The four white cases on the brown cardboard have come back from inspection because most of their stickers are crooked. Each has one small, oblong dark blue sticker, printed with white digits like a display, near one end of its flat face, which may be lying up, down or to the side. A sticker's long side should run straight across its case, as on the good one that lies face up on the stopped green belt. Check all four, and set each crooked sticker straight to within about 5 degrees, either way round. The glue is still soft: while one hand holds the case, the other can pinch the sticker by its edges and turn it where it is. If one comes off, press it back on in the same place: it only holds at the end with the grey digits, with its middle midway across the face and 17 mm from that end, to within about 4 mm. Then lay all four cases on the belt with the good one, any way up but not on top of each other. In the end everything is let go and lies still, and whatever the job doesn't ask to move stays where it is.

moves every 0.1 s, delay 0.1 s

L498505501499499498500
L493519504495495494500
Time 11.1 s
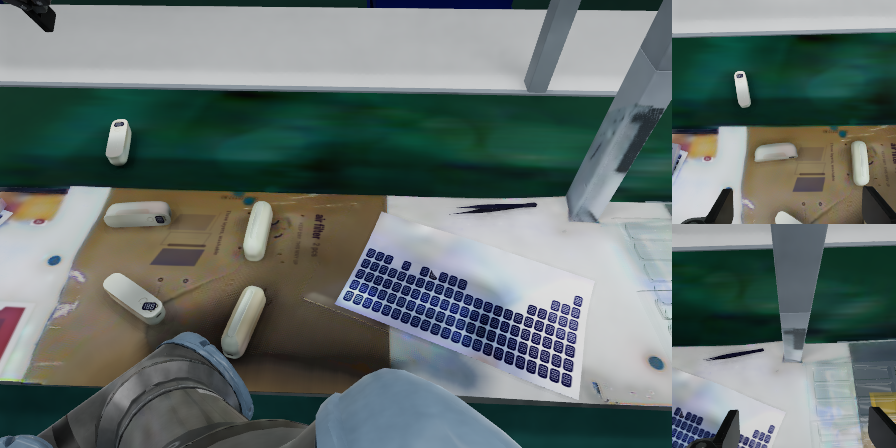C550 R605564349503589546600500494088 L422560358501587549600502495088

L486541508489490487500
L479568511481483480500
L475594510473477474500
L475617507466471469500
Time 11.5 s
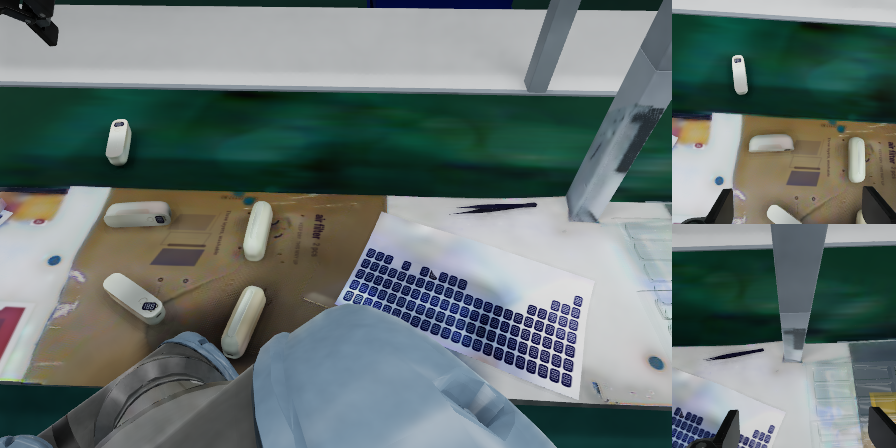C550 R605564349503589546600500494088 L419568360506591542600493502088

L479635499459467467500
L486608497466473474500
L493614488462472474500
L501617479458471475500
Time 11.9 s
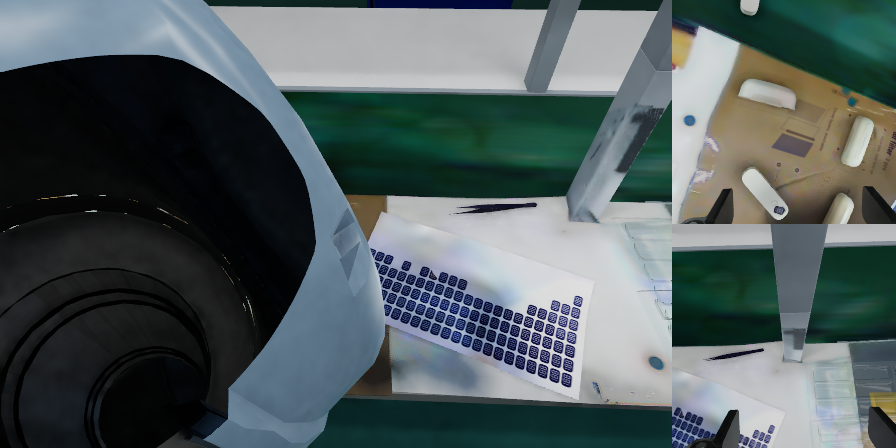C550 R605564349503589546600500494088 L413596361521596517591474531088

L508624469452469475500
L509598473461476481500
L515595466459477483500
L519586463460479486500
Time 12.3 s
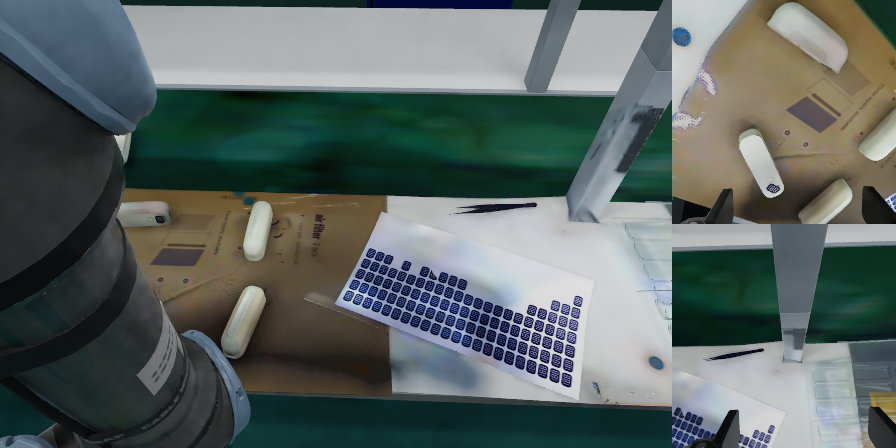C550 R605564349503589546600500494088 L413624356538592490576475561088

L522581460460481487500
L522570461463483489500
L519552468471488492500
L514534478480492495500
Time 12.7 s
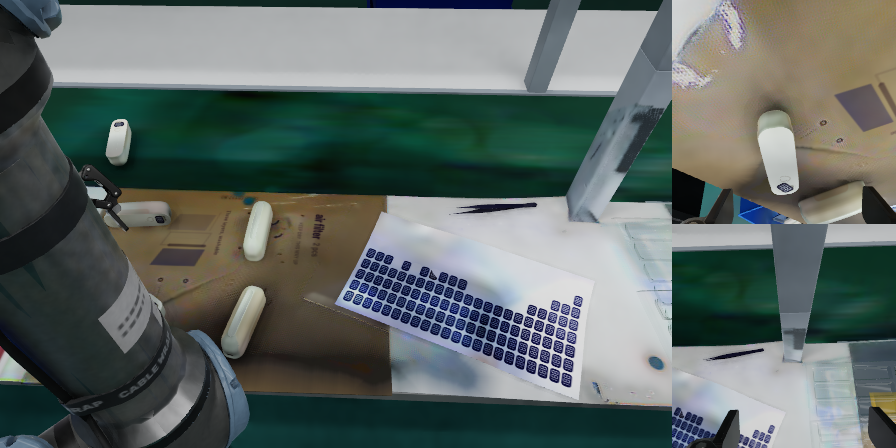C550 R605564349503589546600500494088 L418643347550581469562491578088

L509519486488495497500
L505510492494498498500
L503505496497499499500
L501503498
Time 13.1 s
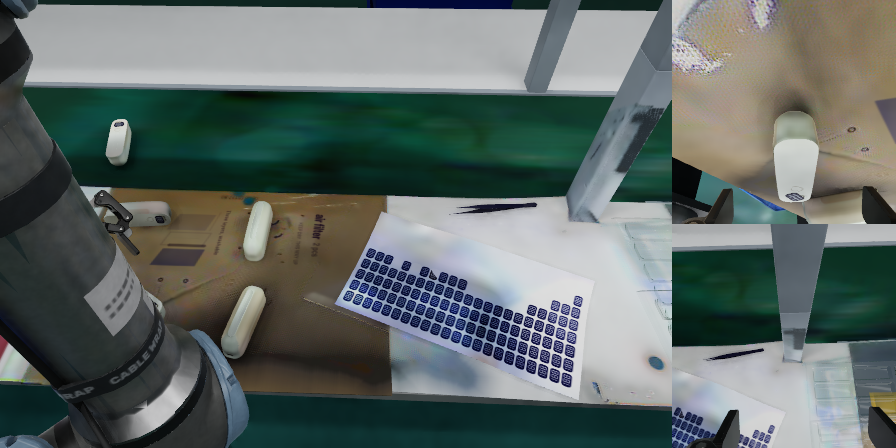C550 R605564349503589546600500494088 L420649342554575462558499581088

L501502499
hold
hold
hold
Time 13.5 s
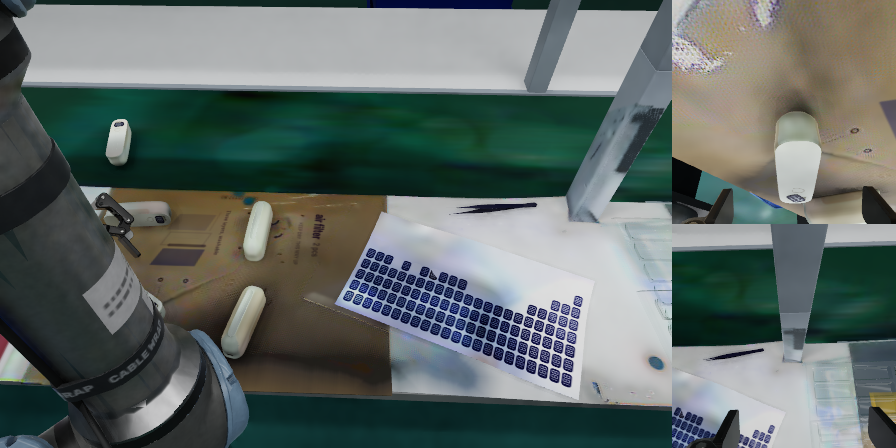C550 R605564349503589546600500494088 L420650342555574461558500582088

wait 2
L500504500
L501509500
L502514499500499500500
L503517499
L504519499500498500490
L504520499500498500490
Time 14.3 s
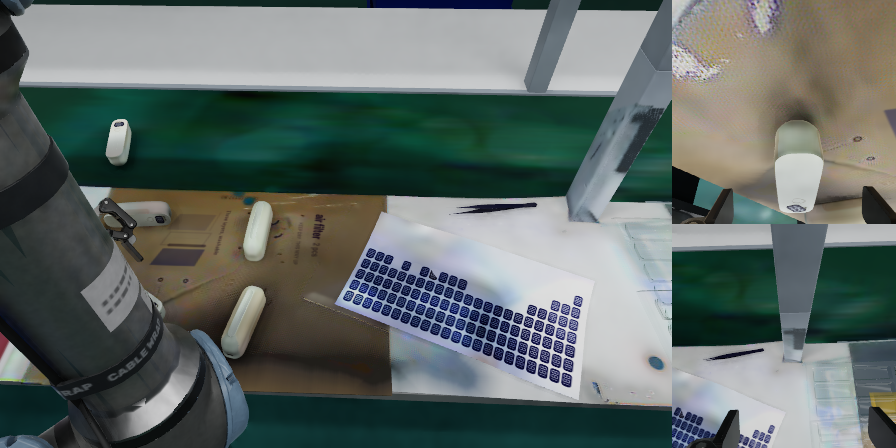C550 R605564349503589546600500494088 L421653342555574461558500582088

L504520499500498500479
L504520499500498500479
L503517499500499500488
L502513499500499500489
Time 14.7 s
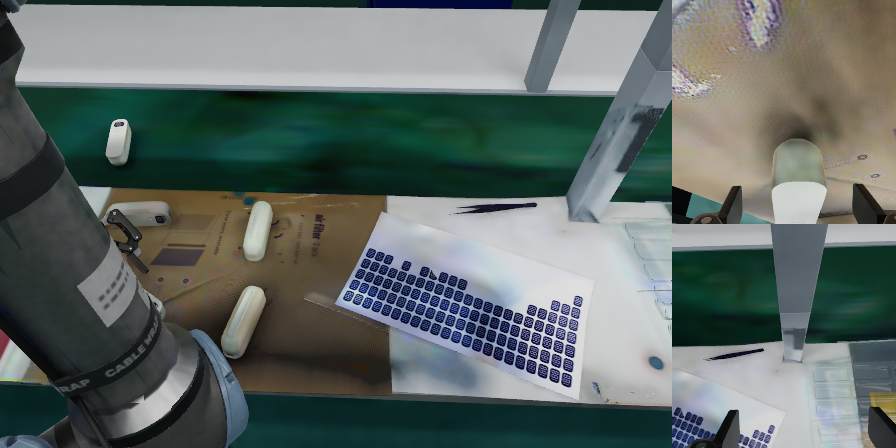C550 R605564349503589546600500494088 L422657342555574462557500582073

L501509500500500500460
L501505500500500500460
L500503500500500500460
hold
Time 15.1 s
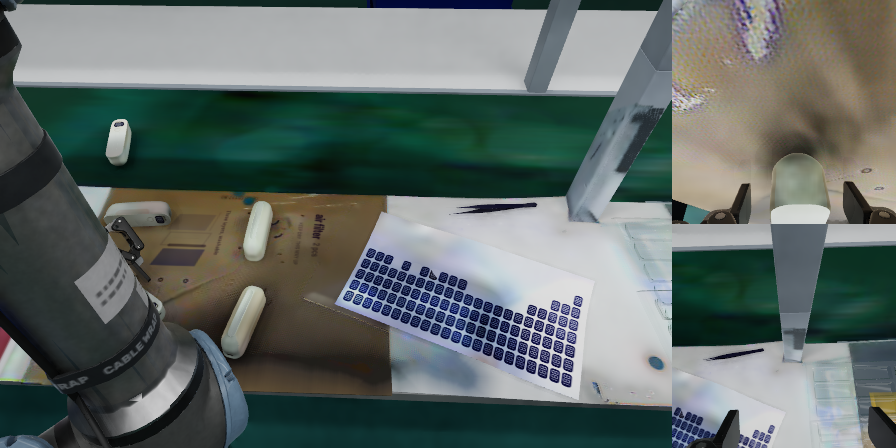C550 R605564349503589546600500494088 L422660341555574462556500583059

L500501500500500500460
L500500500500500500464
L500500500500500500466
L500500500500500500466
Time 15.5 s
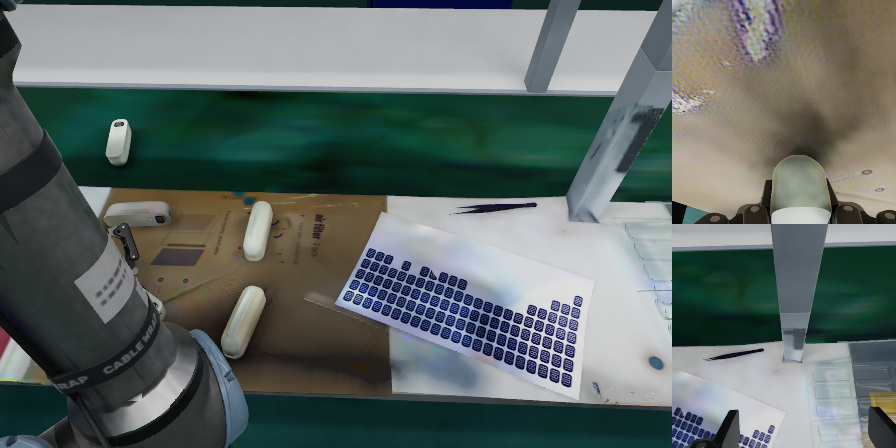C550 R605564349503589546600500494088 L422660341555574462556500583035

L500500500500500500466
hold
L500485500
L500470500
L500455500
L499445501
L499455501
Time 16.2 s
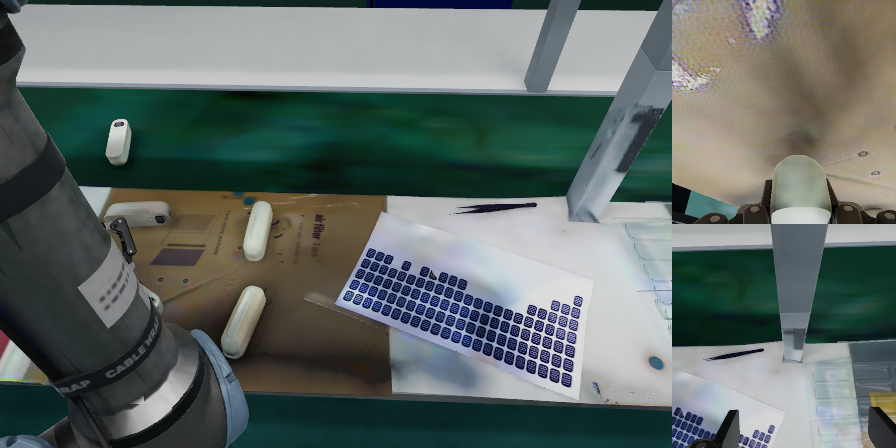C550 R605564349503589546600500494088 L422653341555574462556500583035

L499467501
L500480501
L500489501
L500494501
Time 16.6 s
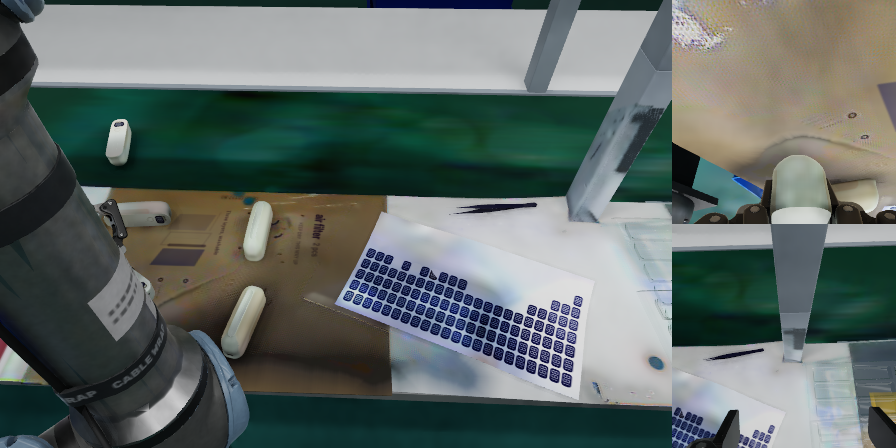C550 R605564349503589546600500494088 L422646341555574462556500583035

L499496501
L499498501
hold
hold
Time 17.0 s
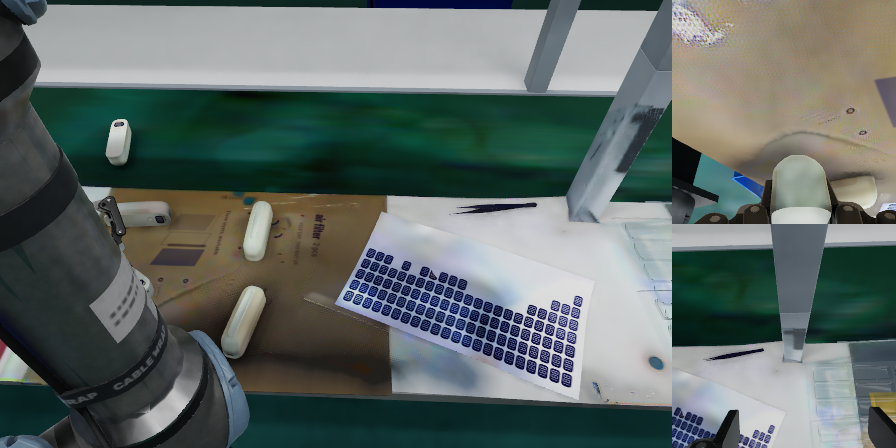C550 R605564349503589546600500494088 L422645341555574462556500583035

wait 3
L502499503
L507496511498502501490
L515490524497505504490
L528484539495509506490
L544477554493512509490
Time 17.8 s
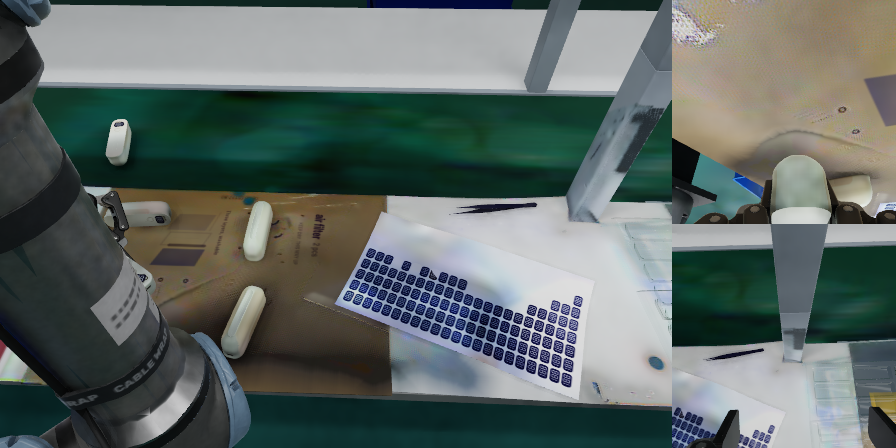C550 R605564349503589546600500494088 L424643345553575460558502581035

L563471565492515512490
L584466571492518514490
L606463572493519516490
L588471554495515513490
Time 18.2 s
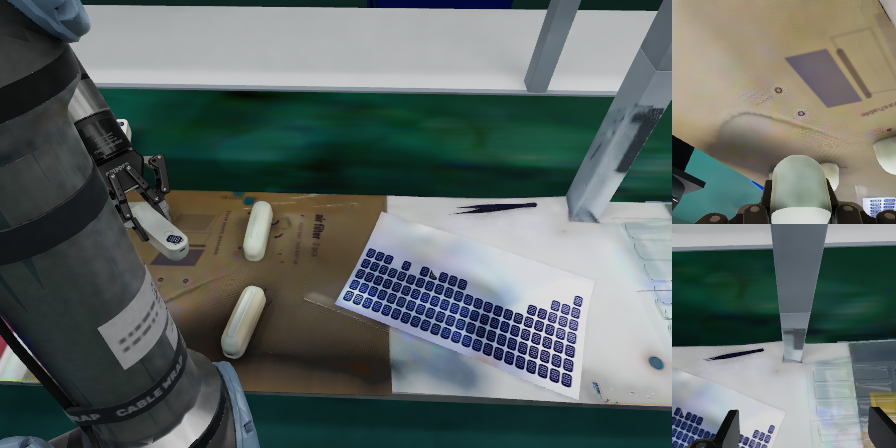C550 R605564349503589546600500494088 L437637358541577451566512574035

L602470547496516513490
L614470538497516514490
L593477527498513511490
L605475520499513512490
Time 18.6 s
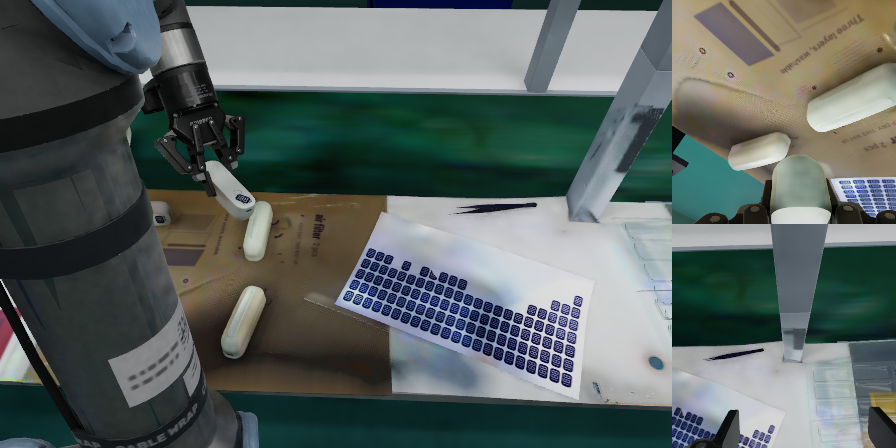C550 R605564349503589546600500494088 L465629371523579444574523563035

L609476511499513511490
L612476504500513511490
L604478499500511510490
L583483495500509508490
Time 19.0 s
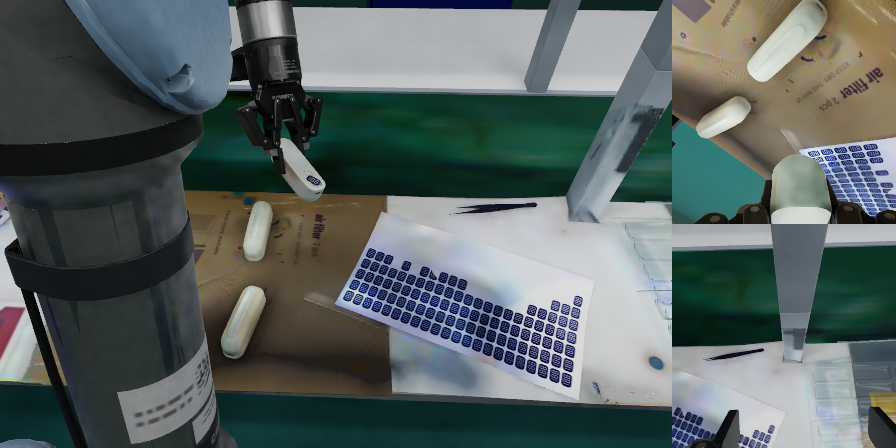C550 R605564349503589546600500494088 L487623374511581442578529556035

L556489495500506505490
L533494496500504503490
L517498497
L508500498
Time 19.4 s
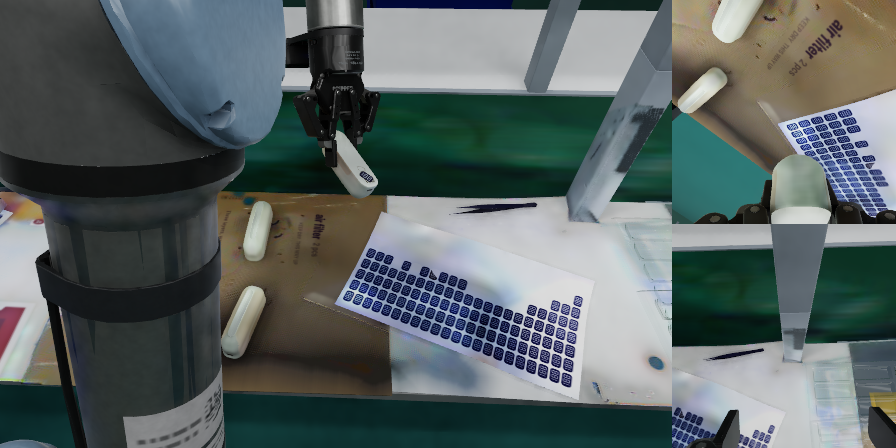C550 R605564349503589546600500494088 L503620372504581442579533551034

L504501499
L502501499
hold
hold
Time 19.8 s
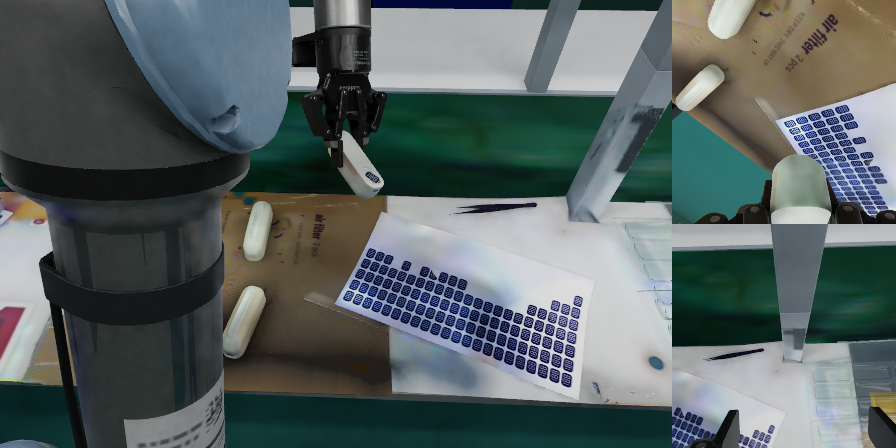C550 R605564349503589546600500494088 L504620372503581442580533551034

hold
R500500500500500500460
R500500500500500500460
R500500500500500500460
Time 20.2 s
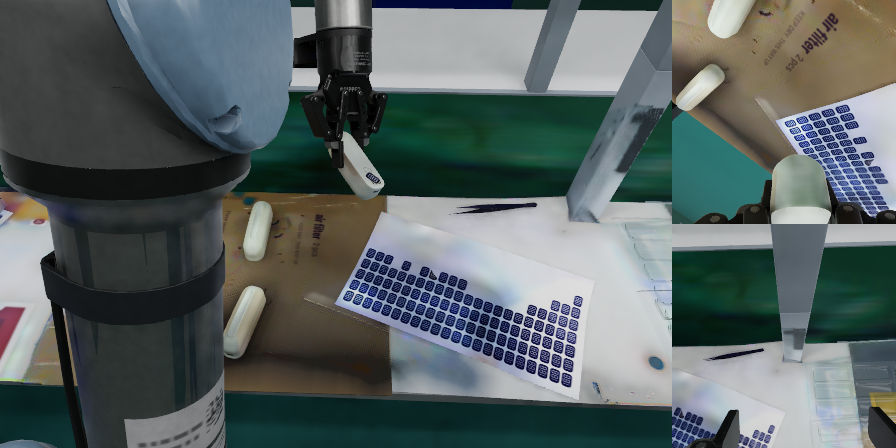C550 R605564349503589546600500494088 L504620372503581442580533551034

hold
R500500500500500500460
R500500500500500500460
R500500500500500500474
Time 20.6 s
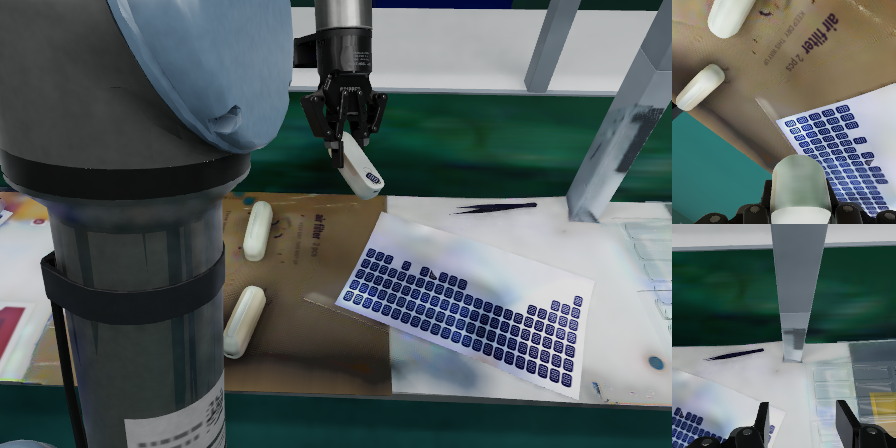C550 R605564349503589546600500494049 L504620372503581442580533551034

R500500500500500500476
R500500500500500500479
R500500500500500500491
hold
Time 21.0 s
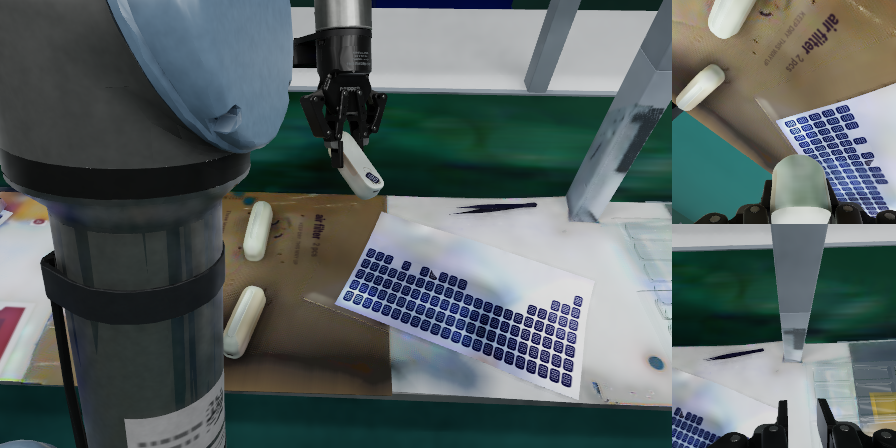C550 R605564349503589546600500494024 L504620372503581442579533551034

hold
R491504506500496500500
R465516519499487501500
R426533535499472502500
R382553546499456503500
R395547539499461503500
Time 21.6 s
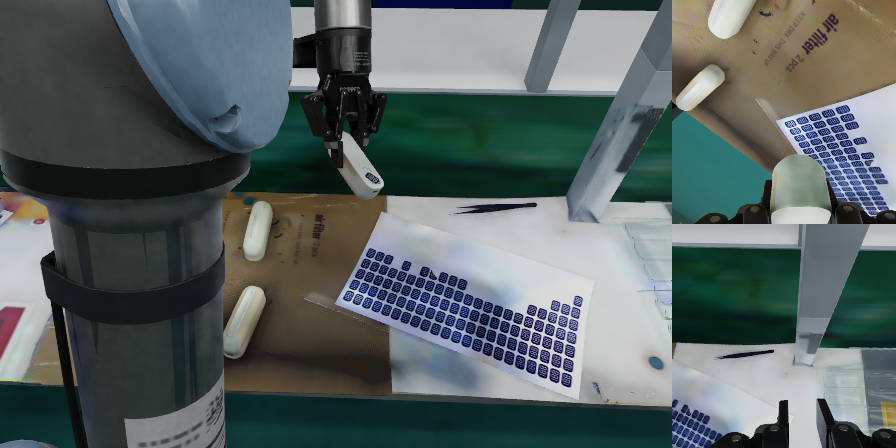C550 R598567353497589546600501504023 L504620372503581442580533551034

R367560534500451504500
R399546521500463503500
R373559511501454504500
R403545505501465503500
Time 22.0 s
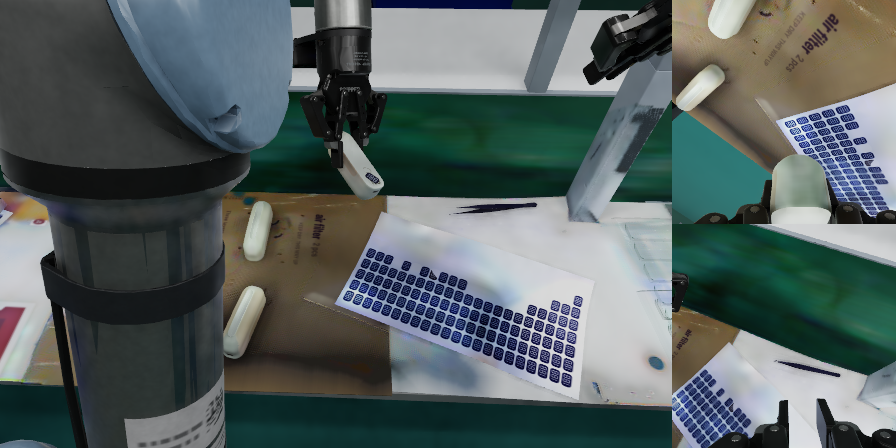C550 R567581364477588541590504543023 L504620372503581442580533551034

R382556493502456504500
R374561481503452505500
R398550480502461504500
R404549473503462505500
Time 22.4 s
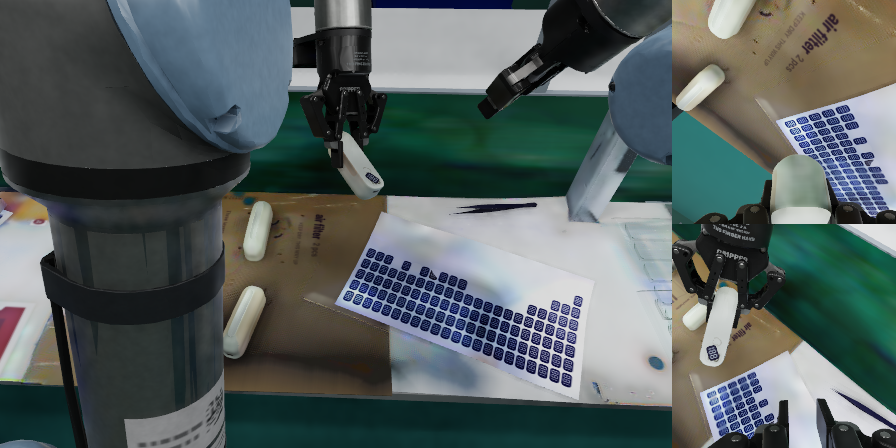C550 R539594364461587531569505572023 L504620372503581442580533551034

R426538474502470504500
R449527480502479503500
R468517486501486502500
R483510492501492501500
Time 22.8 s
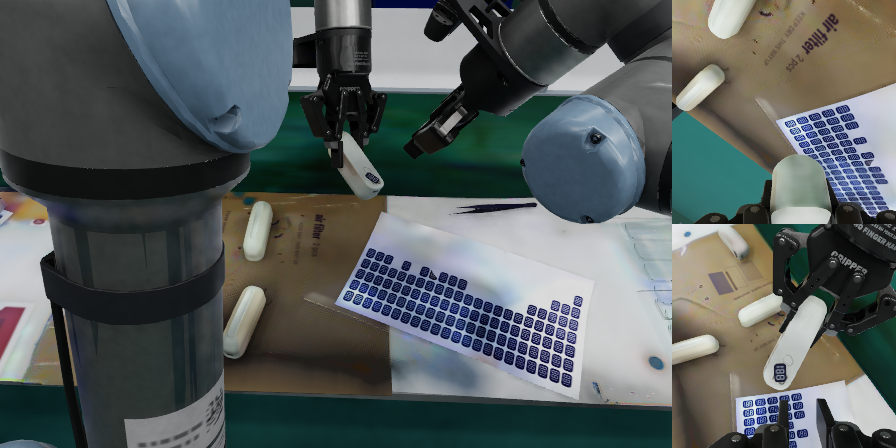C550 R522602359452585522550506586023 L504620372503581442580533551034

R492505496500496500500
R496503498
R498502499
hold
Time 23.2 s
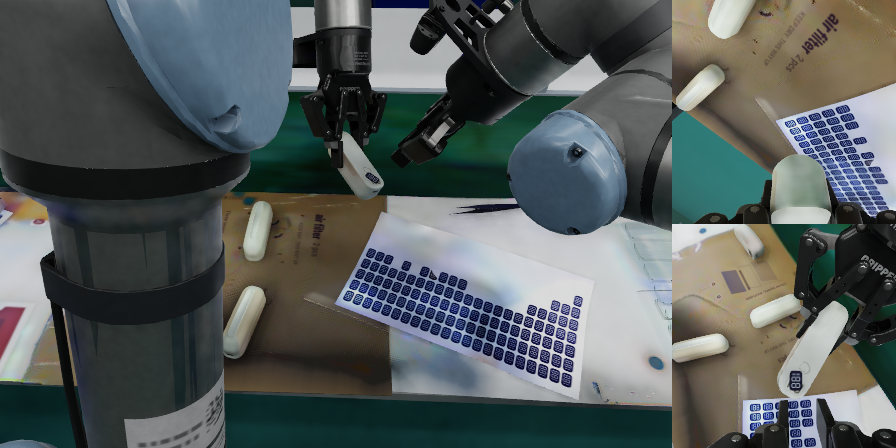C550 R520603358451585521547506588023 L504620372503581442580533551034

hold
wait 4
R495506503496500498500
R484522507487499493500
R474537511479498488500
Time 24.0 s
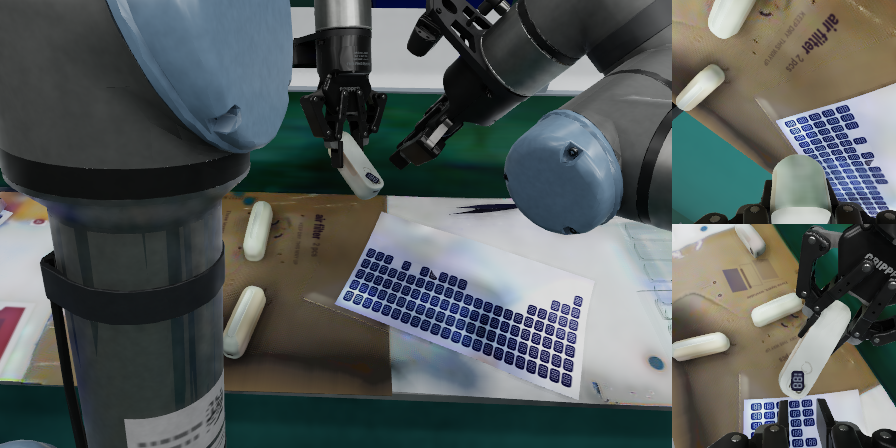C550 R519605358452586519547507588023 L504620372503581442580533551034

R472542511477498486500
R478534508481498489500
R486523505487499493500
R492513502493499496500
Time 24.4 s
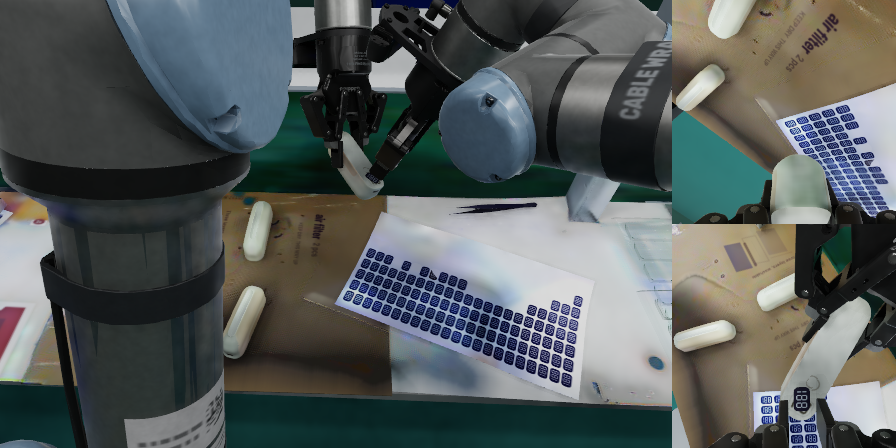C550 R514613361460591504547517587023 L504620372503581442580533551034

R496507501496499498500
R499503501
hold
hold
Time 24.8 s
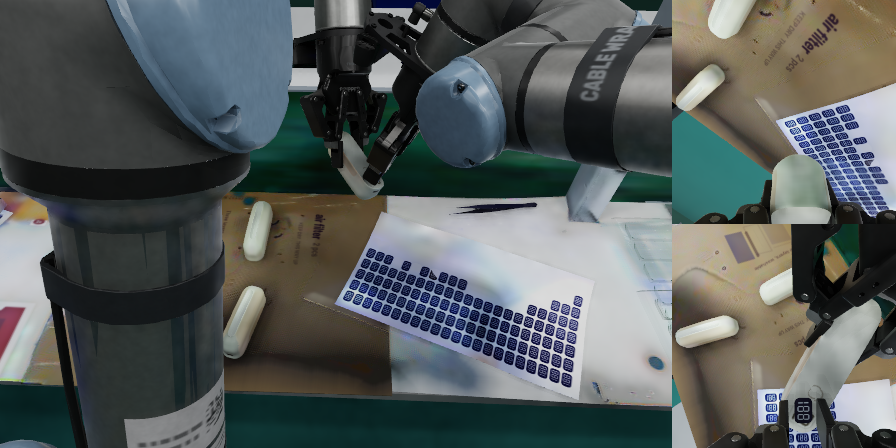C550 R512615361462592499547520586023 L504620372503581442580533551034

hold
R500501500
R500502500
R500503500
R500502500
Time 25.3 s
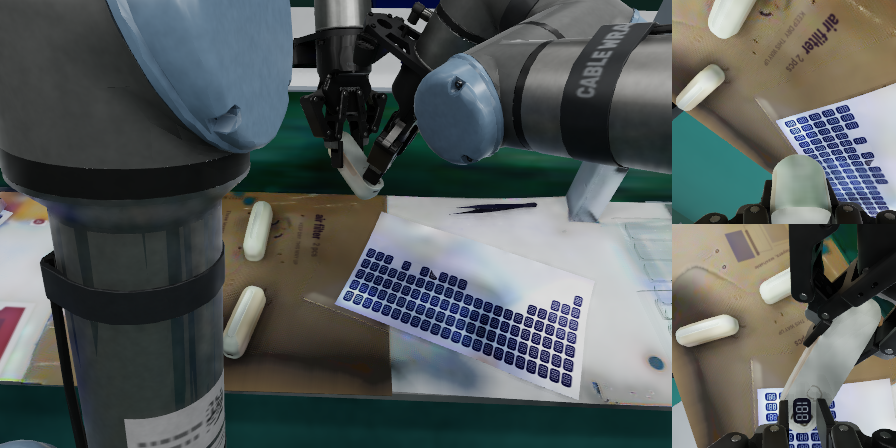C550 R512615361462592499546520586023 L504620372503581442580533551034

R500502499
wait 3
R500501500
R500501500
hold
hold
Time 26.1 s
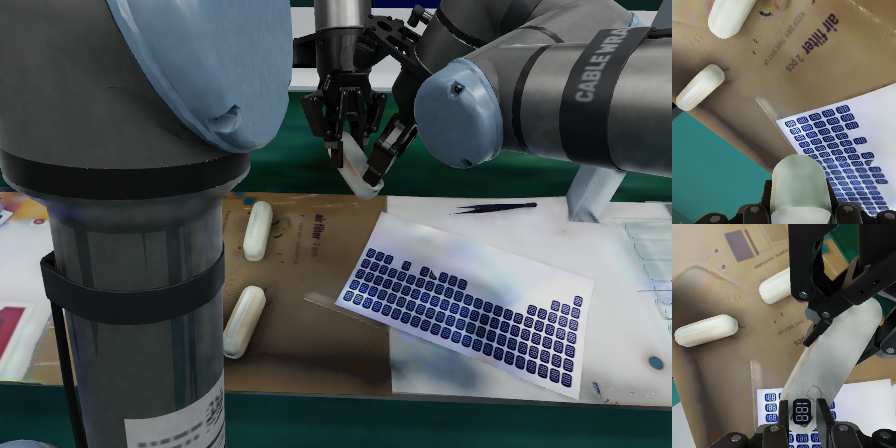C550 R512616361462592499547520586023 L504620372503581442580533551034

hold
hold
R500501500
hold
hold
hold
hold
hold
hold
R499501500
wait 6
R499500499
R500500499500500500487
R500500499500500500487
R500500499500500500487
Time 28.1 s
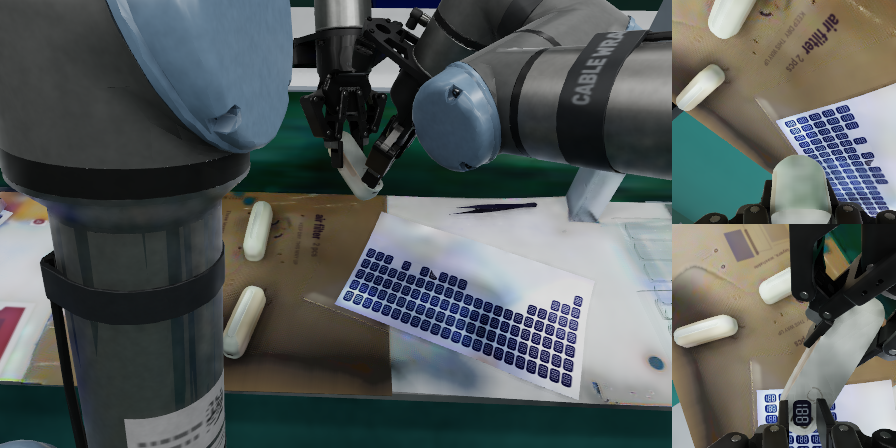C550 R512617361462592499546520586023 L504620372503581442580533551034

hold
R500499500504491500493
R500499500508481501500
R500499500512472501500
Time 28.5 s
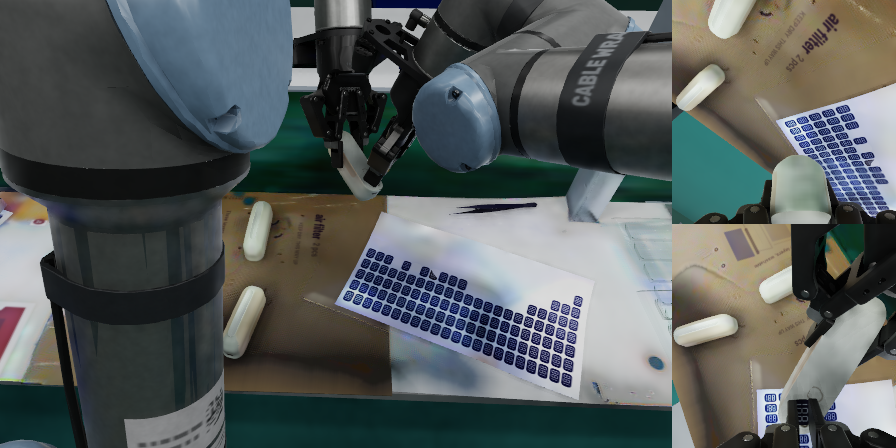C550 R512617361462592499545520587011 L504620372503581442580533551034

R500499500514467501500
R500499500516464501500
R500500500516462501500
R500500500516461501500
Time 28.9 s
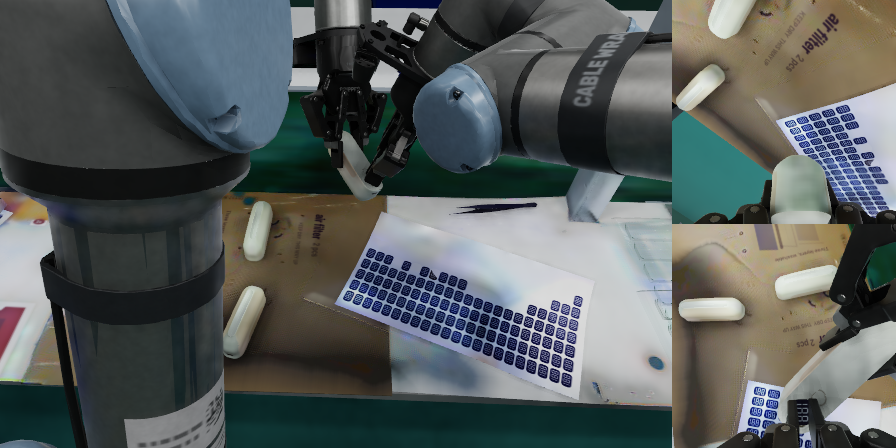C550 R512617361462592499521510597011 L504620372503581442580533551034

R500500500516461501500
R500500500516461501500
R500500500516461501500
R500500500516461501500
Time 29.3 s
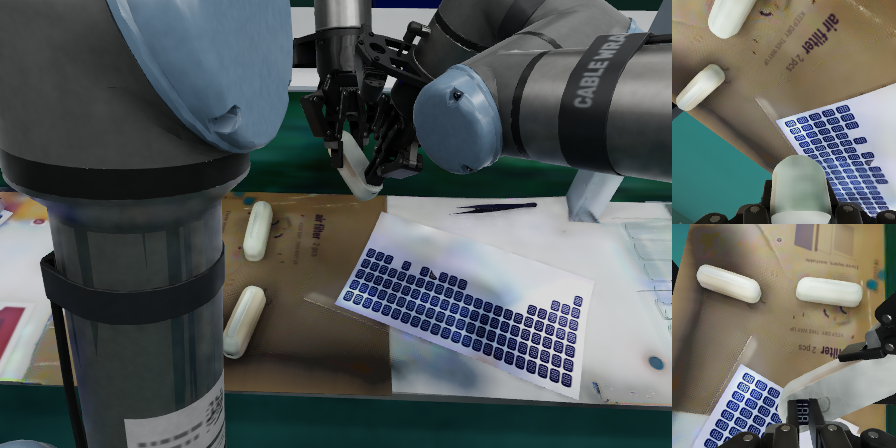C550 R512617361462592499485495599011 L504620372503581442580533551034

R500500501516460501500
R500500501513470501500
R500500501509479501500
R499500501505488500512
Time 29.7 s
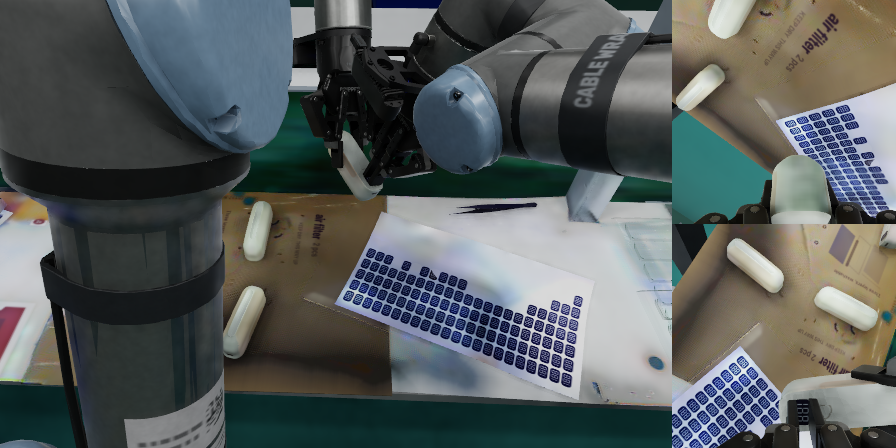C550 R512617361462592499459484590011 L504620372503581442580533551034

R500500501502494500512
R500500500501497500512
R500500500500499500512
R501495501500500500507
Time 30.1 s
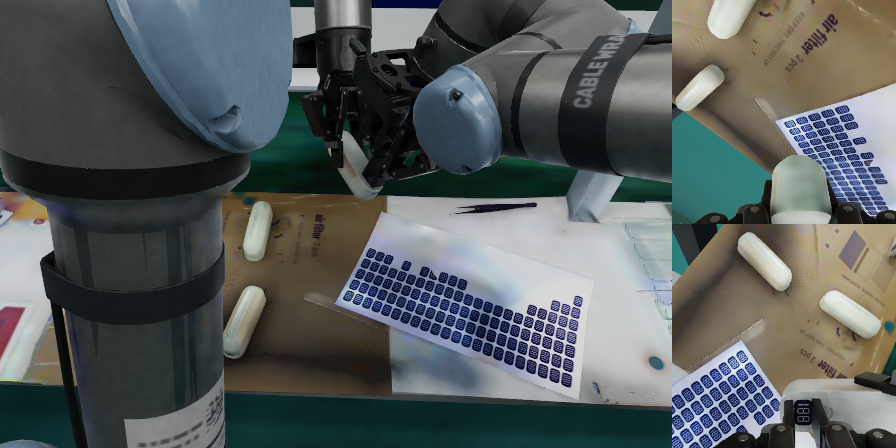C550 R512617361462592499452481586023 L504620372503581442580533551034

R502492501
R512477497506503504500
R521463492513506509500
R529452487519508513500
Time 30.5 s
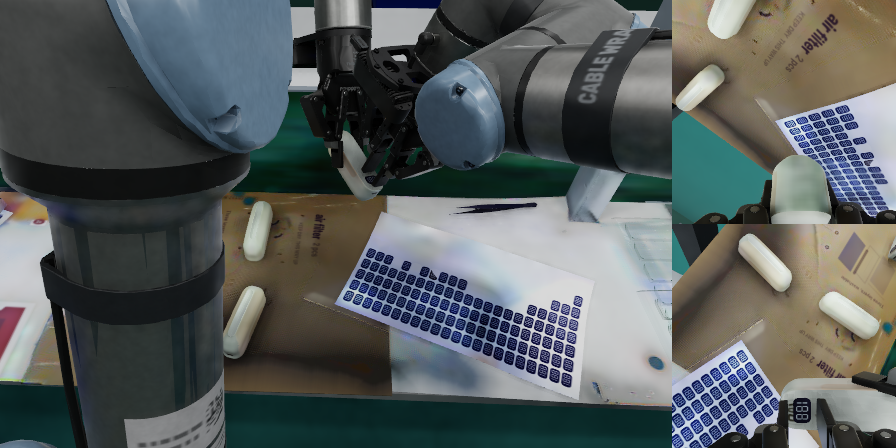C550 R513613360461592502453478586023 L504620372503581442580533551034

R535445484522510515500
R529457487518509512500
R520470491512506509500
R512483494507504505500
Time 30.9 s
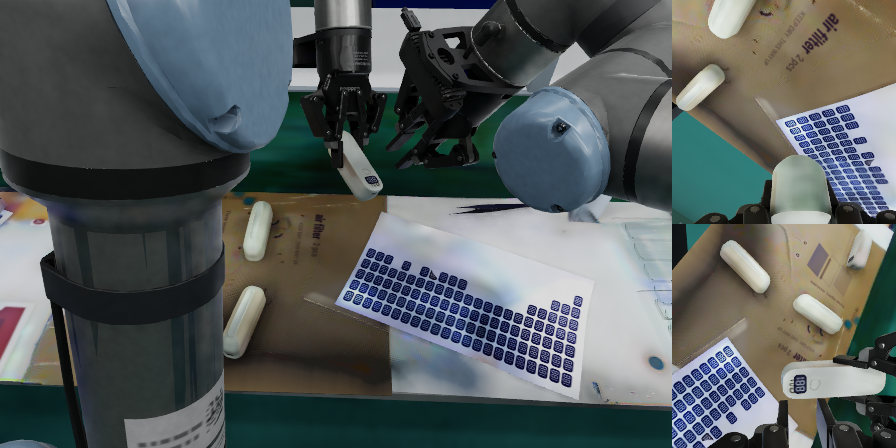C550 R520603357453586518461461584023 L504620372503581442580533551034

R506492497503502503500
R503496499
R502499499
hold
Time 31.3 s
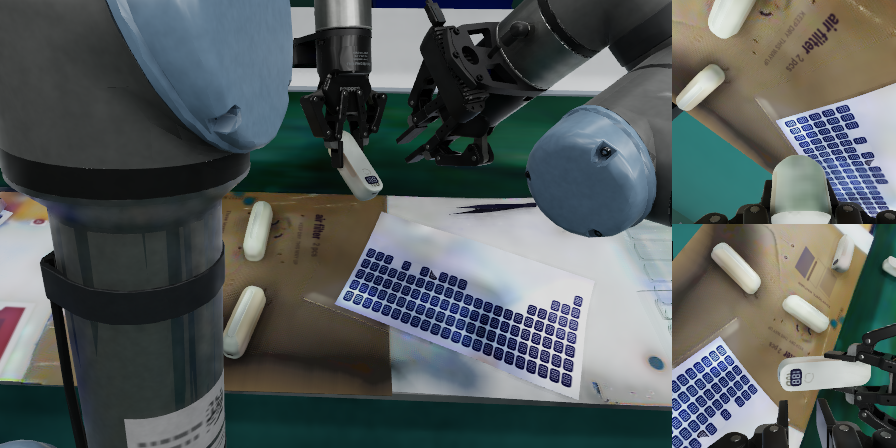C550 R522600356450584523464456583023 L504620372503581442580533551034

hold
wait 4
L494507513500498498490
L478524547499495491490
L451550590499491482490
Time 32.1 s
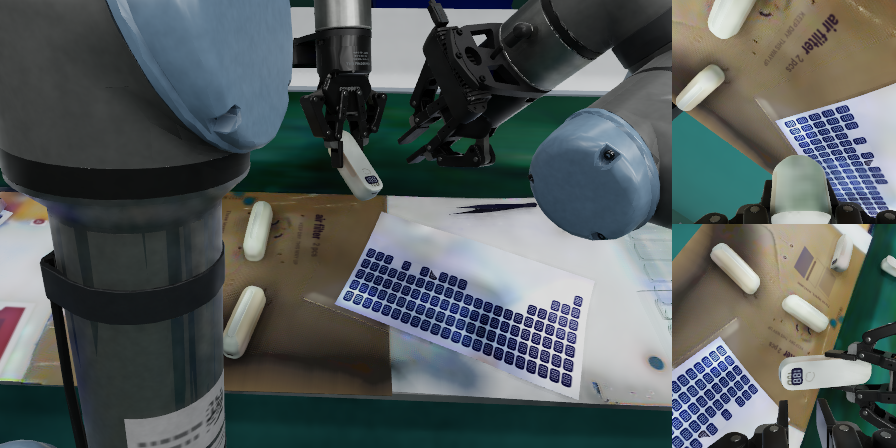C550 R522600356450584523465457583023 L504621373504581442579532551034

L454547584499492483490
L426569610501489477490
L439555583502491483490
L415572597504489479490
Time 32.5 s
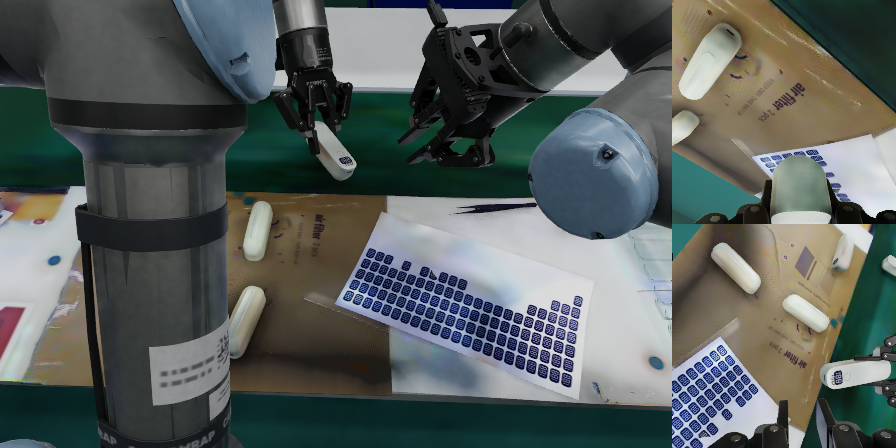C550 R522600356450584523465457583023 L491634397521579442580520557034

L432556572504491484490
L418565576505490482490
L425558562505491484490
L443545546504493488490
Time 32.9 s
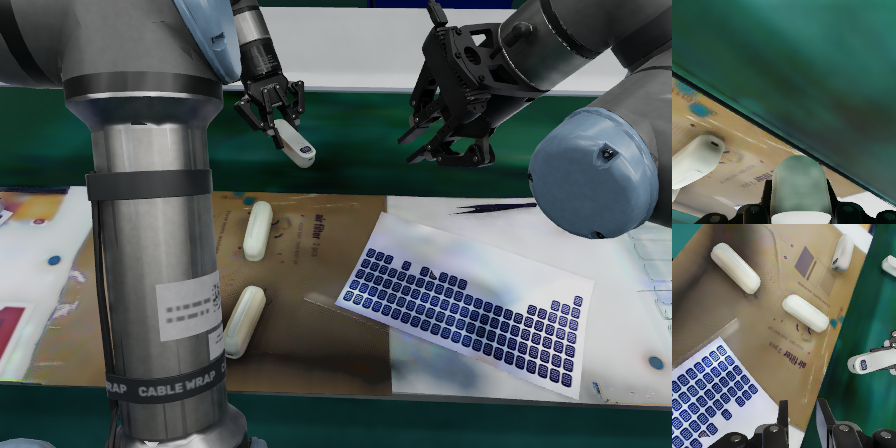C550 R522600356450584523465457583023 L474648416537576447577507564034

L461530529503495492490
L478518515502497495490
L489509507
L495505503
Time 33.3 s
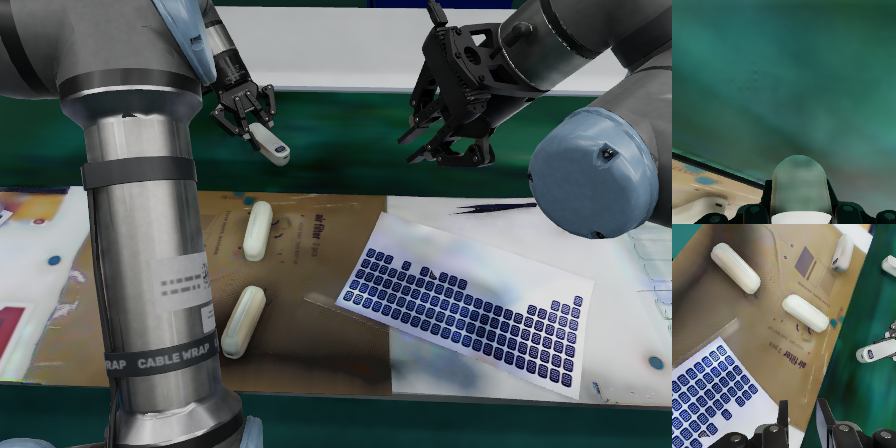C550 R522600356450584523465457583023 L466655423544575450574501567034

L498503502
L499502501
hold
hold
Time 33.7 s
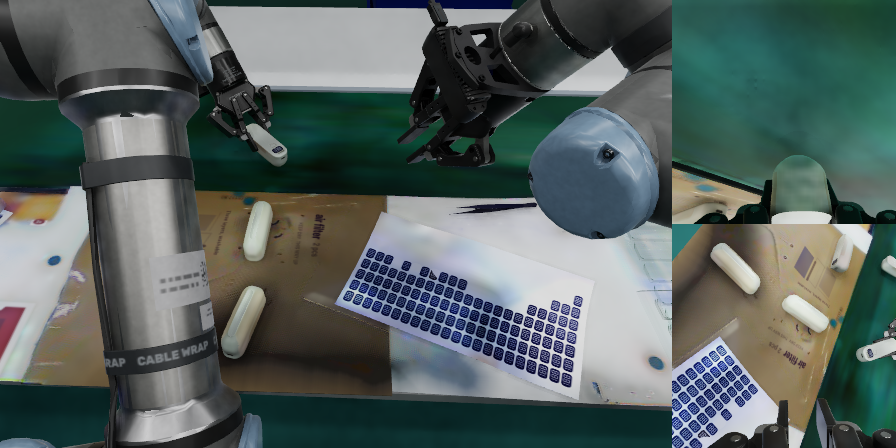C550 R522600356450584523465456583023 L465656424545574451574499567034

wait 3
L501505499
L501510499
L500516499
L501520499
L500518499
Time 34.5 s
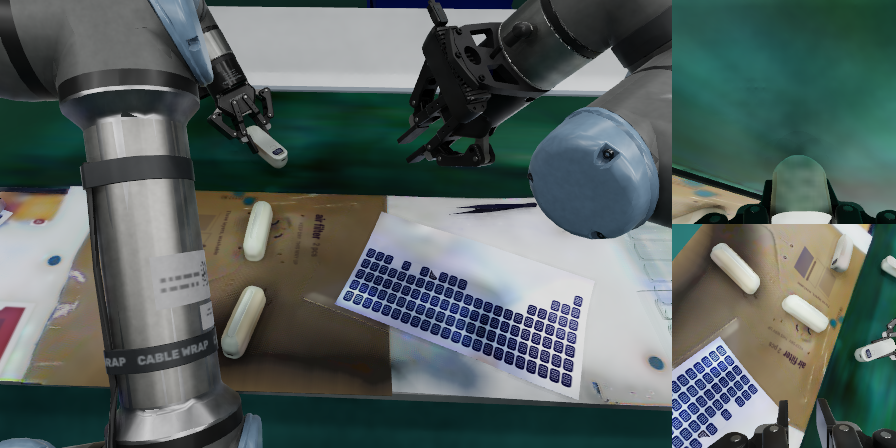C550 R522600356450584523465456583023 L465658424545574451574499567034

L500515499
L500510499
L500507499
L500504499499500501534
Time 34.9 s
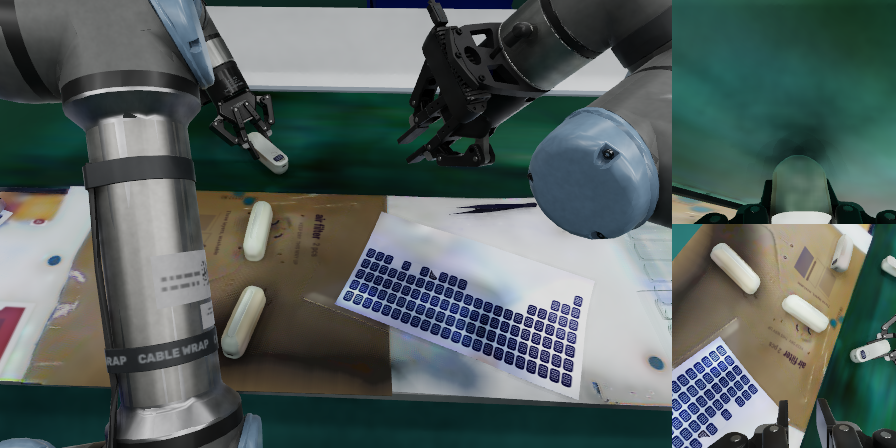C550 R522600356450584523465456583023 L465661424545574451574499567034

L501503499499500501534
L501502499499500500534
L501501500500501500534
L501501500500501500528
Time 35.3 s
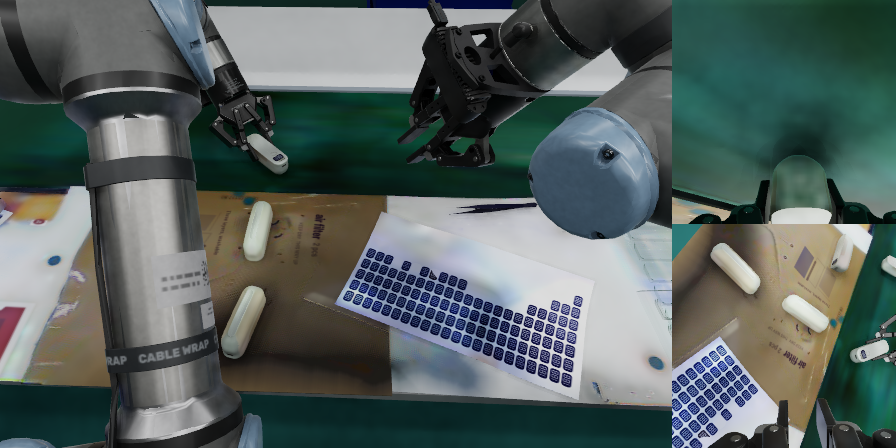C550 R522600356450584523465456583023 L465662424545574450574500567057

L500500500500500500511
L500493500
L500485500
L500473500500500500519
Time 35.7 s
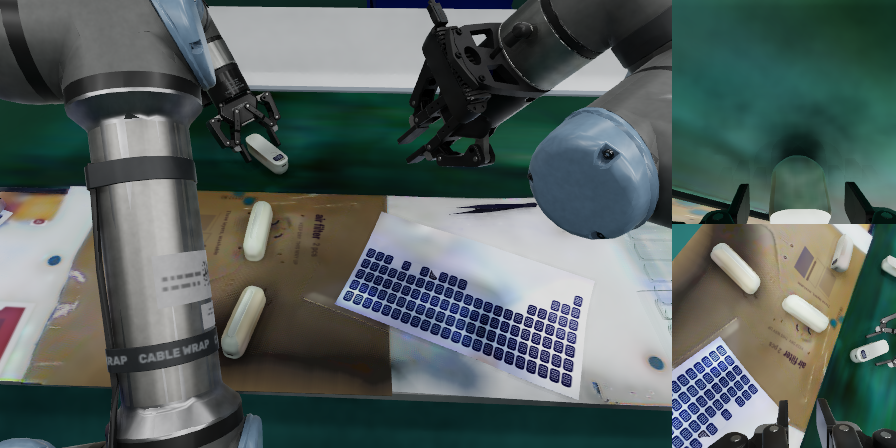C550 R522600356450584523465456583023 L465661424545574450574500567068

L500461501500500500519
L499452501501500500519
L500448501501500500519
L500459500
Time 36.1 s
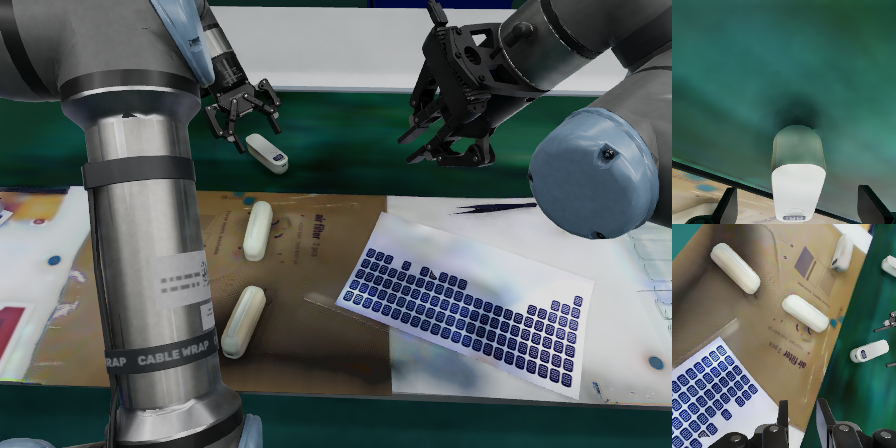C550 R522600356450584523465457583023 L465653424545574450574501567087

L500470500
L500482500
L500489501
L499493501
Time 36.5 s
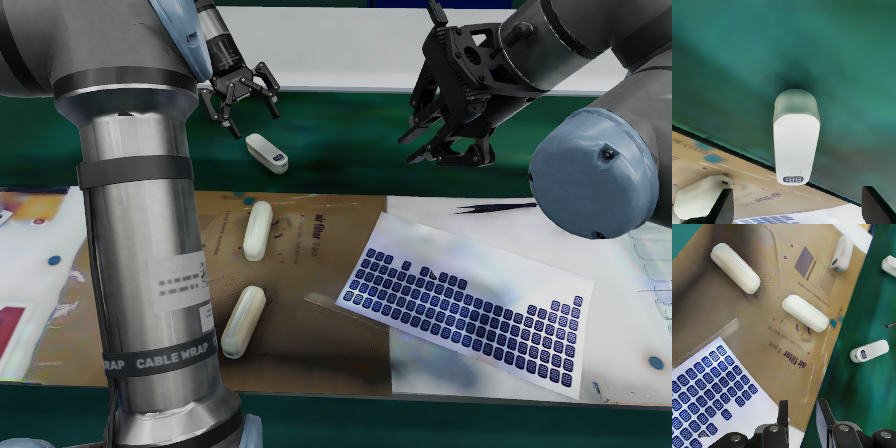C550 R522600356450584523465457583023 L465647424545574450574500567087

L499495501
L500496501
L500497500
L500499500
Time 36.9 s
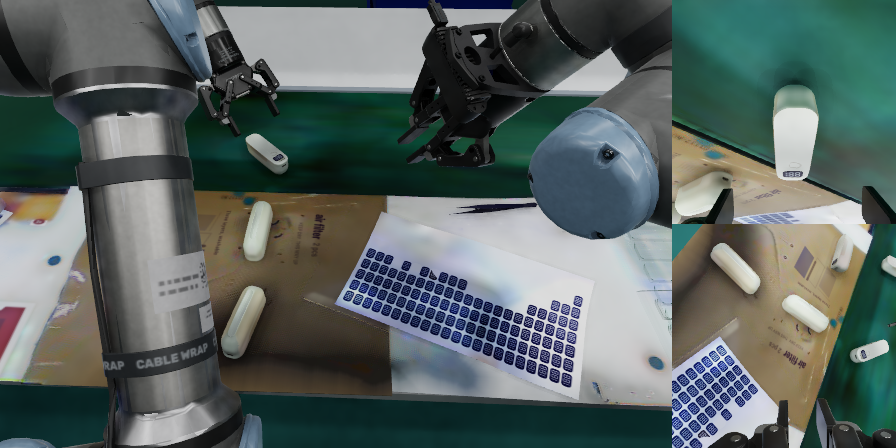C550 R522600356450584523465457583023 L465646424545574450574500567087

hold
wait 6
L496501500500499501500
L487502498501497504500
L474504494502494508500
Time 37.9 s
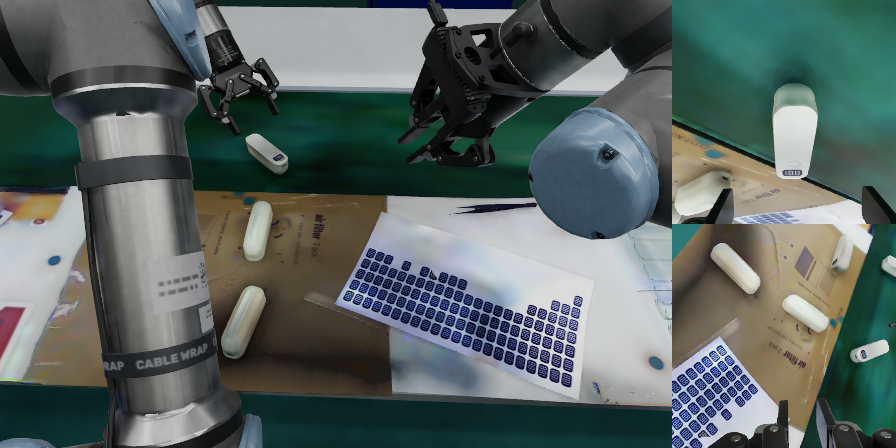C550 R522600356450584523465457583023 L465646424545574451574500567087

L458505489504489513500
L443507482506484518500
L429509474508479523500
L419510466510475526500
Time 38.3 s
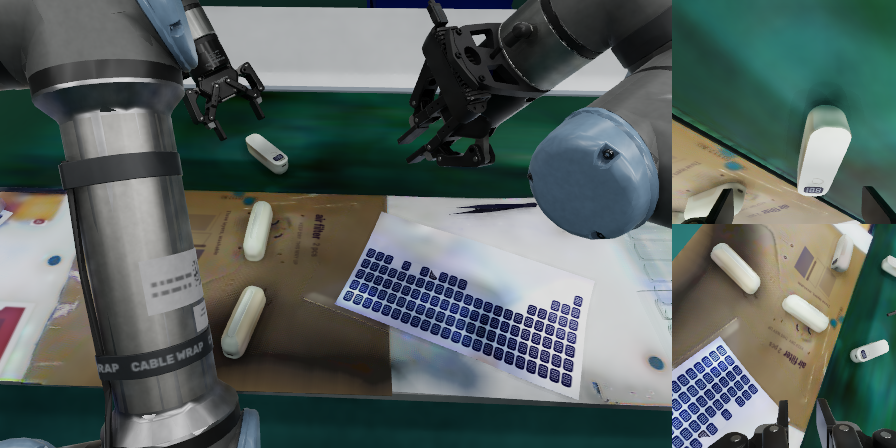C550 R522600356450584523465457583023 L454647421541581458567505574087

L413510456511471529500
L411509448512468530500
L413508440513465531500
L418507434513464530500
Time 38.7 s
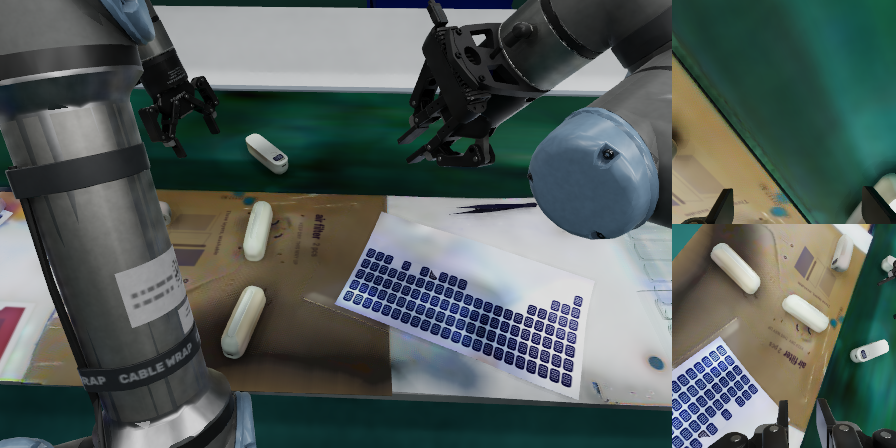C550 R522600356450584523465457583023 L433650412528593475545510589087

L425506430513464528500
L435505431513465526500
L446503435512468522500
L458502444510473518500
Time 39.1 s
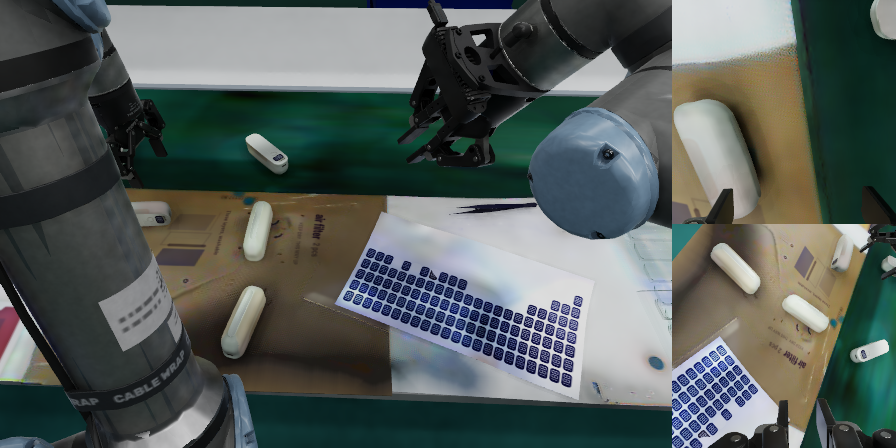C550 R522600356450584523465457583023 L415652396511599492515506599087

L470501457507480514500
L481500472505487509500
L489500484503493505500
L494499492502496503500
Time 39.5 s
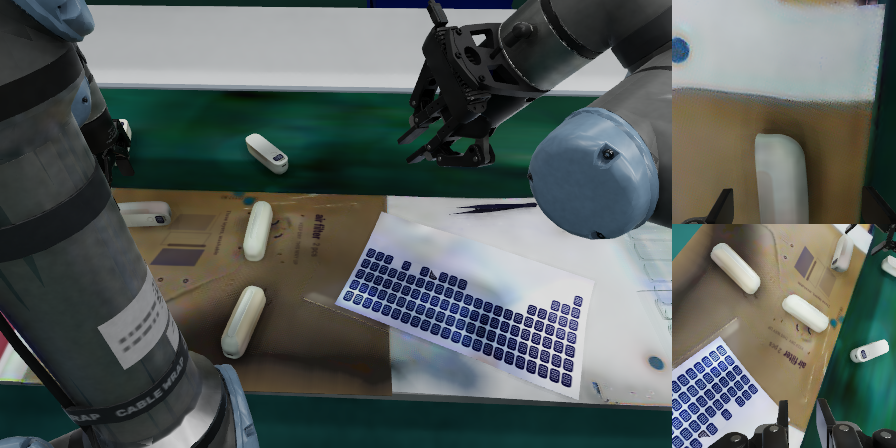C550 R522600356450584523465457583023 L407652387501600499499501600087

L497499496
L498499498
hold
hold
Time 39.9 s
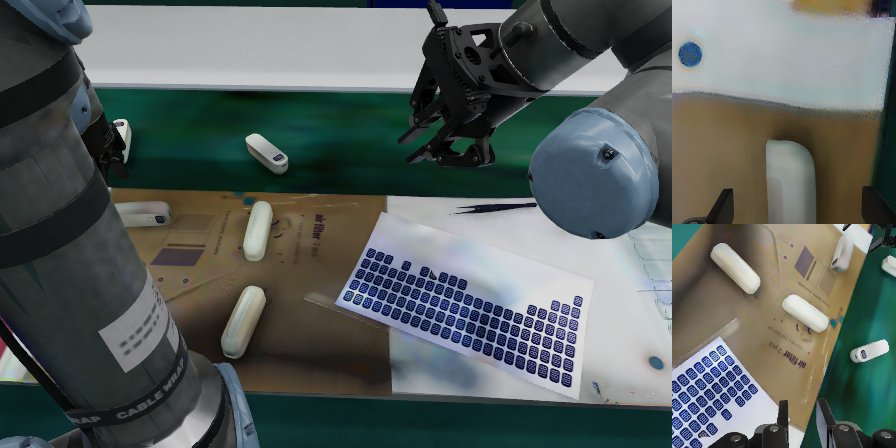C550 R522600356450584523465457583023 L407652386500600500497500600087

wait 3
L501505500
L501509500
L502514500
L502518499
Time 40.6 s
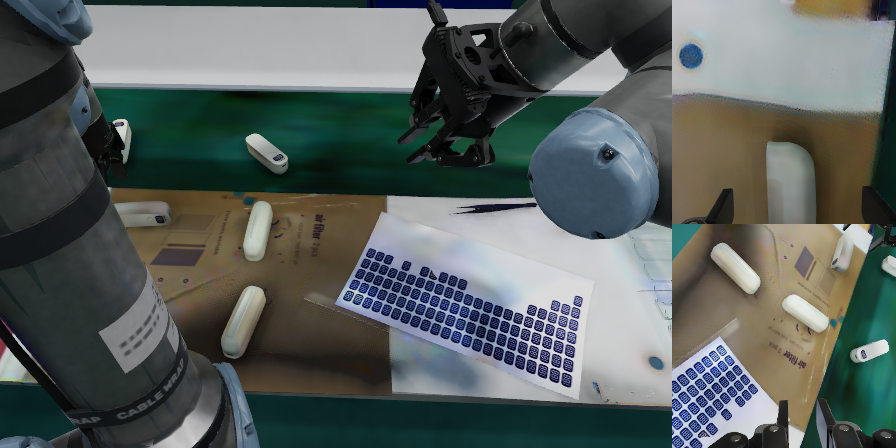C550 R522600356450584523465457583023 L406652386500600501497499600087

L503520499499499499490
L503521499499499499490
L503521499499499499479
L503521499499499500479
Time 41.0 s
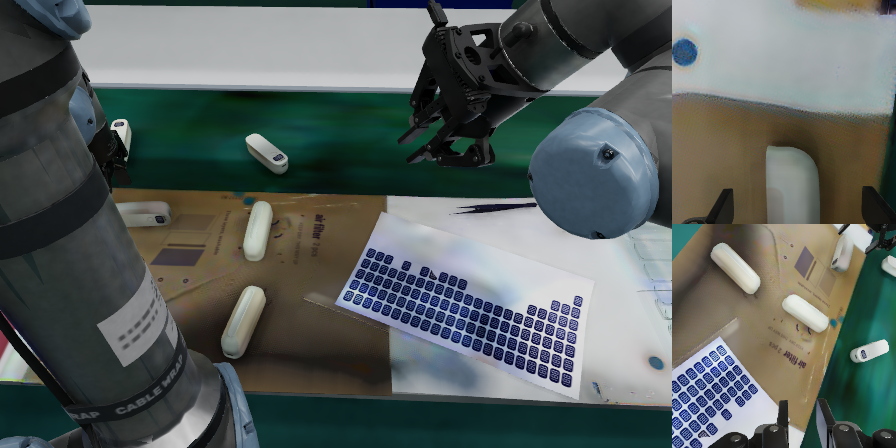C550 R522600356450584523465457583023 L407657385500600500496500600079

L503518499500499500488
L503515499500499500489
L502510499500500500460
L502507500500500500460
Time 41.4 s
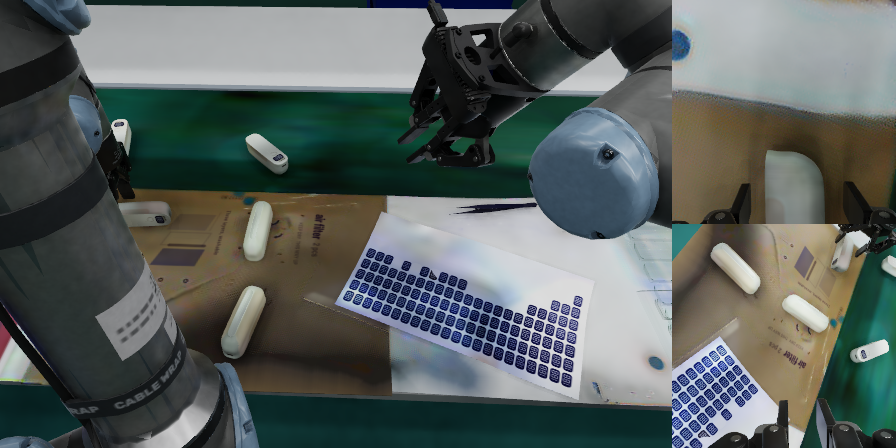C550 R522600356450584523465457583023 L407661385500600500495500600066

L501505500500500500460
L501503500499500500460
L501503500499500499460
L501502499499500499461
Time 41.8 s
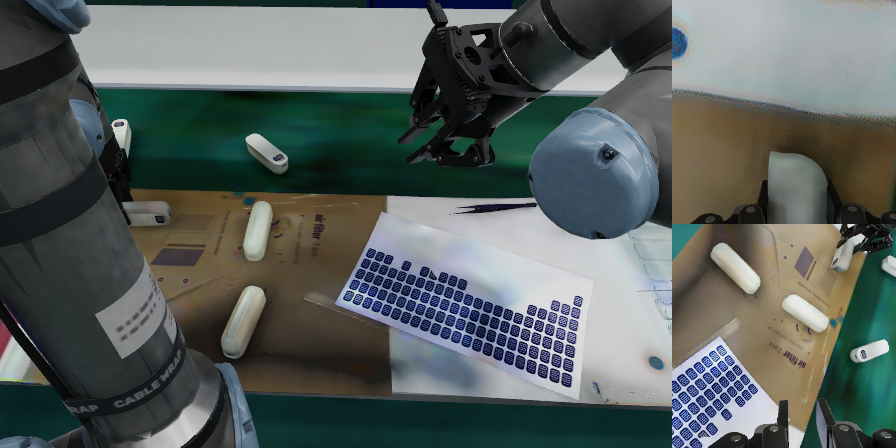C550 R522600356450584523465457583023 L407661385499600501495499600039

L501502499499500499461
L501502499500500499461
L502502499
L502502499
L502487499
L502472499
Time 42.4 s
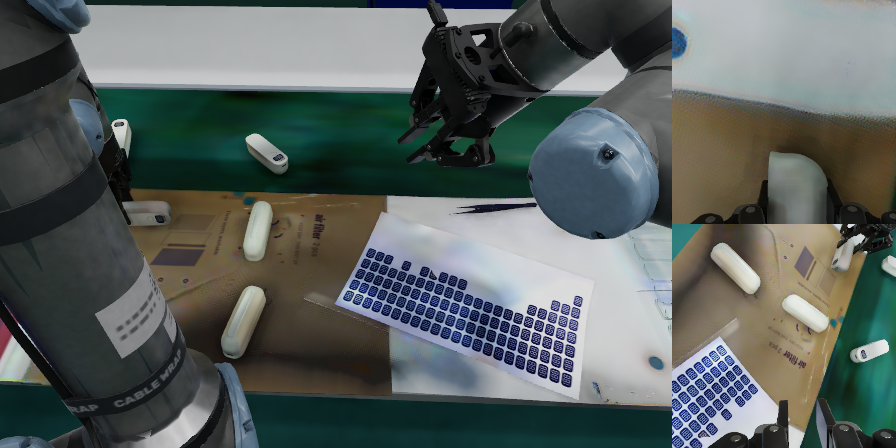C550 R522600356450584523465457583023 L407661385500600501495499600039

L501457499
L500445501
L500455501
L500468501
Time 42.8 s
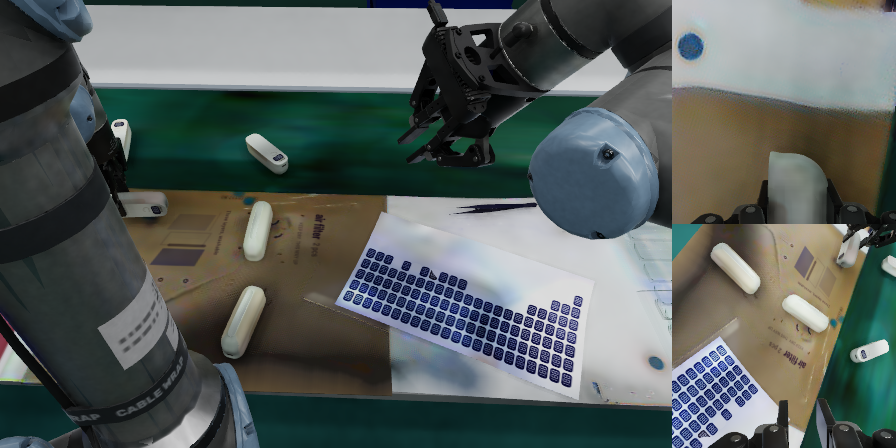C550 R522600356450584523465457583023 L407652385500600500495500600039

L500481501
L500489501
L500494501
L500496501
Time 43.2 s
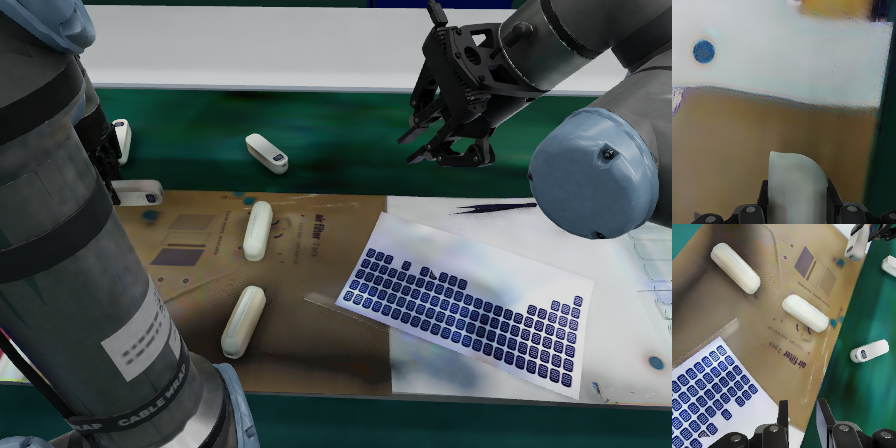C550 R522600356450584523465457583023 L407648385500600500495500600039

L500498501
hold
hold
hold
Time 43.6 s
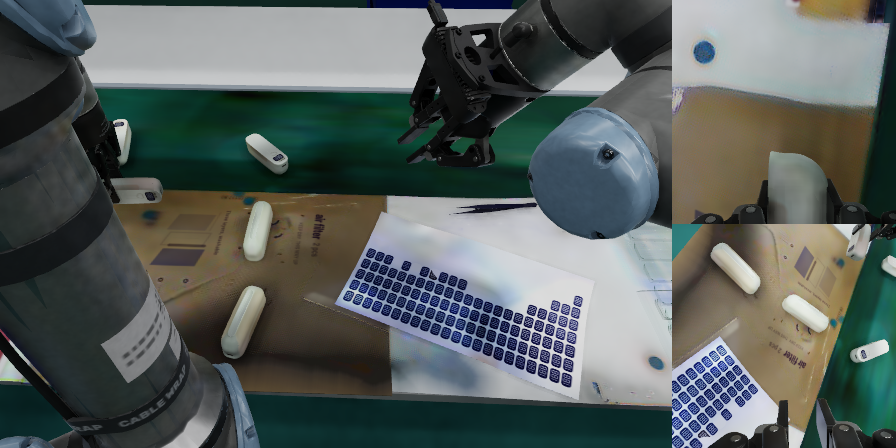C550 R522600356450584523465457583023 L407647385500600500495500600039

hold
L504500501
L515498503499498499490
L533494506497496498490
L556490508496493497490
L578485509494490496490
L597481507492487495490
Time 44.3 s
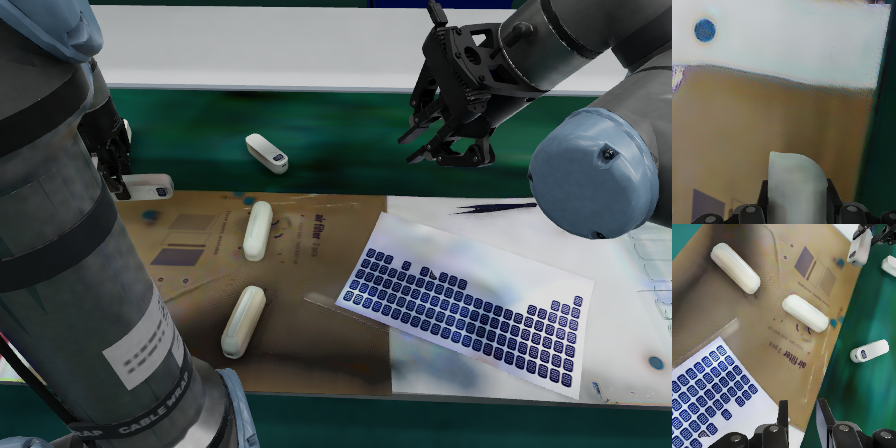C550 R522600356450584523465457583023 L414645386502600499492501600039

L613476502490485496490
L623473494489484496490
L629470486487483498490
L600477486490487499490
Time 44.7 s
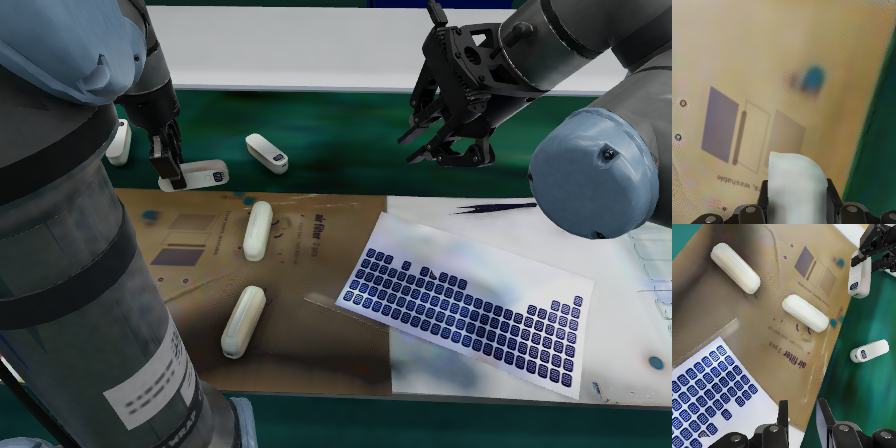C550 R522600356450584523465457583023 L439640387506599492481509598039

L599476479490487500490
L595475473489487501490
L595474468489487502490
L590474465489488503490
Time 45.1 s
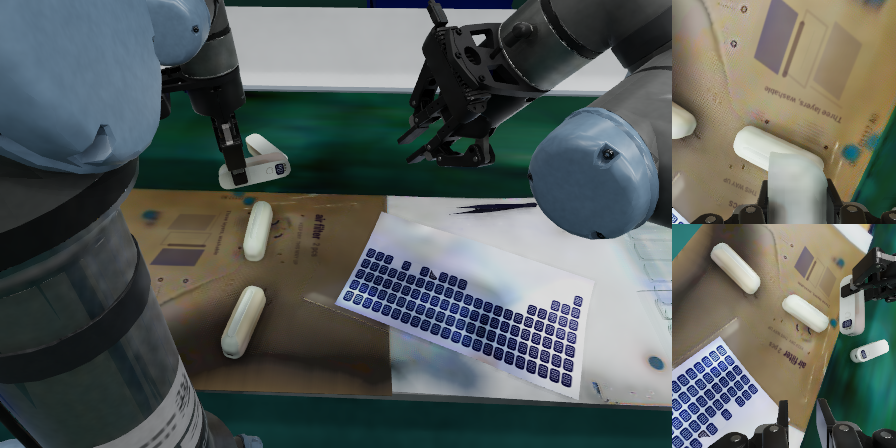C550 R522600356450584523465457583023 L464634381508598483470518594039

L577477466491490503490
L558482472493492503490
L538488481495495502490
L522493488497497501490
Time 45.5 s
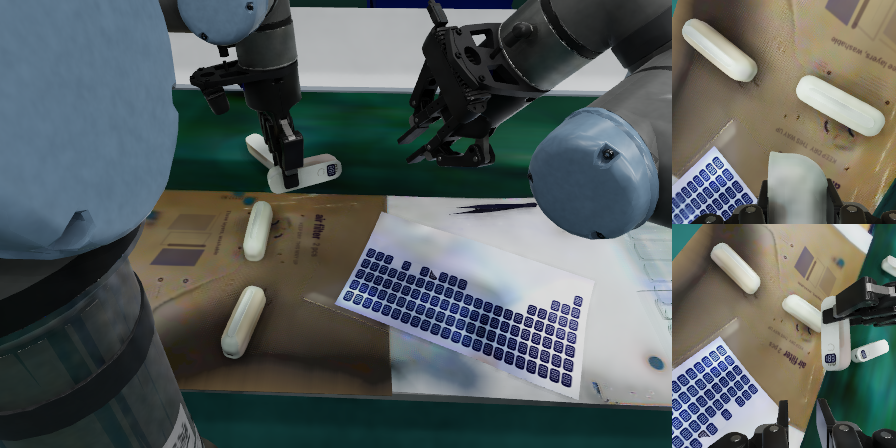C550 R522600356450584523465457583023 L483629373507597476461524589039

L511497494
L506499497
L503500498
L502500499
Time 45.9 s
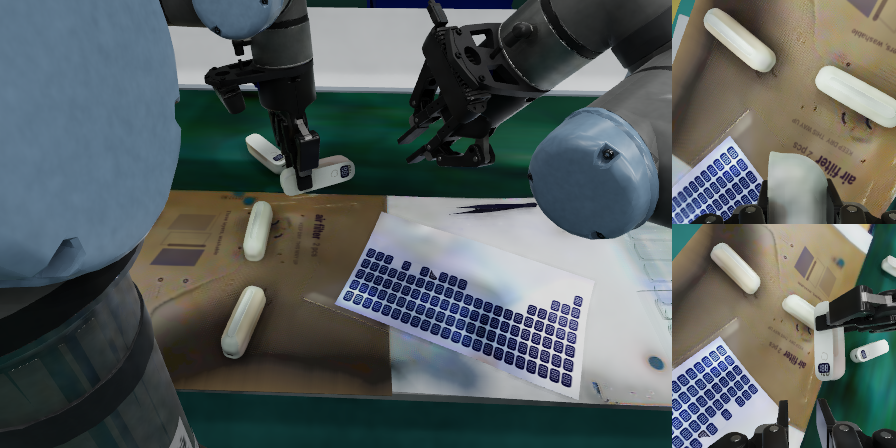C550 R522600356450584523465457583023 L487628371507597475459526588039

hold
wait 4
L493504508501497501490
L476515530503488503490
L448530560506476506490
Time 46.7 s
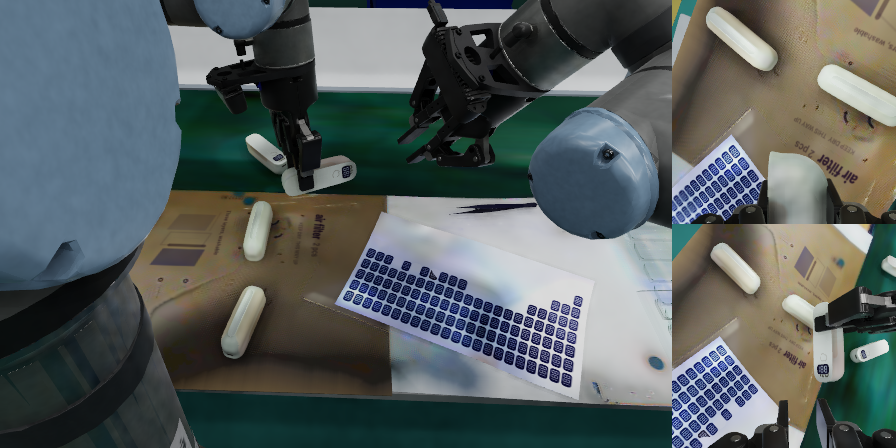C550 R522600356450584523465457583023 L487628371507597475458526587039

L415547589510463509490
L423541578509467508490
L399551588511459509490
L421539564508469507490
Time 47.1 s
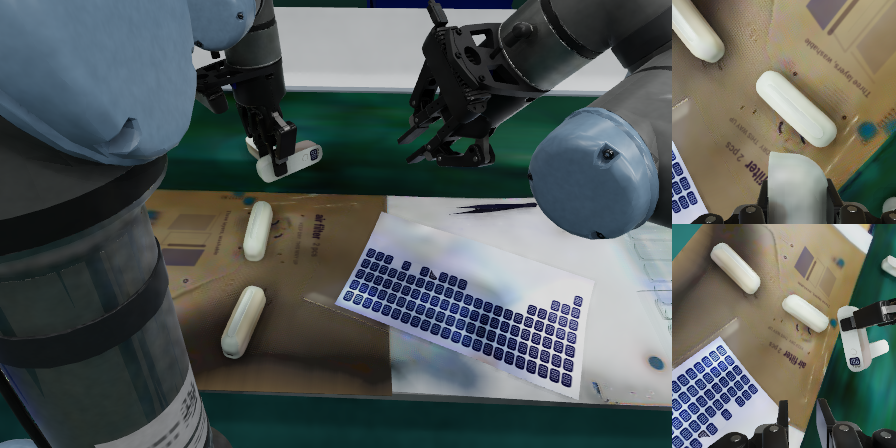C550 R522600356450584523465457583023 L473636388506598483438517576039

L399547570509463508490
L384552569510459508490
L404543554508467507490
L402543548508467507490
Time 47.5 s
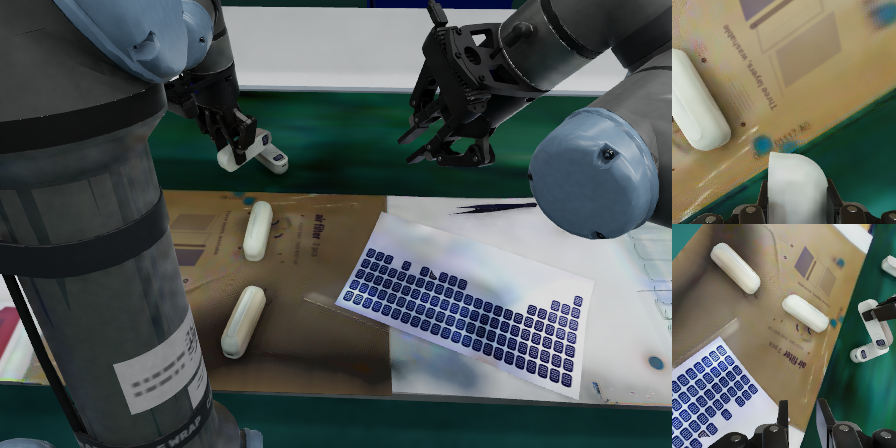C550 R522600356450584523465457583023 L451647406504600492417508555039

L420534535507474505490
L442524523505481504490
L462516514503488502490
L479509507502493501490
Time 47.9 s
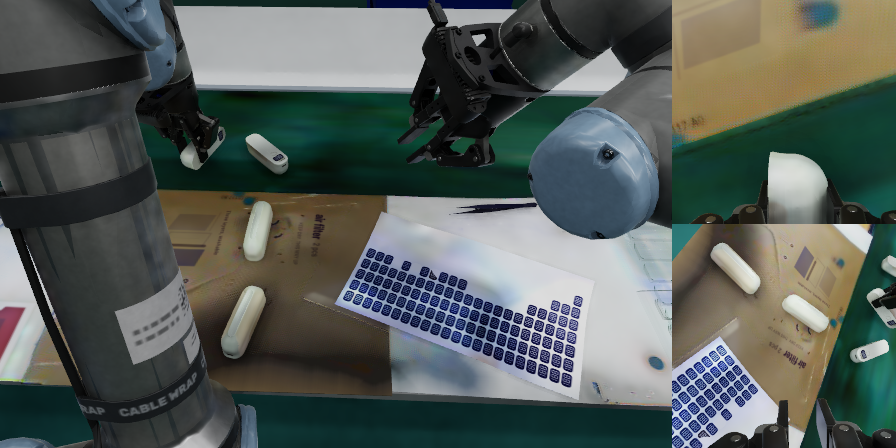C550 R522600356450584523465457583023 L430656417500600499406501534039

L489505503501497501490
L494502502
L497501500
L498501500
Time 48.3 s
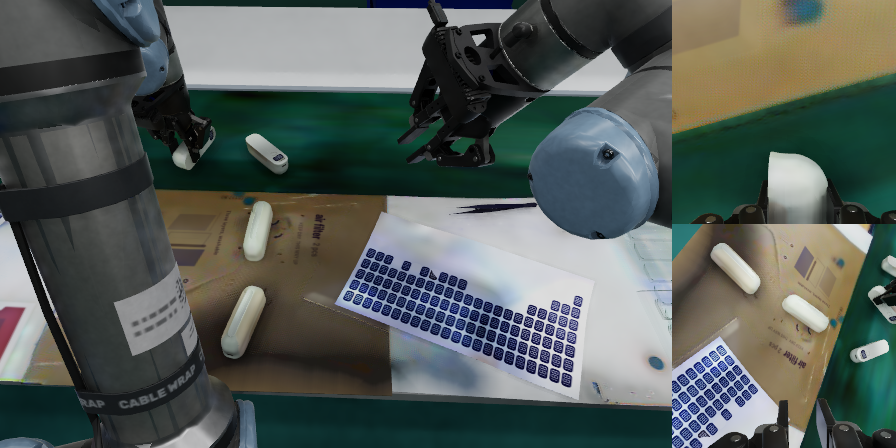C550 R522600356450584523465457583023 L428657418500600500405500531039

hold
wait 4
L501505499
L501511500
L501516500
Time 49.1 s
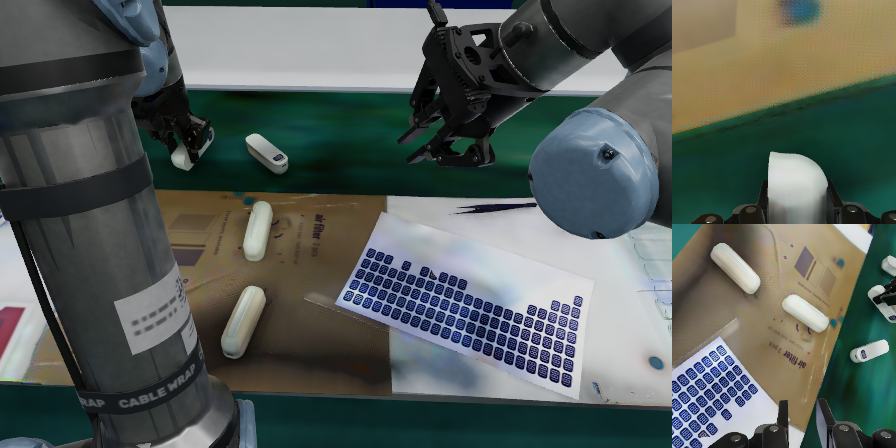C550 R522600356450584523465457583023 L427658418500600500405500531039

L501519500
L501517500
L501514500
L501509500
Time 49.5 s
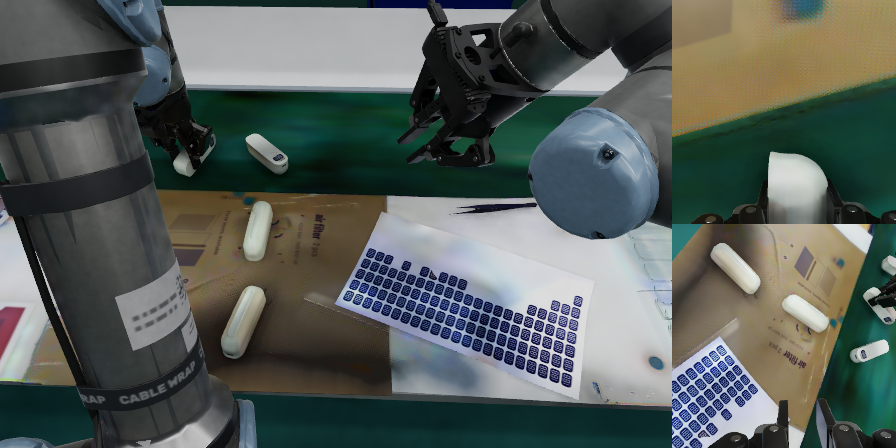C550 R522600356450584523465457583023 L428662418500600500405500531039

L501505501
L501503501500500500530
L501502500500500500530
L501502500499500499530
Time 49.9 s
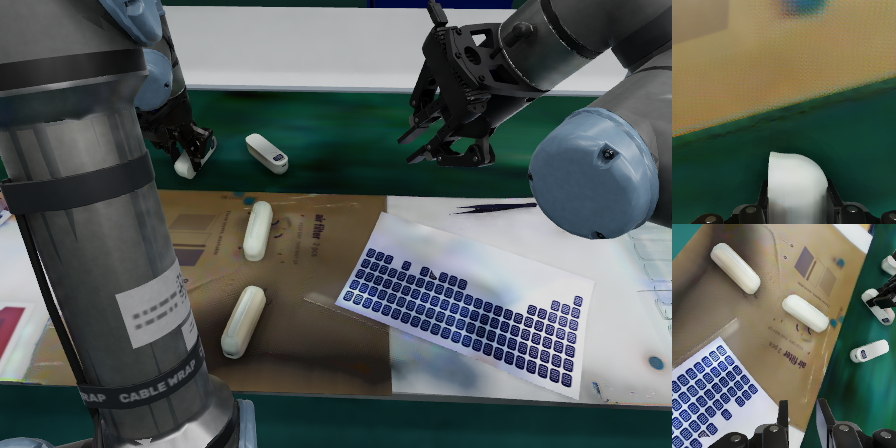C550 R522600356450584523465457583023 L427663418499600500405499531039

L501502500499500499530
L501501500500500499524
L500499501500500500507
L500492501
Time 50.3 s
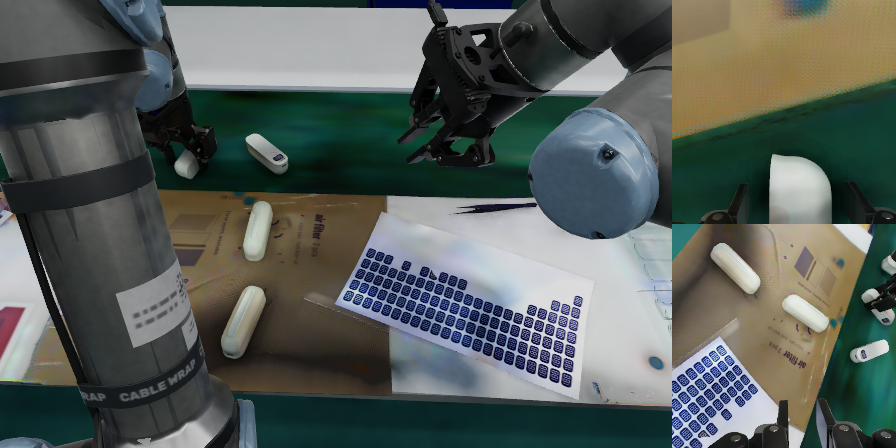C550 R522600356450584523465457583023 L428664418500600500405500531068

L499484501
L499472501500500500519
L499461501501500500519
L500453501501500500519
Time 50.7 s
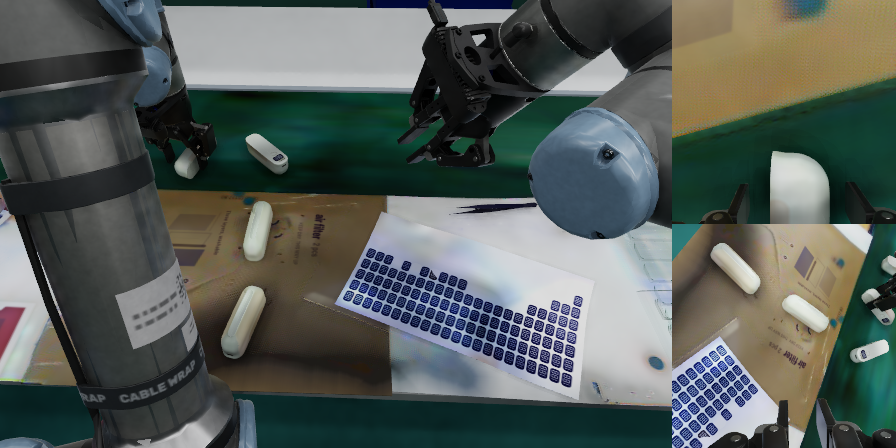C550 R522600356450584523465457583023 L428660418500600499405500531069

L500449500501500500519
L500460500500500500505
L500471500
L500482500
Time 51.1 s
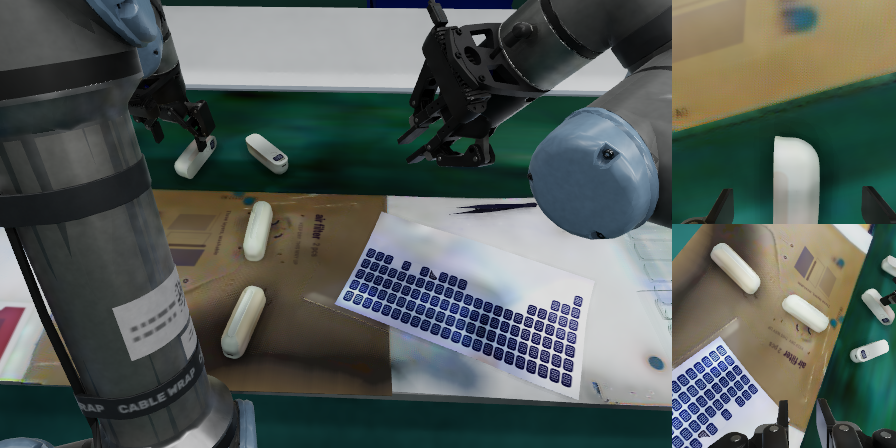C550 R522600356450584523465457583023 L428650418500600499405501531087

L500490500
L500494500
L500496500
L500497500
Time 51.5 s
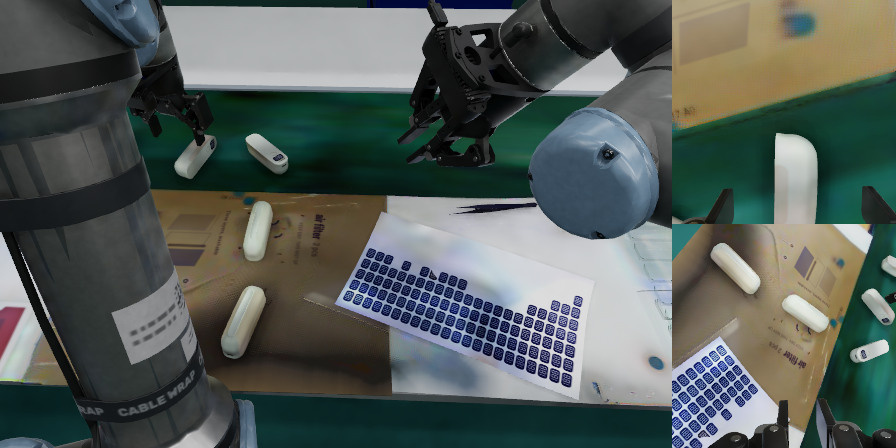C550 R522600356450584523465457583023 L428648418500600499405501531087

L500498500
hold
hold
hold
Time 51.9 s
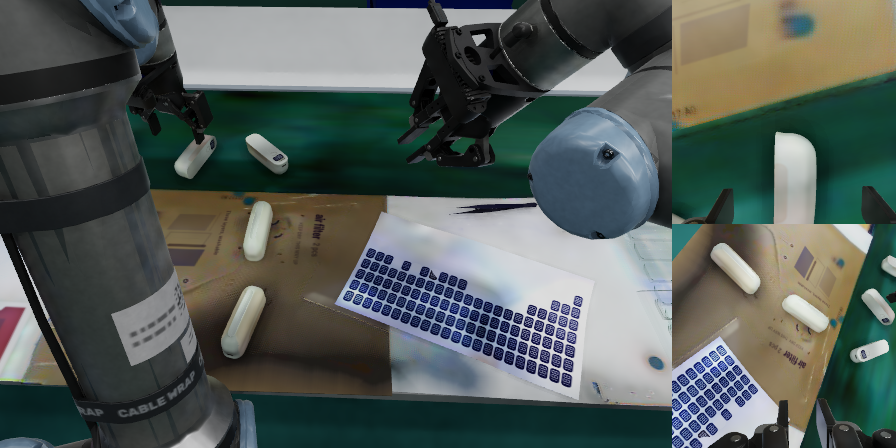C550 R522600356450584523465457583023 L428647418500600500405500531087

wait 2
L502502500501499500500
L507504498503499501500
L516507495506497501500
L526509490509496501500
L536511485513494501500
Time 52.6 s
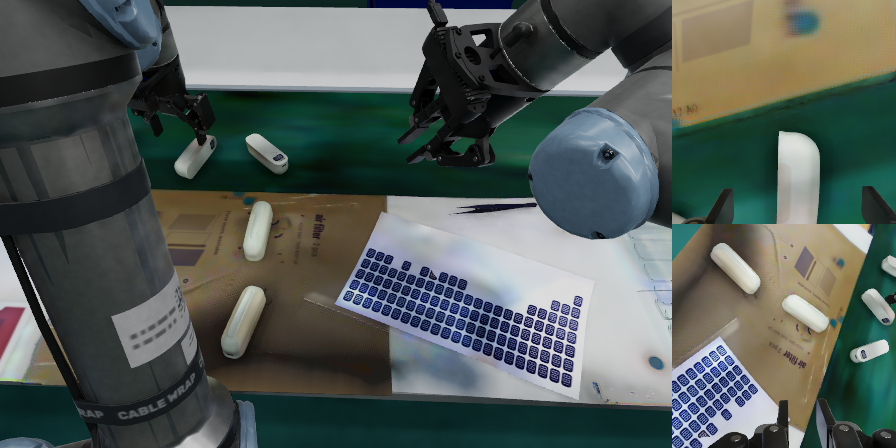C550 R522600356450584523465457583023 L429648418500600502405499530087

L546512479516493500500
L553512472518492500500
L558511464520492499500
L561509457522491498500
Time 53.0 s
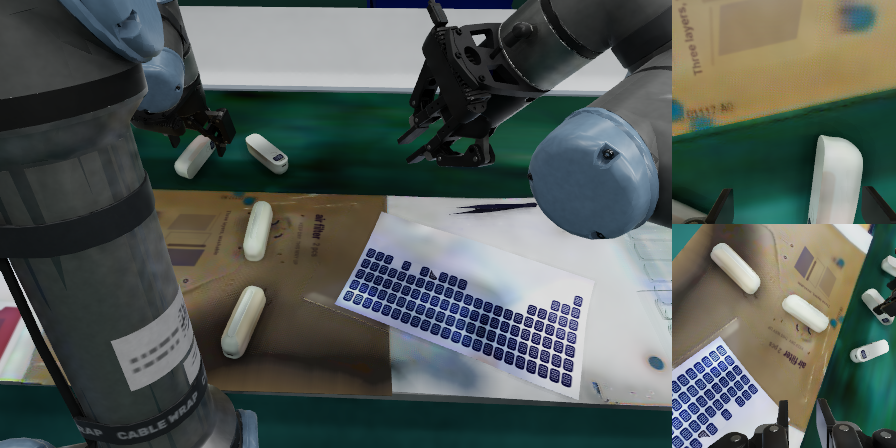C550 R522600356450584523465457583023 L439651413499599514403495524087

L562506450523491496500
L561502445522492495500
L557499442521493494500
L551496443520494494500
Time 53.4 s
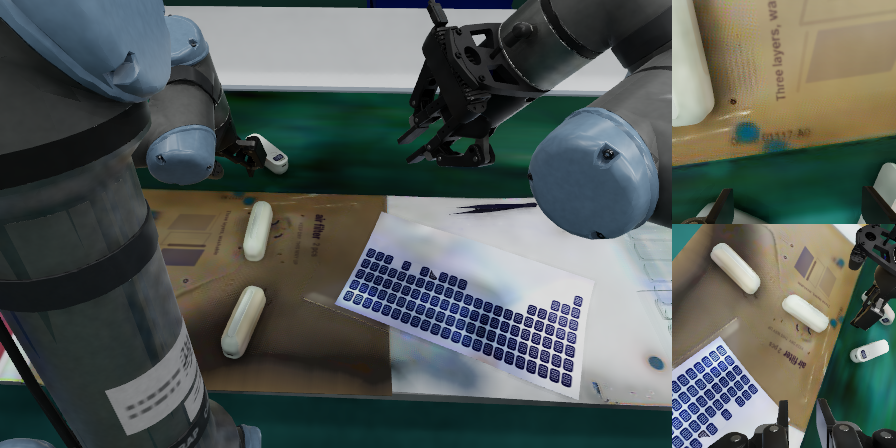C550 R522600356450584523465457583023 L455652400500594534401495515087

L544494446517495494500
L536494453514496494500
L526495464510497495500
L517496476507498496500
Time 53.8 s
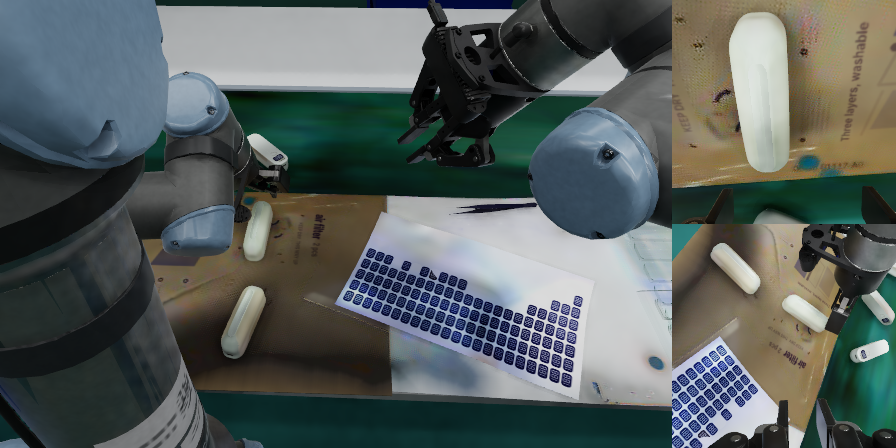C550 R522600356450584523465457583023 L464651388503589546401498511087

L510498486504499498500
L505499493
L503500497
hold
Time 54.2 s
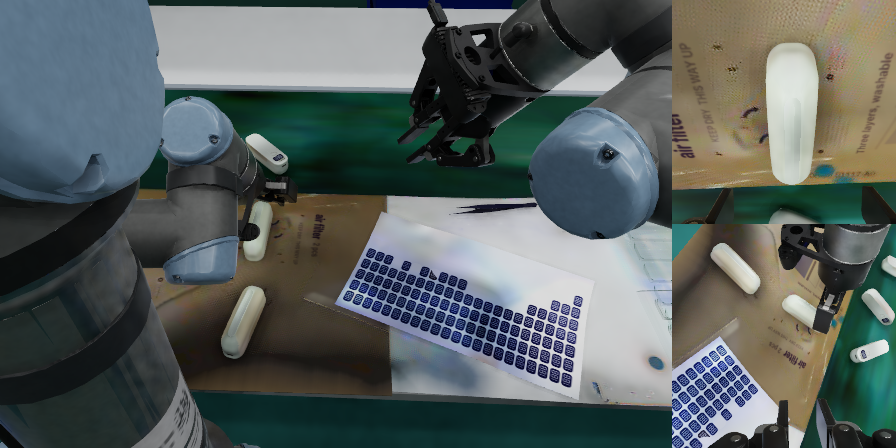C550 R522600356450584523465457583023 L467650384505587550400500510087

hold
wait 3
L499505500
L500509500
L500514500
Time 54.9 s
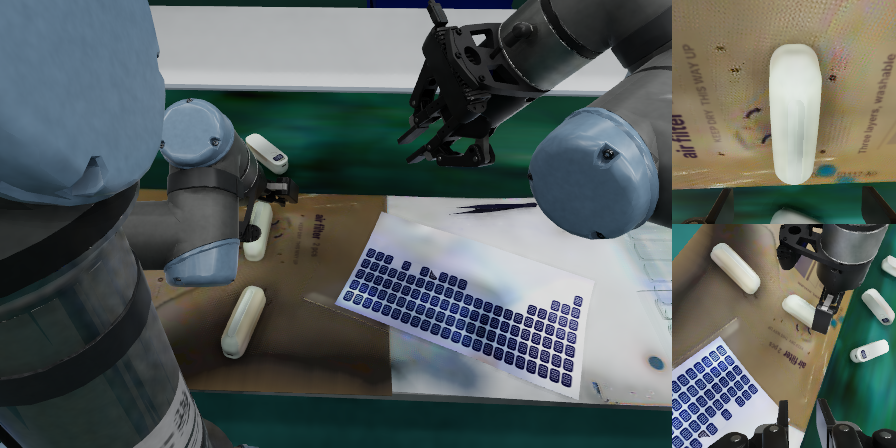C550 R522600356450584523465457583023 L467651384505587550400500510087

L500517500
L500518500500499500490
L500519500500499500490
L500519501500499500479
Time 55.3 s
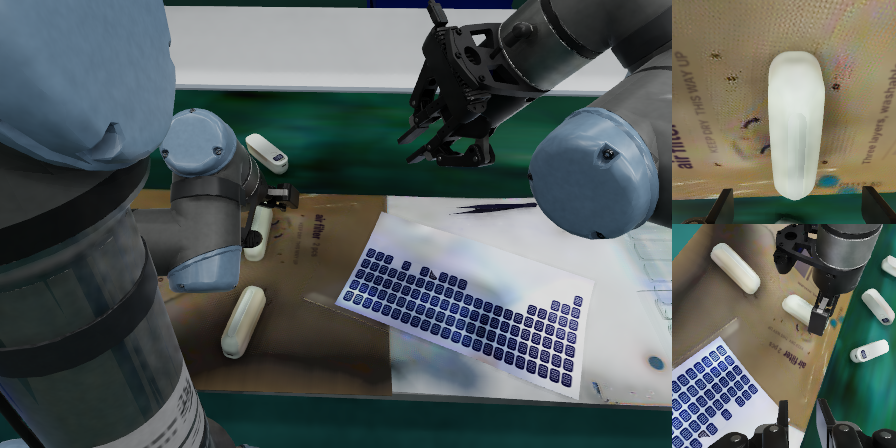C550 R522600356450584523465457583023 L467655384505587550400500509087

L501519501500499500480
L501517501500499500488
L500514500500500500489
L500509500500500500460
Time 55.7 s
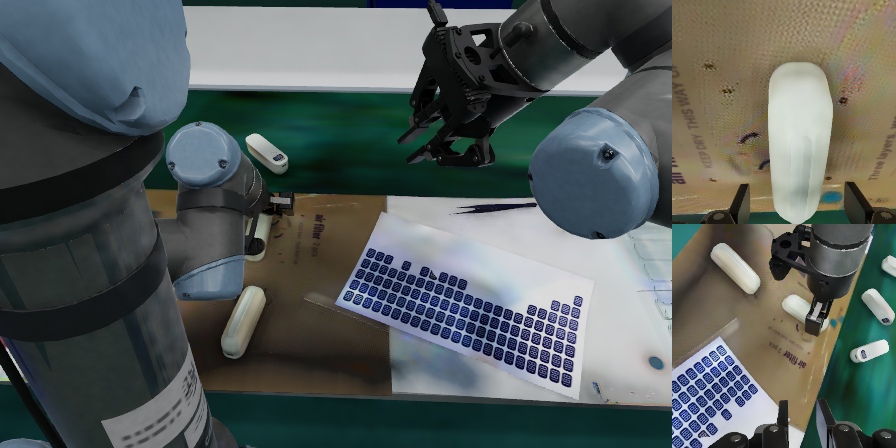C550 R522600356450584523465457583023 L467658384504586550400500509067

L500506500500500500460
L500503500500500500460
L500502500500500500460
L500501500499500500460
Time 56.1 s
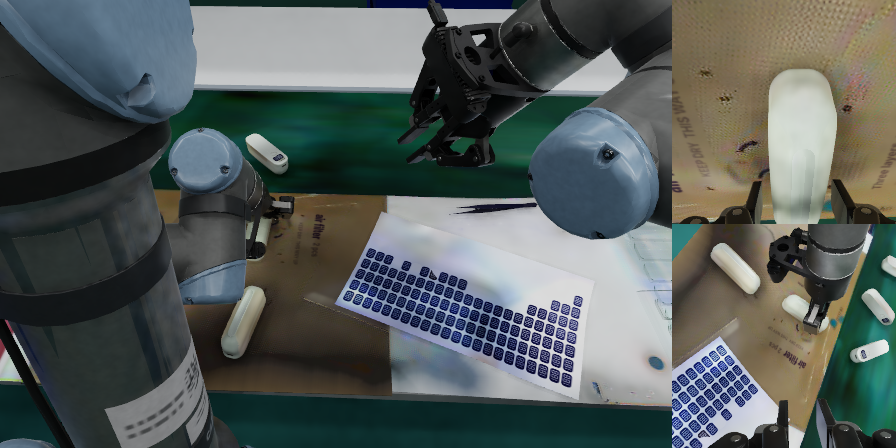C550 R522600356450584523465457583023 L467660384504586550400500509036

L500501500499500500464
L500501499499500500466
L500501499500500500466
L500500499500500500466
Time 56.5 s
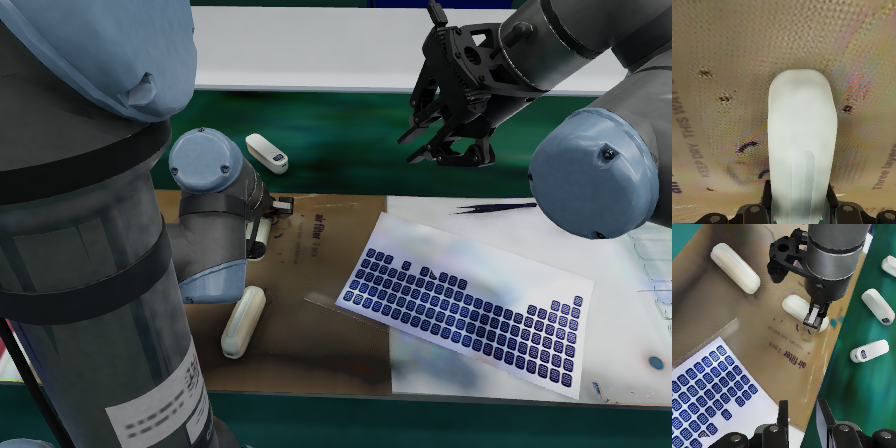C550 R522600356450584523465457583023 L467660384504587550400500509035

hold
L500485499
L500470500
L500456500
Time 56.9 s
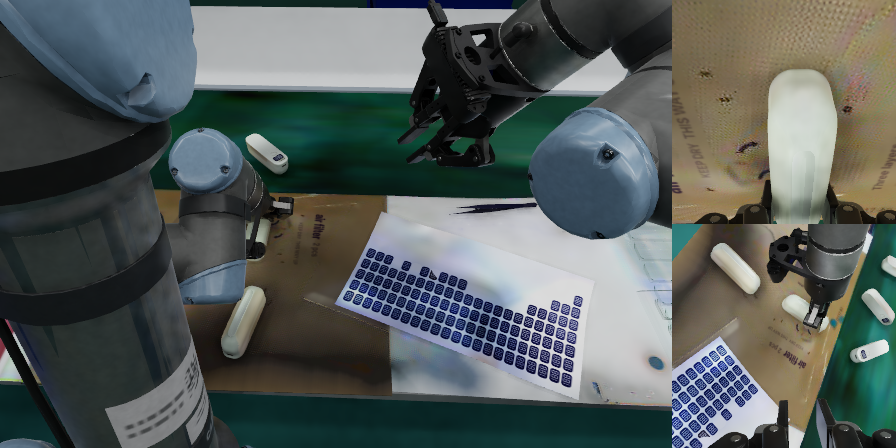C550 R522600356450584523465457583023 L467659383504587549400500509035

L500444501
L500454501
L500467501
L500480501
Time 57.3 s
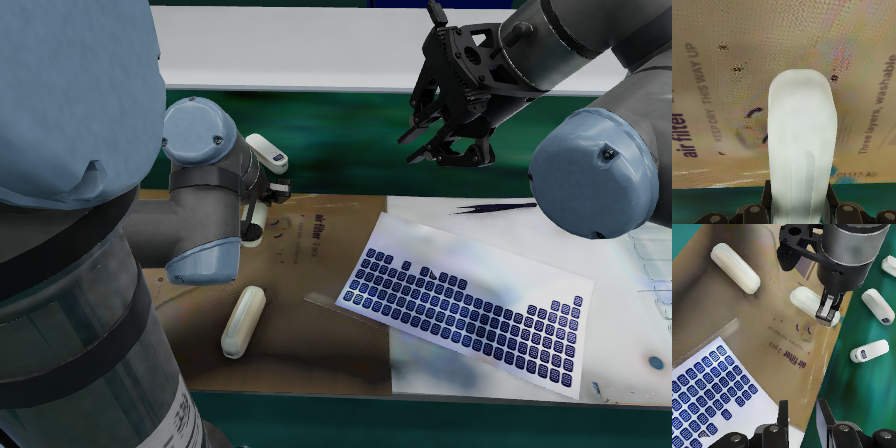C550 R522600356450584523465457583023 L467648383504587550400500509035

L500489501
L500493501
L500496501
L500497501
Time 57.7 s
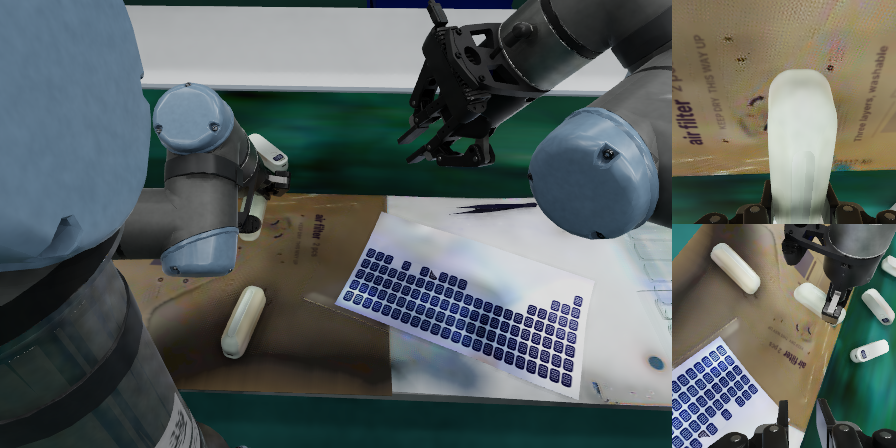C550 R522600356450584523465457583023 L467646384504587550400500509035

hold
hold
hold
hold
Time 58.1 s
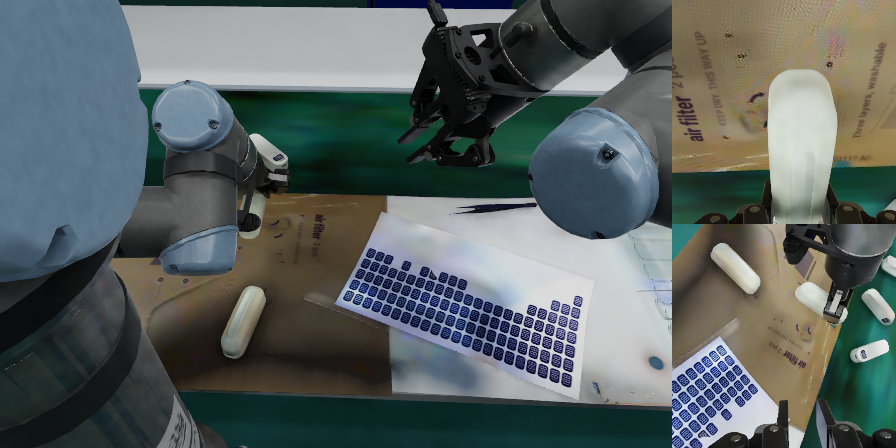C550 R522600356450584523465457583023 L467645384504586550400500509035

hold
L501502499499500499490
L506505496497500496490
L513509492493501491490
L521513487489501485490
L530514482485500479490
L539513476481499473490
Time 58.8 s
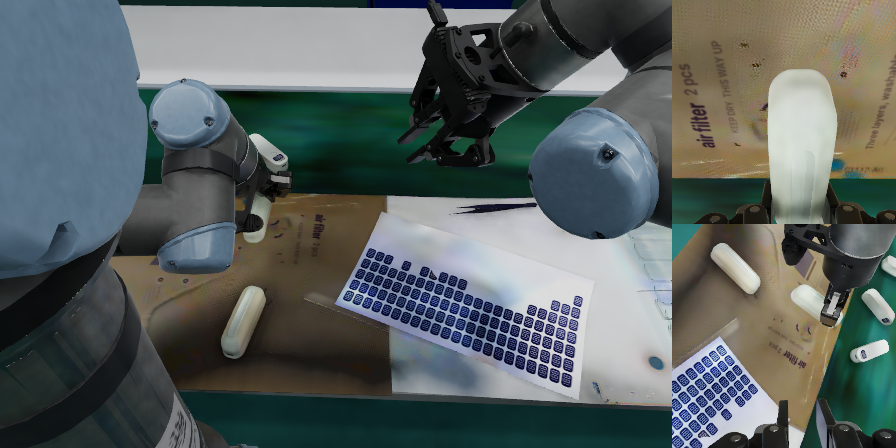C550 R522600356450584523465457583023 L471648382512589544401508509035

L547509471477498468490
L553502467474496463490
L558491465471494458490
L560478466469491455490
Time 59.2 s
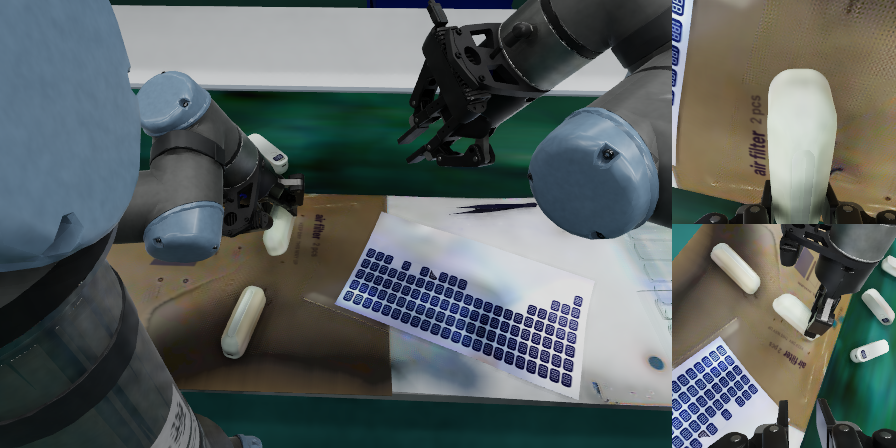C550 R522600356450584523465457583023 L480650375531591529405531505034

L560464470468488452490
L557450476468484450490
L551438484468482450490
L543429494469479450490
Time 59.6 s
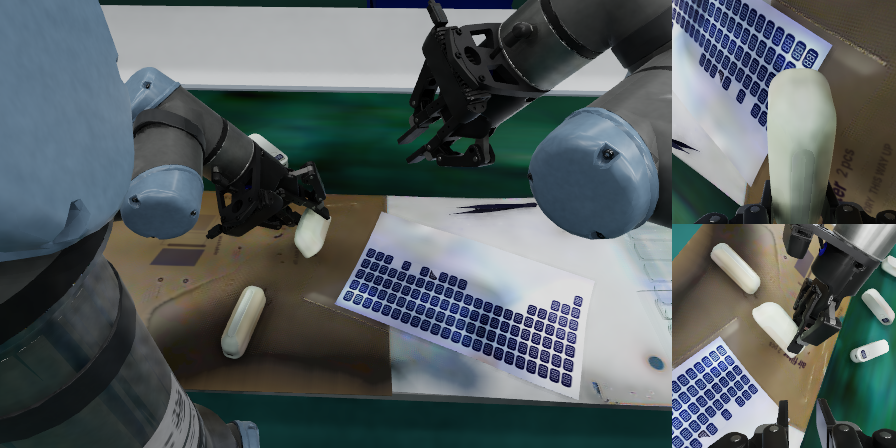C550 R522600356450584523465457583023 L496642366566575508428566480034

L533423504470478452490
L524421513471477455490
L514423520474477458490
L506429524476478463490
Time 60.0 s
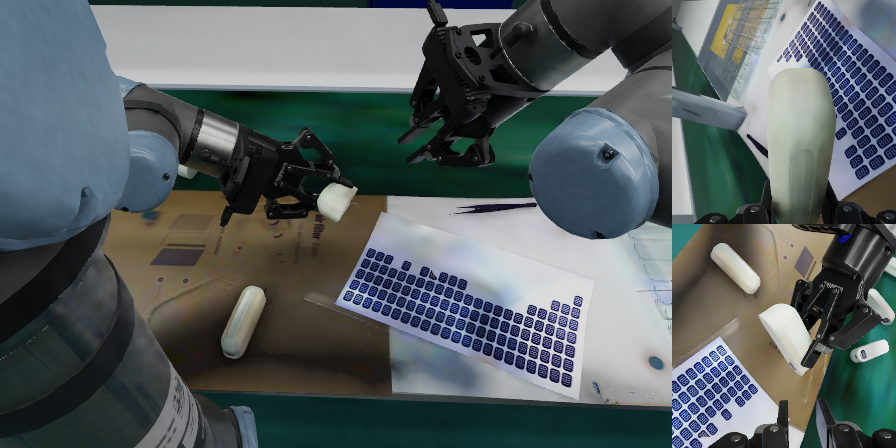C550 R522600356450584523465457583023 L505624366589546505462578451034

L499438525480480468490
L496450523484484474490
L495463518488488481490
L495476513493492488490
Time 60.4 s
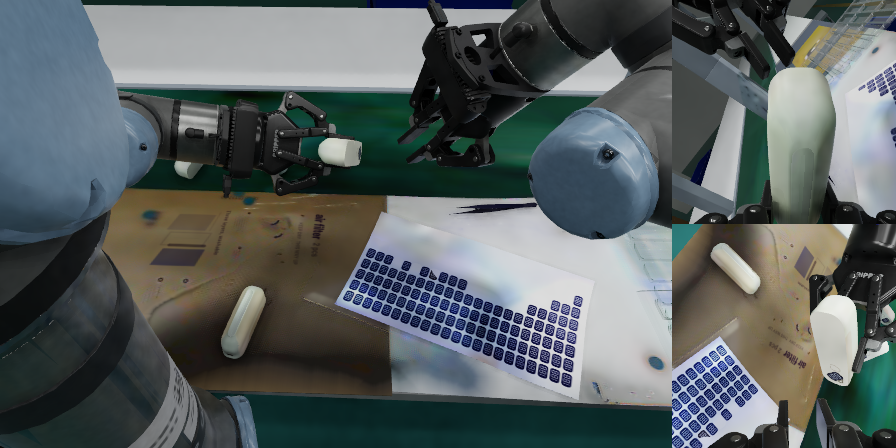C550 R522600356450584523465457583023 L505610372596524514491574434034

L497486508496495493490
L498493505498497497490
L498496502
L499498501
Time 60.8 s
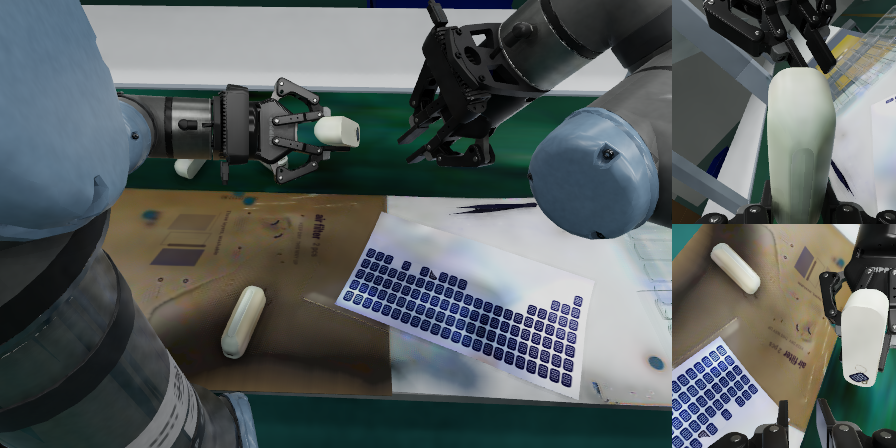C550 R522600356450584523465457583023 L505607374597520517497572431034

hold
hold
R499499501500501500500
R496499503499503502500
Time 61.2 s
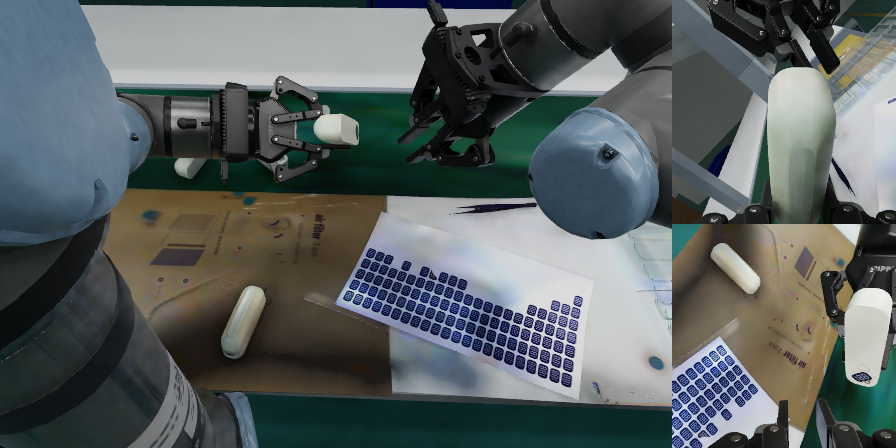C550 R522600356450584523465457583023 L504606374597520517498572431034

R493499507497506505500
R488499511495509509500
R484499515492513513500
R481498520489517517500
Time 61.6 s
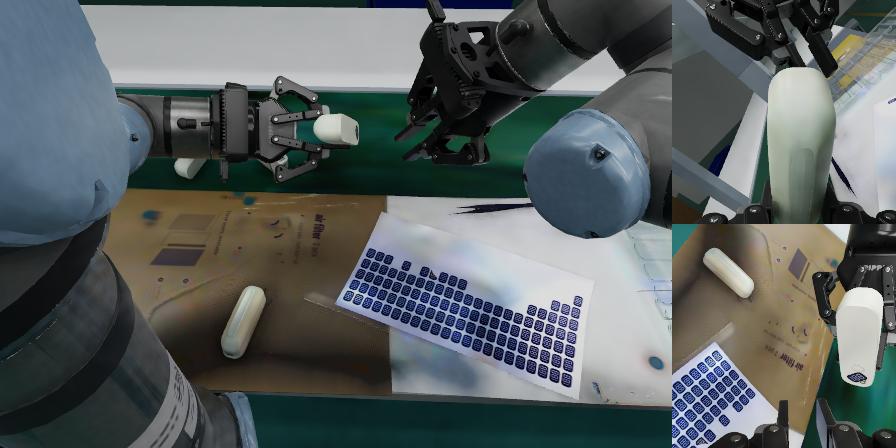C550 R520600358448582523471457586023 L504606374597520517498572431034

R478498523486520521500
R477499526483522524500
R478499528481523526500
R479498530478524528500
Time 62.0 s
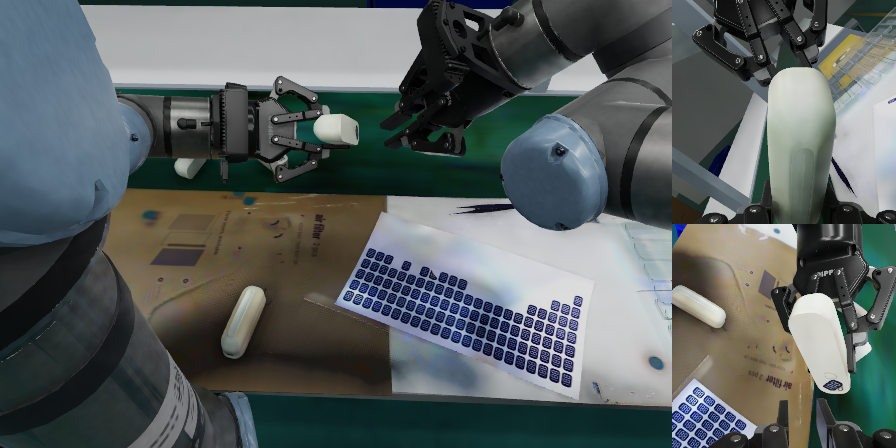C550 R515599364437574525494464593023 L504606374597520517498572431034

R482498530476524530500
R486498529474523531500
R490499527473522532500
R495500524472520532500
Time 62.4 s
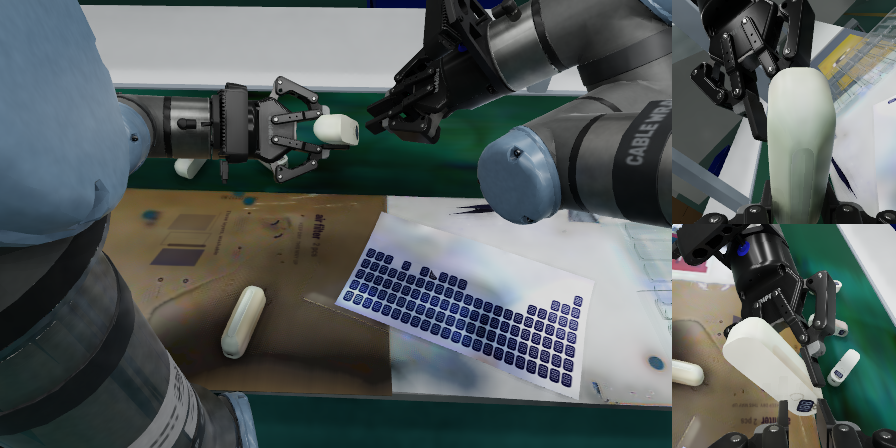C550 R511599370426563525517481597023 L504606374597520517498572431034

R501501520471518532500
R506502516470516531500
R510504511470513530500
R514505506471511529500
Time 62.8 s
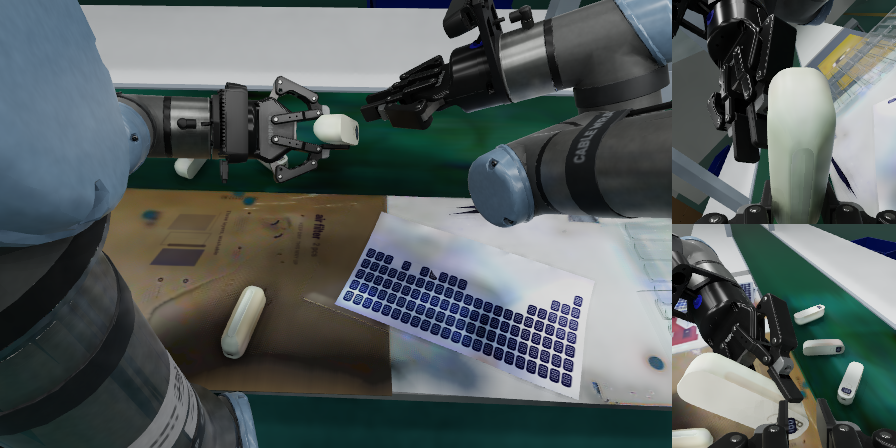C550 R511599376414544526535514593023 L504606374596520517498572431034

R517507501472508527500
R520509496473506525500
R522511493474504522500
R522512489476502520500
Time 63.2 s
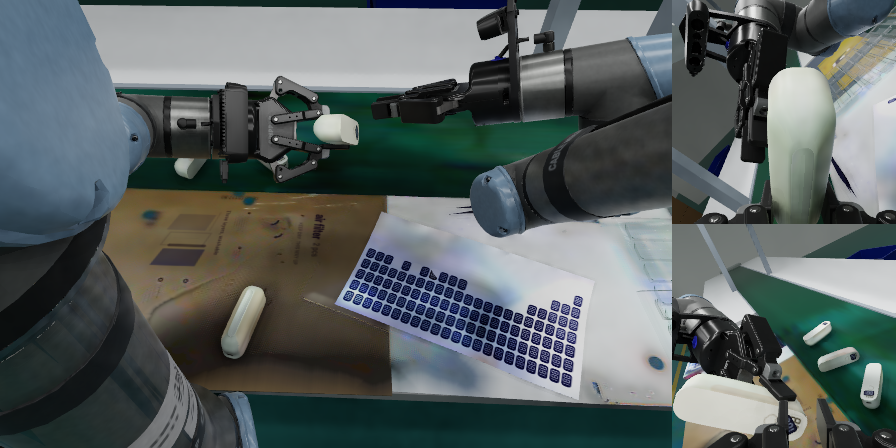C550 R515600377407529524535542584023 L504606374597520517498572431034

R522512488478501517500
R520512487481500514500
R518511487484500511500
R515510488487500509500
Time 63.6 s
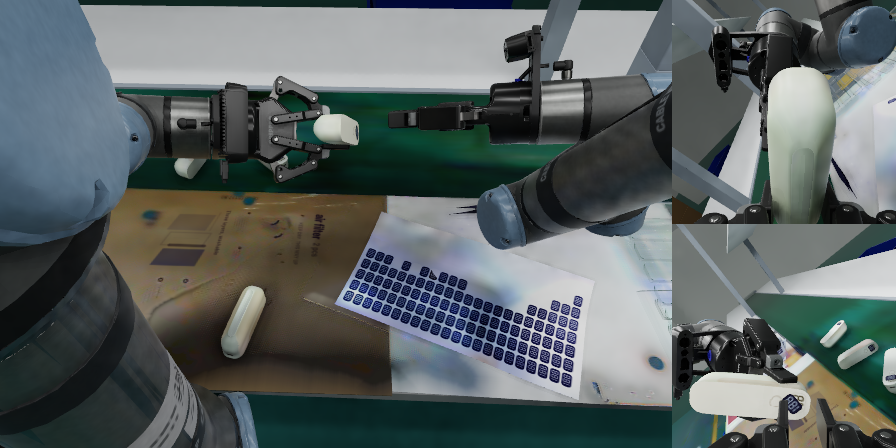C550 R520603374404519520528560575023 L504606374597520517498572431034

R511507491491500506500
R507505494494500504500
R504503496497500502500
R502502498
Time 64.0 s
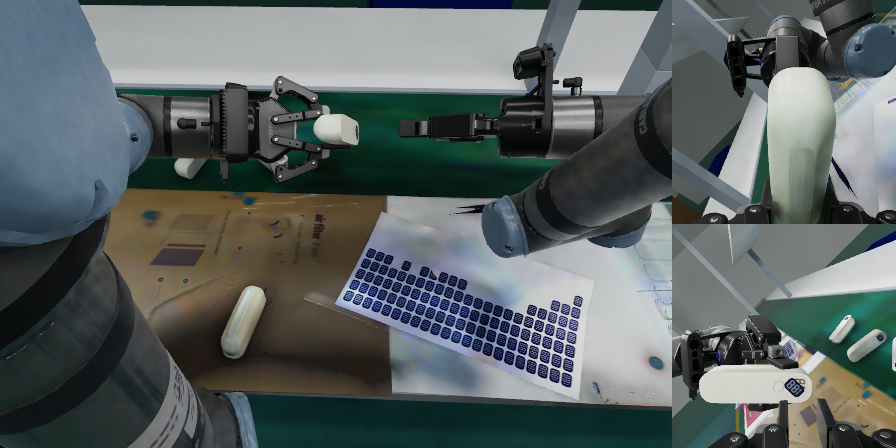C550 R522604372403516519525567570023 L504606374597520517498572431034

R501501499
hold
hold
hold
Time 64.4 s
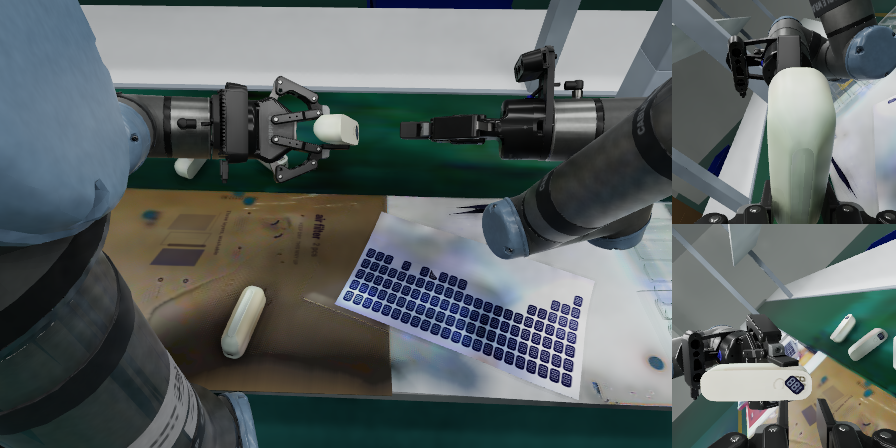C550 R522605371403515519524567570023 L504606374597520517498572431034

R499501500501499500500
R496501500506499499500
R492501501513498498500
R486501502522496497500
R481502503530495495500
R476502504536494494500
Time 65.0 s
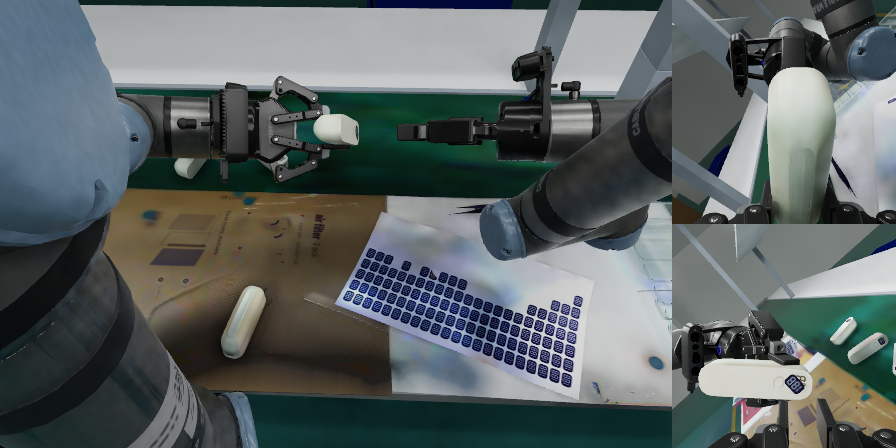C550 R520605372403515519524558578023 L504606374597520517498572431034

R473503504540494494500
R472503504542494494500
R472502503542494494500
R474502502539495494500
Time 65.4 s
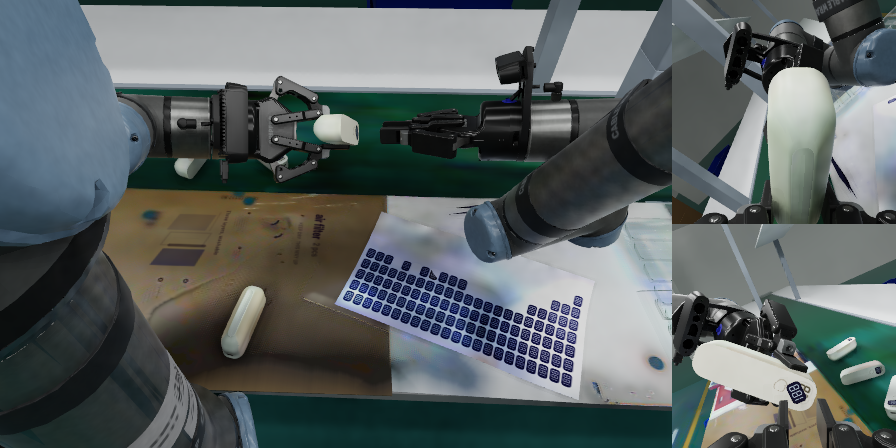C550 R515606372403515519523532592023 L504606374597520517498572431034

R478501502533495495500
R483501501525497496500
R489500501517498498500
R493500501510499499500
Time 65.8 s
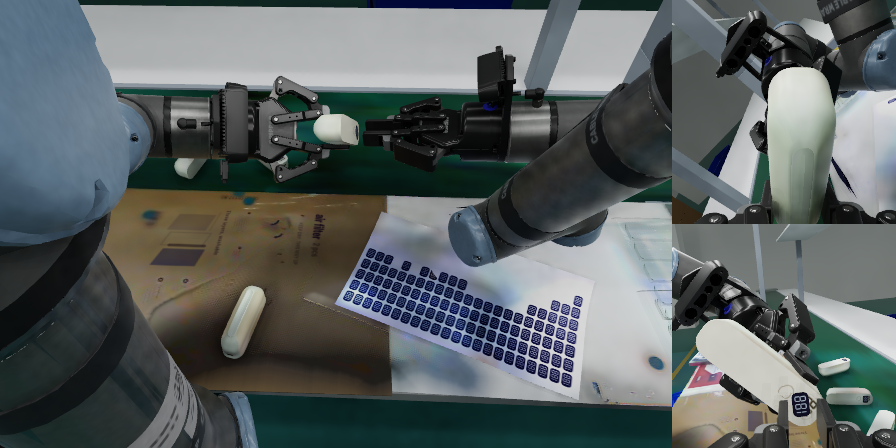C550 R510606373403515519520504598023 L504606374597520517498572431034

R496499501505499499500
R497499501
R498499501
hold
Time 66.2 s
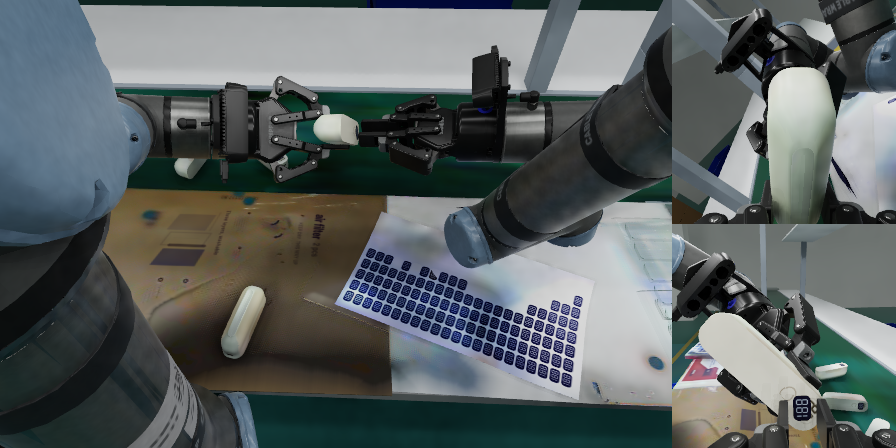C550 R508607373403515519519498598023 L504606374597520517498572431034

hold
hold
hold
R500499500
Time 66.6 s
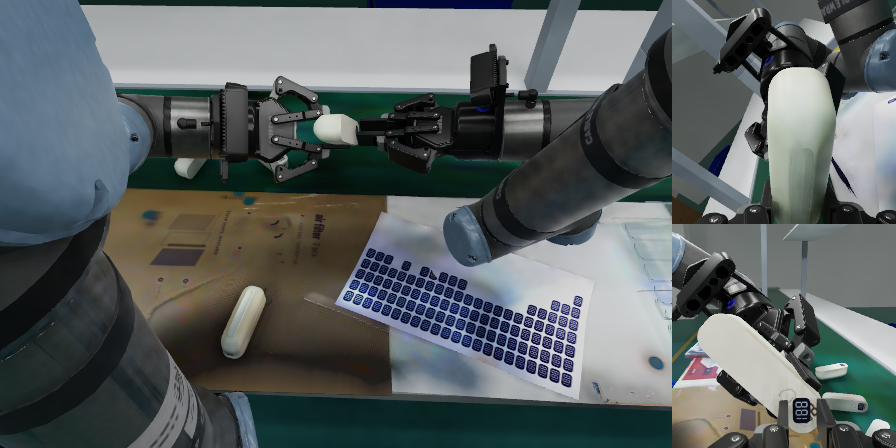C550 R508606373403515519519498598023 L504606374597520517498572431034

R499499500
R498499500
R498500500
hold
hold
hold
hold
R499500500
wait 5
R499501500
hold
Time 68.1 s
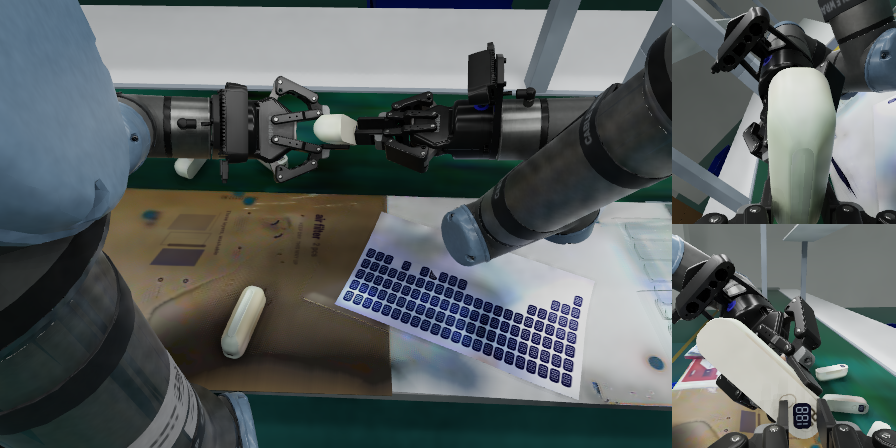C550 R507606373403515519519498598023 L504606374597520517498572431034

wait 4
R500501500
R500502500
R500502500500500500487
R500502500500500500487
R500502500500500500487
hold
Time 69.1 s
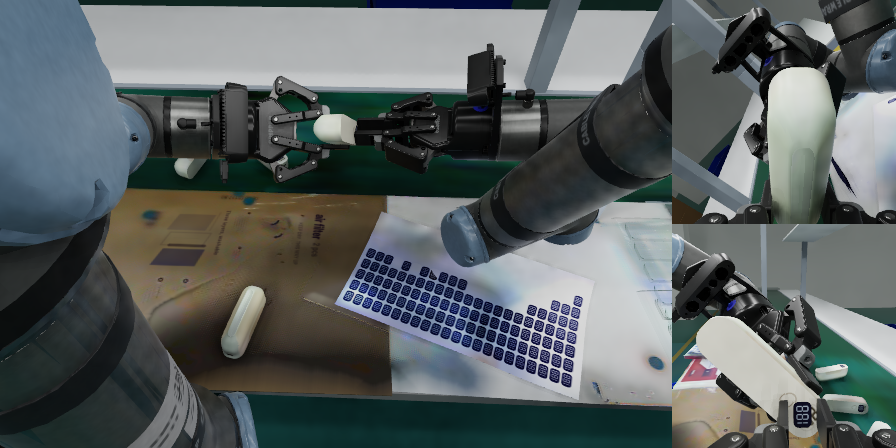C550 R507606373403515519519498598017 L504606374596520517498572431034

R500501500489502502493
R500501500478504504500
R500501500467505505500
R500501500460506506500
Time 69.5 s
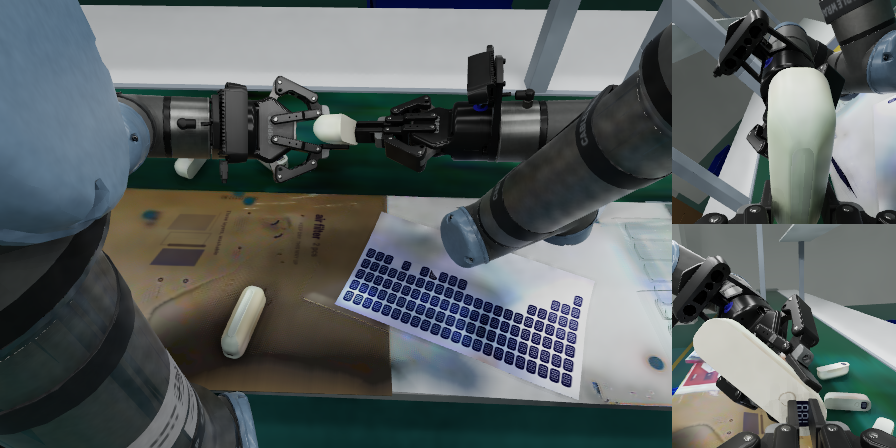C550 R507606373403515519520505598011 L504606374596520517498572431034

R500501500457506507500
R500501500455507507500
R500500499454507507500
R500500499454507507500
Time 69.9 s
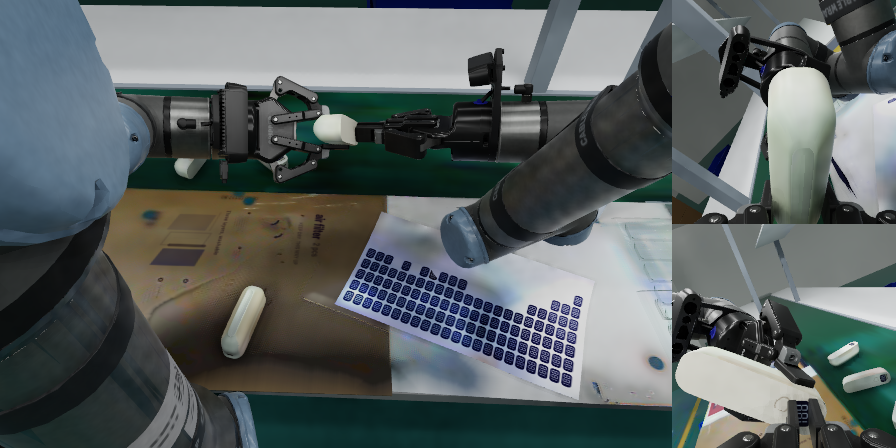C550 R507606374403515519524543587012 L504606374596520517498572431034

R500500499465505506500
R500500499476503504500
R500500499486502502512
R500500499493501501512
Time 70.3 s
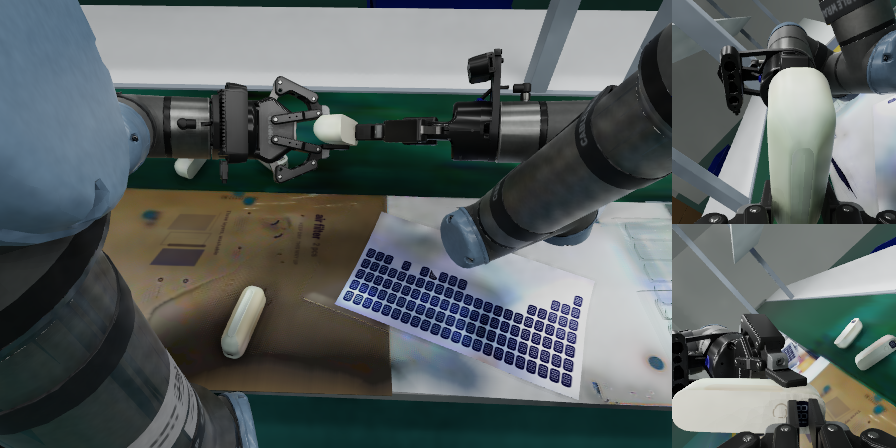C550 R507607374403515520524567571012 L504606374596520517498572431034

R500500499497500500512
R500500499498500500512
R503499498499500500507
R507498498
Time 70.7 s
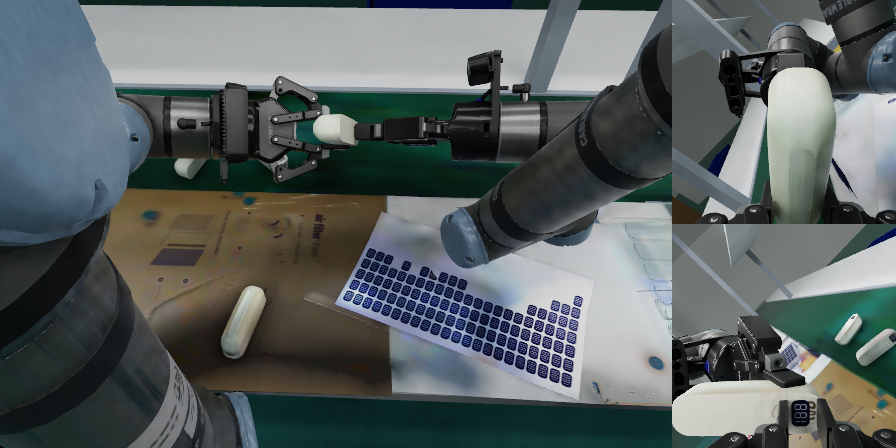C550 R507607374403515519524568569023 L504606374596520517498572431035

R514492496499500493500
R520486496498500486500
R525481495497500479500
R527478495496500474500
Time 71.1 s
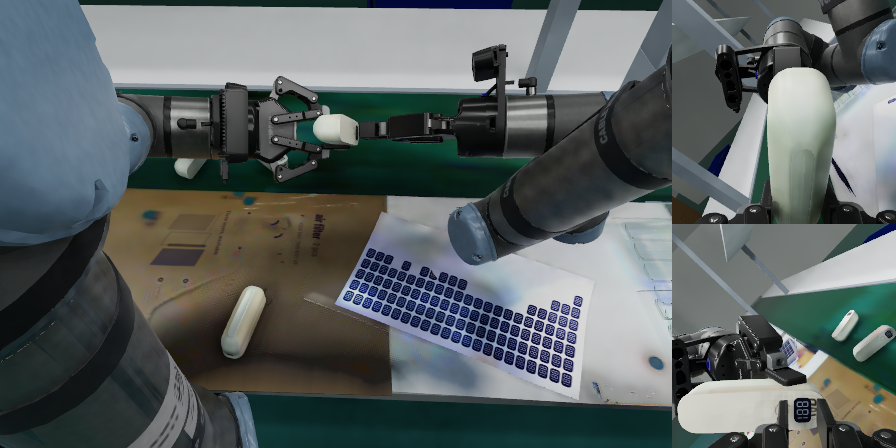C550 R510605373404520519528568568023 L504606374597520517498572431035

R529476494495500472500
R530476492495499470500
R531476491495499470500
R532475491495499470500
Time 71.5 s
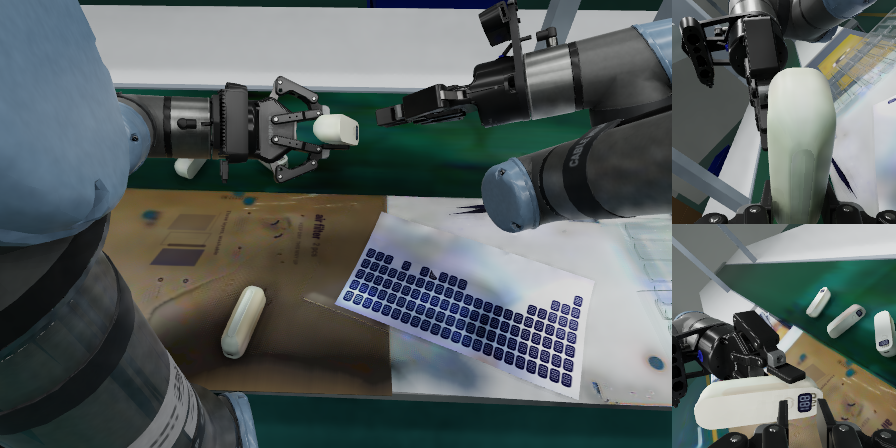C550 R517599373412545518545562564023 L504606374597520517498572431035

R525480492496499477500
R518486493498499484500
R511491495499500491500
R506495497500500496500
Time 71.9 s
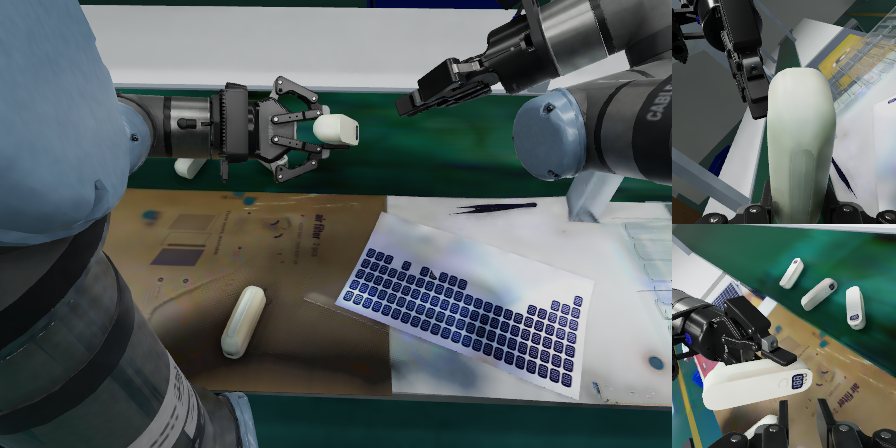C550 R522595371421559515554556562023 L504606374597520517498572431035

R503497499
R501498499
hold
hold
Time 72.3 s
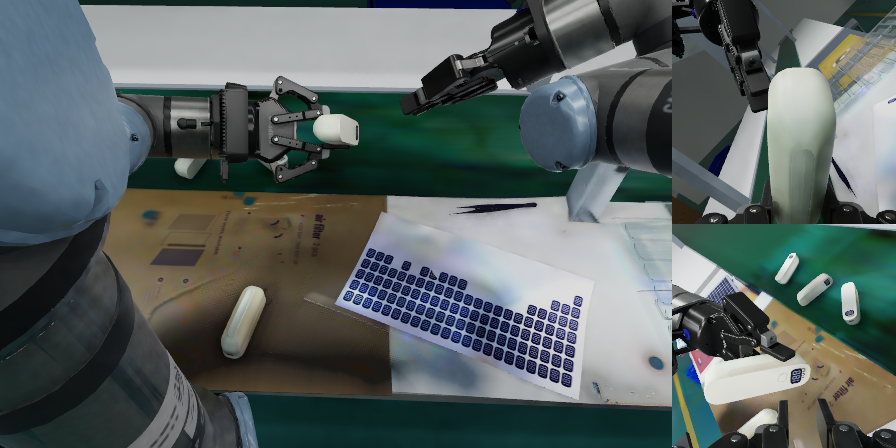C550 R523594370423562515556555562023 L504606374597520517498572431035

hold
hold
hold
L500502502502502501490
L499508509508506507490
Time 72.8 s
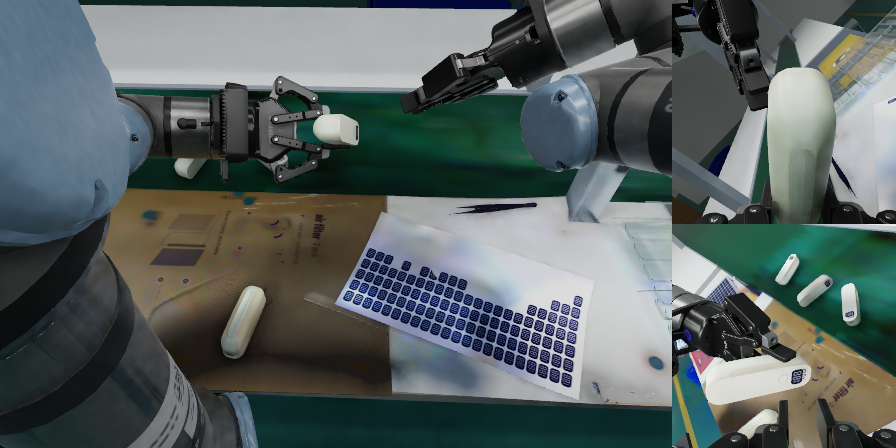C550 R523594370423561516556555562023 L504606374597520517498572431035

L498519520517512515490
L495532535529520524490
L492547553540527533490
L487562574550534540490
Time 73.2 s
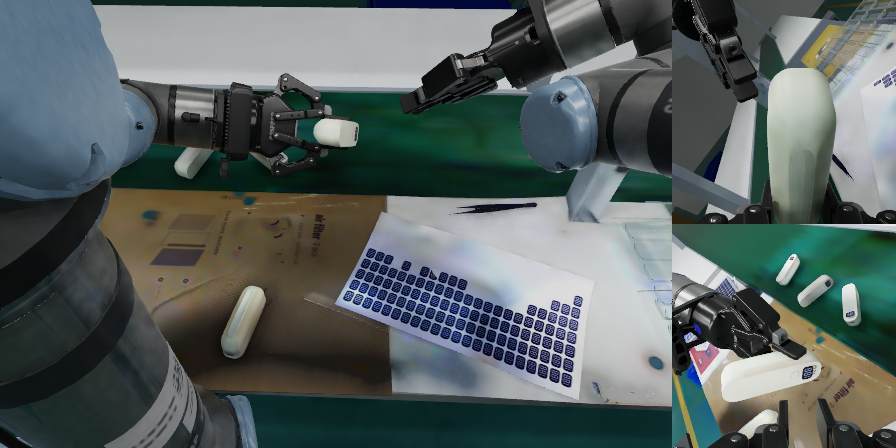C550 R523594370422561516556555562023 L504610378595528512484580442035

L482576595558540546490
L485562580546532537490
L482568595549534540490
L481571610551536542490
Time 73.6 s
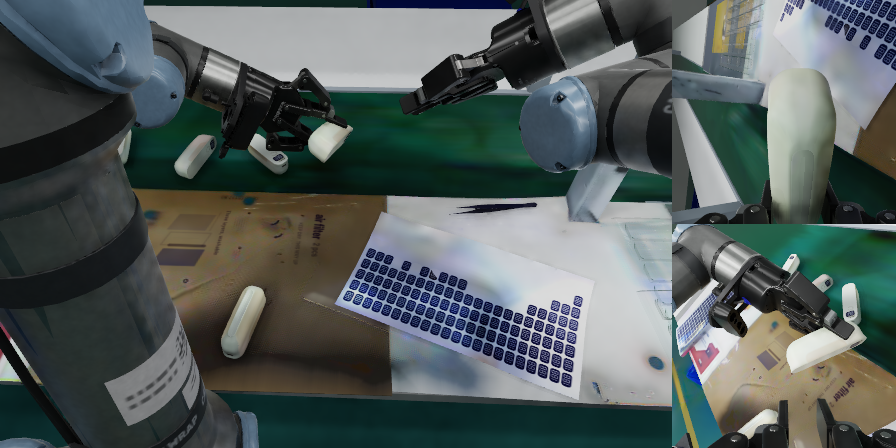C550 R523594370422561516556555562023 L501627399582557503443582494034

L485556590541528534490
L484559605544531537490
L486557612545531539490
L488556620546531541490
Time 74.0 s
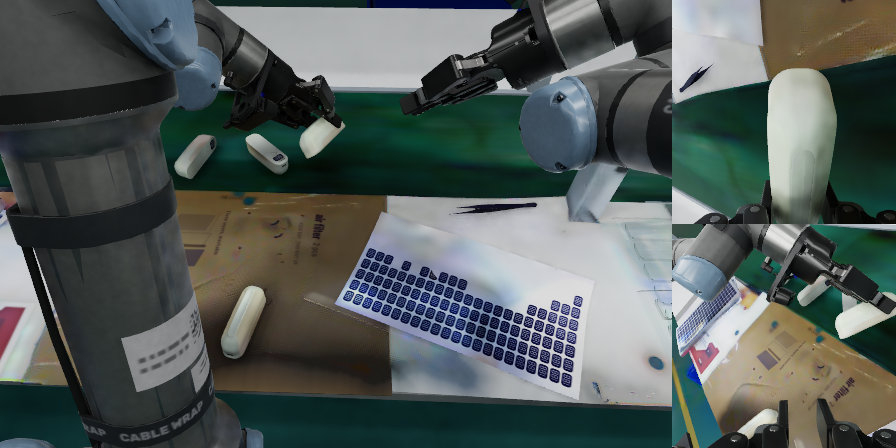C550 R523594370423561515556555562023 L498642423564576510427556539034

L491543595536524532490
L494536589533521530490
L497528575527517525490
L498521560521514520490
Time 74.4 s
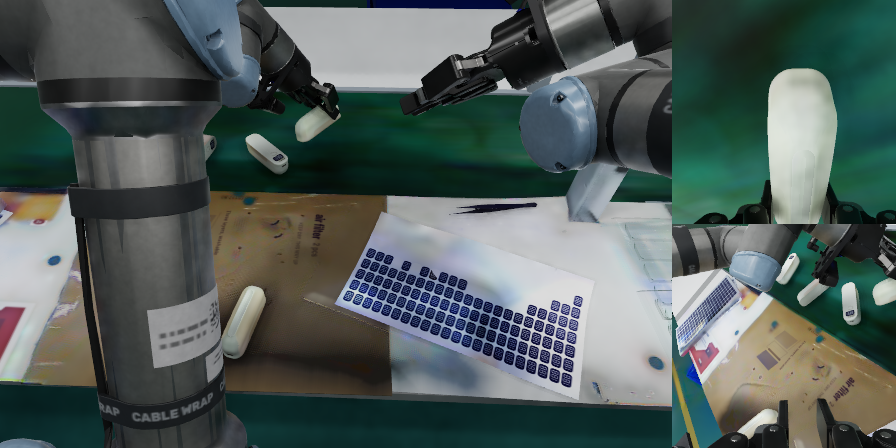C550 R523594370423561515556555562023 L497652447545585526428518567034

L499515542515509514490
L500509525509506509490
L500506513505503505490
L500503506502502502490
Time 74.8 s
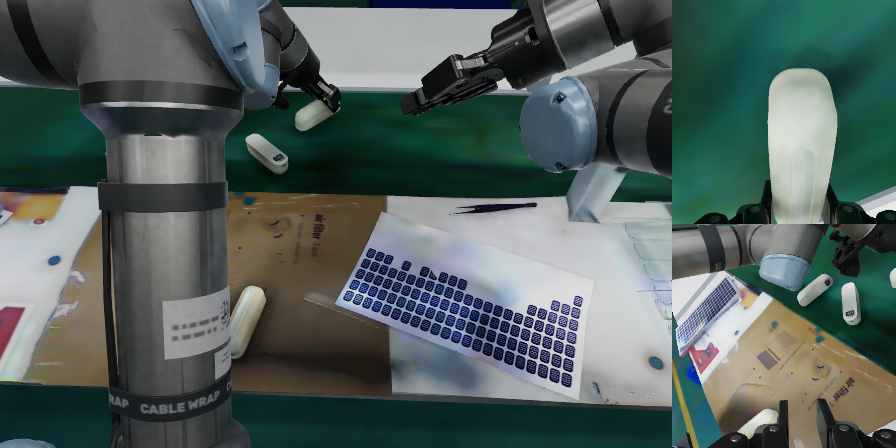C550 R523594370423561515556555562023 L497655457538586533433501574034

L500502503
L500502502
hold
hold
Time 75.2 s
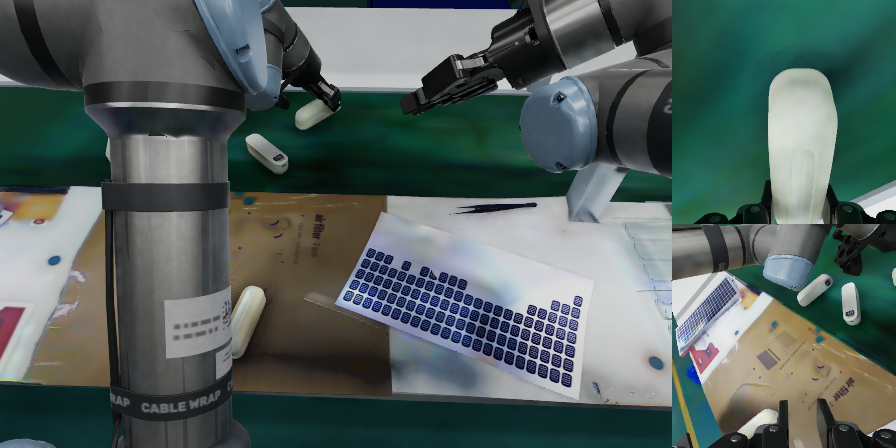C550 R523594370423561515556555562023 L497656457538586534433500574034

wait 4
L499504499
L499509500
L499515500
L499519500
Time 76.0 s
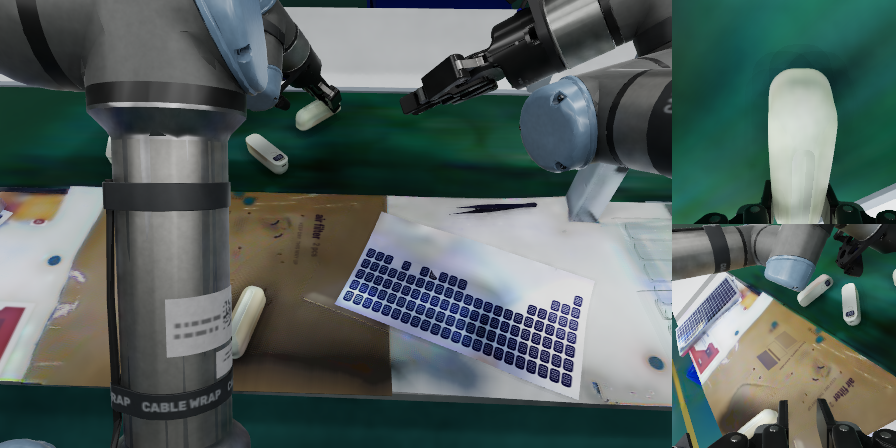C550 R523594370423561516556555562023 L497657457538586533433500575034

L499517500
L499514499
L500510499
L500506499
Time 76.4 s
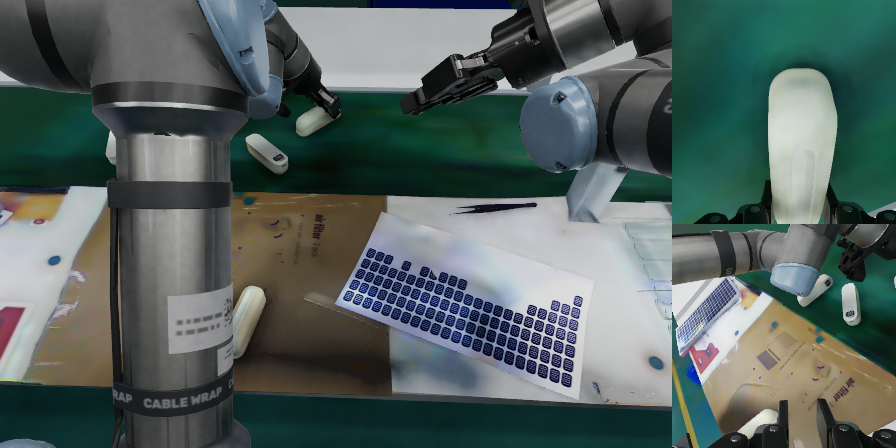C550 R523594370423561516556555562023 L497661457538586533433500575034

L500504500500499501534
L500502500500499501534
L500502500500499501534
L500502499500500500534
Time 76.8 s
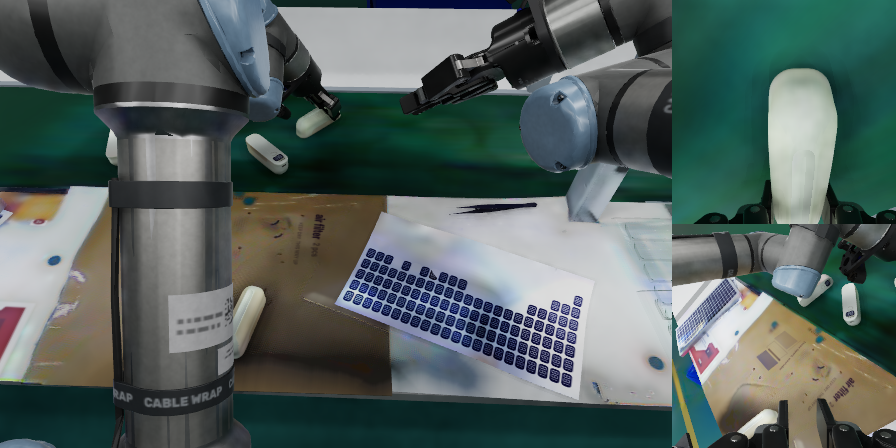C550 R523594370423561516556555562023 L497662458537586534433500574041

L500501499500500500528
L500500499500500500511
L500492500
L500484500
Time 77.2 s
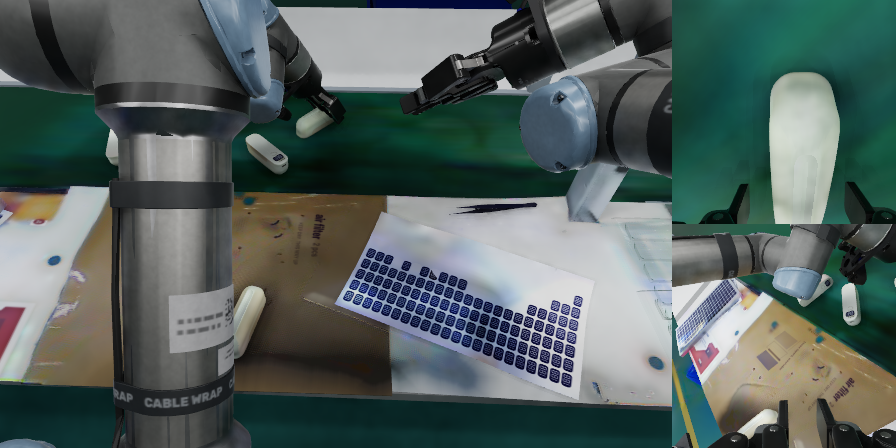C550 R523594370423561516556555562023 L497662457537587534433500574068

L500471500500500500519
L500459501501500500519
L500451502501500500519
L500447502501500500519
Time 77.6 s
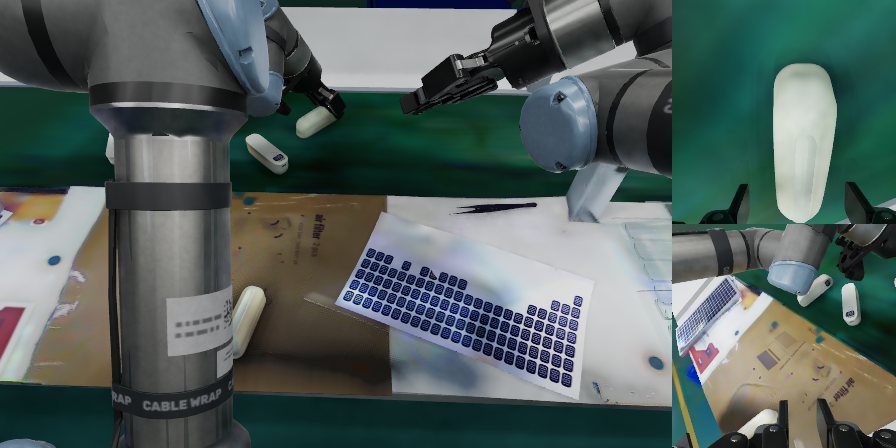C550 R523594370423561516556555562023 L497656457537587533433500574083

L500457502
L500468501
L500479501
L500487501
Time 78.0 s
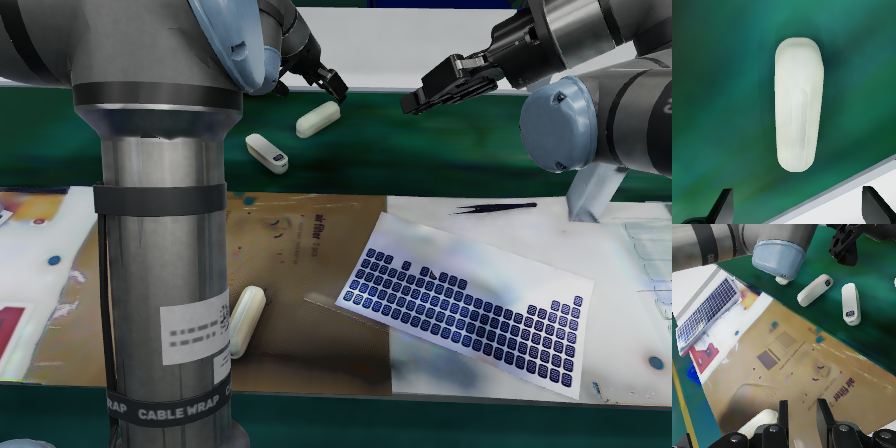C550 R523594370423561516556555562023 L497648457537587533433500574087

L500491501
L500493501
L500495501
L500497501
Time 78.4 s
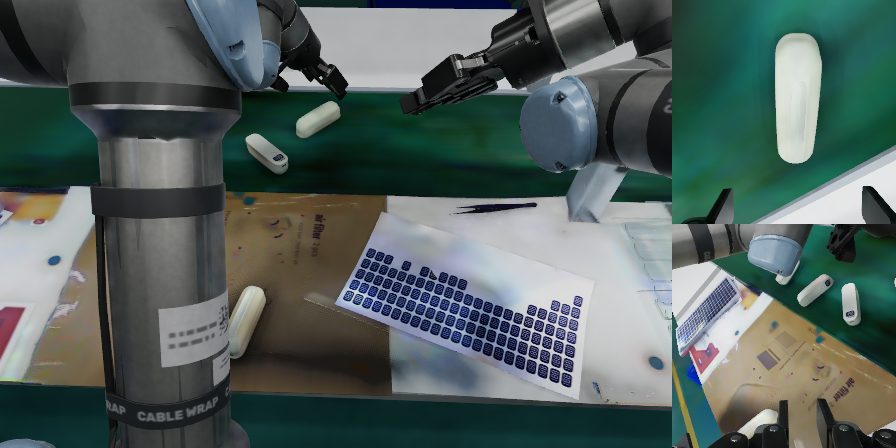C550 R523594370422561516556555562023 L497646457537587534433500574087

hold
hold
hold
hold
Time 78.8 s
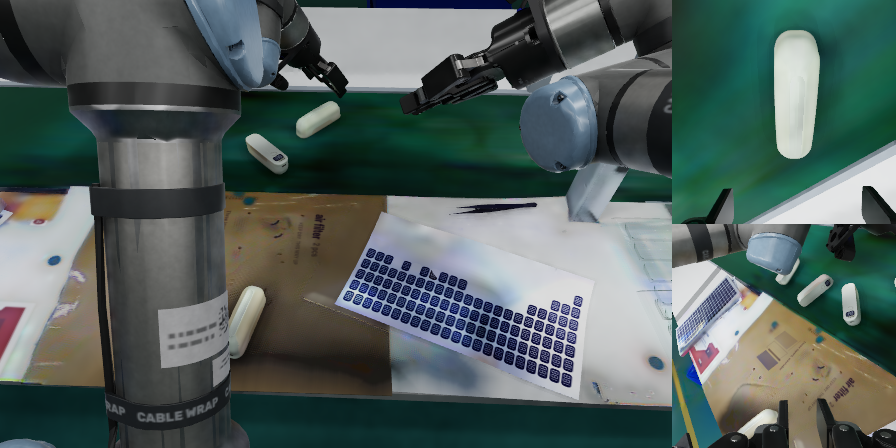C550 R523594370422561516556555562023 L497645457537586534433500574087

hold
L498502492497499500500
L493505468490495502500
L485510430480489505500
L474514383469483509500
L477512394473485508500
L470514356466481512500
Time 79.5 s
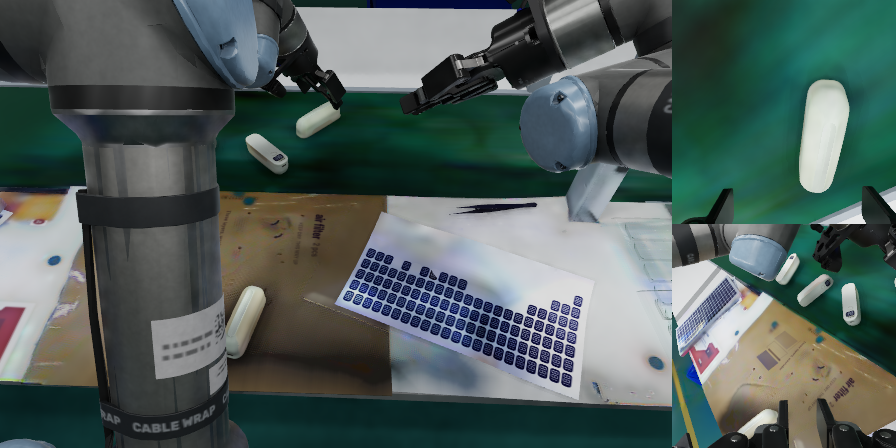C550 R523594370423561516556555562023 L492648440530593522426508567087

L476510388474486510500
L468511348467483515500
L475508380475487512500
L466507339468484517500
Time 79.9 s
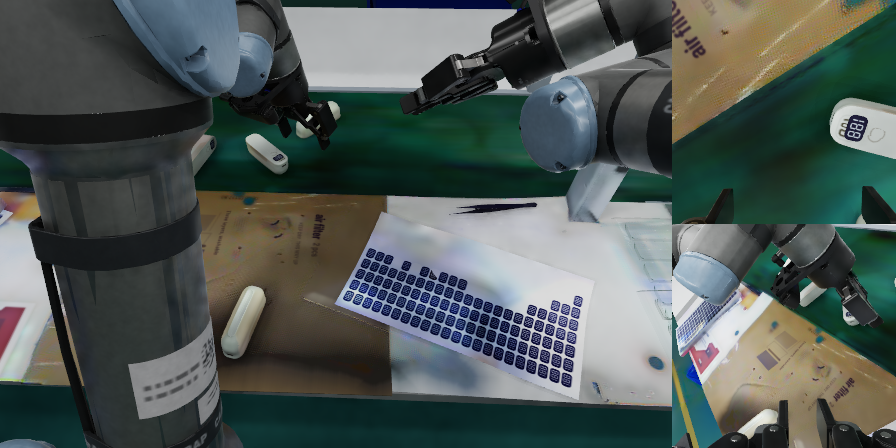C550 R523594370423561516556555562023 L485650409518598502417515553087

L473505374475488514500
L465504337469486519500
L473502374477490515500
L466500346472489519500
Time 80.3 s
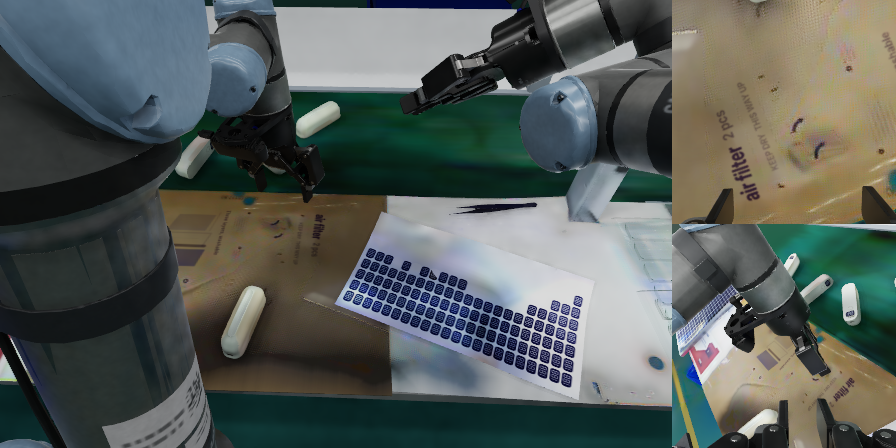C550 R523594370423561516556555562023 L476651375505598480409513540087

L474499383479492514500
L469498366477491517500
L477498400483494513500
L476497397483494514500
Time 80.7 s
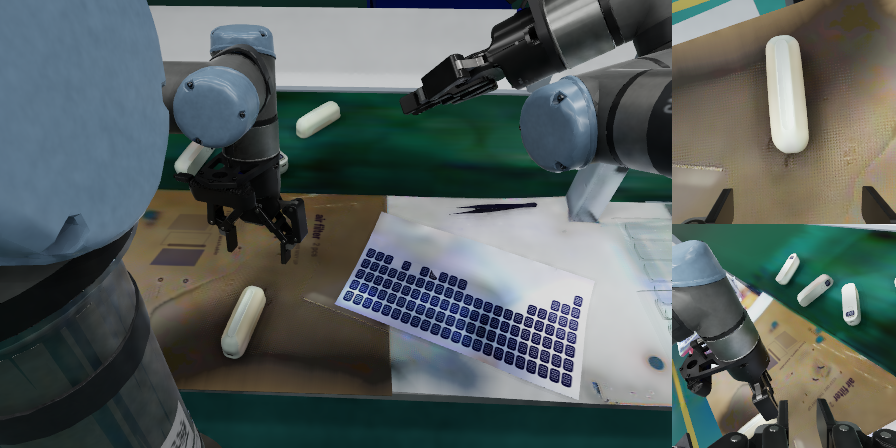C550 R523594370423561516556555562023 L468651345494593463405507531087

L480497414486496512500
L485498437489497509500
L490499459493498506500
L494500477496499503500
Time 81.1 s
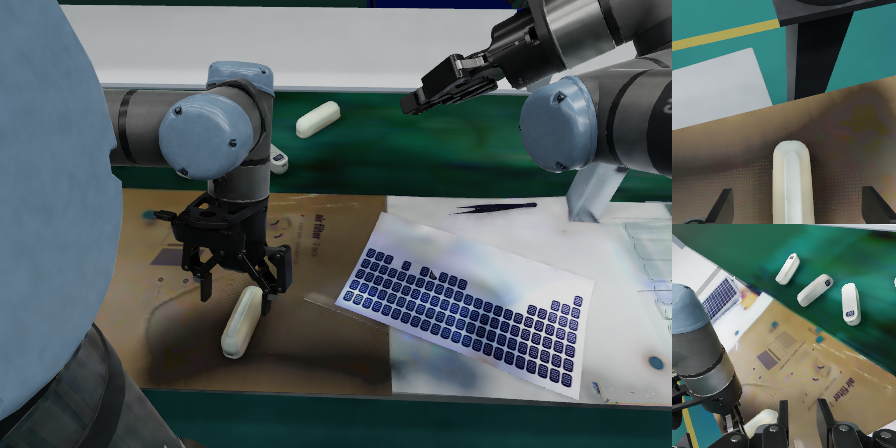C550 R523594370423561516556555562023 L463650327487588453404501528087

L497500488
L499500494
L499500496
L499500498
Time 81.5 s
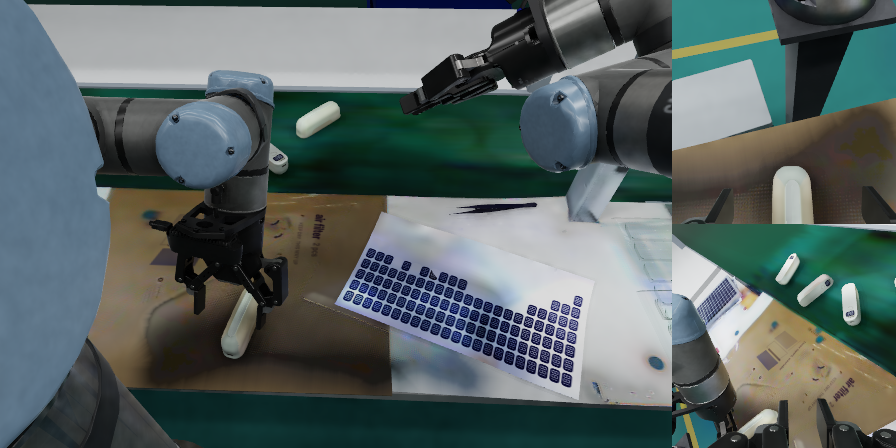C550 R523594370423561516556555562023 L463650324486587452404500527087

hold
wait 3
L501505501
L501509501
L501514501
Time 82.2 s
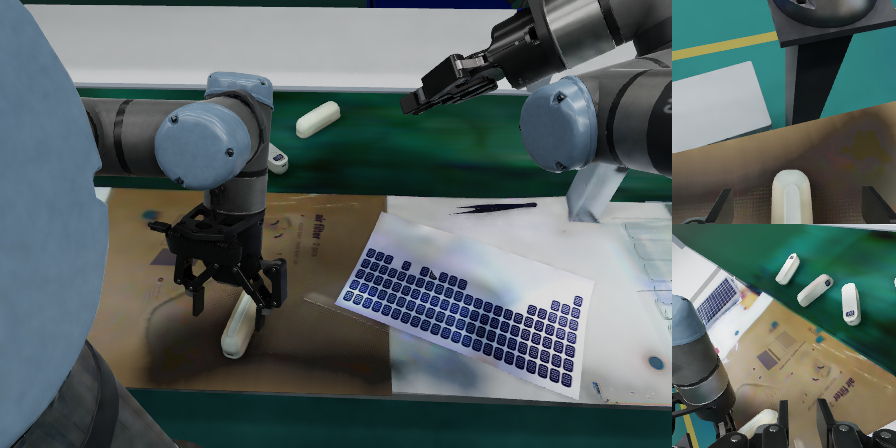C550 R523594370423561516556555562023 L462650324486587452404500527087

L502517500
L502519499500500500490
L502520499500500500490
L502520499500499500479
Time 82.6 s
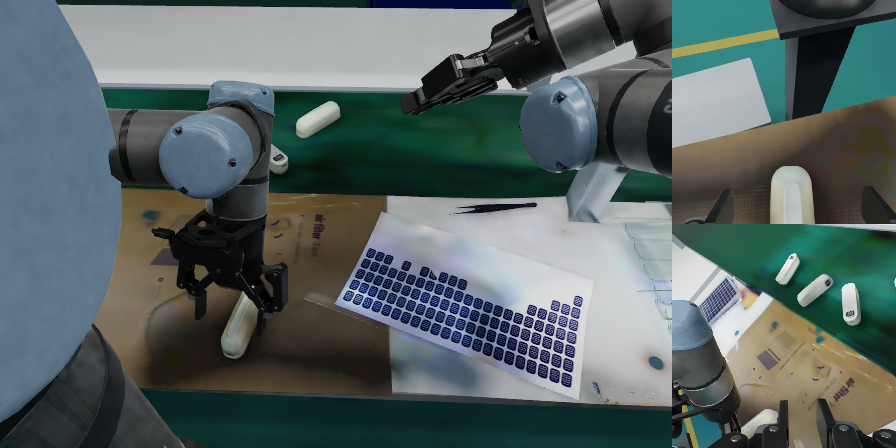C550 R523594370423561516556555562023 L462654324486587452404500527087

L502520499500499500479
L502517499500499500488
L501514500500500500489
L501510500500500500460
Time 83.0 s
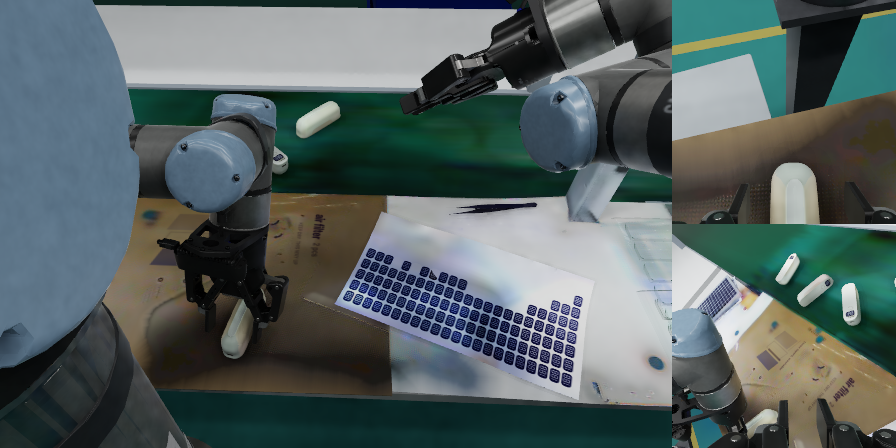C550 R523594370423561516556555562023 L463659324487587452404500526066

L501506500500500500460
L501504500499500500460
L501502499499500500460
L501501499499500500460
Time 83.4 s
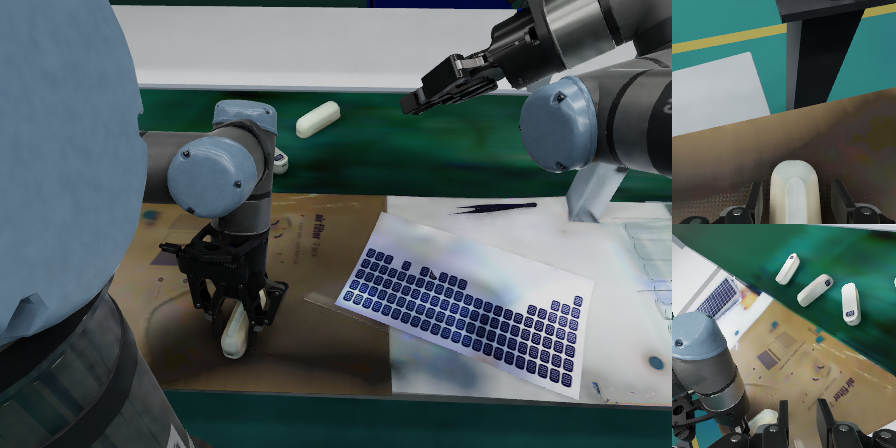C550 R523594370423561516556555562023 L463660324487587452404500526036

L501501500500500500464
L501500500500500500466
L501500500500500500466
L501500500500500500466
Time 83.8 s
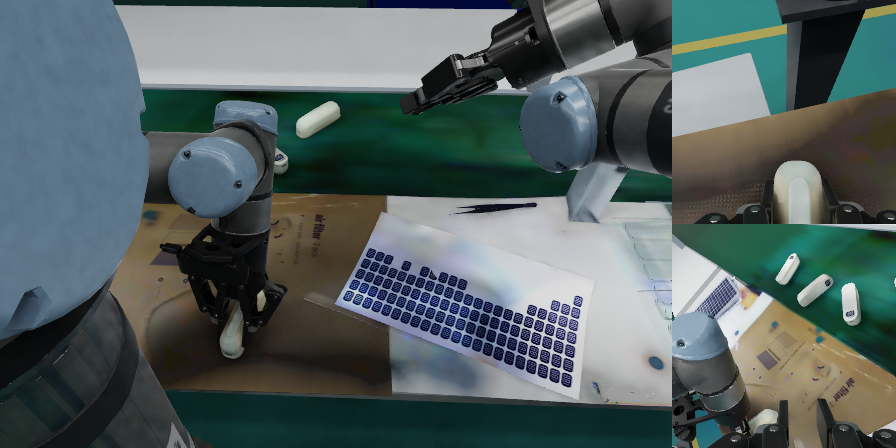C550 R523594370423561516556555562023 L463660324487586452404500526035

hold
L501485500
L500470500
L500456500
L500446501
L500456500
L500468500
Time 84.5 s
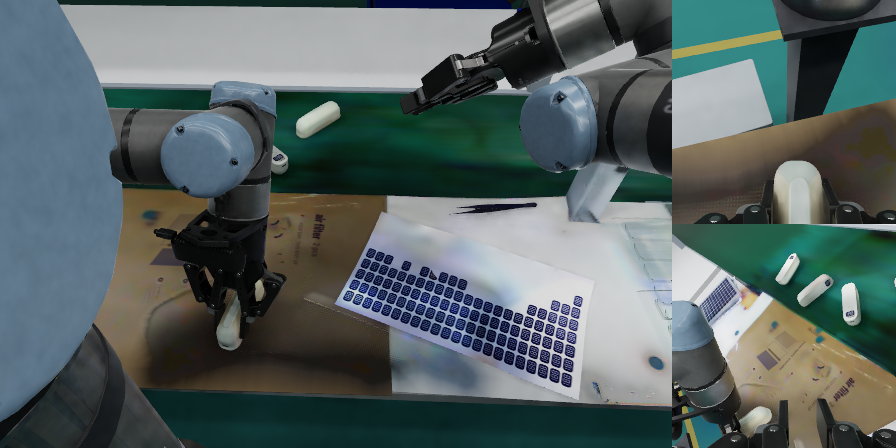C550 R523594370423561516556555562023 L463652324487586451404500526035

L500481500
L499490500
L499495501
L499497501
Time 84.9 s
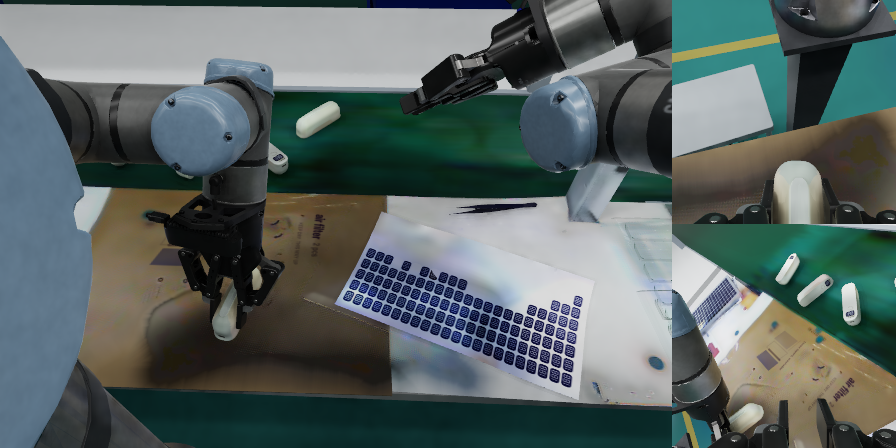C550 R523594370423561516556555562023 L463646324487586451404500526035

hold
hold
hold
hold
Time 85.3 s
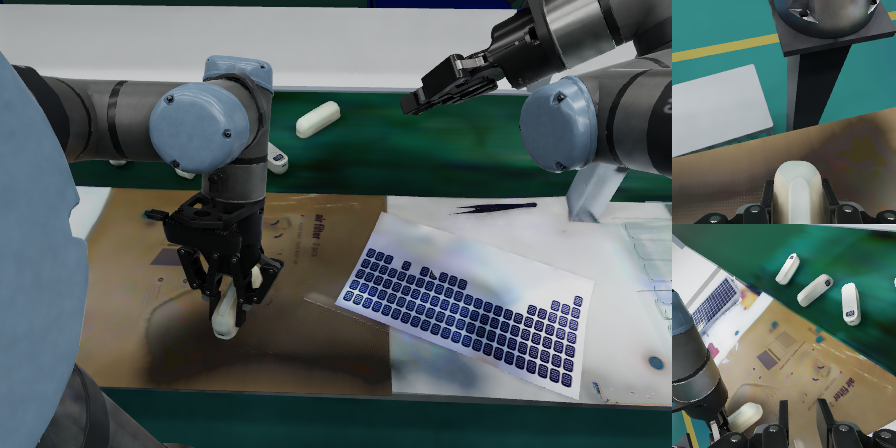C550 R523594370423561516556555562023 L463645324487587452404500526035

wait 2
L501501497499499500490
L504503490496495499490
L508504479490489498490
L514504466483481498490
L521502454476473497490
L529496445468465498490
L538487439461457499490
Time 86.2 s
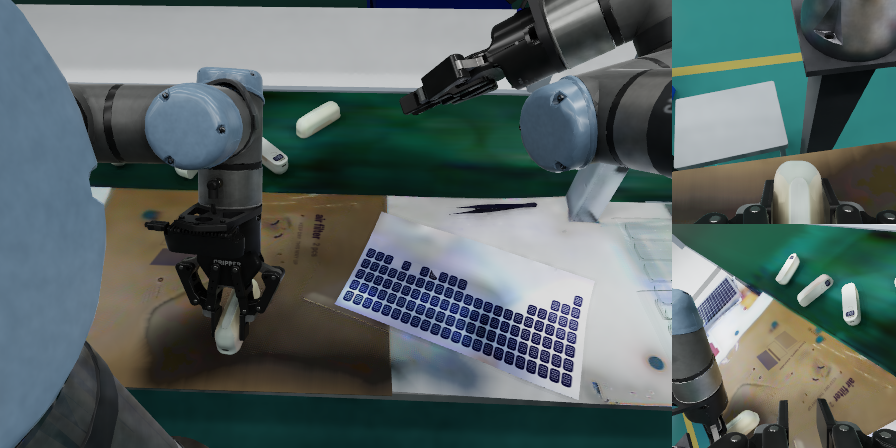C550 R523594370423561516556555562023 L465646317495580441401503513035

L546475439453451501490
L554461445445446503490
L560447458438442505490
L563434476431441507490
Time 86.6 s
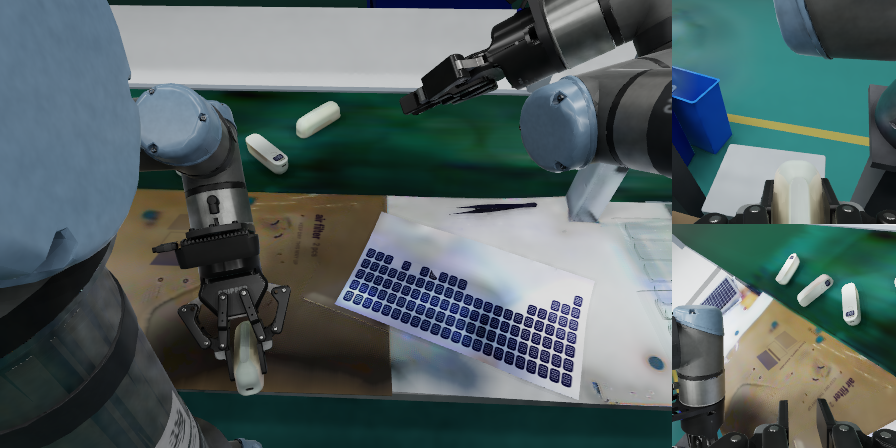C550 R523594370423561516556555562023 L476640300527550417405497468035

L563424499425441510490
L558418524418443511490
L549418549413446511490
L537423572409450510490
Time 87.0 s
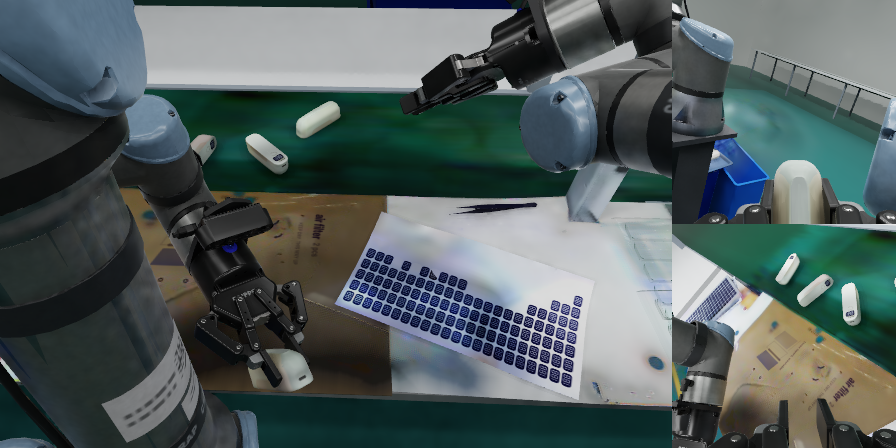C550 R523594370423561516556555562023 L491622299566503425432458440035

L524433590407455508490
L509446603406461505490
L495461609407466501490
L483476609410471498490
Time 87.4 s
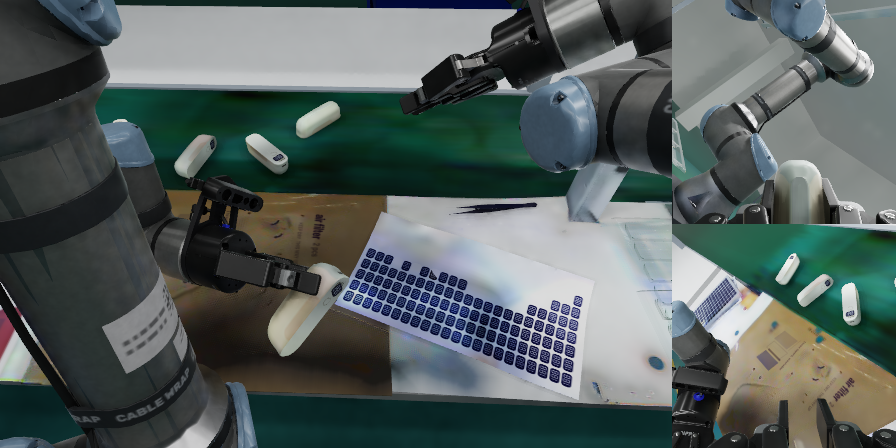C550 R523594370423561516556555562023 L498606320589467468457415469035

L474490603415476494490
L469502593422480492490
L467510580431484490490
L469515566441488490490
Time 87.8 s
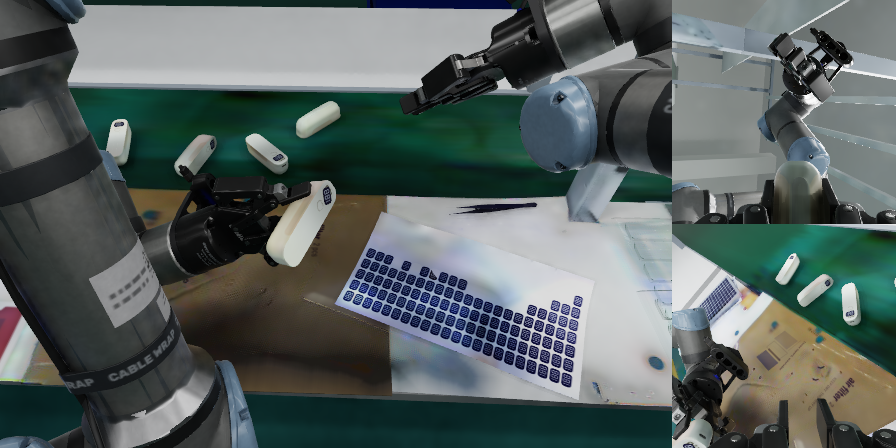C550 R523594370423561516556555562023 L493603345590459514456413522035

L473516551453491491490
L480513535466494493490
L487510522478496495490
L492506512487498497490
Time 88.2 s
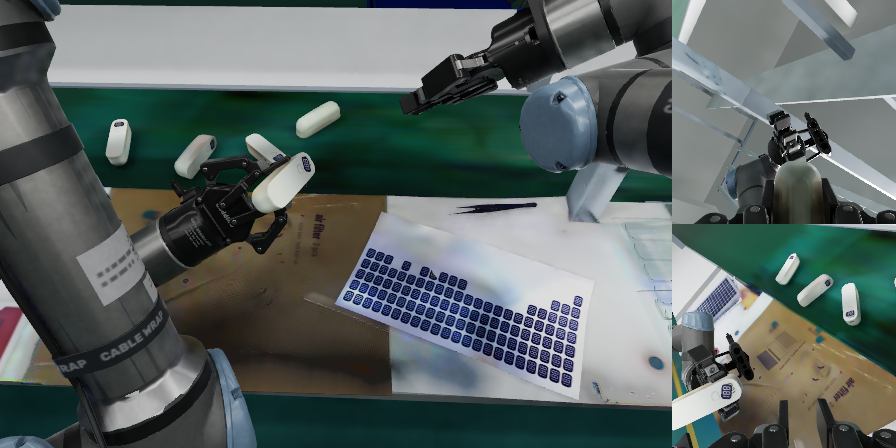C550 R523594370423561516556555562023 L487606356586463535449428548035

L496504506493499498490
L498502503496499499490
hold
hold
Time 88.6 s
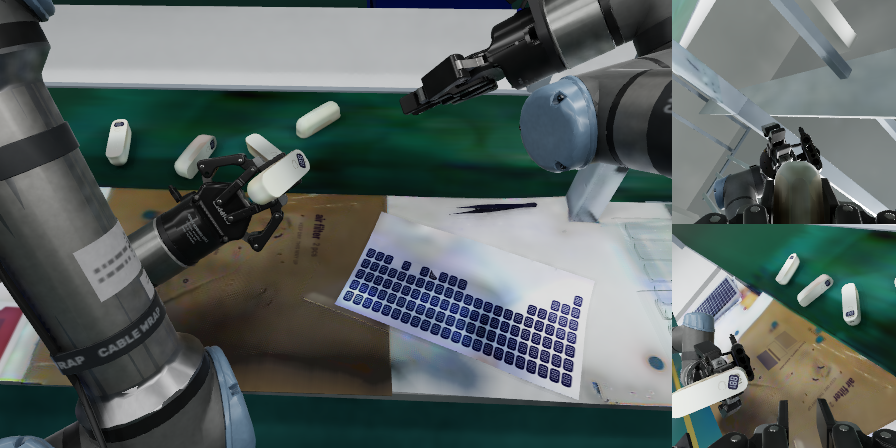C550 R523594370423561516556555562023 L486607358585464538448432551035

hold
hold
hold
hold
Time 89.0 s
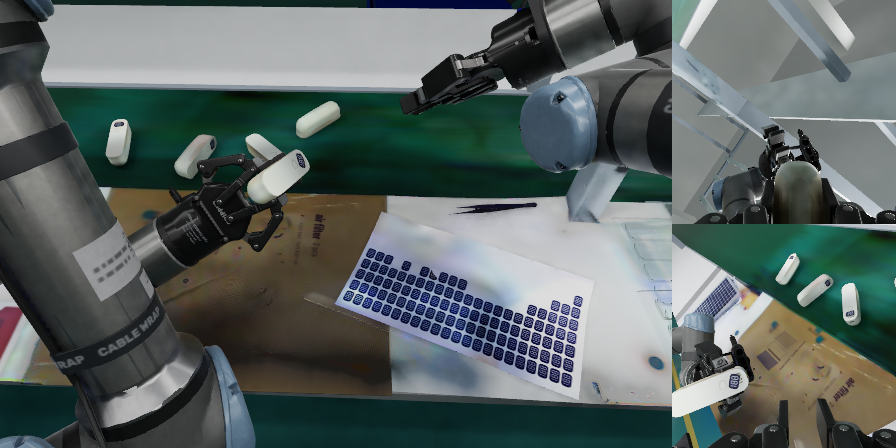C550 R523594370423561515556555562023 L486607358585464539448432552034

hold
R493502499498500500500
R474508494495500500500
R448516486490500500500
R423523476486501500500
R408528466484501501500
R406528461483502501500
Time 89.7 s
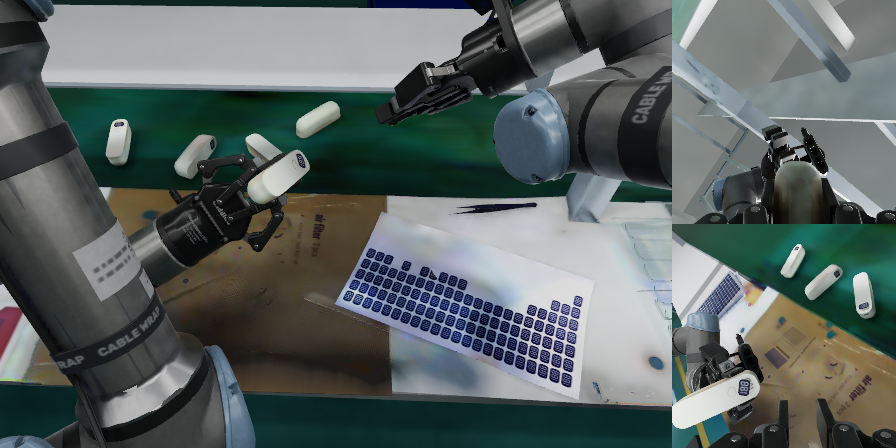C550 R512597368422562511556559558023 L486607358585464539448432552034

R421524463486501501500
R446517472490501500500
R467511482494501500500
R483506490497500500500
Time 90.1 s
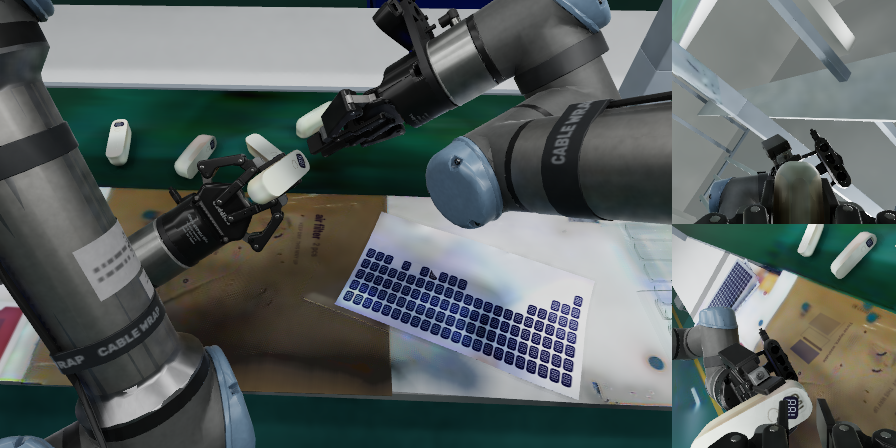C550 R492603360422562504556567550023 L486607358585464539448432552034

R492503495
R496502498
R499501499
hold
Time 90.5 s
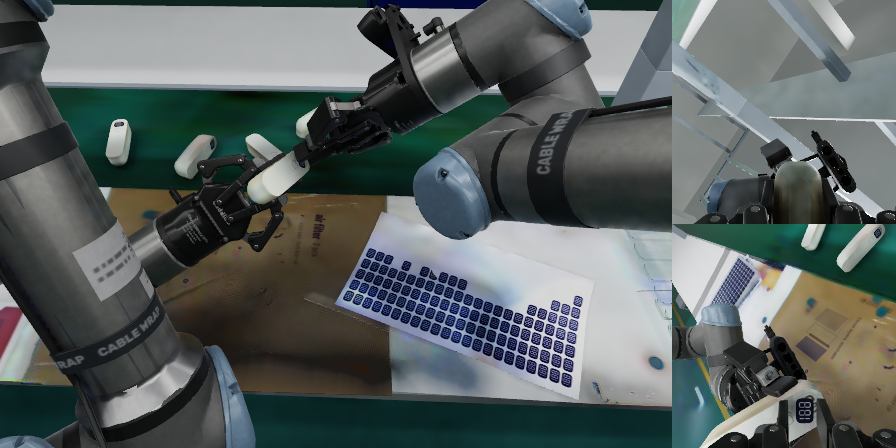C550 R489604359422562504556567549023 L486607358585464539448432552034

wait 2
R500501500
R500502501
R499503501
R499503501
R499502501
hold
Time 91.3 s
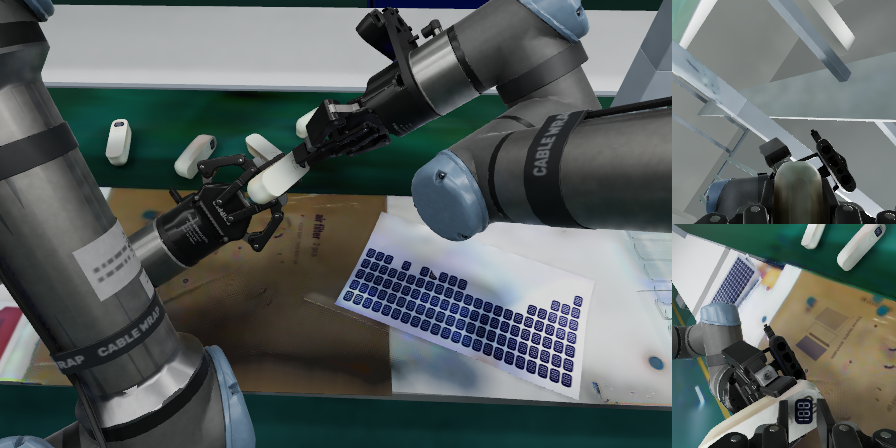C550 R489605359422562504555567549023 L486607358585464539448432552034

hold
hold
hold
hold
R500500500
R500500500
R500500500
hold
hold
R499501500
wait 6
R499501500
hold
hold
hold
hold
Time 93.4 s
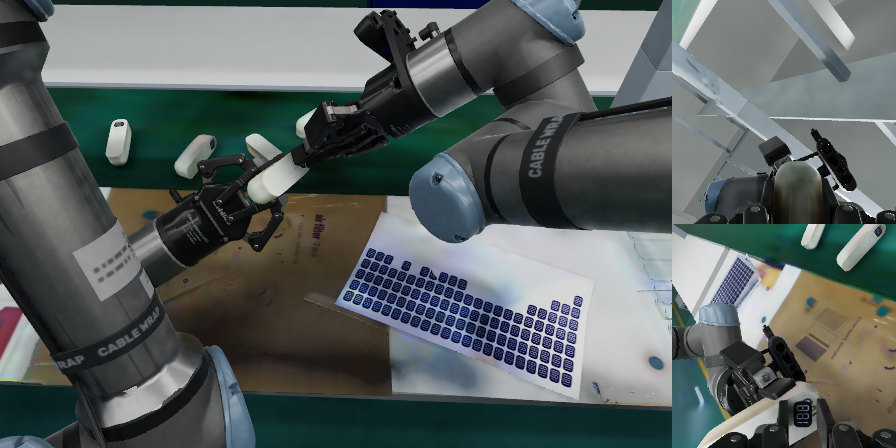C550 R489606359422562504555567549023 L486607358585464539448432552034

R500500500
R501500499
R501500499500500500487
R501500499500500500487
R501500499500500500487
hold
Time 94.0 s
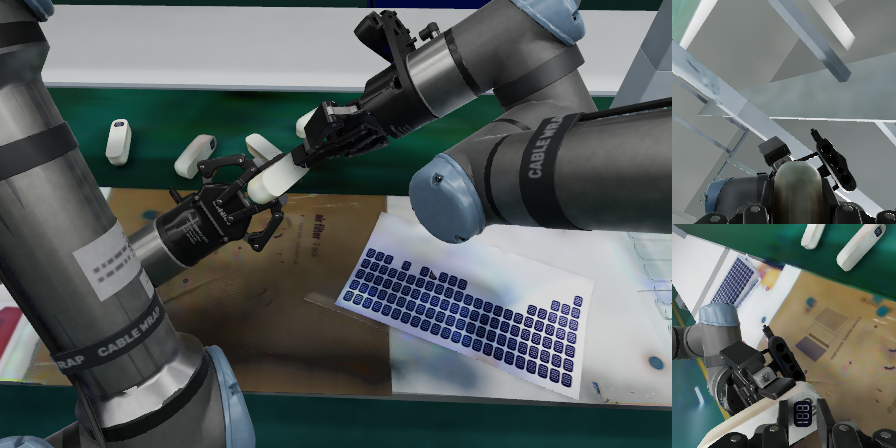C550 R489606359422562504555567549020 L486607358585464539448432552034

R500500500508494500493
R500499500516487500500
R500499500523481499500
R500499500528477499500
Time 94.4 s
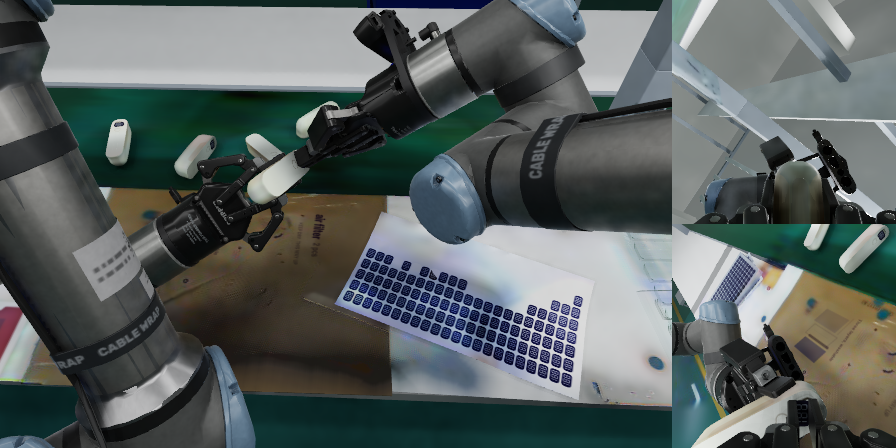C550 R489606359422562504553563557012 L486607358585464539448432552034

R500499500531475499500
R500499500533474500500
R500499500525480500500
R500499500517486500500
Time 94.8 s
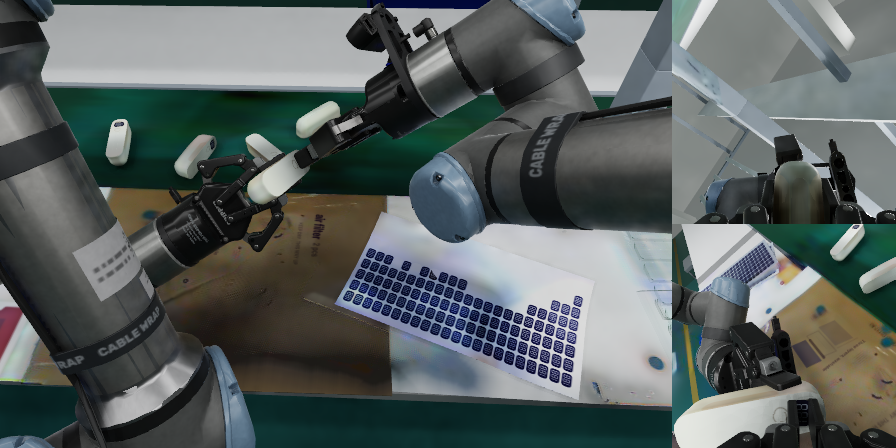C550 R489606359422562504539544581012 L486607358585464539448432552034

R500499500510492500512
R500500500505496500512
R500500500502498500512
R500500500501499500512
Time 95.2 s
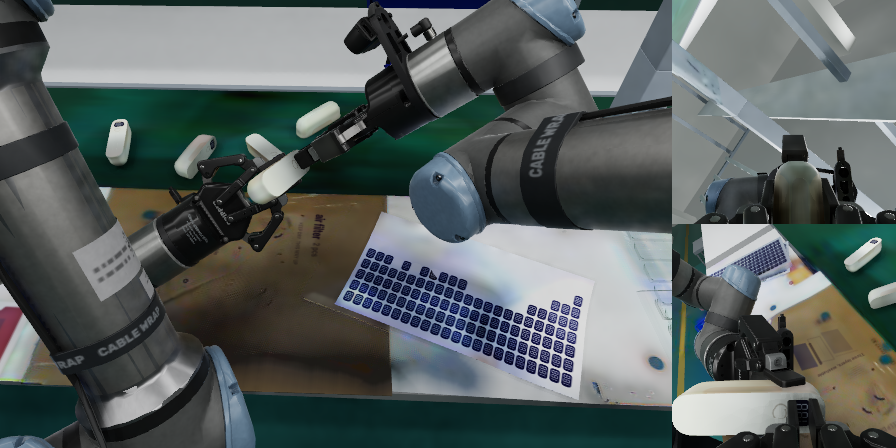C550 R489606359422562504534537586016 L486607358585464539448432552035

R503497500501500500507
R506495500
R520483500500500500540
R534473500500500500540
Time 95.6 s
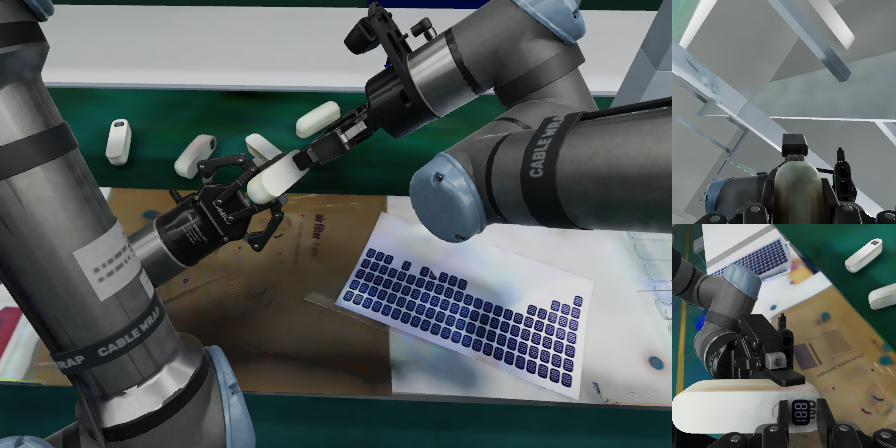C550 R490605359422562504534537587023 L486607358585464539448432552035

R545463499500500500540
R553457499500500500540
R542465499500500500540
R530474499500500501540
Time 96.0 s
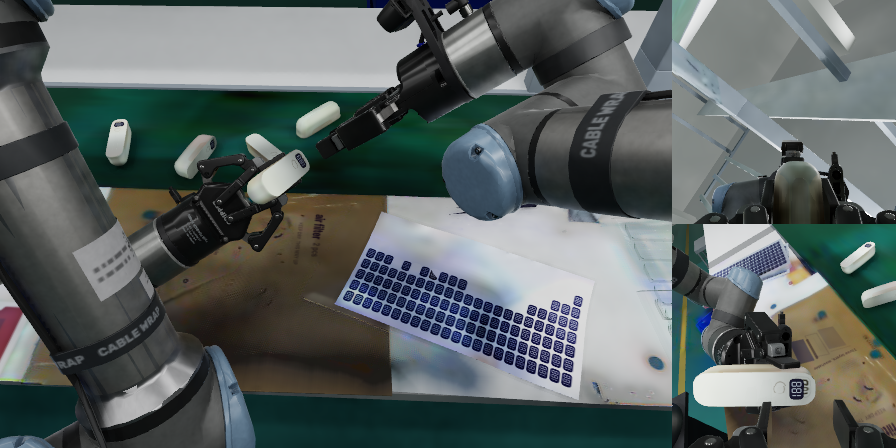C550 R499598358422563504534537586054 L486607358585464539448432552035

R517484499500500501527
R509491500500500501524
R504495500500500500520
R502496501500500500509
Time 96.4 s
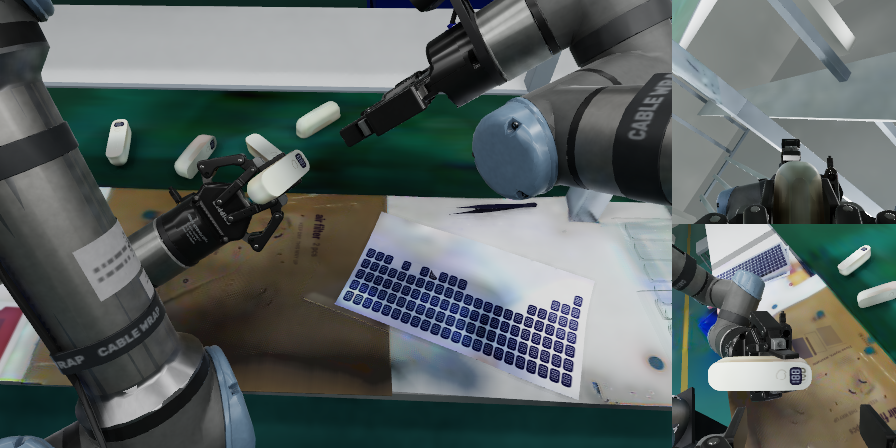C550 R504594358422562503534537586083 L486607358585464539448432552035

R501497501
hold
hold
hold
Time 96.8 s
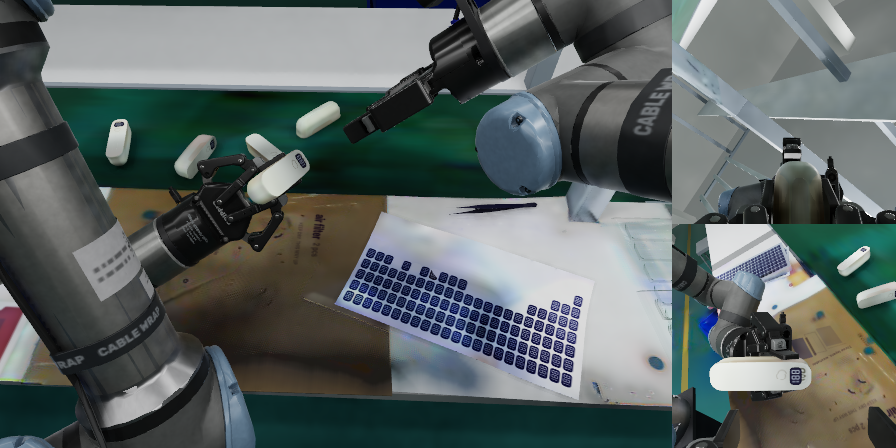C550 R505593358422562503534537586087 L486607358585464539448432552035

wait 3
L501500499504501502490
L505501499516503507490
L510501497535506513490
L516503496556509519490
L521506495577513523490
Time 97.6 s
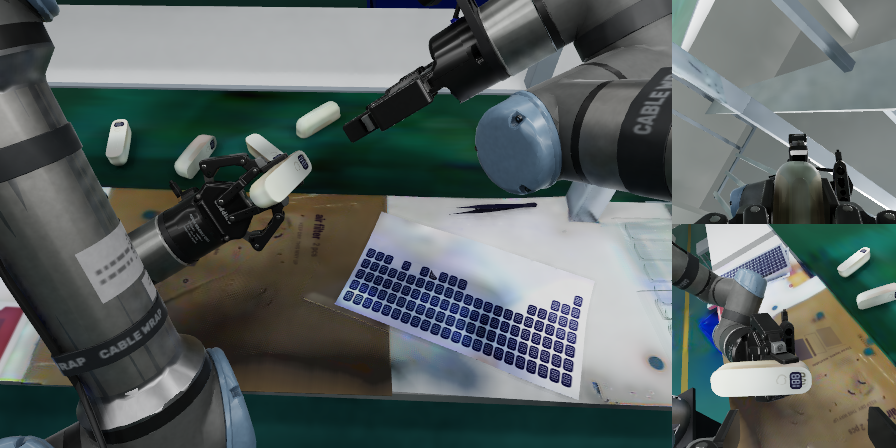C550 R504593358422562504534537586087 L488607358588464530454421541034

L524510496594517524490
L525514499605522521490
L525517505611526517490
L523519512609530512490
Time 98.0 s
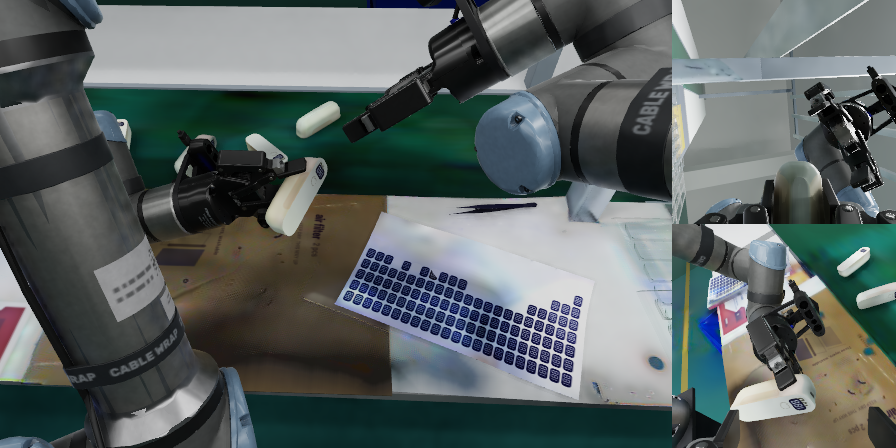C550 R504593358422562504534537586087 L494610356596472489471408475034

L521518519601531507490
L517514522586529504490
L513510521565524501490
L508506516543517500490
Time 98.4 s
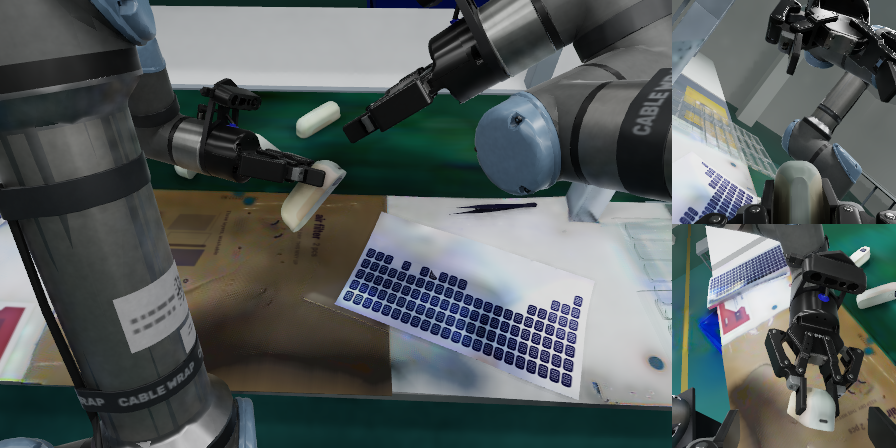C550 R504593358422562503534537586087 L498614359590497456462445426034

L505503510525510500490
L502501506513505500490
L501500503506502500490
L500499502503501500490
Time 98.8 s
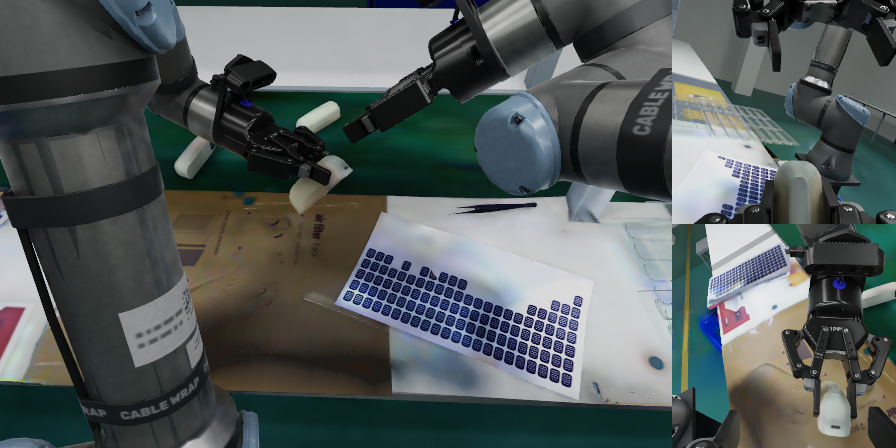C550 R504593358422562503534537586087 L500615362585510448453467418034

L500499501
L499502502503503500490
L497511505509510501490
L494525512518520503490
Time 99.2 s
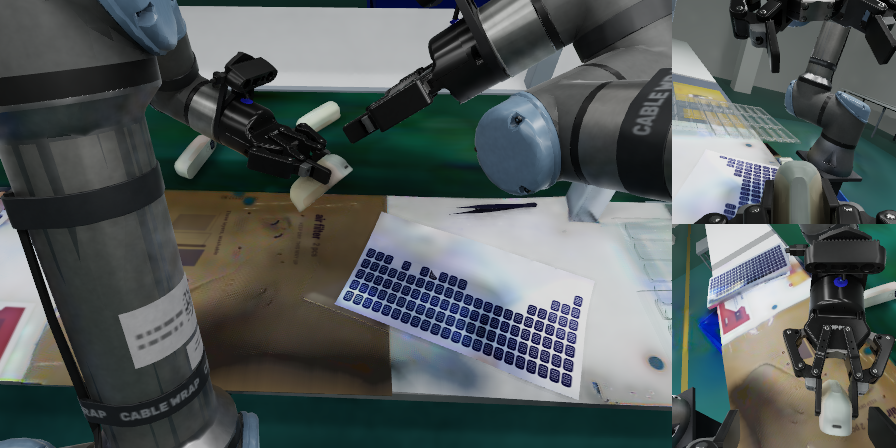C550 R504593358422562503534537586087 L500615363584512446451470418034

L489543523529532504490
L485561538538544506490
L482575557546553508490
L481585577550560509490
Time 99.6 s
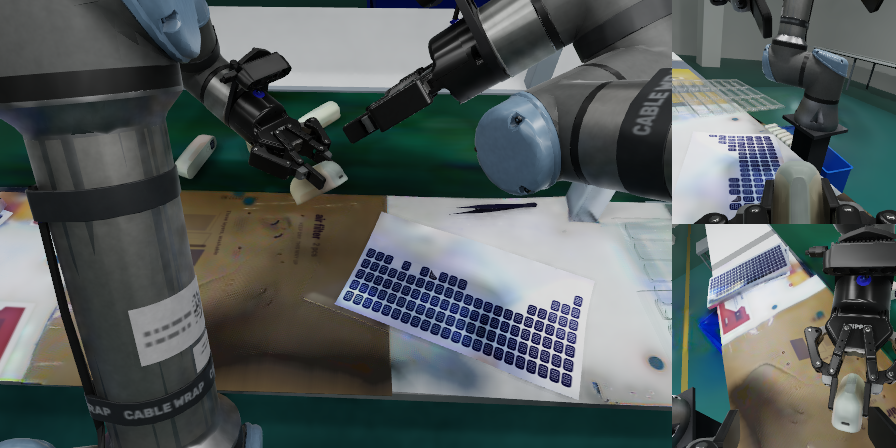C550 R504593358422562503534537586087 L498625369565530430430488429034

L484587596551562511490
L489567580539548509490
L494561588537546510490
L500552589534541510490
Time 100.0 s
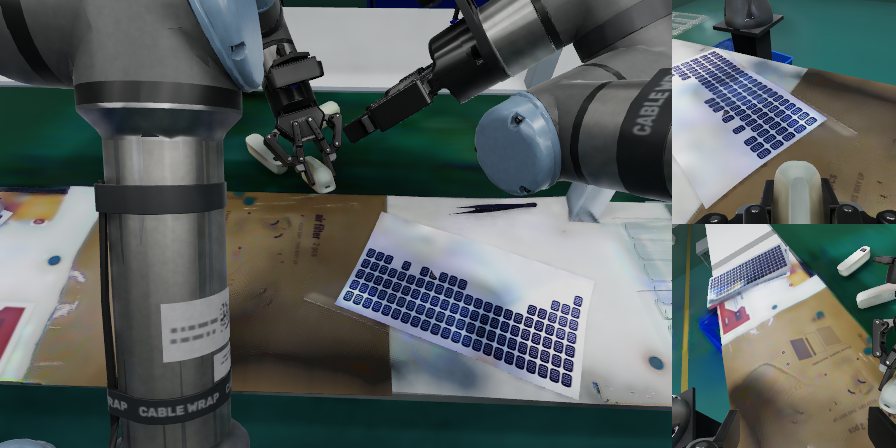C550 R504593358422562503534537586087 L495643389527563427405504468034

L503544587531538510490
L505534573525530508490
L505523550517520506490
L504515530509512504490
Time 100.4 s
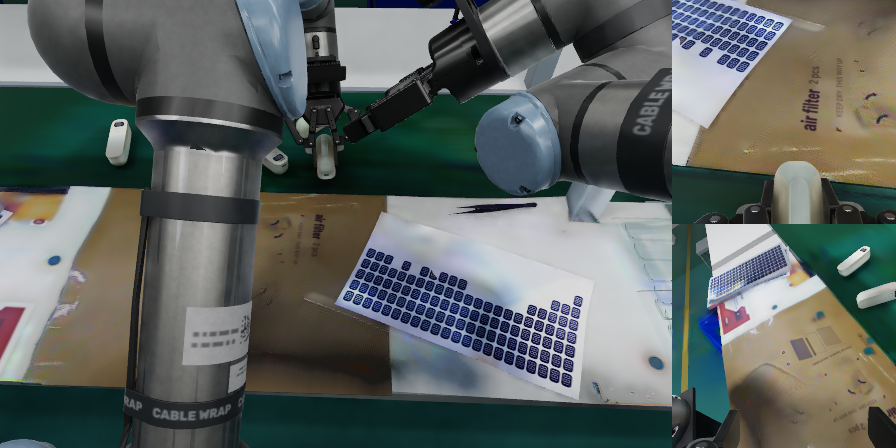C550 R504593358422562503534537586087 L496653408503580441400502498034

L502509515504506502490
L501506506501503501490
L500505502
L500504500
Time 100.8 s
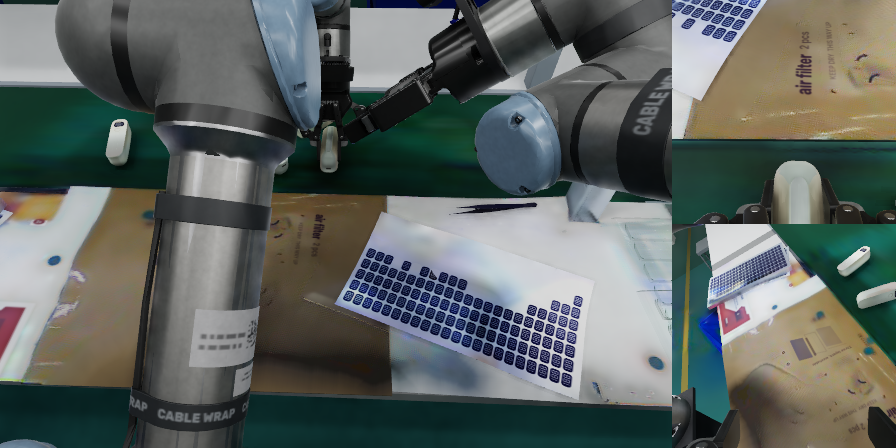C550 R504593358422562503534537586087 L497654412498583444400500504034

L499504499
L499502499
hold
hold
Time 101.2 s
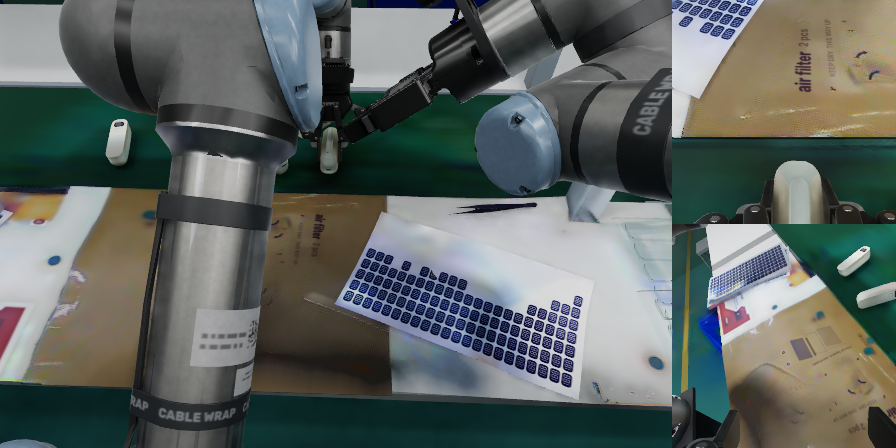C550 R504593358422562503534537586087 L497655412498583444400500504034

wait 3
L500505500
L500510500
L500515500
L500519500
L500517500
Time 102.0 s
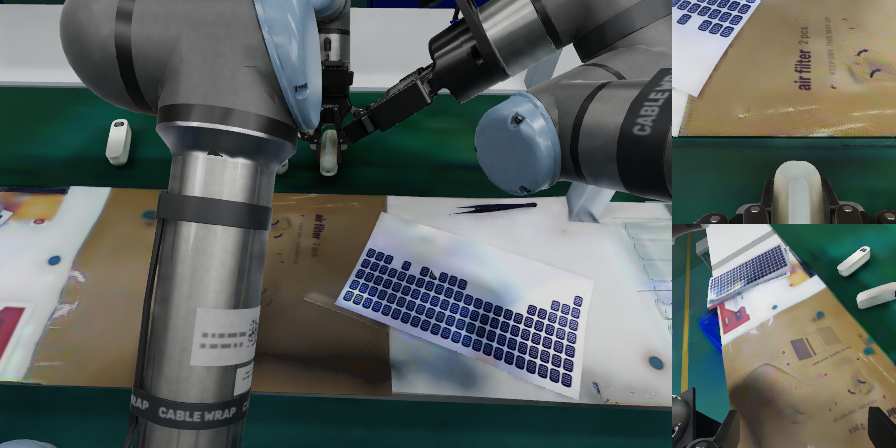C550 R504593358422562503534537586087 L496657412498583444400500504034

L501515500
L501510500
L501507500
L501504499500500500534
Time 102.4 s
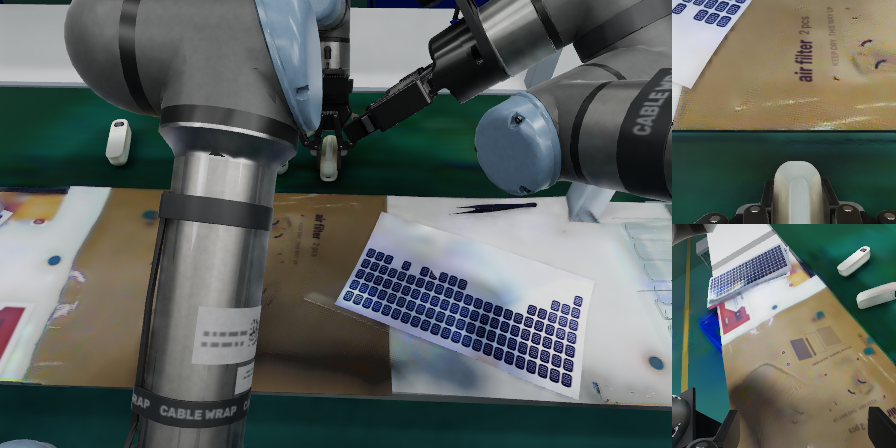C550 R504593358422562503534537586087 L496660412498583444400500504034

L501503499500500500534
L500502499500500500534
L500501499500500500534
L500500500500500500528
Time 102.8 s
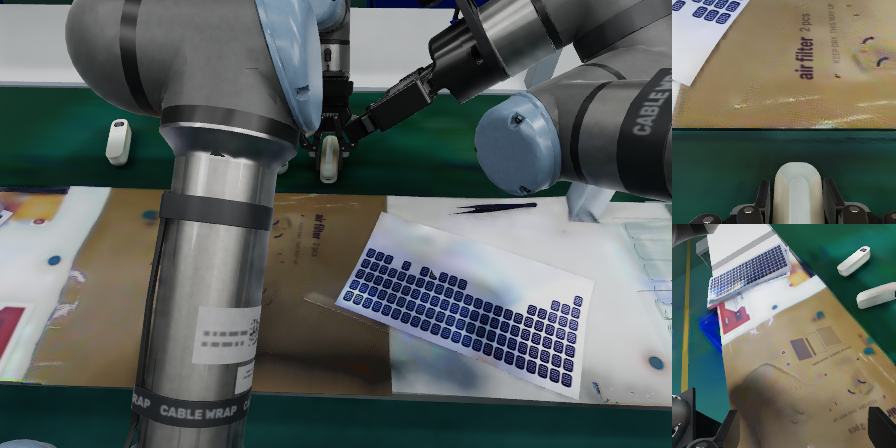C550 R504593358422562503534537586087 L496661412498583444400500503057

L500499500500500500511
L500491500
L500484500
L500466500500500500519
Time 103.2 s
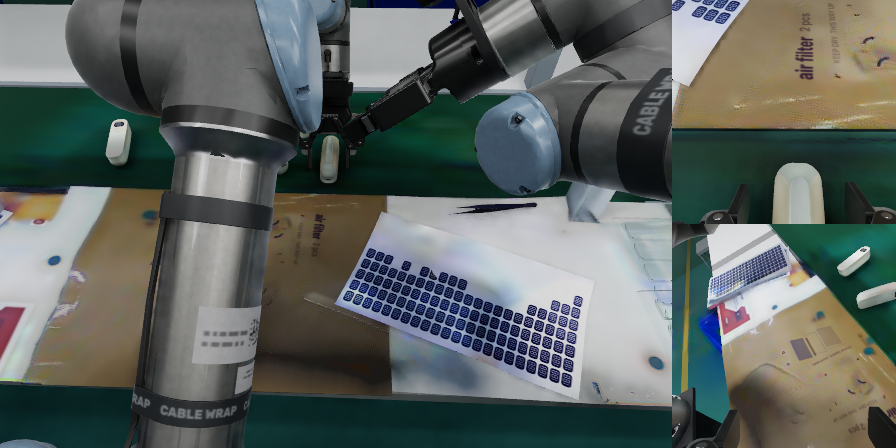C550 R504593358422562503534537586087 L496661412498582443400500503068

L500450501501500500519
L501437502501500500519
L500430502501500500519
L500443501
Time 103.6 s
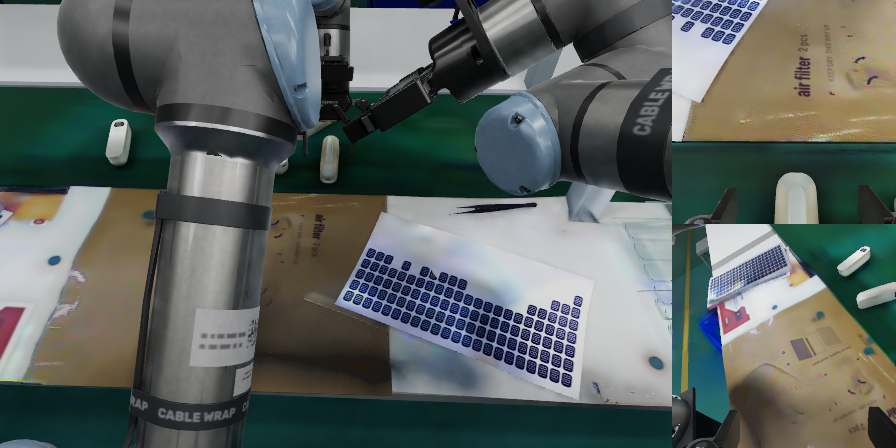C550 R504593358422562503534537586087 L496650412498582443400500503087

L500459501
L500475501
L500485501
L500491501
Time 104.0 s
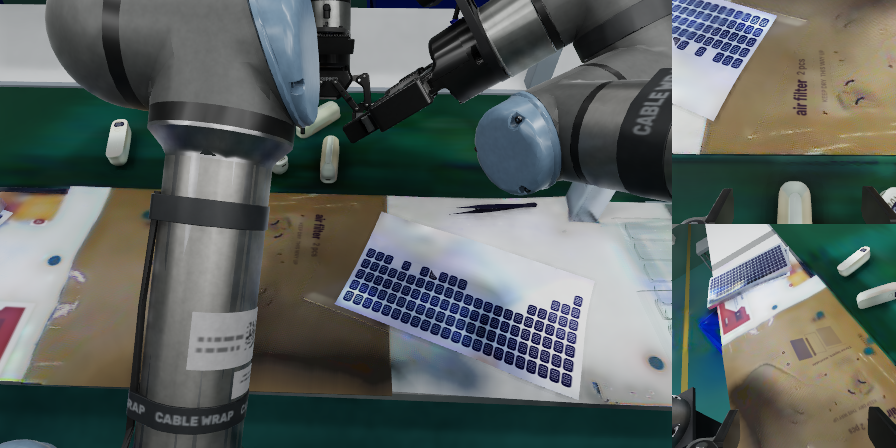C550 R504593358422562503534537586087 L496641412498582443400500503087

L500494501
L500495501
L500497500
hold
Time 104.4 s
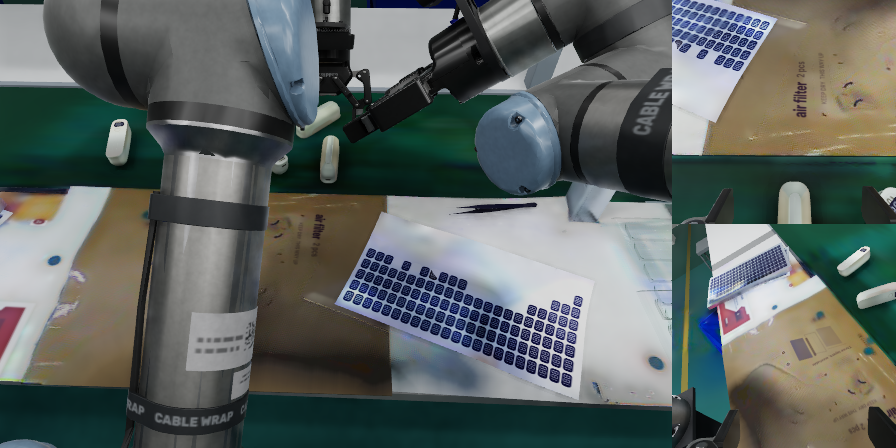C550 R504593358422562503534537586087 L496640412498582444400500503087

hold
hold
L500502500
L500502500
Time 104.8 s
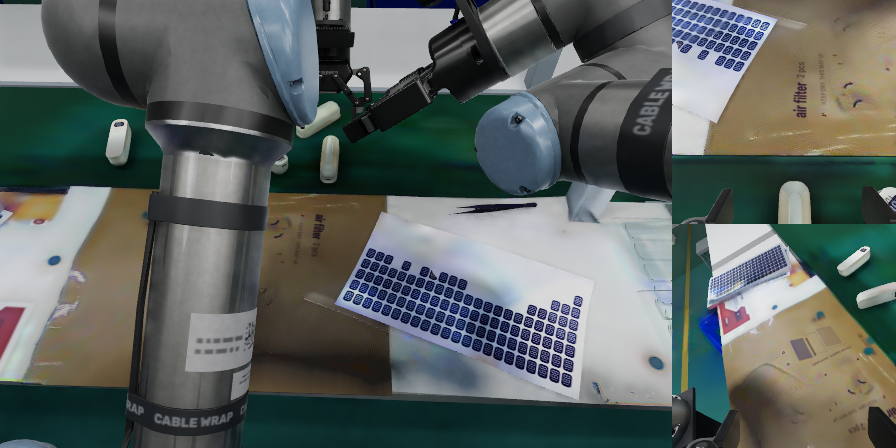C550 R504593358422562503534537586087 L496640412498583444400500503087

hold
hold
hold
hold
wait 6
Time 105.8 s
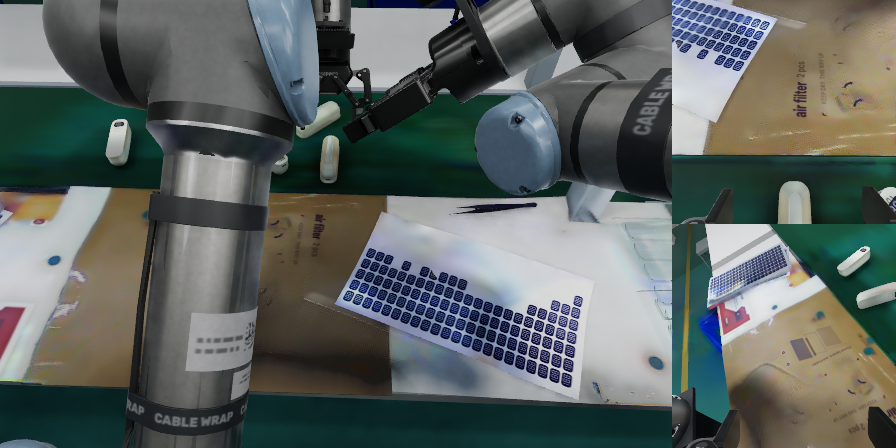C550 R504593358422562503534537586087 L496640412498583444400500503087

hold
hold
hold
hold
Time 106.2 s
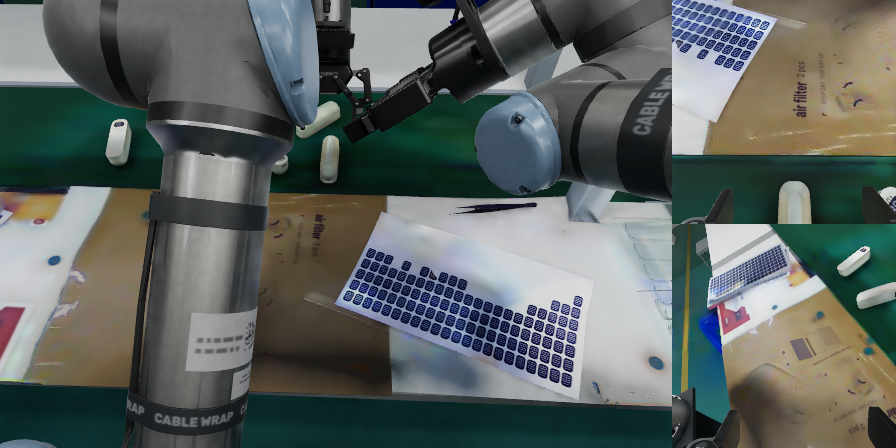C550 R504593358422562503534537586087 L496640412498583444400500503087

hold
hold
hold
hold
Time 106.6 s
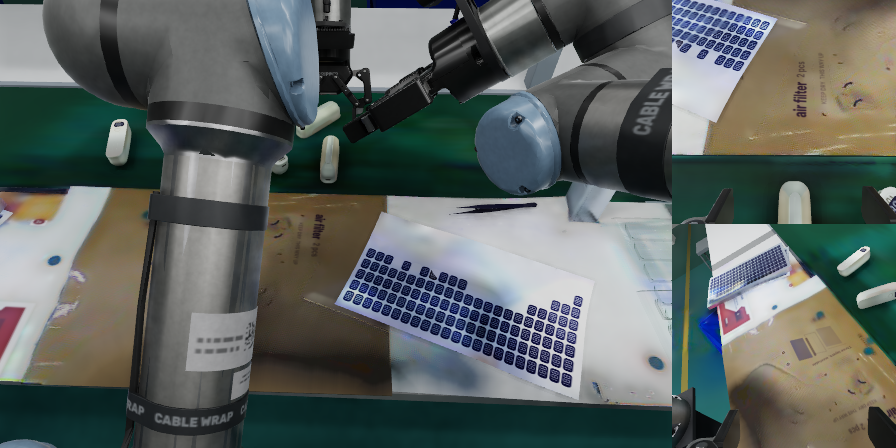C550 R504593358422562503534537586087 L496640412498583444400500503087

hold
hold
hold
hold
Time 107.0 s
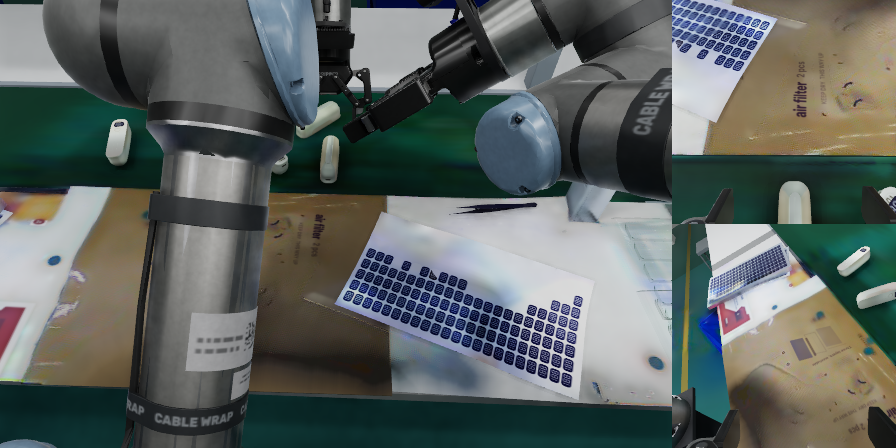C550 R504593358422562503534537586087 L496640412498583444400500503087

done
